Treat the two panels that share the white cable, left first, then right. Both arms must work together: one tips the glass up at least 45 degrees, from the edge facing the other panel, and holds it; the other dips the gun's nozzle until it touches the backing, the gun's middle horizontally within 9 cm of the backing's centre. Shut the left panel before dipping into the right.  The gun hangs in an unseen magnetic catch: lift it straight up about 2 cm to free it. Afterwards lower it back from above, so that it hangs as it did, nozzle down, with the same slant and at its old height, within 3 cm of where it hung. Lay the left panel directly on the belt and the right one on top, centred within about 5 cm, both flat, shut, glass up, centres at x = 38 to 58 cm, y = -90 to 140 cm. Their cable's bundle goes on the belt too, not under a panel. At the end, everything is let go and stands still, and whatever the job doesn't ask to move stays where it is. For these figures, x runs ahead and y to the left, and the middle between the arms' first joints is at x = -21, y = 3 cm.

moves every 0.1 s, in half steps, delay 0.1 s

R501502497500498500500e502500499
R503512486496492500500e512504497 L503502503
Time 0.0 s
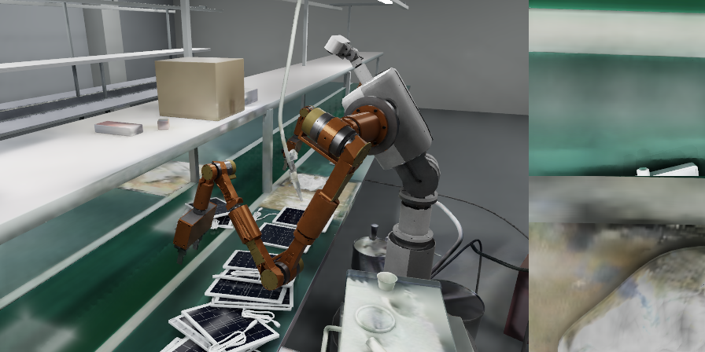C520 R529665738474596510537501593084e602659717 L438665525472596509535501593084e505659490

R503518475490484502500e519504494 L503502503
R505526465486476503500e529508491
R508528456484470504500e537508490
R510528444481466507500e542508487
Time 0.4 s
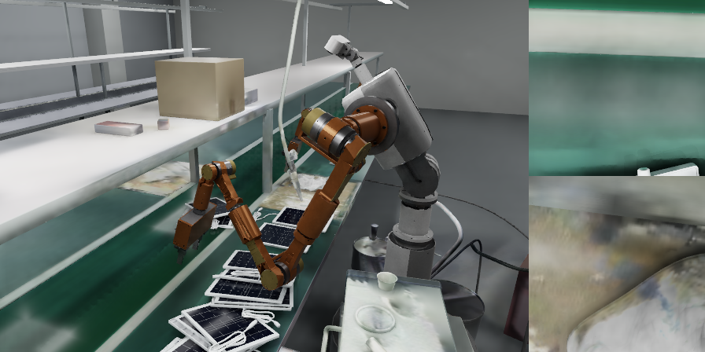C520 R529668732470595500524508597084e605660716 L438665525472596509535501594084e505659490

R514526438477462512500e550508484
R518522432474460515500e554508485
R519516430473462518500e560506482
R523506428470462523500e562506482
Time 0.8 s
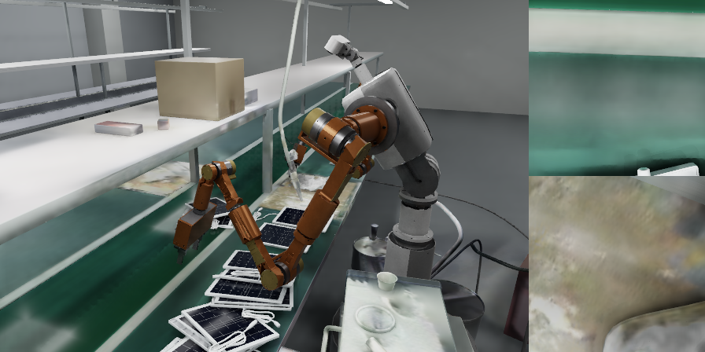C520 R531671719464590475493524597084e615662713 L438665525472596509535501593084e505659490

R526494431468464528500e567504479
R529482439470468532500e569502479
R530472447469474534500e569498479
R532462457469478536500e569496479
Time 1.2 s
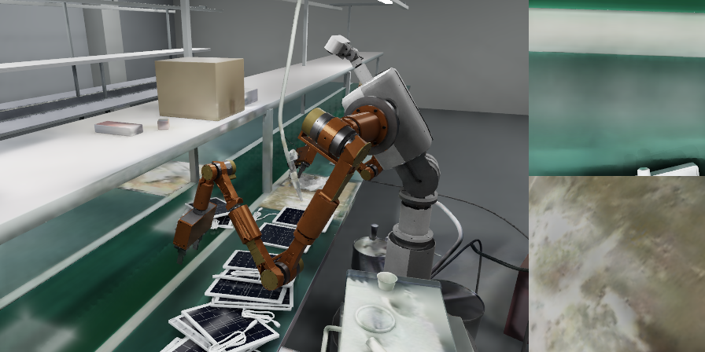C520 R535668706455572447461538584084e628662709 L438665525472596509535501593084e505659490

R535454469470484538500e569494479
R535448479473490539500e567492479
R533446491474494538500e565490480
R531444503476498536500e558488483
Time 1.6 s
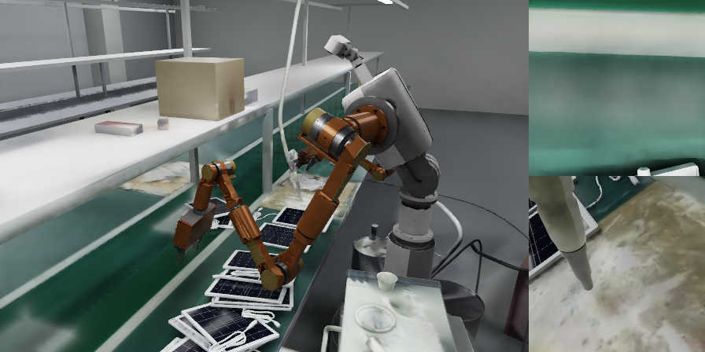C520 R542656700445545430440538571084e641661705 L438665525472596509535501593084e505659490

R532446511479502532500e553488483
R530450516483506528500e547488483
R526458517486506525500e542488485
R523466519489506520500e532490489
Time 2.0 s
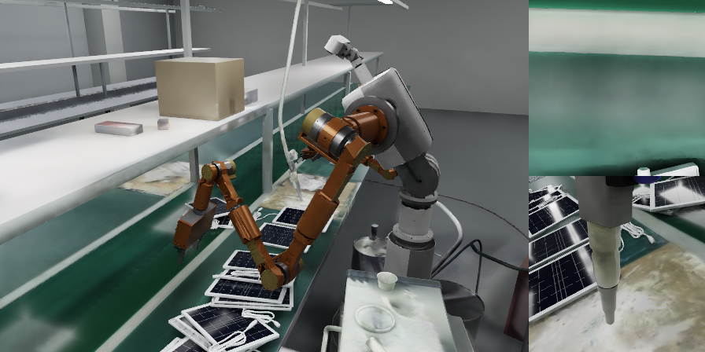C520 R547645702436521426432530567084e650659702 L438665525472596509535501593084e505659490

R519476516490506513500e525492492
R513488510494504507500e517494495
R505498502e508498499
hold
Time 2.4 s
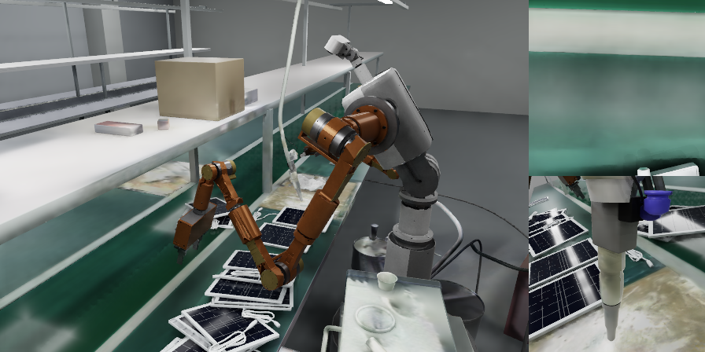C520 R550640704433512427431527568084e655658700 L438665525472596509535501593084e505659490

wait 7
L502500510e497500503
L508504540503506497500e492498516
L516506582505512491500e485496532
L528506622508516488500e476492548
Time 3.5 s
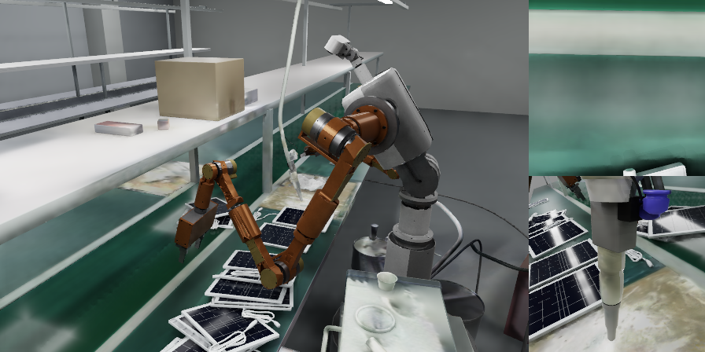C520 R550640705432511427432528568084e655658700 L440665530474596511538500592084e504659492

L544504653509520485500e473488562
L564504675508522482500e470482575
L584500686505526481500e466476587
L604494689501528480500e465468596
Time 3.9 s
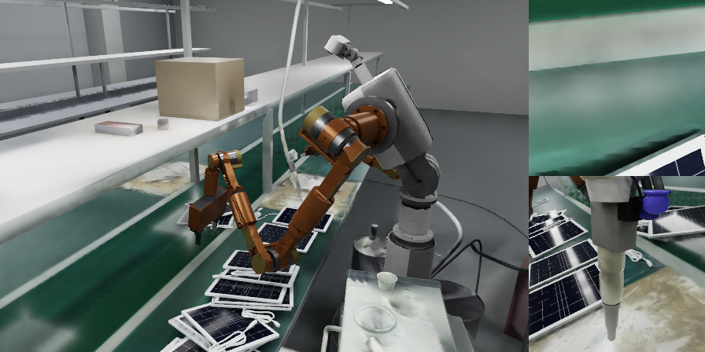C520 R550640705432511427432528568084e655658700 L451667563489598519550489586084e498656506

L623492681494526481500e465458605
L635490663488526481500e466450609
L644490643481524486500e470442613
L643492615475520491500e475434614
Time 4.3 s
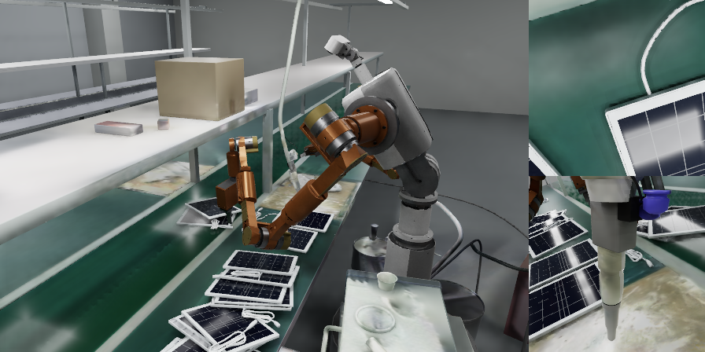C520 R550640705432511427432528568084e655658700 L478666600506599513563486576084e491647527

L637498587471514497500e480426611
L622502561465508503500e487420607
L602504539463502510500e494416604
L580504522464496517500e502414596
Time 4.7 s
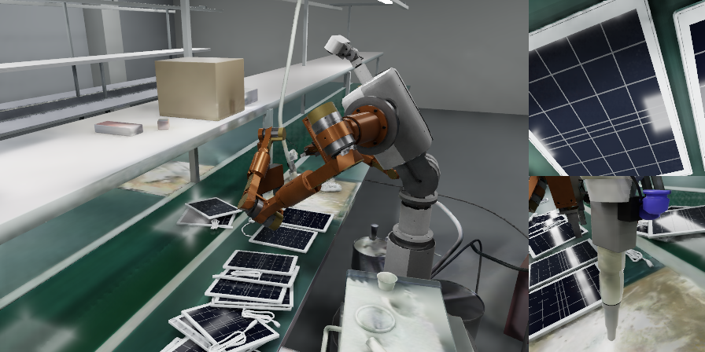C520 R550640705432511427432528568084e655658700 L506667616508599489568503573084e488632550

L557504507464490523500e507416588
L537502500468486528500e512416579
L518498497471482531500e515422569
L505496496476480531500e520428561
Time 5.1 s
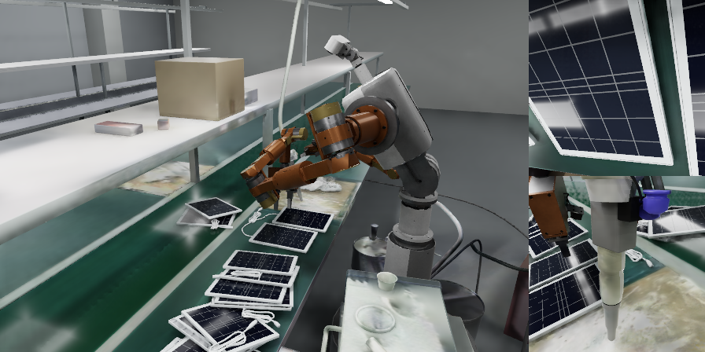C520 R550640705432511427432528568084e655658700 L517668617494593464558533574084e489615567

L496494495482480531500e520436550
L491492495485482528500e518446540
L488490498490484523500e517456532
L492492501494488517500e513468523
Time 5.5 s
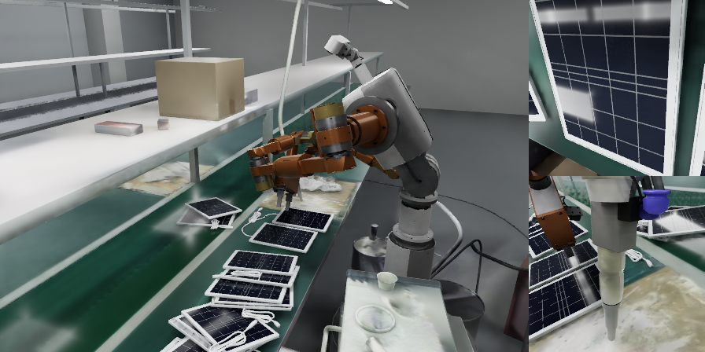C520 R550640705432511427432528568084e655658700 L516667616482585450538553576084e493603577

L494494500496494510500e510482513
Le504494505
hold
hold
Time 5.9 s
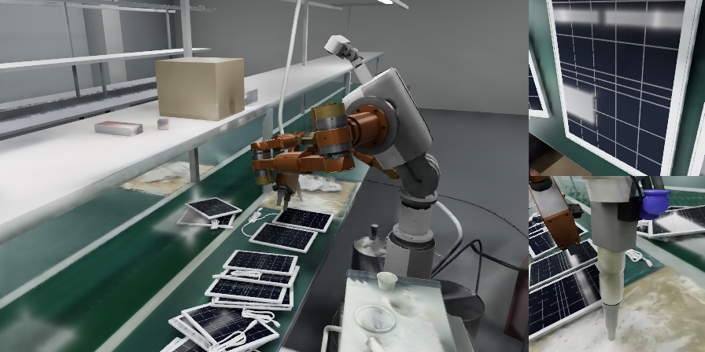C520 R550640705432511427432528568084e655658700 L515666616479582447531557576084e495599580

hold
hold
R497506493500500500471 L500506500500500500460
R492512486500500500471 L500510500500500500460
R491516482498498501488 L500510500500500500462
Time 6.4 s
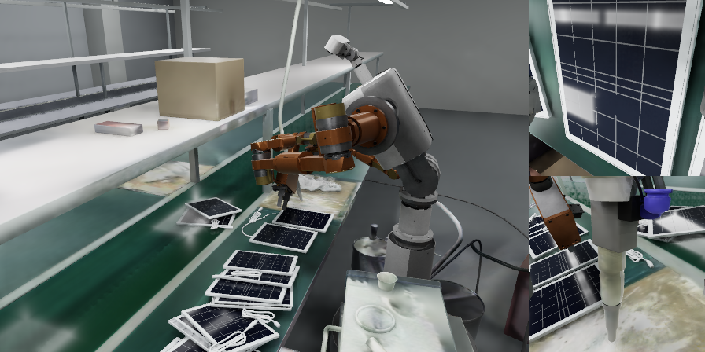C520 R550641704432511427432528568062e655658699 L515667616478582447531557576056e495599580

R492516480 L498510501500500500478
R492516480 L499512503500500500492
R491516482 L501512502
R491514482 L500510500e496492501
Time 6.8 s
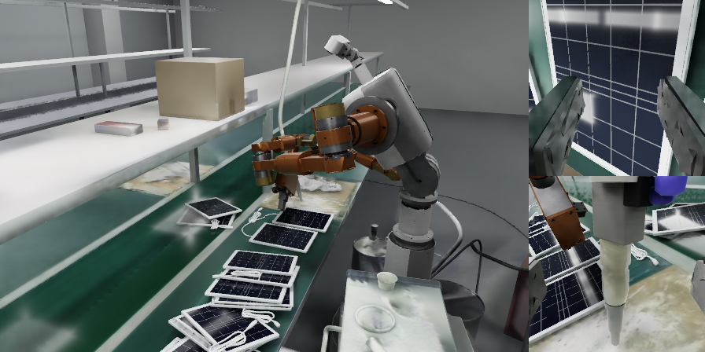C520 R548644700433511426431528567056e654658696 L515669616478582447531557576028e495600580

R491514482 L500510500e496490501
R491516482 L498510501
R492516480 L498510501
R492516480 L498512501
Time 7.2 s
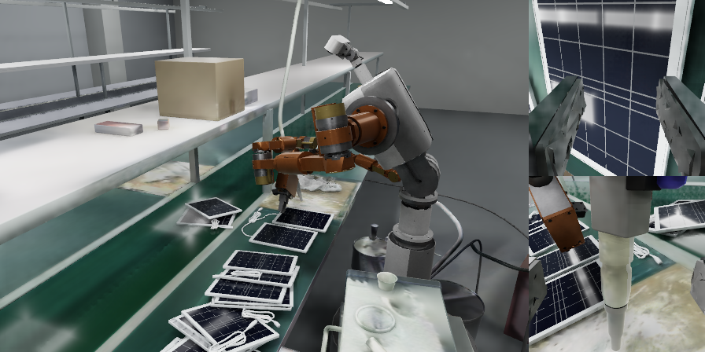C520 R547648696433511426431528567056e654659692 L515671616478582447531557576028e496599580

R491514482 L498512501
R494508490 L500506500
R496508491 L500506500
R493510488 L501508502
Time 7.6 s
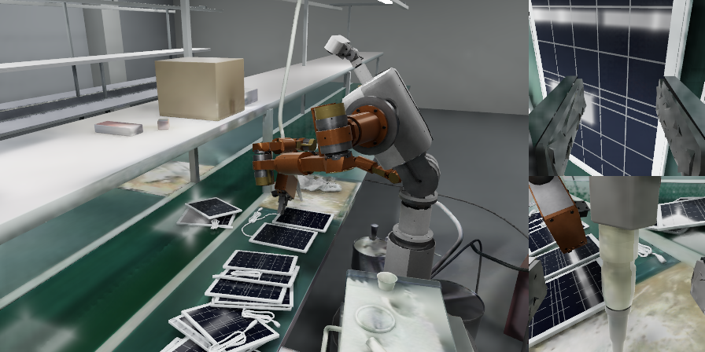C520 R545650693433511426431528567056e653659690 L514673616478582447531557576028e496600580

R493508488 L501506502
R494506490 L500506500e496492501
R492506490 L500506500e494490502
R492506490 L498504501
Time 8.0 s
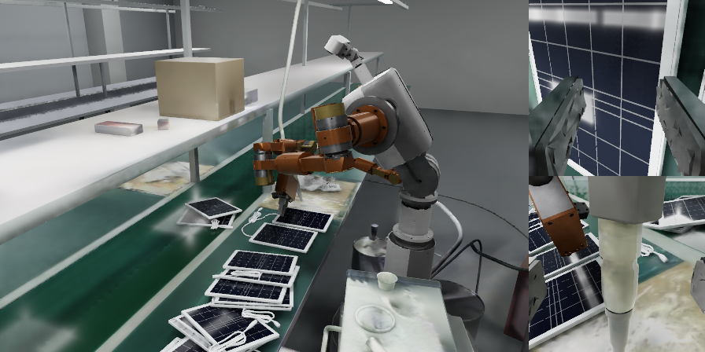C520 R544652691433511426431528567056e653659688 L515675616478582447531557576028e497600581

R493506492 L498504501
R495506493 L500508500
R495504493 L502510499
R493504494 L500508500
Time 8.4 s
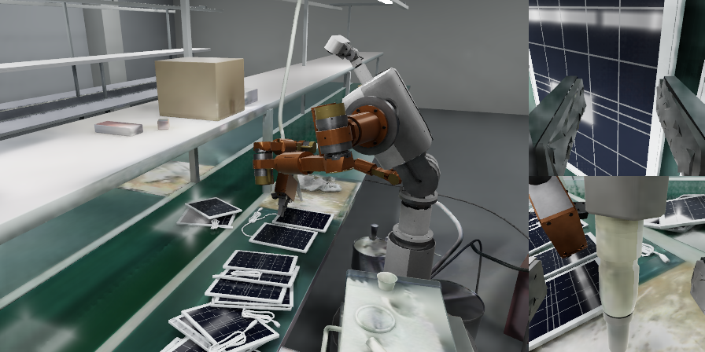C520 R542653689433511426431528567056e652660686 L514675617478582447531557576028e497599581

R493504494 L500506500
R496502495 L500506500
R496502495 L500506500
R497502497 L500506500
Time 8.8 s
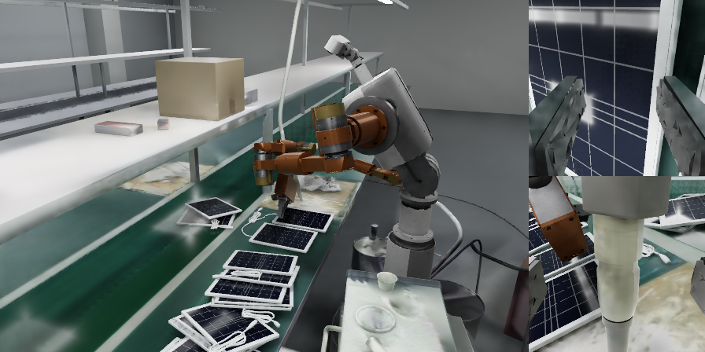C520 R541653688433511426431528567056e651660686 L514677617478582447531557576028e497600581

R497502497 L503506501
R497502497 L500504500
R499502496 L500504500e496494501
R498502494 L500506500
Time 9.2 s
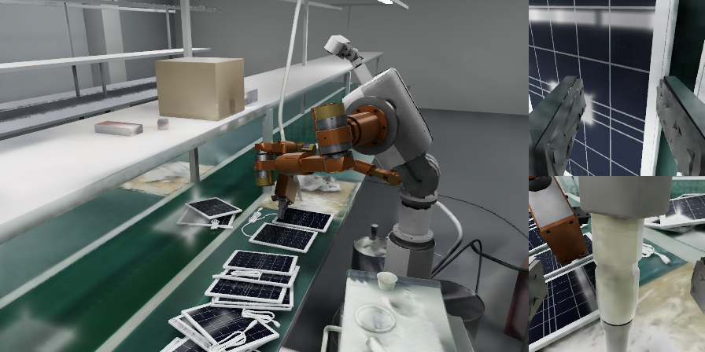C520 R541654687433510426431528567056e651660685 L515678617478582447531557576028e497600581

R496502495 L500504500
R497502497 L500504500
R497502497 L500504500
R497502497 L500504500
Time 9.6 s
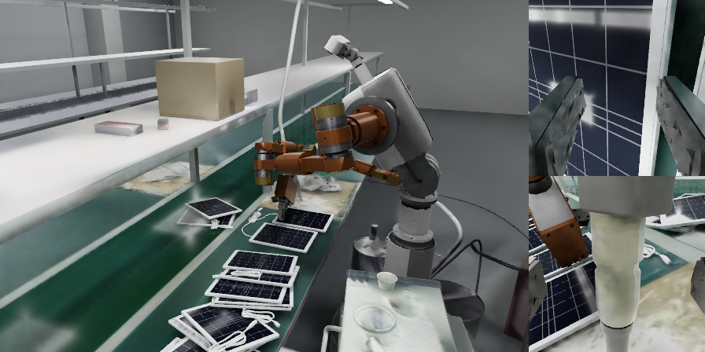C520 R540654686433511426431528567056e651660685 L514679617478582447531557576028e498600581

R497502497 L500504500
R497502497 L500506500
R497502497 L500506500
hold
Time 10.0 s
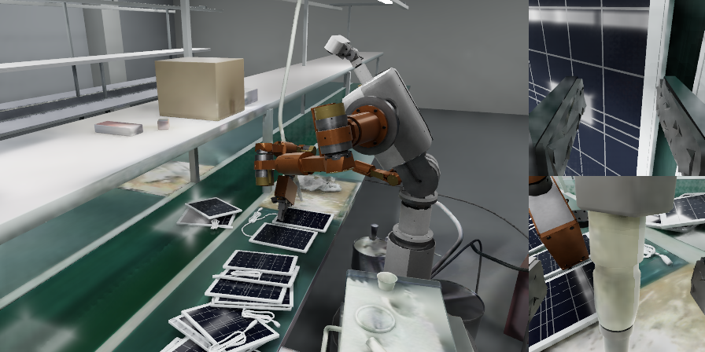C520 R539655686433511426431528567056e650660684 L514680617478582447531557576028e498600581

hold
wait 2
R493500494 L504510499502502499500
R486500486 L507520495
R484500483 L504522494
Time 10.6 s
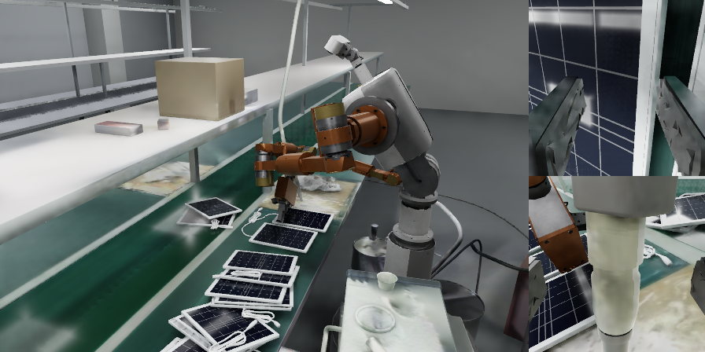C520 R538655685433511427431528567056e649660684 L515681617478582448532557576028e498601581

R484500483 L500520496
R484500483 L500514496
R483502485 L498508494
R485502484 L498506494
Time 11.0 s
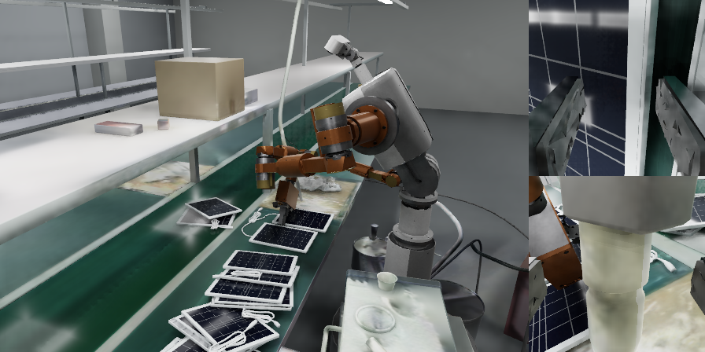C520 R535655681433511427431528567056e647661682 L515685616478582448532557576028e498603580

R484502483 L498504494
R489502489500500500460 L498504494
R496500495500500500460 L499504496
R499500498500500500464 L499504498
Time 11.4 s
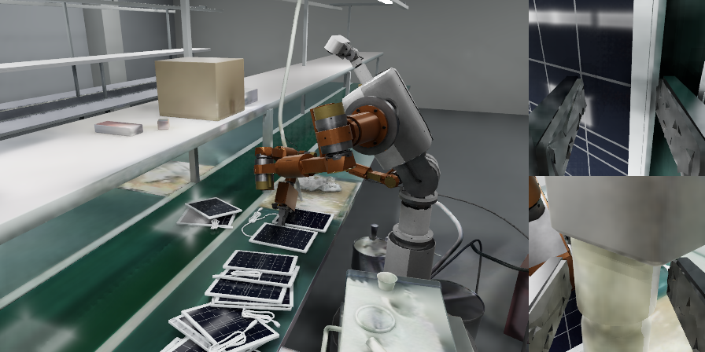C520 R532655679433510426431528567034e646661680 L515686615478582448532557576028e498604579

R500500500500500500470 L500504500
R500500500500500500470 L500498500
R500500500500500500470 L499494498
R498488501 L498494494
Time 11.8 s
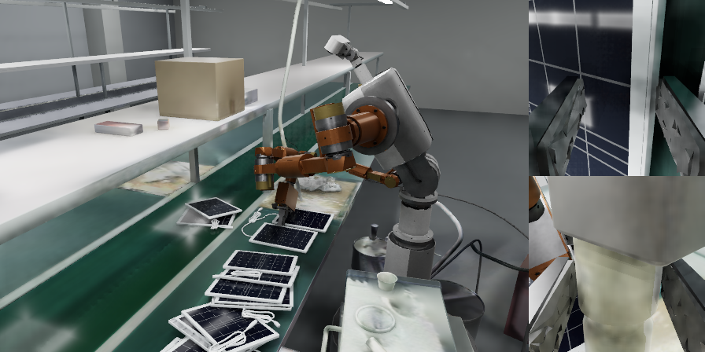C520 R532655679433510426431528567032e646661680 L515686615478583448532557576027e497604579

R500476500 L497494493
R500474500 L497492493
R500470500 L496488491
R501470497 L494484490
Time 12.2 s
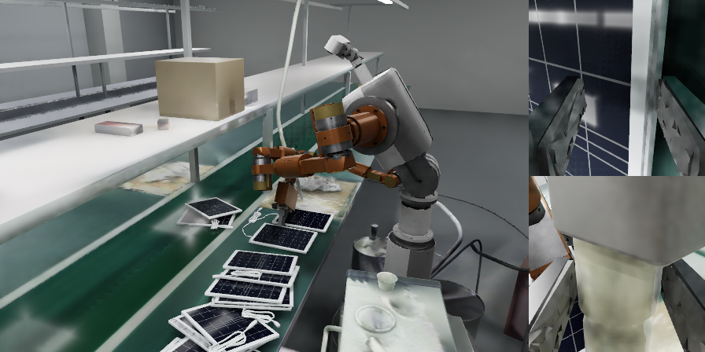C520 R532653678433512427432530567032e645661680 L515685613478583448532556576027e495603578

R501470493 L494480490
R505478485500498506490 L496478489
R508486477501496508490 L496476489
R511492474500496506490 L494476490
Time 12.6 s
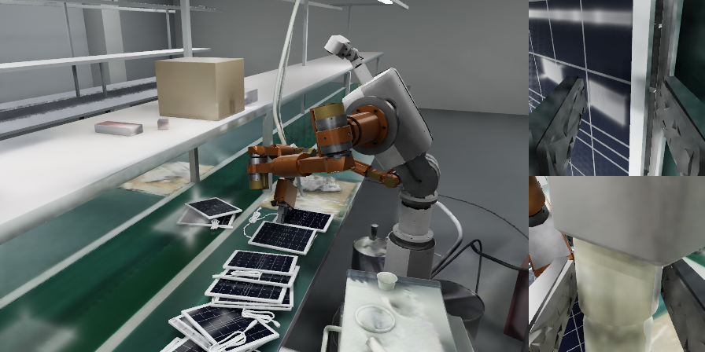C520 R533648677433511426431528567032e646661680 L514680611478583448532556576027e491602577

R511492474500498506490 L494476490
R511492474500498506490 L494476490
R511492474501496508490 L493476488
R511492474501496508490 L493476488
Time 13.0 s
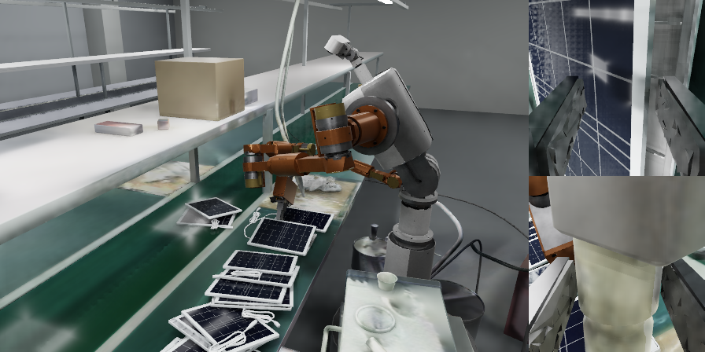C520 R535647671435509425429525565032e648660676 L513675609478583448532556576027e488600575

R511492474500496506490e520494496 L495476487
R511494474500496506490e522494500 L494476485
R511494474501496508490 L492478486
R511494474501498508490 L491480484
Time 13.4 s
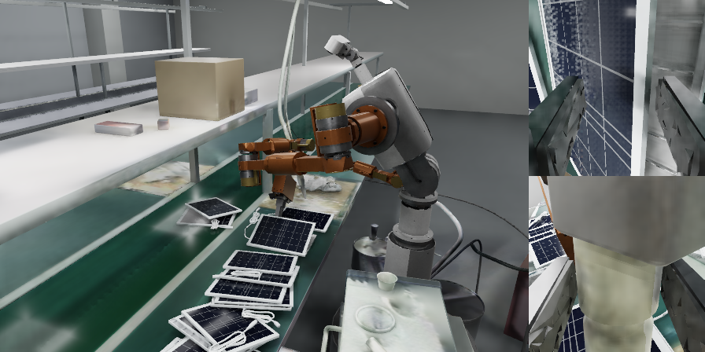C520 R537647666437507423426522563032e651659675 L512671606478583448532556576027e484598574

R511492474500498506490 L491482482
R511492474500496506490e520494501 L491482482497496497500e479484491
R511492474501496508490e521494504 L493482481494492491500e478486489
R512494476501496508490 L493482481491488489492
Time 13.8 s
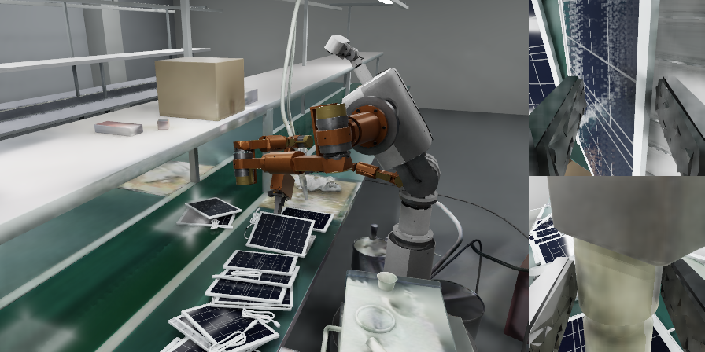C520 R540646660438505422423518562032e654658672 L510667602481582447532557576027e480596571

R511494478500498506490 L490484480490486485492
R507494484 L493490488494490490500
R507494484501498504490e515496509 L496492489493490492495
R507494484502496506490e517496515 L497490486491488489495
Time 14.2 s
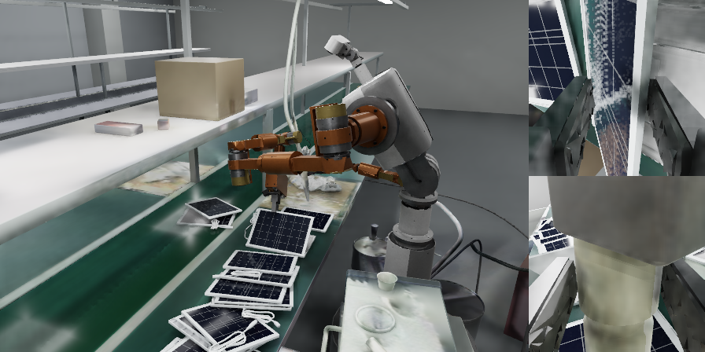C520 R541645656439504421422516561032e657656671 L508664599492580441530559575019e476595568

R507494484500496506490 L495490487493488488500
R507488484 L493488483490484487500
R508484484500498504490 L494486479489482483500
R506484487e513496510 L494490485496488489484
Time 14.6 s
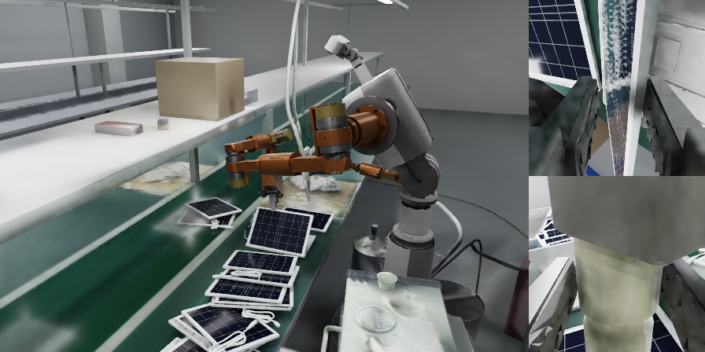C520 R543644653441503419420513559032e659656672 L508661596506576435528561574016e474596566

R503488492e512498514 L497494493500496496484
R504490494 L499494496502500499500
R502492495501500504490 L499498498504500500500
R502492495 L499498498
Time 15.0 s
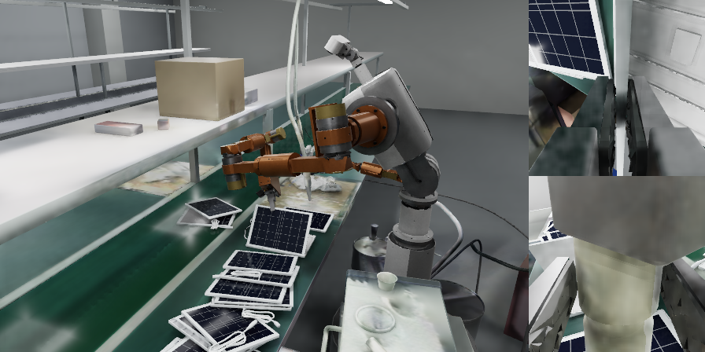C520 R544642651441502419420512559032e661655673 L507659594511575435530560574003e471597563

R502492495 L499498498504498499498
R504486490500498504490e509498511 L496494491511498496498
R507482484500498504490e510498513 L493488483517498495498
R504486490 L494492490512498497498
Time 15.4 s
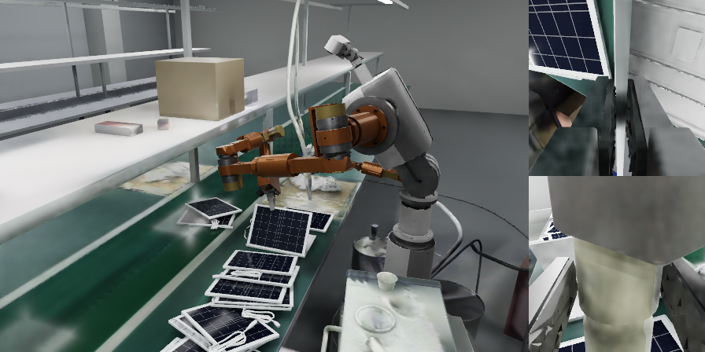C520 R544641649442502419419511558032e662655673 L506658592513578439532555577003e468596559

R501494497
hold
R500496500
R500496500
R500496500
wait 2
R488510477499498503490e490502487
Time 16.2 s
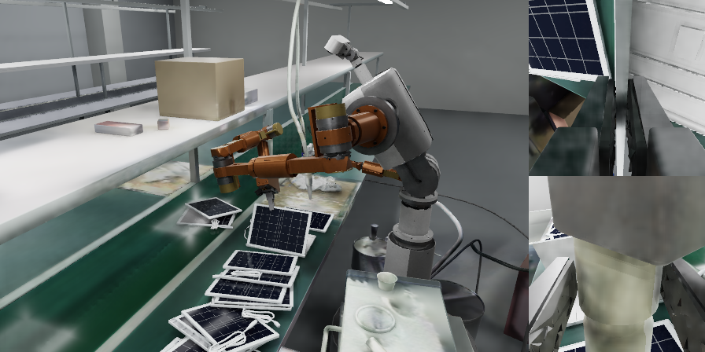C520 R545640648442501419419510558032e662655673 L505657591514580442532552579003e465596556

R464534411499494503490e474504450
R446550328501490504490e455500410
R447544271505484507490e447492390
R463522269508480510490e448488398
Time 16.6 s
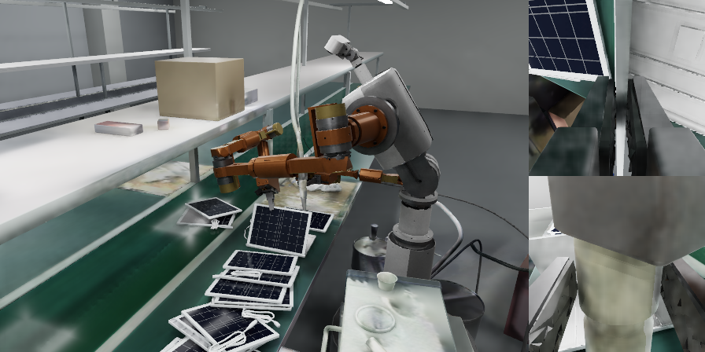C520 R536647624446501416416507554032e657655662 L505657591514580442532552579003e465596556

R482504339506484510490e464488432
R495496433502492506490e484494472
R497500488
hold
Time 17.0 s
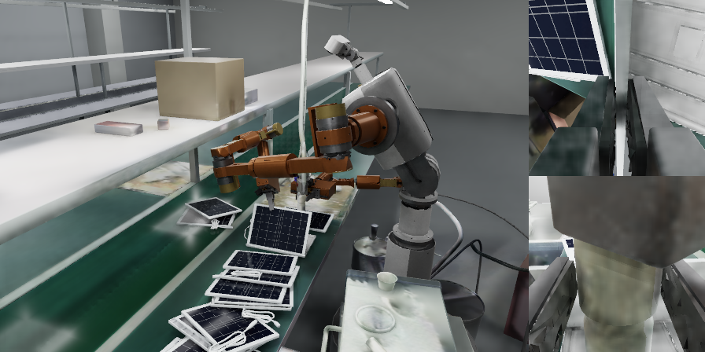C520 R533648597454500411411500546032e650653650 L505657591514580442532552579003e465596556

hold
hold
R502514499 L500492500513500495498
R504526499 L500484500528502489498
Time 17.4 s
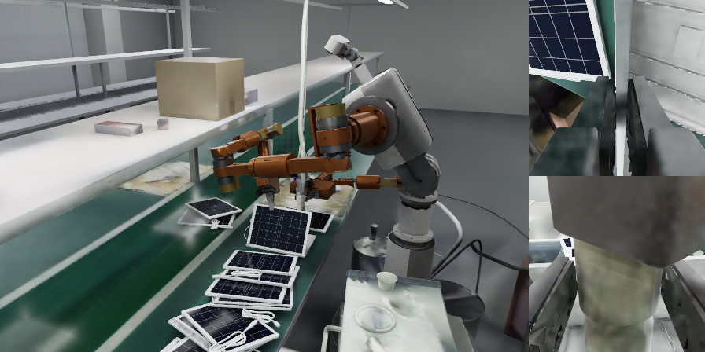C520 R533649597454500411411500546032e650654651 L506657591514581443532550580003e464596554

R502528499e510516546 L496484495532502487498
R500528500e509522561 L491486489532504487498
R503526501 L495494493519504493498
R502524499 L497498499506502498498
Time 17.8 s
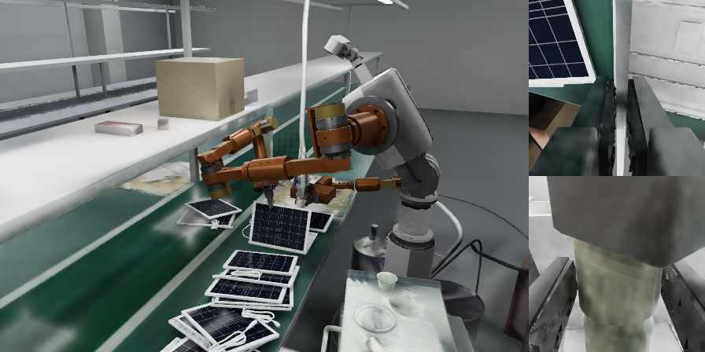C520 R533654597454500411411501546032e651656658 L505654589520590460536531588003e456597543

R499518498e503512540
R500518500e504514548
R503512501
R502506499
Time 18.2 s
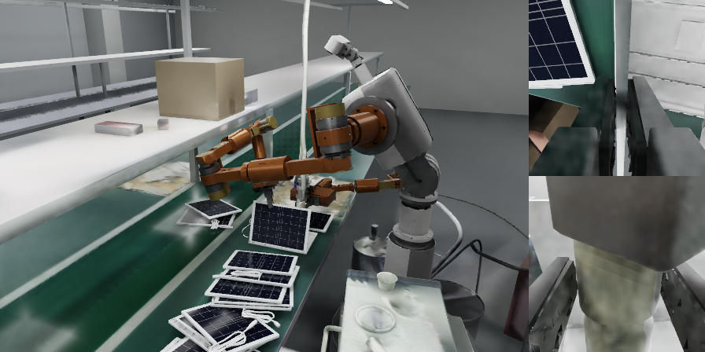C520 R533655597454499411411501546032e651658663 L505654589521590462536529588003e456597542

R502506499
R500504500
R500494500 L501496502
R500486500 L501492502
R500488500e502506527 L500492500
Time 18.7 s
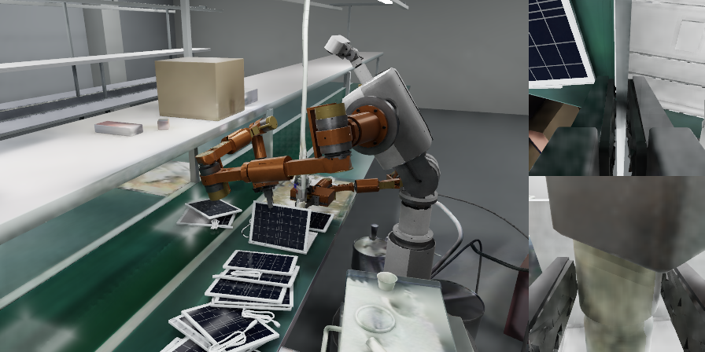C520 R533655597454500411411500546032e651658664 L505654589521590462536529588003e456597542

R499488498e501508534
R502486499
R500486500
R500488500
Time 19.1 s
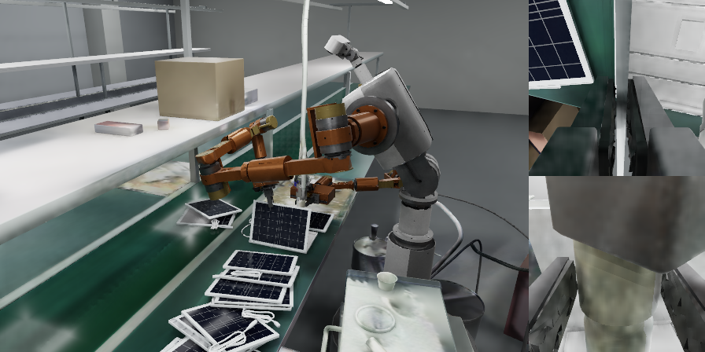C520 R533653597454501411411500546032e651659668 L505653590521590462537529589003e456597542

R502490499e501506523 L500498500
R502490499e500506528 L500496500
R501492502 L500496500
R501492502 L500496500
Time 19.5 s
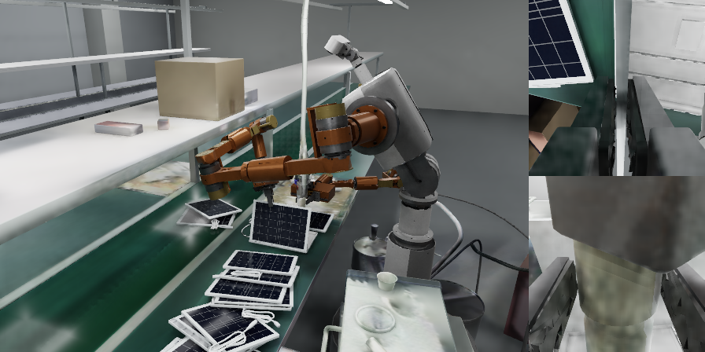C520 R533651597454501411411500546032e650660671 L505653590521590462536528589003e456596542

R501492502 L500496500
R501494502 L500496500
R500496500e499504520
R502488506e501504523 L500488500
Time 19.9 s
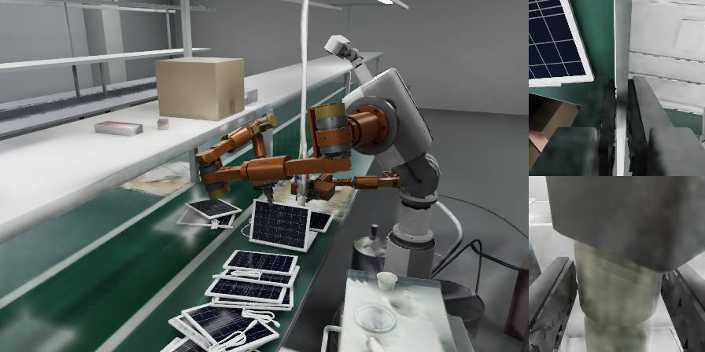C520 R534650597454501411411500546032e650660672 L505652590521590462536528589003e455596542

R505482513 L500478500
R504488509 L498486501
R501498504
hold
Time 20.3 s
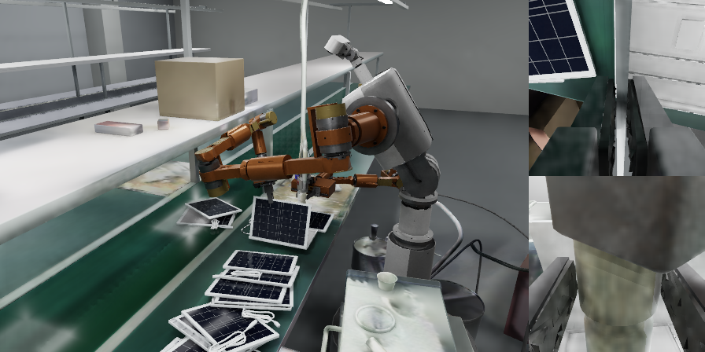C520 R534647599454501411411500546032e650661675 L505649590521590462536528589003e455594543

hold
hold
R504494509500504500490 L497490503500516500498
R507488519500506500490 L492480507502530499498
R508486520499506498490 L489476511504536499498
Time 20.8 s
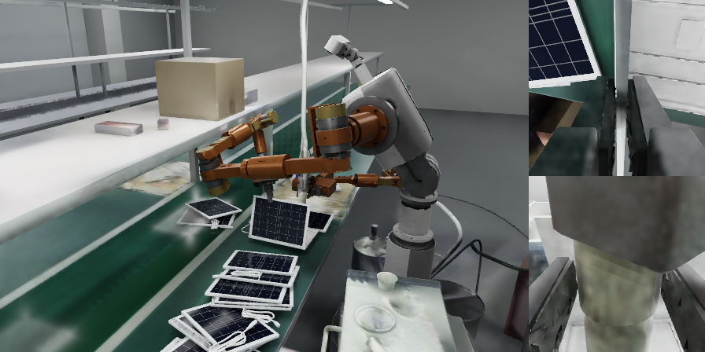C520 R535646600453501412412500547032e652660675 L504648590518590461544528585003e456593544

R508486520500506500490 L487478510502536499498
R508486520500506500490 L489482509502536499498
R509488522500506500490 L487484510502538499498
R509490522500508500490 L487486510502538499498
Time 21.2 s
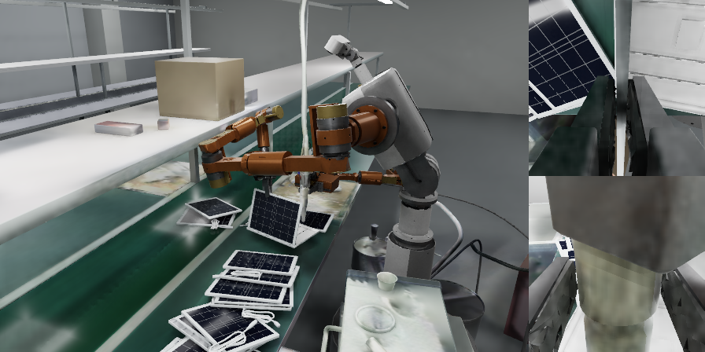C520 R537644604449501414414500551032e656658676 L502644592508591459566526570003e457589549

R509490522500508500490 L489488509500538500498
R510494524500510500490 L489490509500538500498
R508500525500512500490 L491490510500536500498
R510502526499514498490 L490492508500536500498
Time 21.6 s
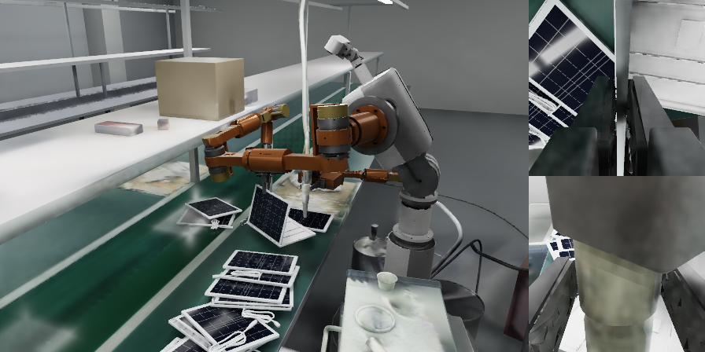C520 R538642609443501418418500557032e663656675 L499642594497591459583525549003e459586553

R510502524499514498490 L489494509500538500498
R506502515500506500490 L486494508501538502498
R501500504 L485494506501536502498
L484494504500536500498
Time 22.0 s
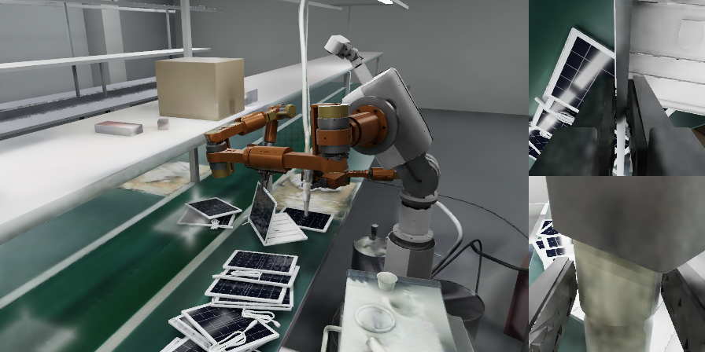C520 R540642613438501422422500562032e669652674 L497640596485591461594525524003e460583556

L484496502500538500498
L481496501500538500498
L481496501501536502498
L478496500501536502498
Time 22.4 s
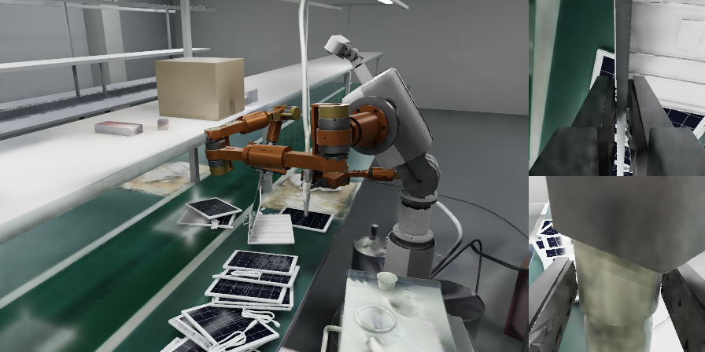C520 R540642613438501422422500562032e668653674 L493639596475591467597525496003e459581555

L478496500500538500498
L475496497500538500498
L474498495500536500498
L473498496500534500498
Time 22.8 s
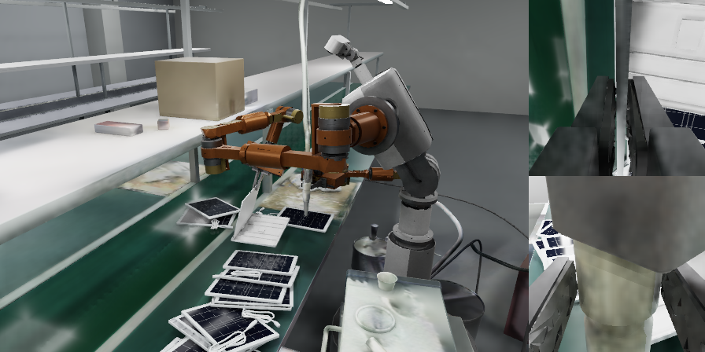C520 R540642613438501422422500562032e668653674 L489639596467591476592525469003e457579552

L472498494501532502498
L472498494501526502498
L472498494500522500498
L472498494500518500498e485510467
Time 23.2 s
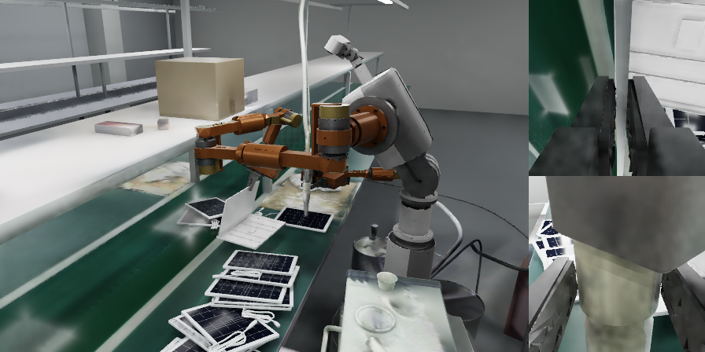C520 R540642613438501422422500562032e668653674 L483639595462591484582526449003e453578547

L472500494500516500498e485514469
L472502494502514499498
L472502494503510501498
L470500495501508502498
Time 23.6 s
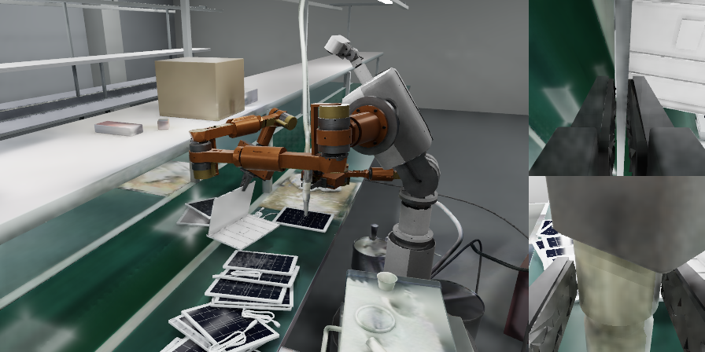C520 R540642613438501422422500562032e668653674 L477638594460591489576526440003e450579540

L472500494501510502498
L472500494503508503498
L472500494503506503498e491516471
L472500494503508503498e492518471
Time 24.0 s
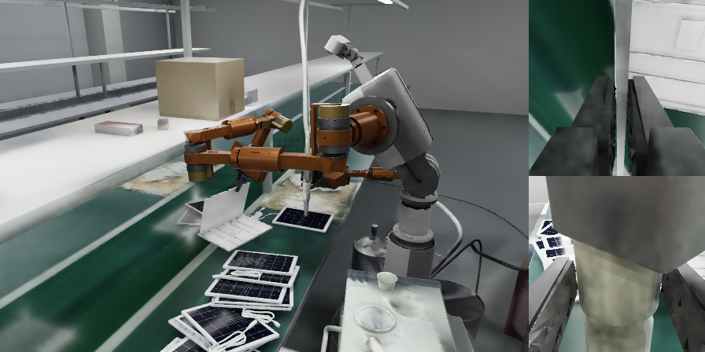C520 R540642613438501422422500562032e668653674 L471638593458590493571528435003e447579535

L474502493503506503498
L474502493503506503498
L472502494503506503498
L471502492503504503498
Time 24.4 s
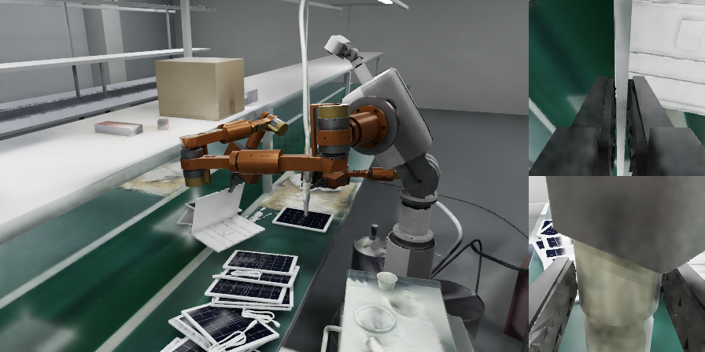C520 R540642613438501422422500562032e668653674 L466639592456590497567531432003e445581529

L471502492504504505498e494518470
L472502494504506505498e496522469
L474502493503506503498
L471502492503504503498
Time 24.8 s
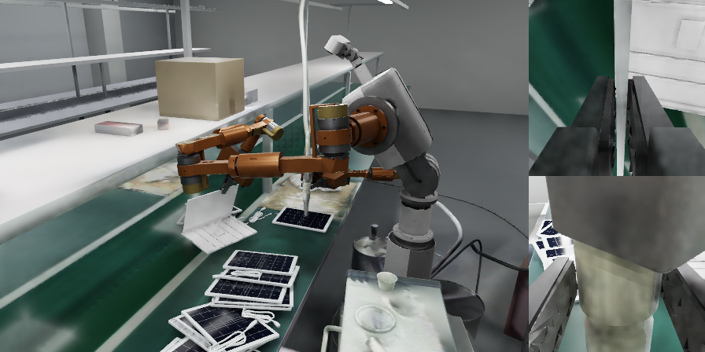C520 R540642613438501422422500562032e668653674 L460639590453588502563535430003e444583522

L474502493504504505498
L474502493506504504498
L473502492506504504498e498522464
L471502492506504504498e500526463
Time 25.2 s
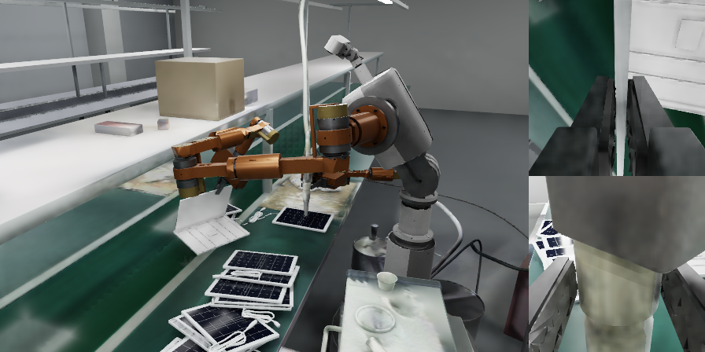C520 R540642613438501422422500562032e668653674 L454639589450587507559539430003e443584516

L473502492505504502498
L473502492504504505498
L471502492504504505498
L471502492506504504498e502522462
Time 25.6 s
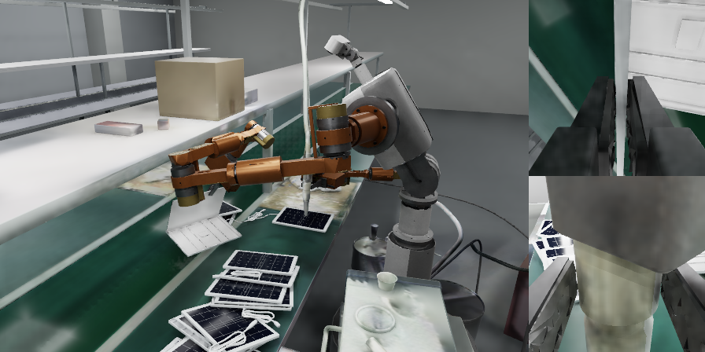C520 R540642613438501422422500562032e668653674 L448640588448585511556543429003e442587508

L473500492506504504498e503526464
L475504491506504504498
L473504492506504504498
L472502490506504504498
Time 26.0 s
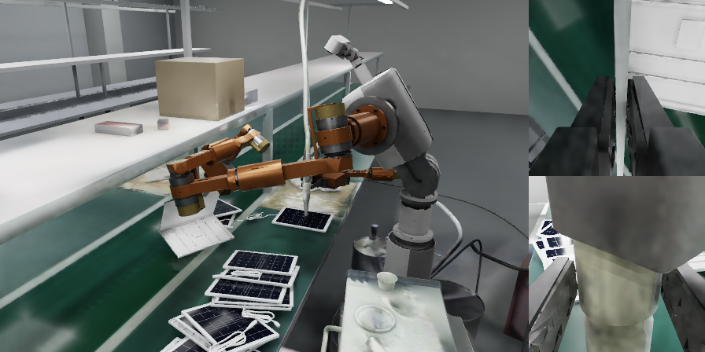C520 R540642613438501422422500562032e668653674 L443640586446583517552548429003e442590500

L472502490506504504498
L470502490506504504498e507524458
L470502490506504504498e510528459
L472504490506504504498
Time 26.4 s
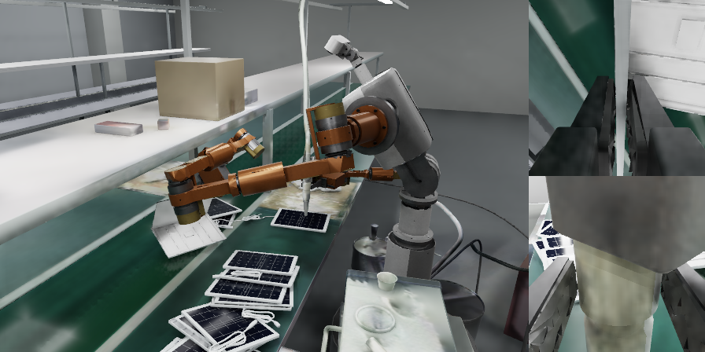C520 R540642613438501422422500562032e668653674 L437640585445580523548553430003e443592492

L475502491506504504498
L475500491507506506498
L474500489507506506498
L471500488509506505498e515520451
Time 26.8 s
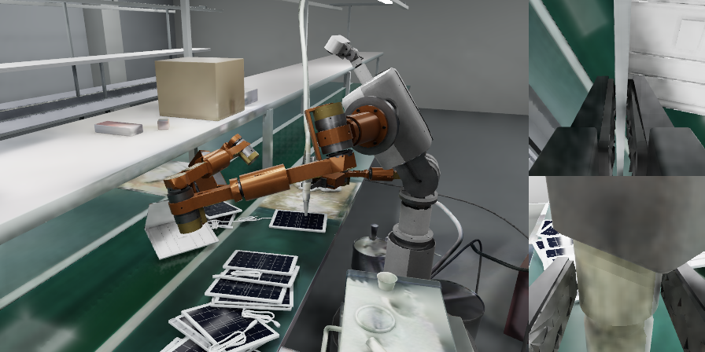C520 R540642613438501422422500562032e668653674 L432641583443577528543558431003e445594483

L472502490509506505498e517524452
L476504488508506503498
L475502486508506503498
L472500485509506505498
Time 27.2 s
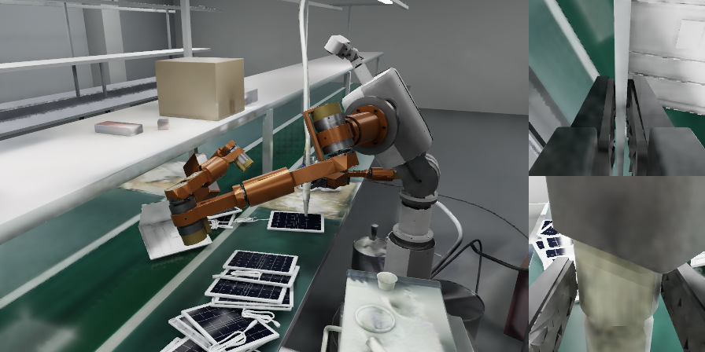C520 R540642613438501422422500562032e668653674 L427641581443573536538563432003e447597473

L472500485509506505498e519512451
L474500484509506505498e521514451
L474504484509506505498
L474502484509506505498
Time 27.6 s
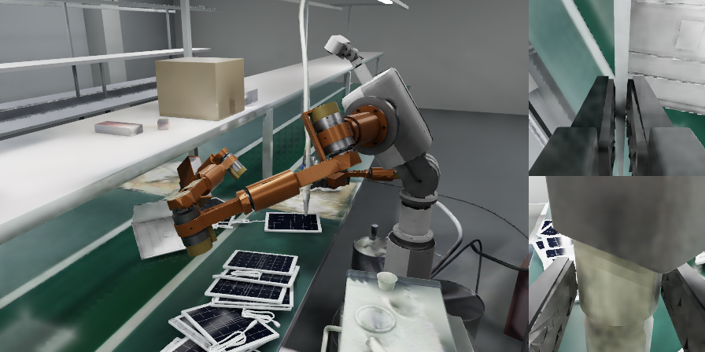C520 R540642613438501422422500562032e668653674 L422641578442569544532569435003e451598463

L474500484509506505498
L474502484510506504498
L474502484510506504498e525506455
L474504483509506505498e526506457
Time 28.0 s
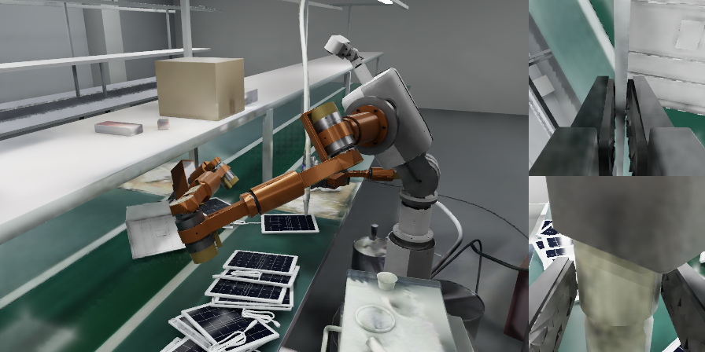C520 R540642613438501422422500562032e668653674 L416641576442563551527574439003e455597454

L476504484509506505498
L476504484510506504498
L474502484510506504498
L474504483508504503498
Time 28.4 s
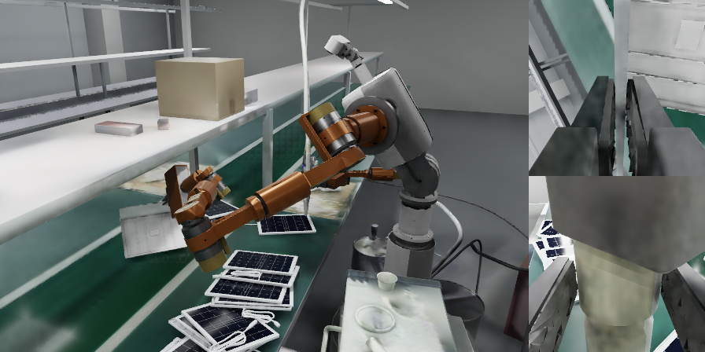C520 R540642613438501422422500562032e668653674 L412642573443557559521580444003e459597445

L475504482508504503498
L476502484510506504498
L476504484510506503498
L479508491505504502498
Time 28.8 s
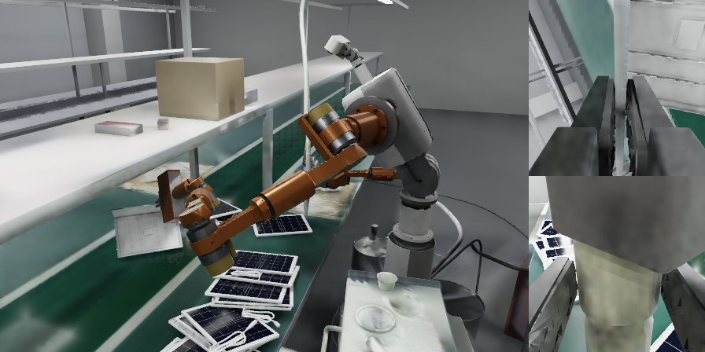C520 R540642613438501422422500562032e668653674 L407642570444551565517584449003e462596440

L482510499503502503498
L489512511500502500498
L493516520
L494514522496500500498
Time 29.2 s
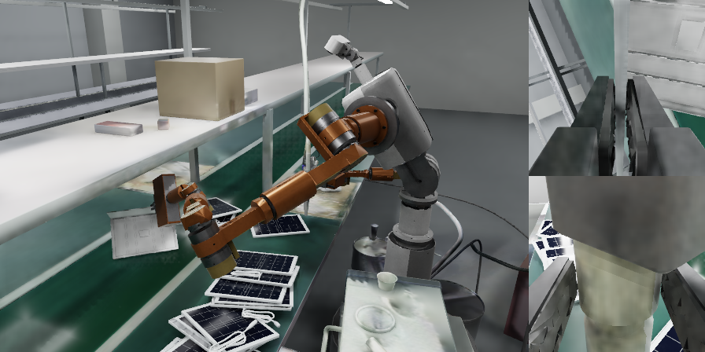C520 R540642613438501422422500562032e668653674 L403645570444550566516585450003e463596440

L494514522
L493516520497500499498
L495518519496500500498
L495520519496500500498
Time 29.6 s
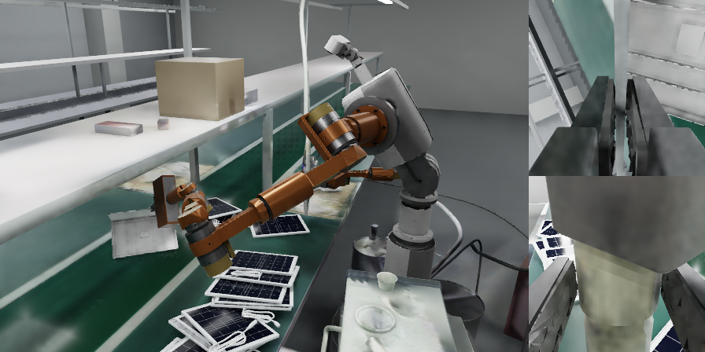C520 R540642613438501422422500562032e668653674 L402648574445552565516583447003e461599445

L495518519496500500498
L496518517495500498498
L496520517
L494522517497502499498
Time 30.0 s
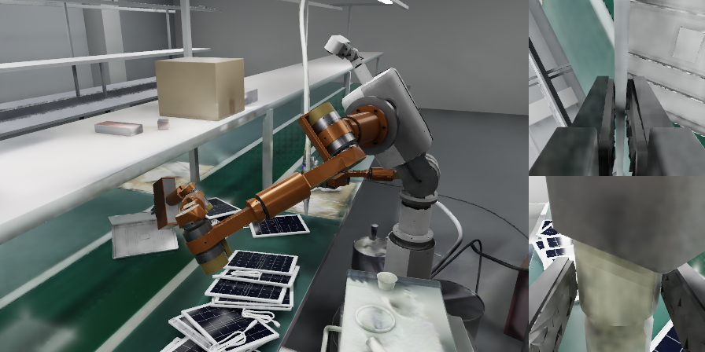C520 R540642613438501422422500562032e668653674 L401653578445555563518581444003e458600450

L496522517496502500498
L497522514496500500498
L498524512496500500498
L497524510495500498498
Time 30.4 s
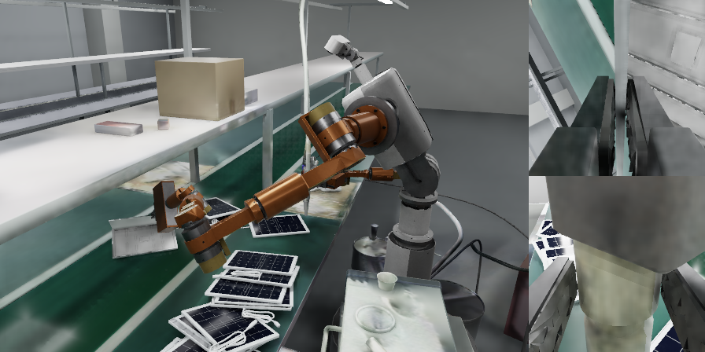C520 R540642613438501422422500562032e668653674 L400658580446557561518579442003e457602454

L497526510
L498524512497500499498
L500524511496500500498
L500514504497500499514
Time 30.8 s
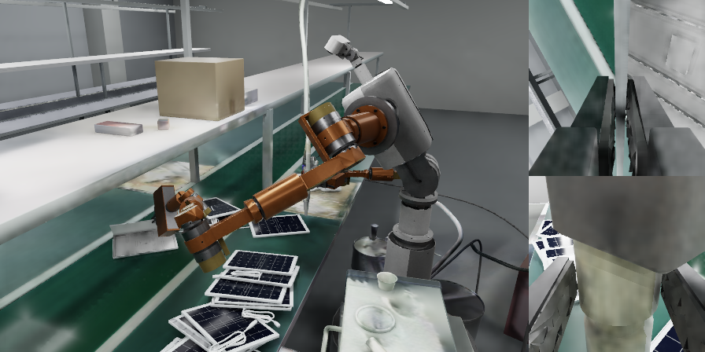C520 R540642613438501422422500562032e668653674 L399664582446560559519577439003e456604457

L500504500500500500514
L501510493500500500505
L503520486
L505526485
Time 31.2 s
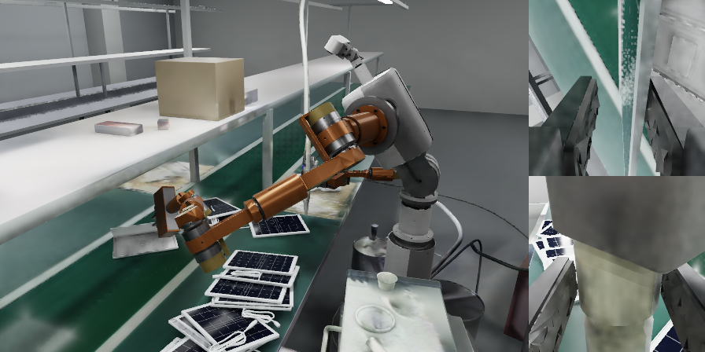C520 R540642613438501422422500562032e668653674 L399665582446560559519577439017e456605458

L505526485
L507524484
L505522485
R507504508502502499490 L504524488
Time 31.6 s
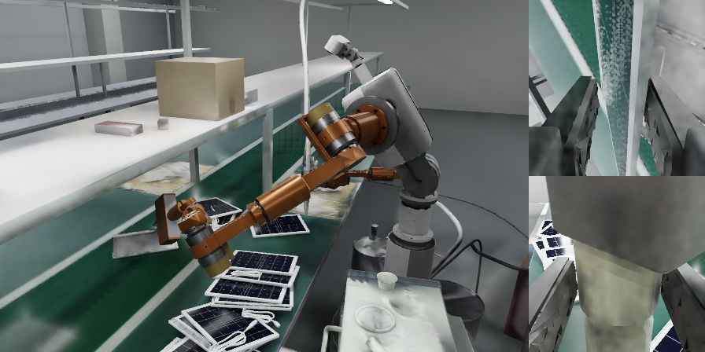C520 R540642613438501422422500562032e669653675 L401670579446560559519577439017e459607456

R513506516 L504526488
R513506523501502497490 L504528488
R513506521 L503526490
R515506520502502499490 L504526490496500500500
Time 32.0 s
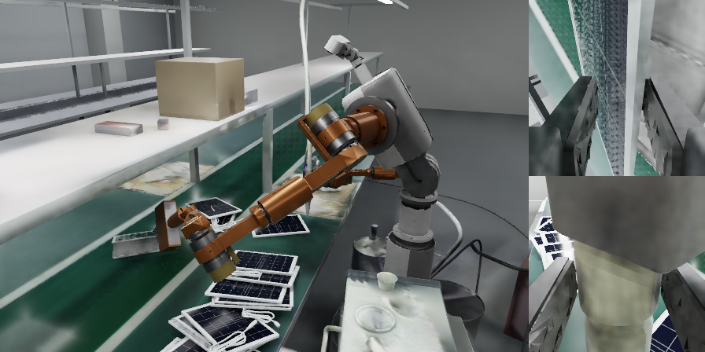C520 R542643616437503423423500563032e672651676 L401675576446560559519577439017e460609454

R515506520 L506526487490500497500
R513506523501502497490 L504526488488500496500
R513506521501504497490 L502522488490500496500
R515506520 L503502486
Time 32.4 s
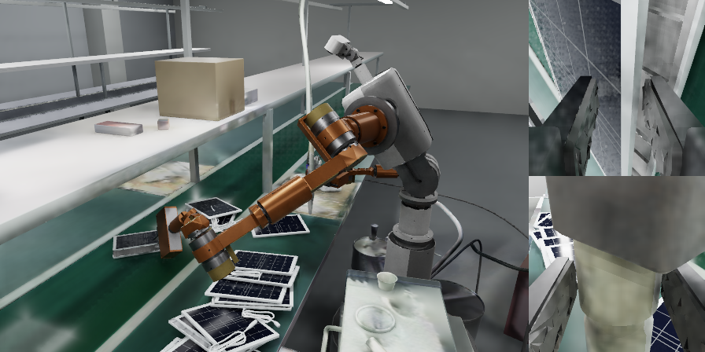C520 R545644621436504424423500564032e676649679 L402682574448565555520572434017e460609455

R515508520502502499490 L505488481
R515508522 L506484478
R512506519501502497490 L504486479
R510500515 L501484487
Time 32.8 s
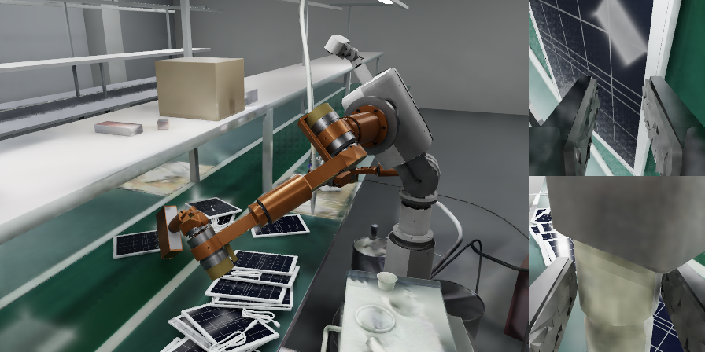C520 R548646625435505425425500566032e679646680 L403679571448566554521571433017e460606452

R509494511502502499490 L501482493
R506492510e511492496 L500482496
R506492510 L500484496
R506494510 L499484498
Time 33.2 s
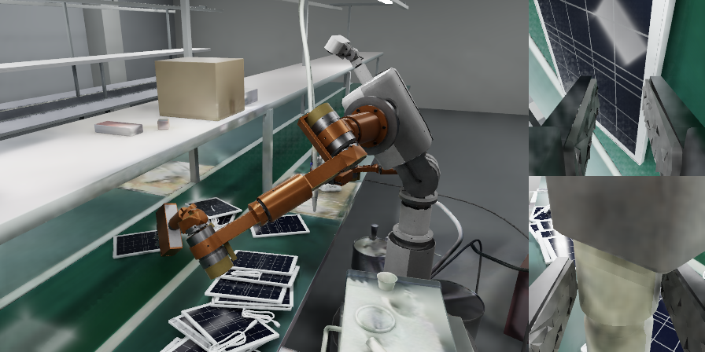C520 R549645627434506425425500566032e682645681 L404676569448566554521571433017e460604450

R506494509501502497490 L499486498
R504494505 L499490498
R504496505 L499490498500500500510
R502498506 L500490500500500500510
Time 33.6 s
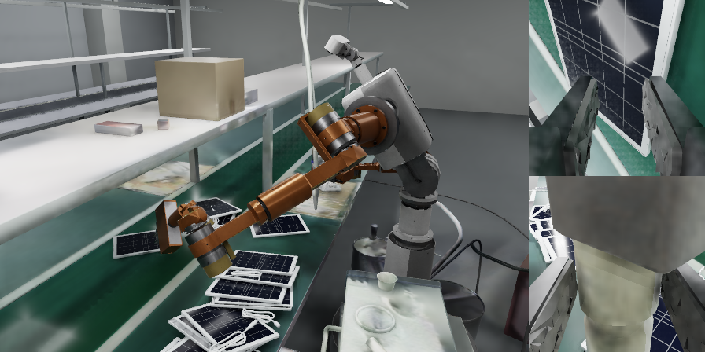C520 R550644629433508426426500567032e683644681 L403673569448566554521571433020e459602449

R504496505 L500490500
R504496505 L500492500
R504496505 L500492500
R502498506 L500492500
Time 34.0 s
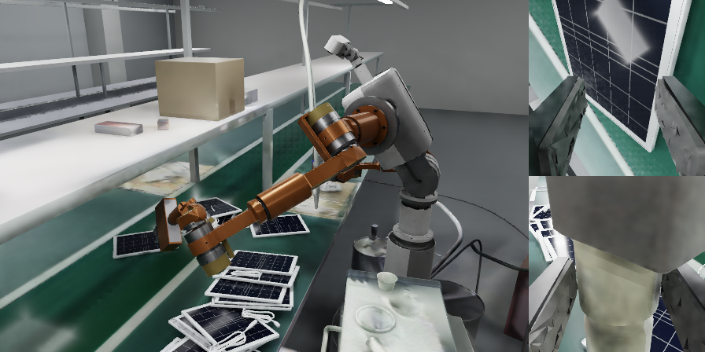C520 R551643630433508426426500567032e684643682 L403671569448566554521571433027e459601449

R501498504 L499494498
R501498504 L500494500
R503496503e503496490 L500494500
R501498504e504496490 L500494500
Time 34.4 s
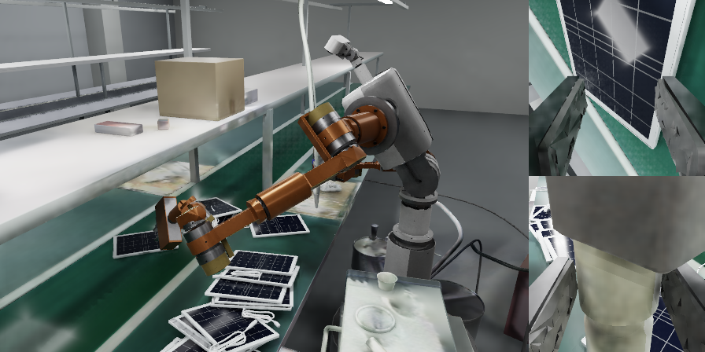C520 R551642631433508426426500567032e684643682 L404670569448566554521571433027e459600449

R501498502 L500496500
R501498504 L498496501
R501498504502502499490 L498496501
R503496503 L500496500
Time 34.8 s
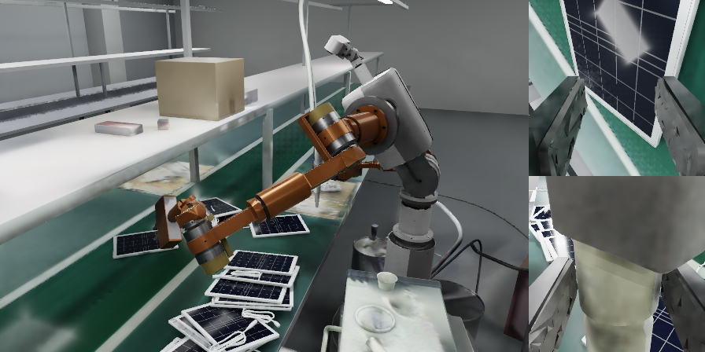C520 R552642631433508426426500567032e685643681 L403669569448566554521571433027e459600449

R503498503 L500494500
R501498502 L500494500
R501498502 L500496500
R501498504 L500496500
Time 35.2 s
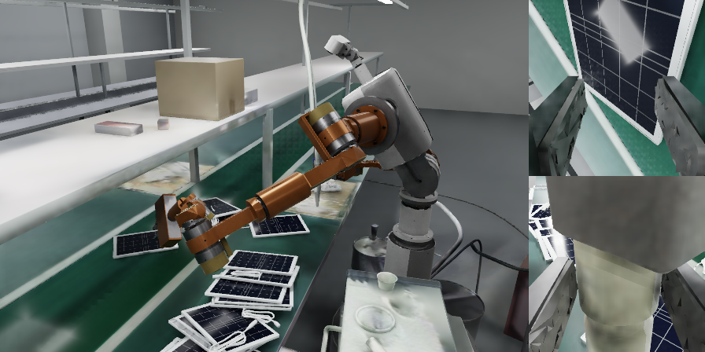C520 R552642632433509427426500568032e685642681 L403668569448566554521571433027e459599449

hold
hold
hold
hold
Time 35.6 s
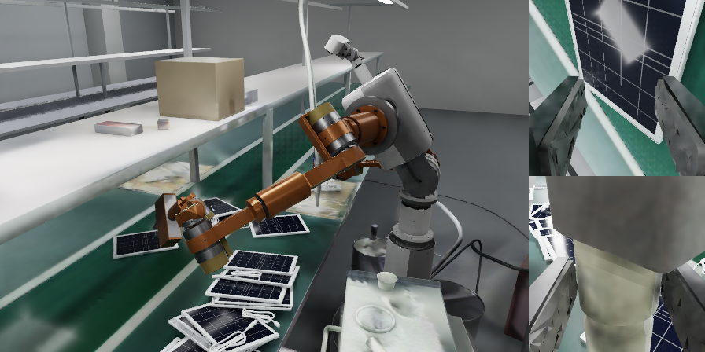C520 R552642632433509427426500568032e685642682 L403668569448566554521571433027e459600449

L520508513497502499500e501510508
L575528547496508495500e503540529
L647548587495516487500e510578556
L712556609492522480500e525610578
L753546609490526476500e544630592
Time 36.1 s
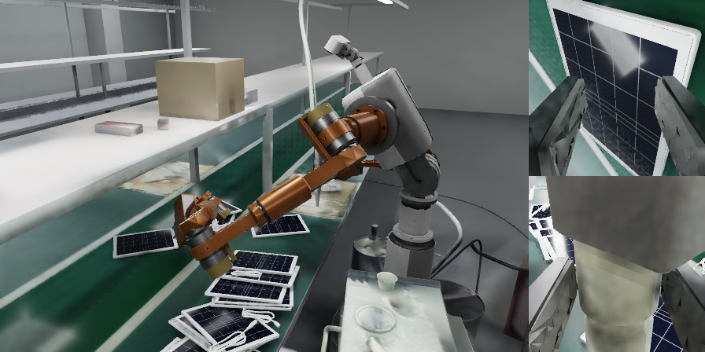C520 R552641632433508427426500568032e685642682 L424674581456571555519567428027e461611457

L770528592491528473500e566634594
L758504568494526474500e583626587
L721488545495522476500e589608576
L669480524496518480500e580582558
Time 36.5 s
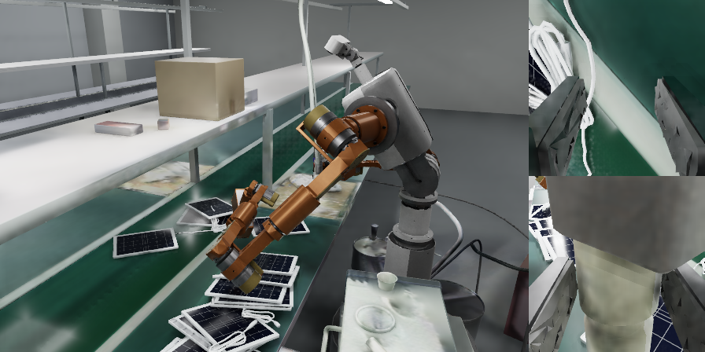C520 R552641632433508427426500568032e685642682 L477678598480580556516559421027e473635475

L602484513499510487500e555548534
L538494504e522518511
L506500500
hold
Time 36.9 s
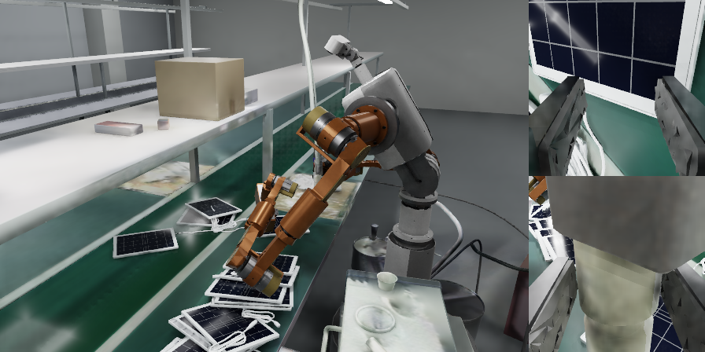C520 R552641632433508427426500568032e685642682 L496676600490582556515557419027e483645482

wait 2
L505506496
L510512494500502500500
L514514492
L514514492503502501500e527514482
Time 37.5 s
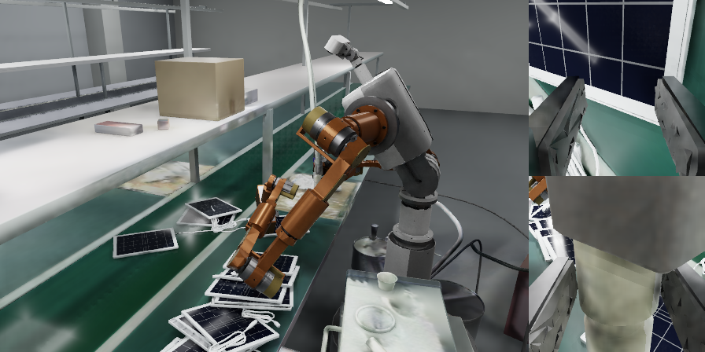C520 R552641632433508427426500568032e685642682 L496677599490582556514557419027e484646481

L514516492e532516483
L513518490
L509518496
L503520501
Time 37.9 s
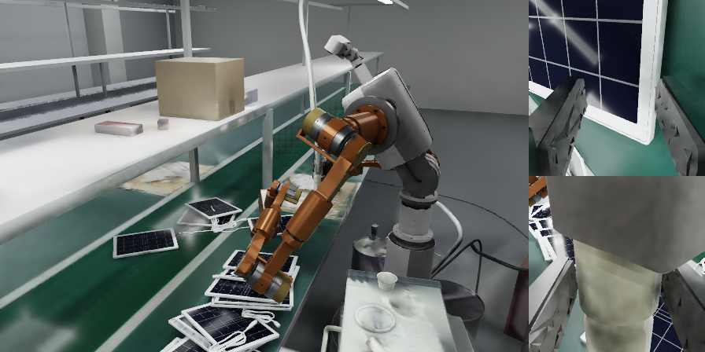C520 R552641632433508427426500568032e685642682 L499680598490581557513558420027e488648477

L501520502
L499518503e522512495
L500514504e522512500
L501512508
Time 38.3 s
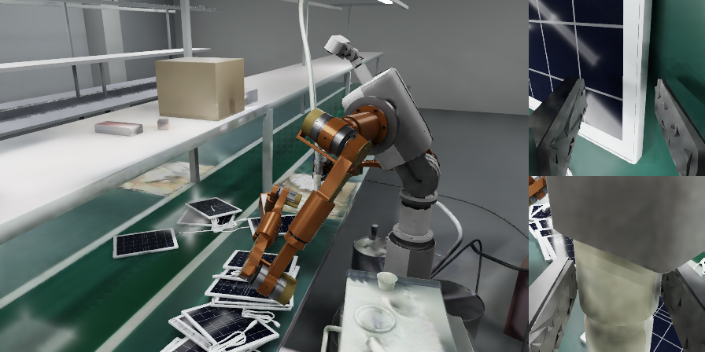C520 R552641632433508427426500568032e685642682 L499684598490582557513558420027e491649477

L498506516
L497502525
L497500525
L498500522e512510523
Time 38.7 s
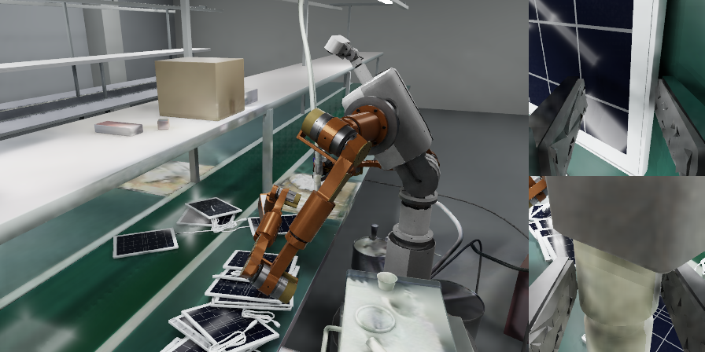C520 R552641632433508427426500568032e685642682 L498686601490582557514558420027e492651480

L497500520e513510523
L498500522
L498500516
L499502509
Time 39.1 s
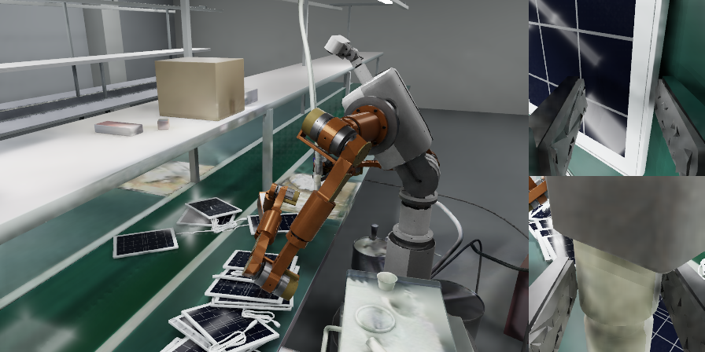C520 R552641632433508427426500568032e685642682 L497686606490581557513558420027e493652484

L502502506
L500502506
L500500504
L500498506e514508507
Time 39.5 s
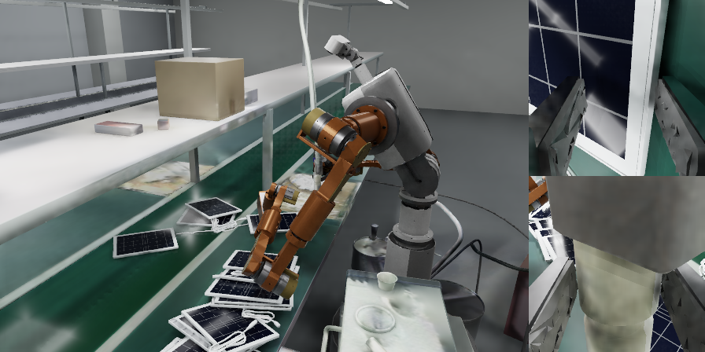C520 R552641632433508427426500568032e685642682 L497686607490581557513558420027e493652485

L499496507e515508509
L501496508
L501492508
L501488508
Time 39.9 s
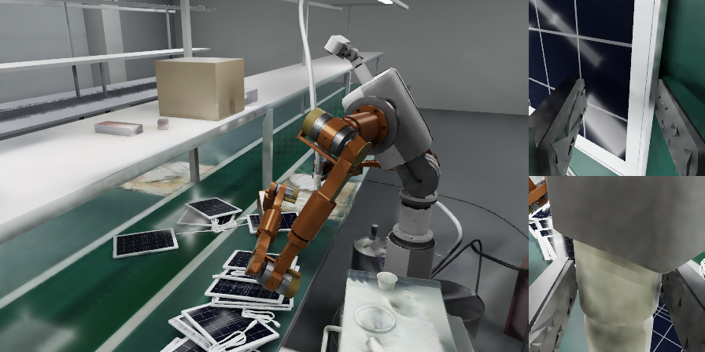C520 R552641632433508427426500568032e685642682 L497686608490582557513557419027e494653487

L497482510
L498478512
L499476513
L499474513e505504524
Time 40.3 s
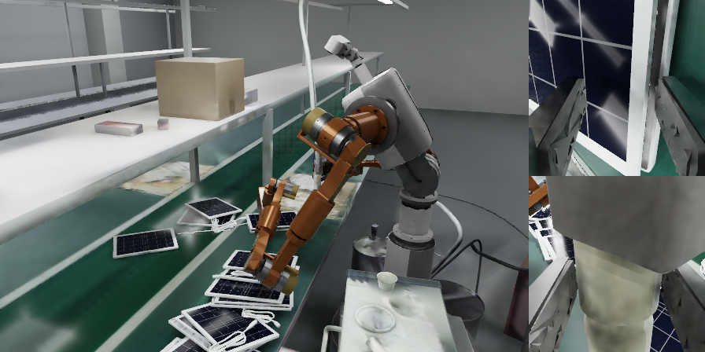C520 R552641632433508427426500568032e685642682 L497682610490582556513557419027e493653490

L499474513e507504523
L499474513
L499474513
L499472513
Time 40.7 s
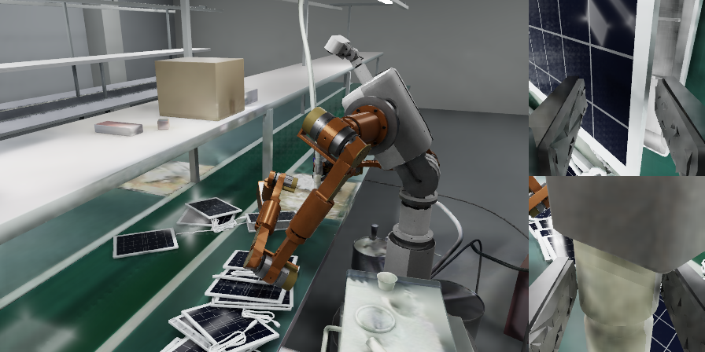C520 R552641632433508427426500568032e685642682 L496677612490582556513557419027e493653495

L499474513
L498474516
L498476516e503502529
L497476519e508502529
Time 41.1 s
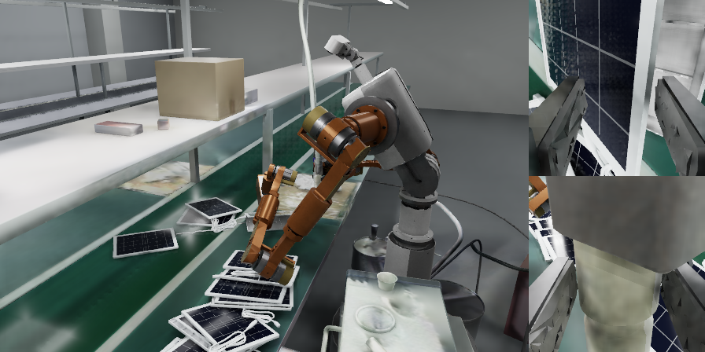C520 R552641632433508427426500568032e685642682 L496672615490582556513557419027e492652500

L499478520
L497478520
L495478519502506495500
L493480520503510492500
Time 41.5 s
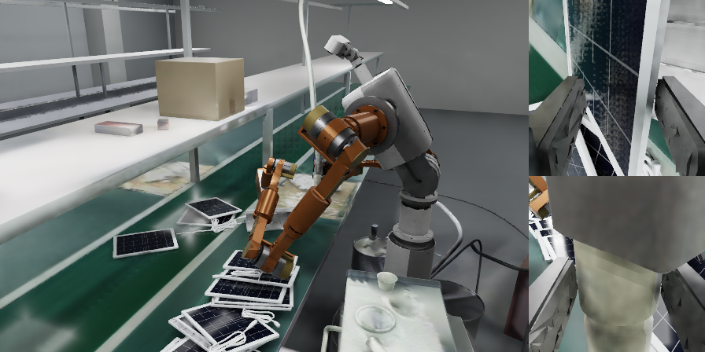C520 R552641632433508427426500568032e685642682 L496667619491582557513558419027e491652506

L492482523506512489492
L492482523506514487492
L489482522505516485494
L489482522507516484495e483490507
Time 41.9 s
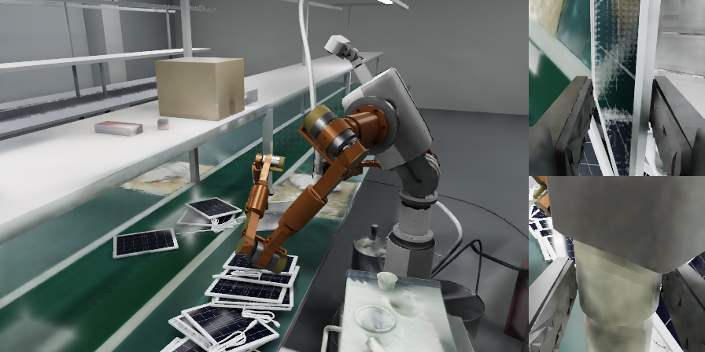C520 R552641632433508427426500568032e685642682 L495663624505580560510560420019e487649507

L492486516506512489494e492494507
L494492513503508492500
L498494512501508493500
L496494510501506493500
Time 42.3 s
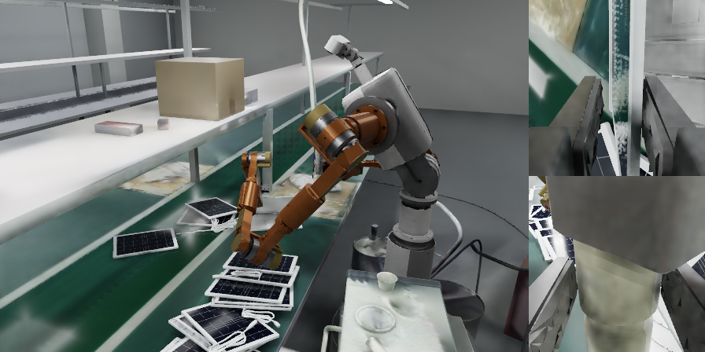C520 R552641632433508427426500568032e685642682 L493661627516577562508561421013e484647508

L497494508502506495500
L499492507497502497487
L499490509491500499487
L498484516485500500500
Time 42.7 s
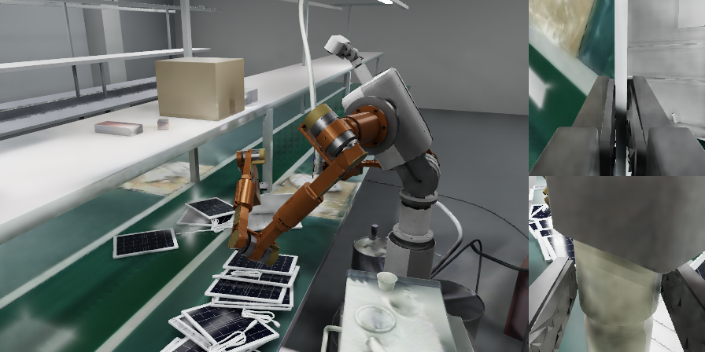C520 R552641632433508427426500568032e685642682 L493660628520578560508560420003e482645511

L498482522480500499500
L498486516489502500500
L500492506
hold
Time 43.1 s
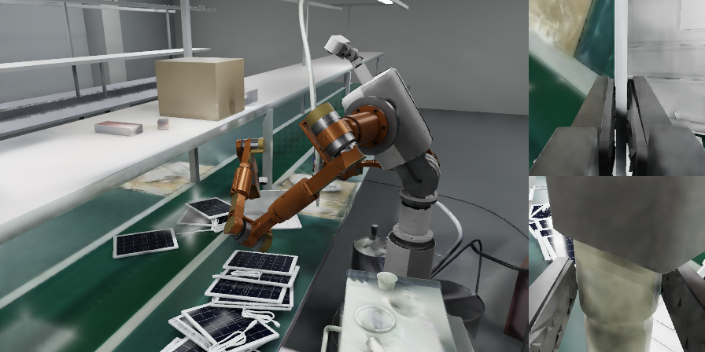C520 R552641632433508427426500568032e685642682 L492658631521583552507552415003e478640521

hold
hold
hold
R491504495500504500490 L503498492496494500498
R481506490500506500490 L507496484490486497498
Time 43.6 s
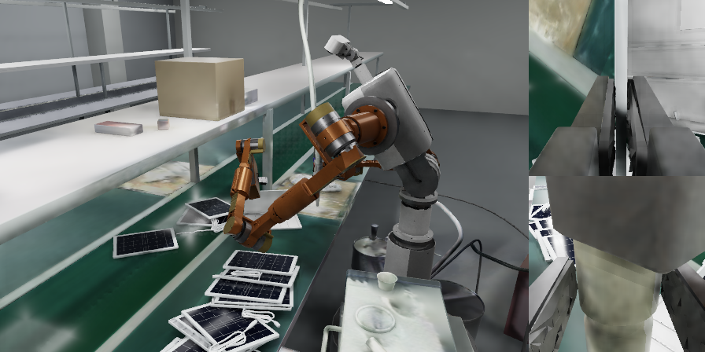C520 R552641632432508427427500568032e685642681 L492658631520583551509551414003e478640521

R478508487500506500490 L510494481488482498498
R478508487500506500490 L510492481487482499498
R478508487500506500490 L508490482486478497498
R478508487500508500490 L506490483486474497498
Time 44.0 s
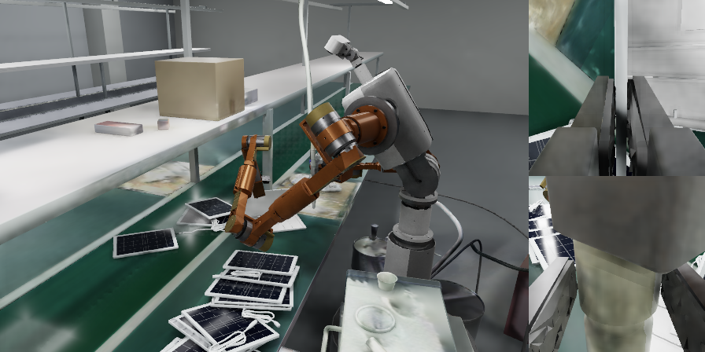C520 R548643630429508430430500571032e683643676 L494657627515587546522542412003e479640523

R478508487500508500490 L501492482486472497498
R478508487500506500490 L500492485488472496498
R478508487500506500490 L499494487489472494498
R478508487500508500490 L499494487489472494498
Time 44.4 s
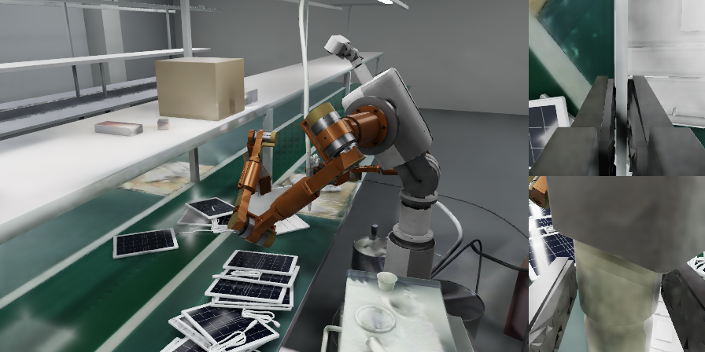C520 R543645627425508434434500575032e681643670 L494655623509591539541532415003e481640527

R478508487500508500490 L499496492495484498498
R478508487500506500490e489506494
R478508487500506500490e487510501
R478508487500506500490
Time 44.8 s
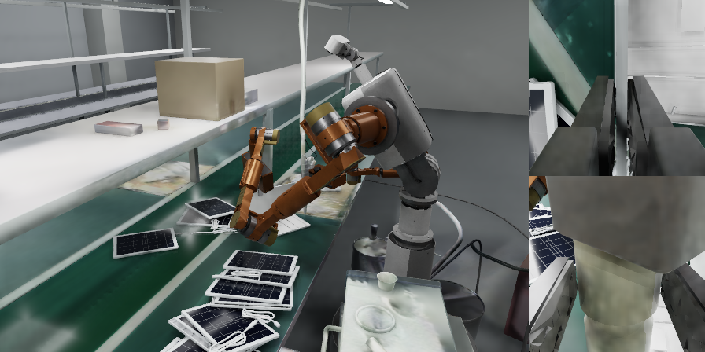C520 R538646625422508438438500578032e679644666 L494654622507593537549529418003e482640529

R478508487500506500490
R478508487501506502490
R478510487501506502490e489510504
R478508487500508500490e489512511
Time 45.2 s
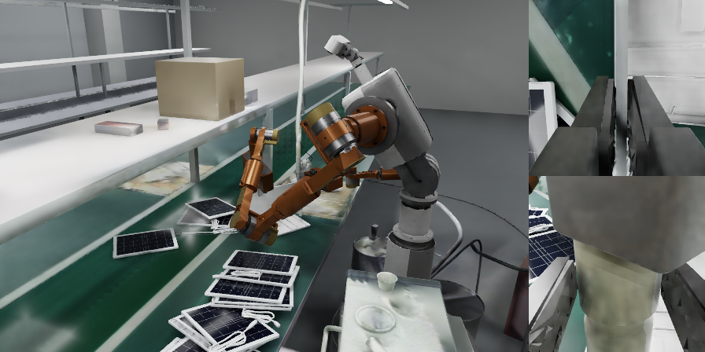C520 R533648623419508442442500581032e677645663 L494654622507593537549529418003e482640529

R480510487
R482514488502502499490
R482516488
R482516488e482518520
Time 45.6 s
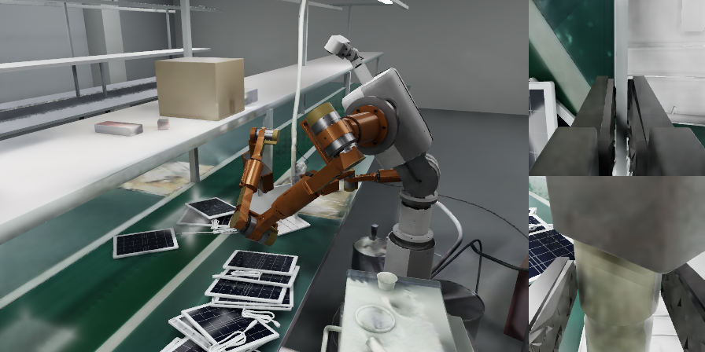C520 R529650621417508445445500584032e674647664 L494654622507593537550529418003e482640529

R489520494e488518535
R497524497
R500524500
R502522499
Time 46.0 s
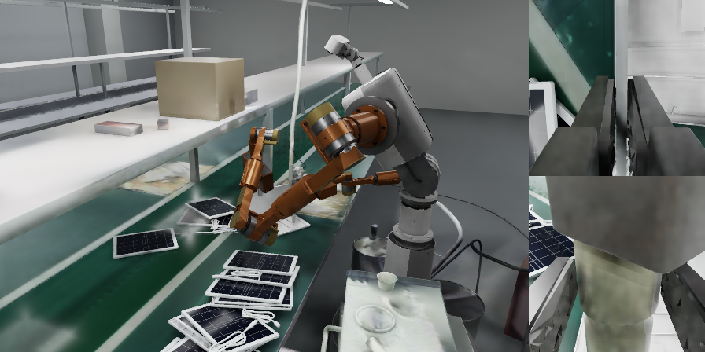C520 R527654620417508445445500584032e672650668 L494654622507593537550529418003e482640529

R502520499
R501518497e498506522
R499510498e497506520
R500506500
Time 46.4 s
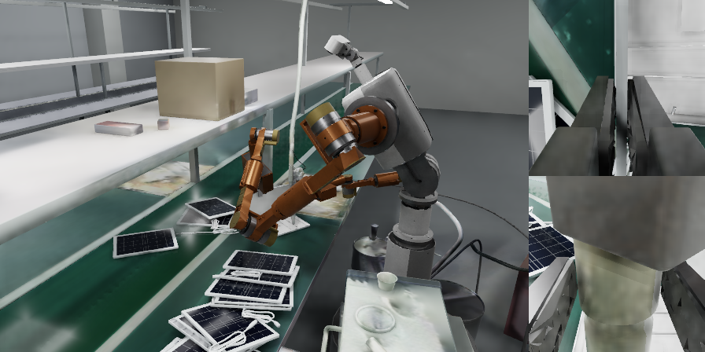C520 R526655619416506445445501584032e671651670 L494655621507593537550529418003e482640529

R502504499
R502504499
R502494499 L500494500
R500482500 L500490500
R500488500 L500492500
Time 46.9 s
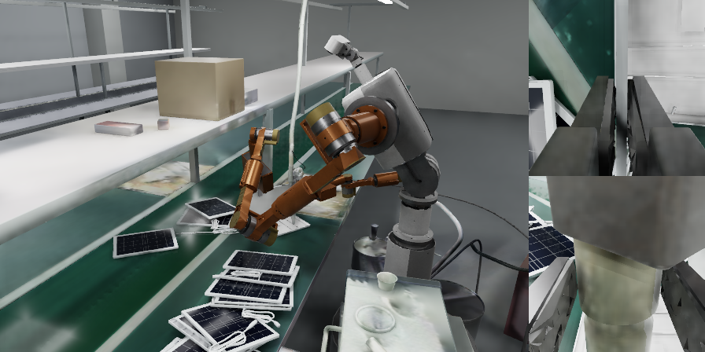C520 R527655619417507445445500583032e671651671 L494654622507593537550529418003e482640529

R501490497
R501484497
R500484500
R501484502e501502508
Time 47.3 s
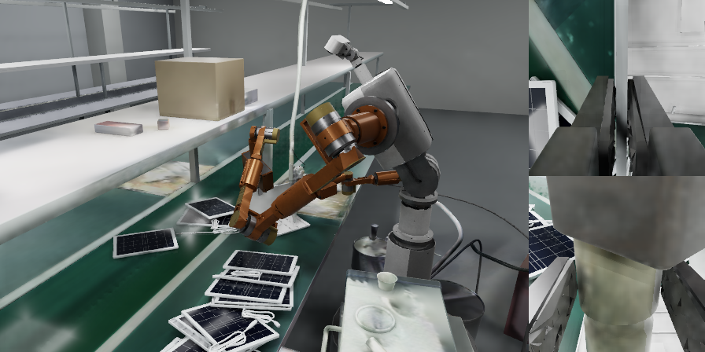C520 R527653619417508445445500583032e672650670 L494653622507593537550529418003e482640530

R503486501e502502510
R503488501
R502488499
R503490501 L500498500
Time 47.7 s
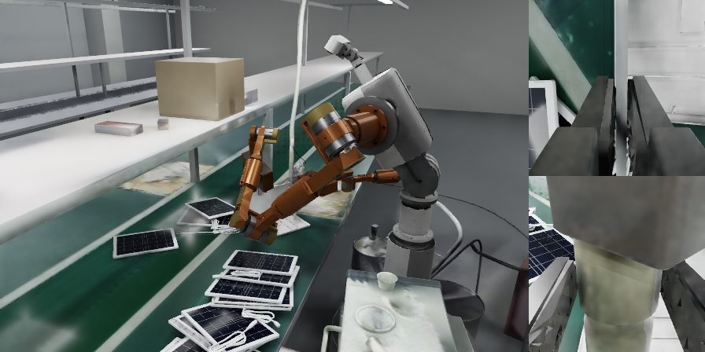C520 R527650620417508445445500583032e672650671 L494653622507593537550529418003e482640530

R505492502 L500496500
R506494504 L500496500
R506496504e505500513 L500496500
R505496502e503500514
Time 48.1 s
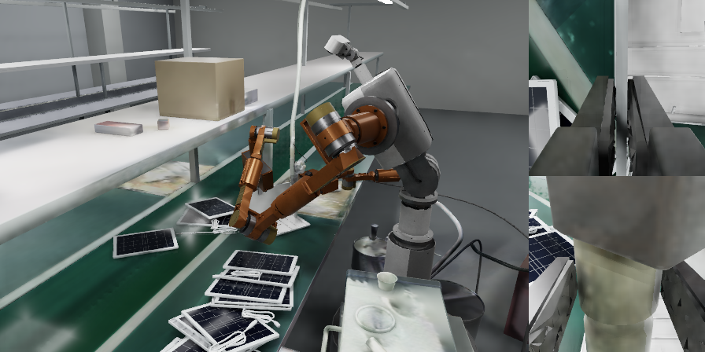C520 R528649620417508445445500583032e673650670 L494653622507593537550529418003e482639530

R505496502 L501496502
R503496501
R509492505 L500488500
R516486508 L500480500
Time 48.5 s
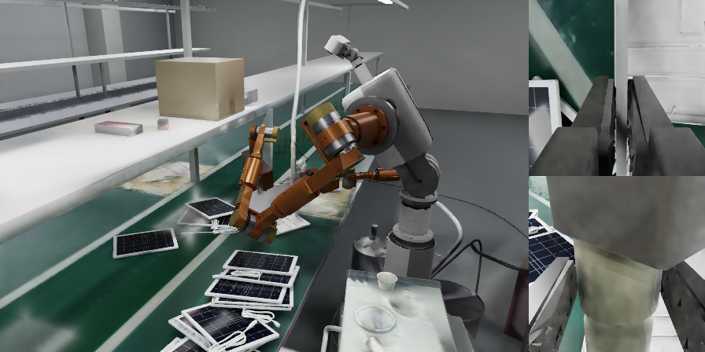C520 R530647620417508445445500583032e673650672 L494652622507593537550529418003e482639531

R511490506 L500486500e505498513
L500496500e507502508
hold
hold
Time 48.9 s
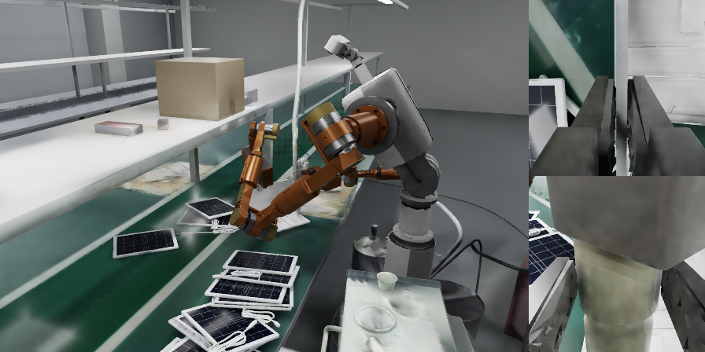C520 R531646621417508445445500583032e675648672 L494649622507593537550529418003e482639532

hold
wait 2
R509496505 L497488497500496500498
R517488510 L491478493500492500498
R520486511 L488474492503490501498
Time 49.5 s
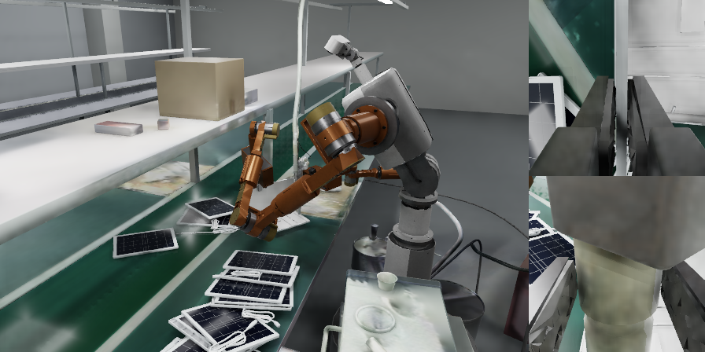C520 R532645622417508445445500583032e676648673 L493648621506593537552529419003e482638533

R520486511 L487474494503490501498
R520486513 L487476494501490502498
R518486512 L489478494501490502498
R516492517 L488478492503490501498
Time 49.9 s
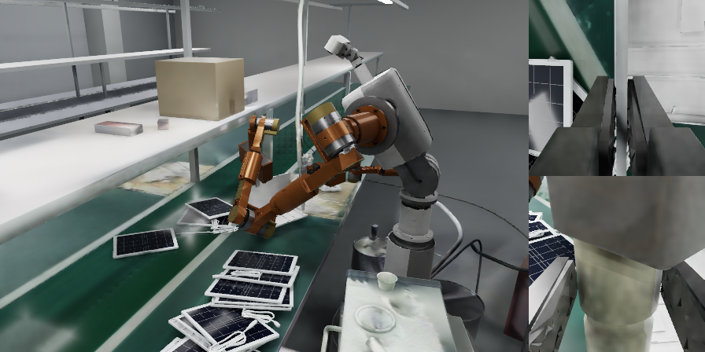C520 R536642625417508445444500583032e680645675 L491643620503592538557530424003e481637534

R513496521 L485478491503488501498
R510500524498498501490 L485478489503486503498
R509500527498496501490 L484480487503486503498
R509502527e505498522 L482480488503484503498
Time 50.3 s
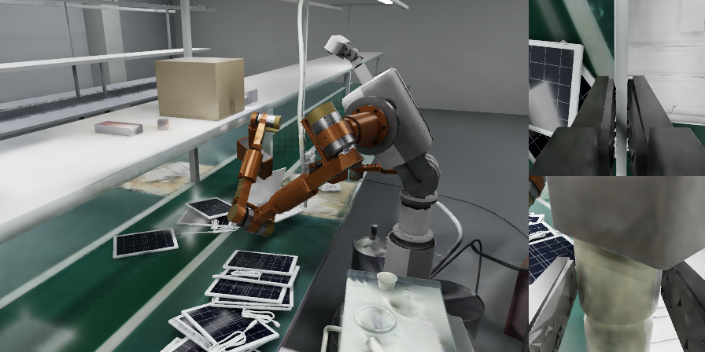C520 R539641629418508444443500583032e682644680 L488639618498591540563532430003e480636535

R506502526501496502490e504498516 L482480488503484501498
R504502520 L482484488501484504498e509504507
R503502514 L481486486501482504498e511506506
R504500511 L481490486503480503498
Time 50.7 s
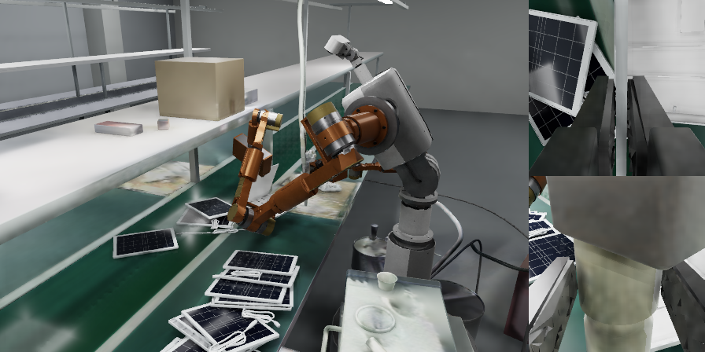C520 R540642634419507442442499581032e683644684 L484635615490591541571535439003e480636535

R504500511498498501490 L478492483504478505498
R503500512 L478496483504474505498
R503502514 L478500483501472504498
R503502514 L478502483501470504498
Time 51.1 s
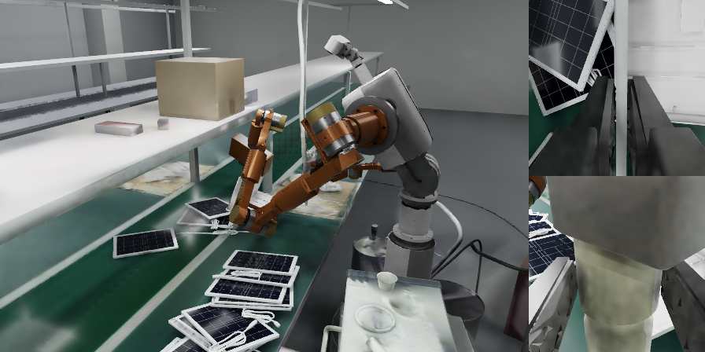C520 R541642636419506441441500581032e683644687 L480633611481589541580539454003e482637535

R503502512500498500490 L476502484502468506498
R503500512 L476504484503466507498e523514508
R503500512498498501490 L476504484503464507498e525514509
R503500512 L479504485502464506498
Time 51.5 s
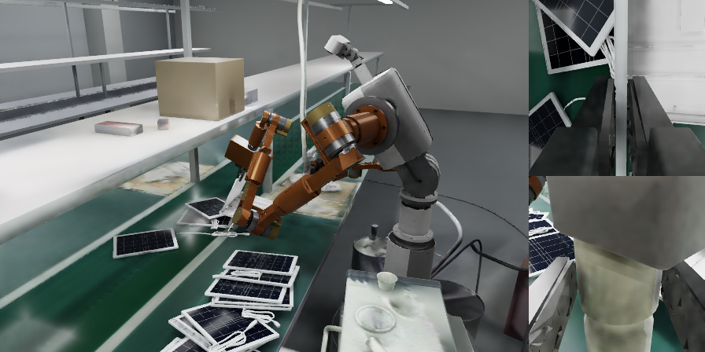C520 R542642638420506440440499580032e684644690 L474634608467587536587543476003e484639535

R503502514e502498499 L475504486500466506498
R503502514500498500490e502498499 L474502489499470509498
R503500512 L472498490500474511498
R503500512 L472496490500480511498
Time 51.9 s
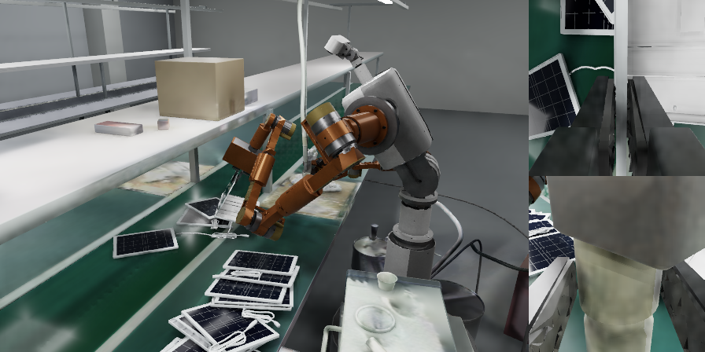C520 R542642641421506439439499579032e684643691 L469635605454585527588548497003e486640537

R503500512498498501490 L474494489500482511498
R504502511 L476488488499484518498
R503502514 L478484487498486522498
R503500514500498500490 L481482486497488529498
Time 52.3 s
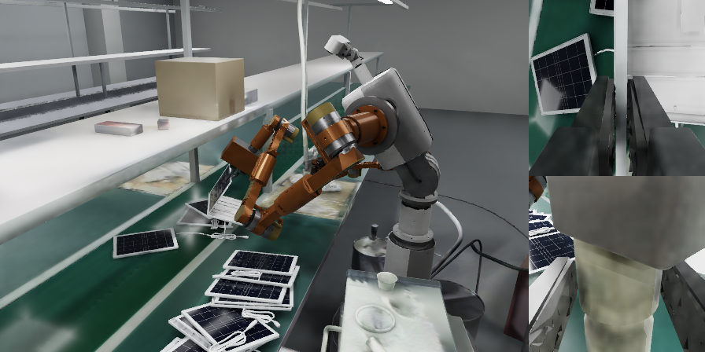C520 R543642644421505438438500579032e684643693 L464633603442579520582557508003e485639537

R503500512 L484482483496488534498e497498497
R503500512 L484484483495488535498e498500494
R503502512497498499490 L485488484493488535498
R502502514 L479492485493490535498
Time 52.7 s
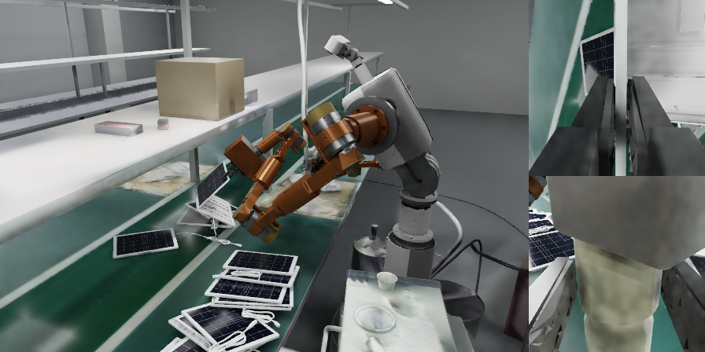C520 R544642646422505438438500578032e685643696 L461629599424563512564576512003e483638536

R502500514 L475494486494490533498
R501500513 L473496487495490526498
R501502513500498500490 L473498492497492519498
R499502513499496498490 L471500492498492512498
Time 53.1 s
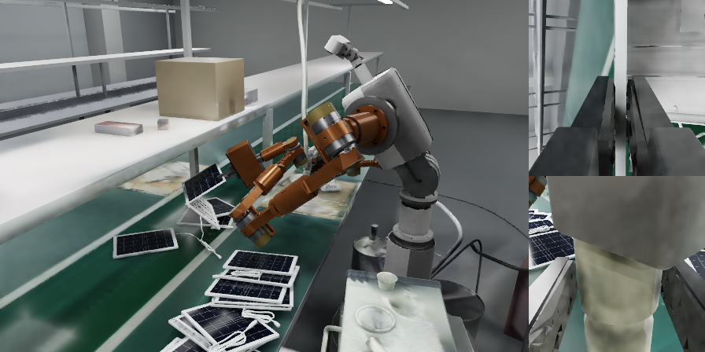C520 R544643649422505437437500578032e684642698 L456628597411546503546588512003e480636533

R496502512e494504502 L472500494499492507498
R496500512497500497490e494504496 L472500494498494505498
R496500512 L473500496499494503498
R496502512497498497490 L471500497500494500498e500502496
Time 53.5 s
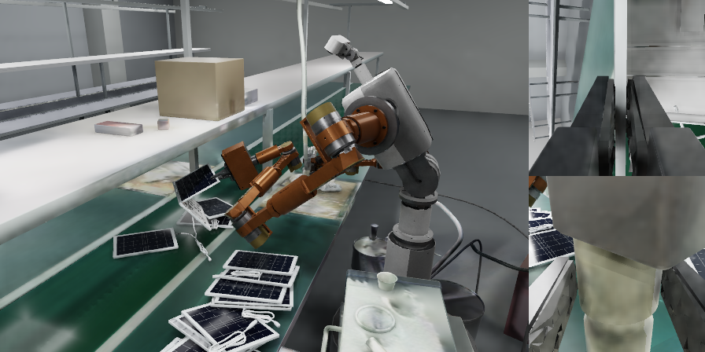C520 R543643651423506436436501577032e683643699 L450629596409542498541590512003e478635532

R496502512 L473500496500494500498e500504496
R494500513499498496490 L474504495501494502498
R494500511 L473508498501494502498
R494500511497500497490 L471508499500492500498
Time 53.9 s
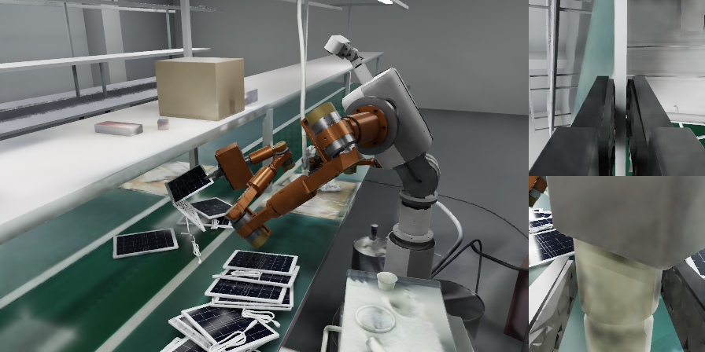C520 R543643654425506435435503576032e682644702 L445629595409541495540590514003e478635531

R494502513 L473506498498492501498
R494502513499498496490 L473506498499494503498
R496502512499498496490 L473506498501494502498
R496500512497498497490 L473506496500494500498
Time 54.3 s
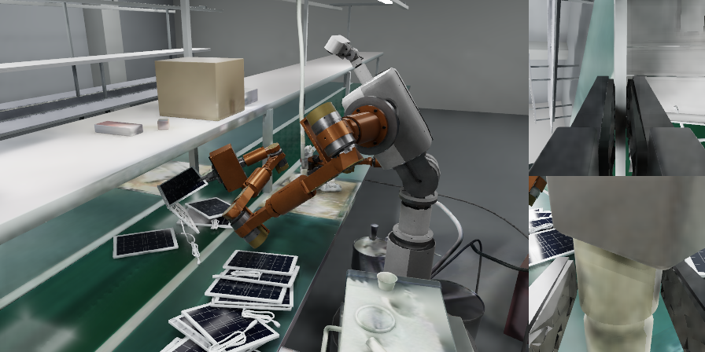C520 R541644656425507434434506575032e680645705 L439631595409541490539591516003e477635530

R496500510 L475506497500494500498
R494502511497500497490 L475508497500494500498
R494502513498500494490 L474510500500494500498
R494500513499498496490 L473510498501494502498
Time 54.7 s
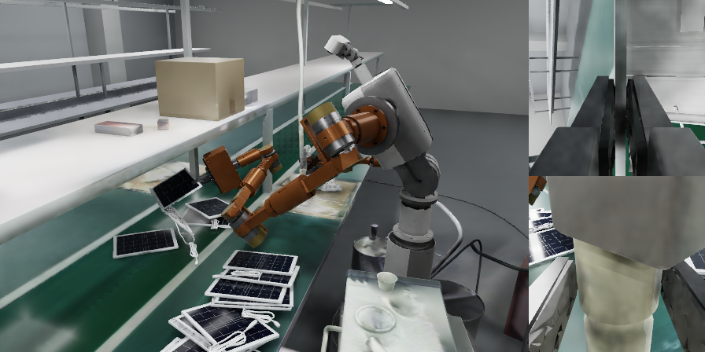C520 R541644658426508433434508575032e679645708 L433633594410541486538591517003e476634530

R494500513497498497490e491506504 L473510498501494502498
R494502513e492504501 L473510498500492500498
R494500513497500497490 L474508500500492500498
R494500513 L474508500500494500498
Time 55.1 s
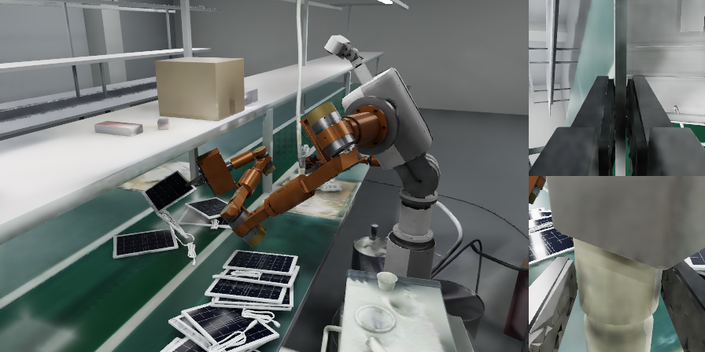C520 R540644661427508433433510574032e677646710 L428635593411540481537591520003e475634530

R494500511497498497490 L476508499498494501498
R496502510 L478508498501494502498
R496502512499498496490 L476510499501494502498
R494500513498500494490 L474512500500494500498
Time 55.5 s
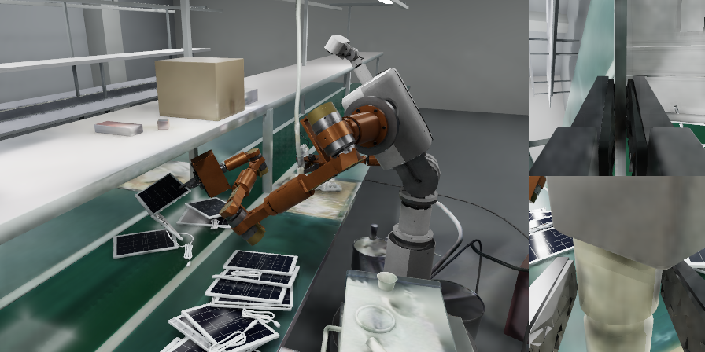C520 R539645663428509432433512573032e675646712 L422638593411540477536591521003e475633530

R494500513 L474510500500494500498
R494500513497498497490 L476510499500494500498
R494502513 L475512497500494500498
R494502513497498497490 L473510498500494500498
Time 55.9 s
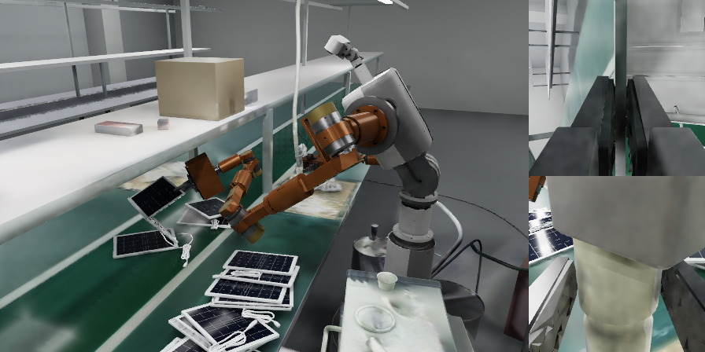C520 R538645666428510431432515572032e674646715 L417640593412540473535591522003e474632531

R494500513 L476510499499494503498
R494500513499500496490 L479510496500496500498
R494500513498500494490 L480512489503498497498
R494500513 L480512487
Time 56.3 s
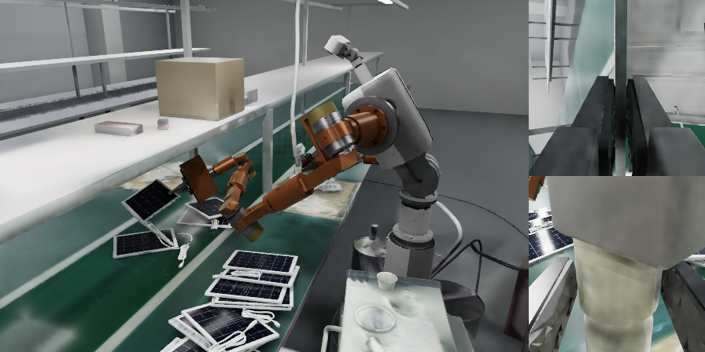C520 R537645668429510430432517571032e672646718 L412643592414541470535591524003e474632532

R494502513497498497490e490504502 L479512485503500497498
R494502513 L480512487502500495498
R494500511497500497490 L480512487503498497498
R496500510 L482514488503500497498
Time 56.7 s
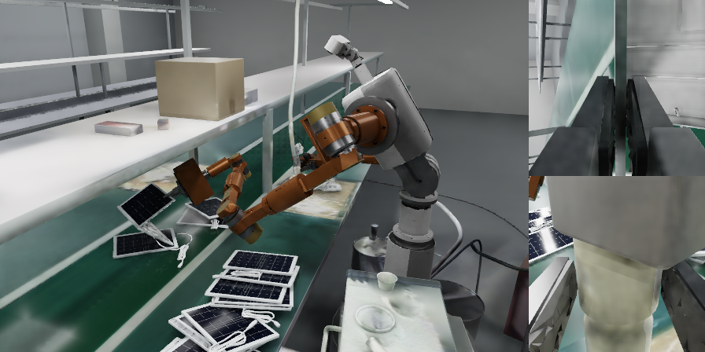C520 R536646670430511429432520570032e670647719 L408645590415544471537589526003e472632528

R494500513497498497490 L481516486503500497498
R494500513 L481518486502500495498
R494500513499500496490 L484518487
R494502513498500494490 L484518487503500497498
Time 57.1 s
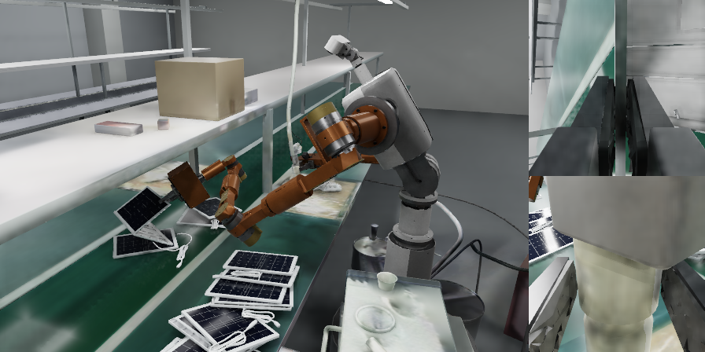C520 R535646673431511429432522570032e669647722 L405649587416547472540587528003e472632525

R494502513 L485522489505500496498
R494502513497498497490 L485522489504498494498
R494502513 L487522488
R494502511497500497490 L485522489503500497498
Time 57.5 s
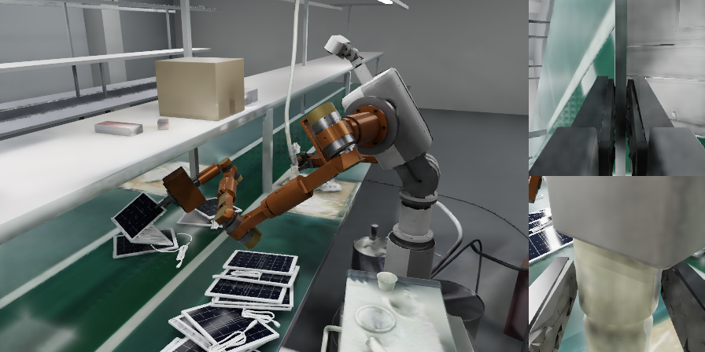C520 R534647675432512428431524569032e667647724 L401654585418551473543585530003e471633523

R496502510 L485520491503500497498
R497504510497498497490 L489522489502500495498
R497506508 L491522493504500494498
R496510506 L491526493
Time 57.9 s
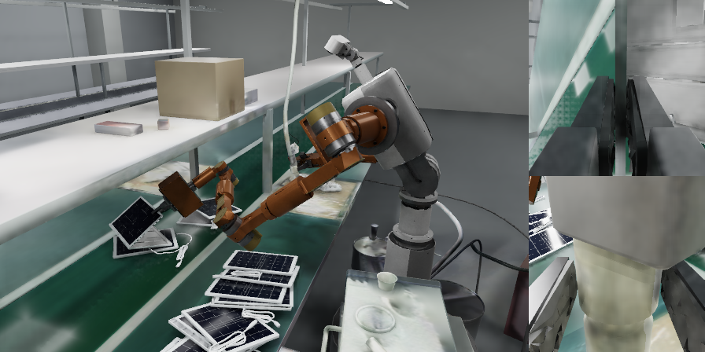C520 R533648677433512427431526568032e666647725 L399658583420554474546583532003e471634520

R497512503 L491528493503500497498
R499512503 L493526494504500494498
R499510503 L493524494504500494498
R499510503 L497514497501500497514
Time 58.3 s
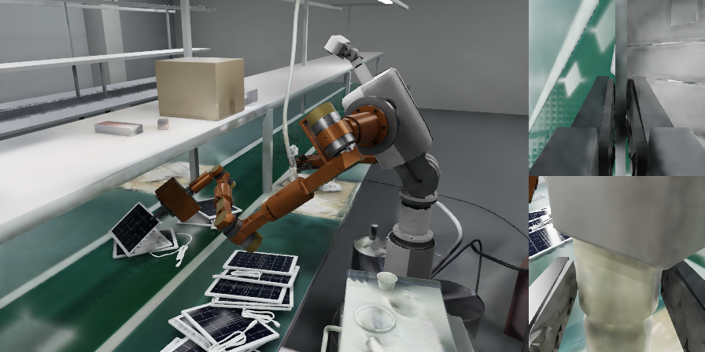C520 R532650678433512427431526568032e665648725 L397664582422558476549580534003e472635518

R501512502 L502506499500500500514
R500512500 L506512504500500500505
R500510500 L509522507501500497500
R500508500 L512526508
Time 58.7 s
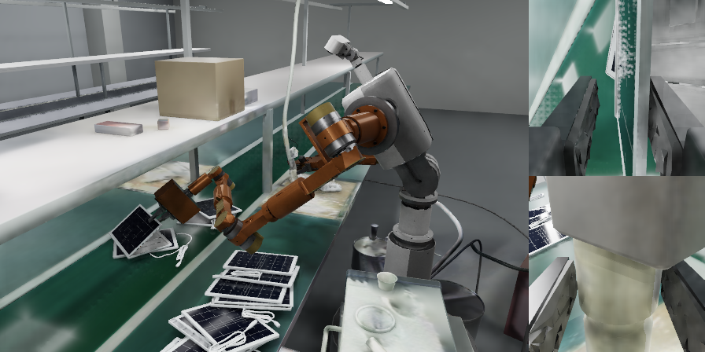C520 R532653678433512427431526568032e665648724 L397666582422558477549580535017e472636518

R498508501 L514524507503500497500
R500510500 L514524507
R501506502 L509518505
R501504502 L507518506501500497500
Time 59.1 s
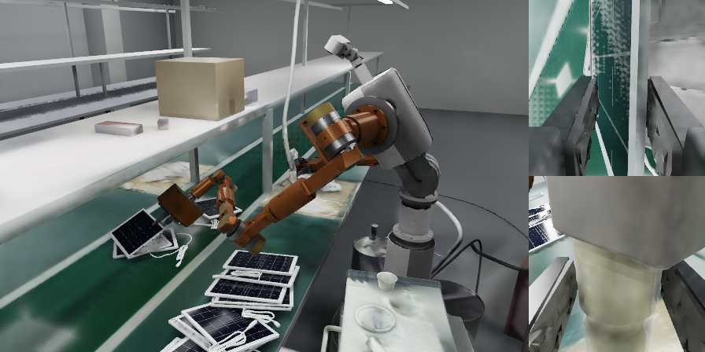C520 R532654678433512427431526568032e665648723 L400671584423560478550578537017e474637519

R500506500 L509522505502500495500
R498508501 L509526505
R500506500 L506522504501500497500
R500502500499500498530 L509520505504500494500
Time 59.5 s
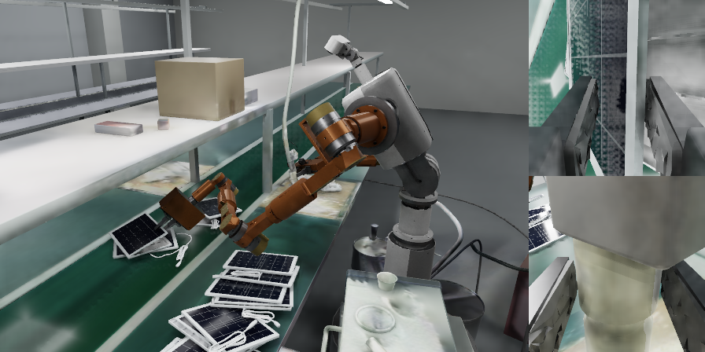C520 R532655678433511427431527568032e665649722 L401675585425562478552576538017e476638519

R501502502499500498530 L511524506507500491500
R501502502500500500521 L512526508506500489500
L509520505505500491500
R501502504 L511504506
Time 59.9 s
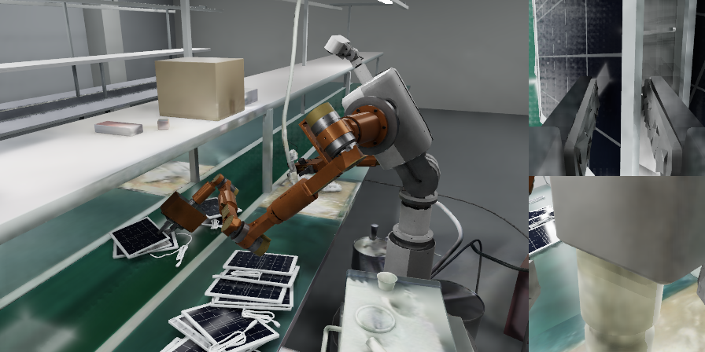C520 R532655678433511427431527567061e665649722 L403680587429568481557571541017e477639519

R504500505 L515492511
R511498511 L518486512
R516496517 L518484512
R519496520 L510476509
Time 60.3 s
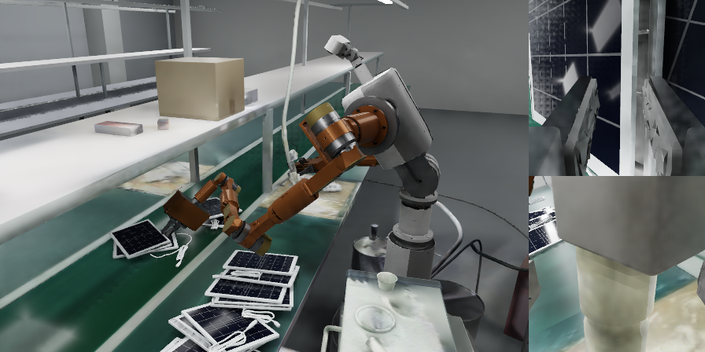C520 R533654680432510427432527567061e666648723 L406679588430569482558570542017e478640520

R519496520 L506472504
R519496520 L505472502
R516496519 L503474503
R515490516 L500474500498500501510
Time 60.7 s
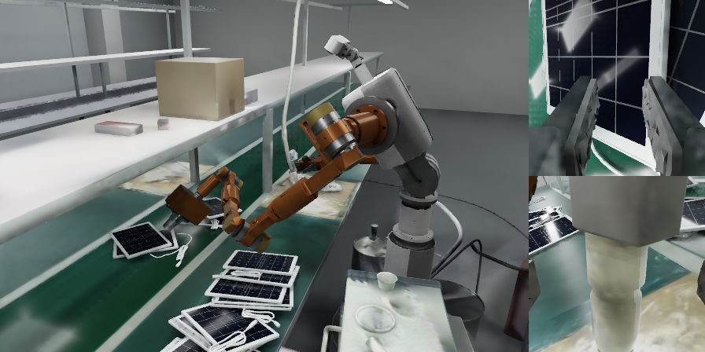C520 R537653684432511427432528567061e669645724 L408674590430569482558570542017e477639522

R512484513 L497474497498500501510
R512482513 L497474499
R512482513 L501472502
R512482513 L505472502500500500534
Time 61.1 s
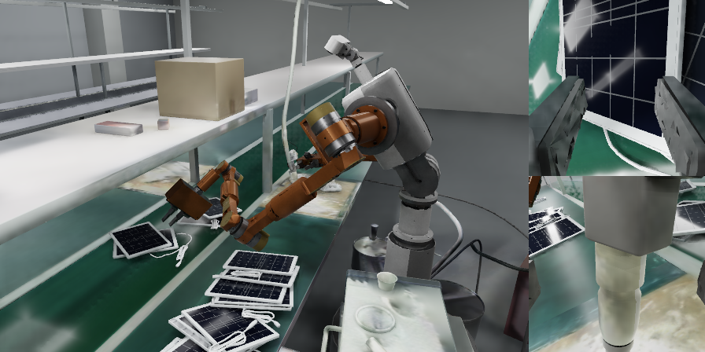C520 R540650687432511427431527568061e672643726 L408668590429568482558571541027e476637523

R513480512 L507472501500500500534
R514480514 L509472501500500500515
R512482513 L509474501
R506492509 L504486500
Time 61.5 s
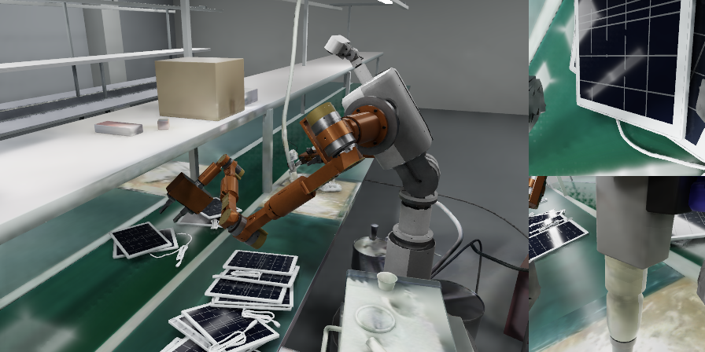C520 R542645689432511427431527568061e674640728 L410662590429568481557571542061e475636524

hold
hold
hold
hold
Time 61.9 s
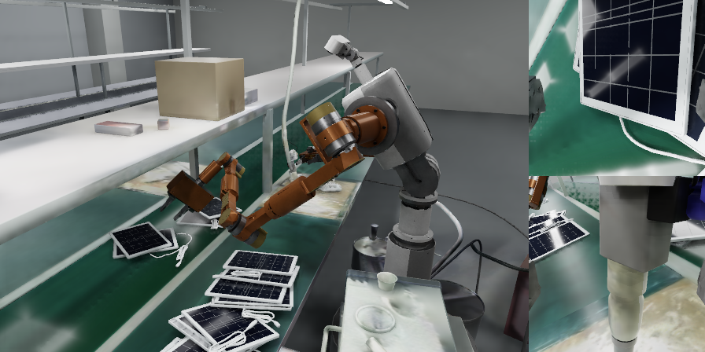C520 R543644690432510427431527567061e675639729 L410661590429568482557571542061e475636524

hold
hold
hold
hold
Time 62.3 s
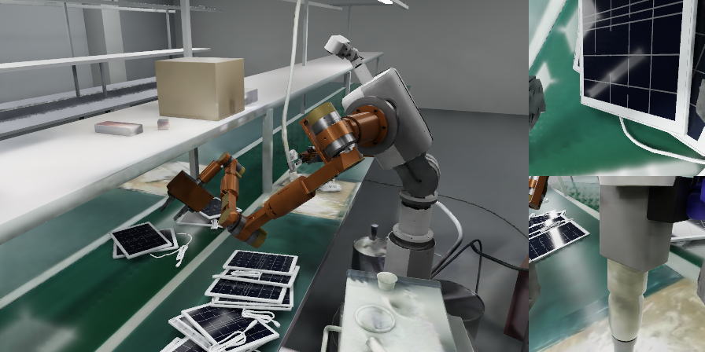C520 R543644690432510427431527567061e675639729 L410661590429568482557571541061e474636524

hold
hold
hold
hold
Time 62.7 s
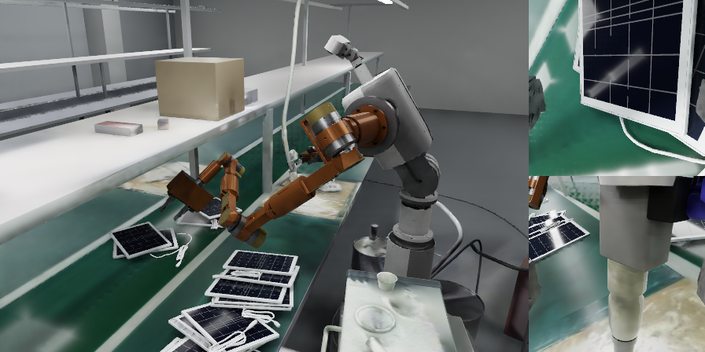C520 R543644690432511427431527567061e675639729 L410661590429568482557571541061e474636524

hold
hold
hold
hold
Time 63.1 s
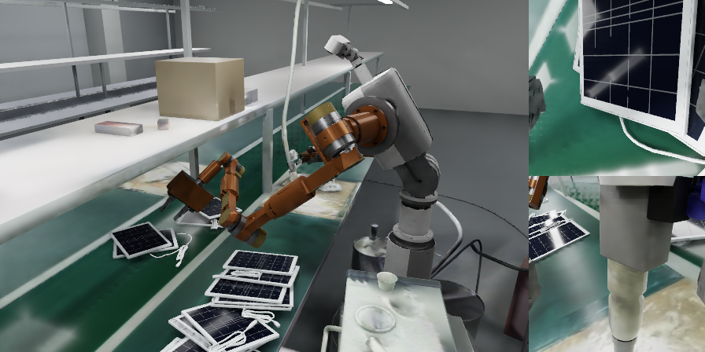C520 R543644690432511427431527567061e675639729 L410661590429568482557571541061e474636524

done
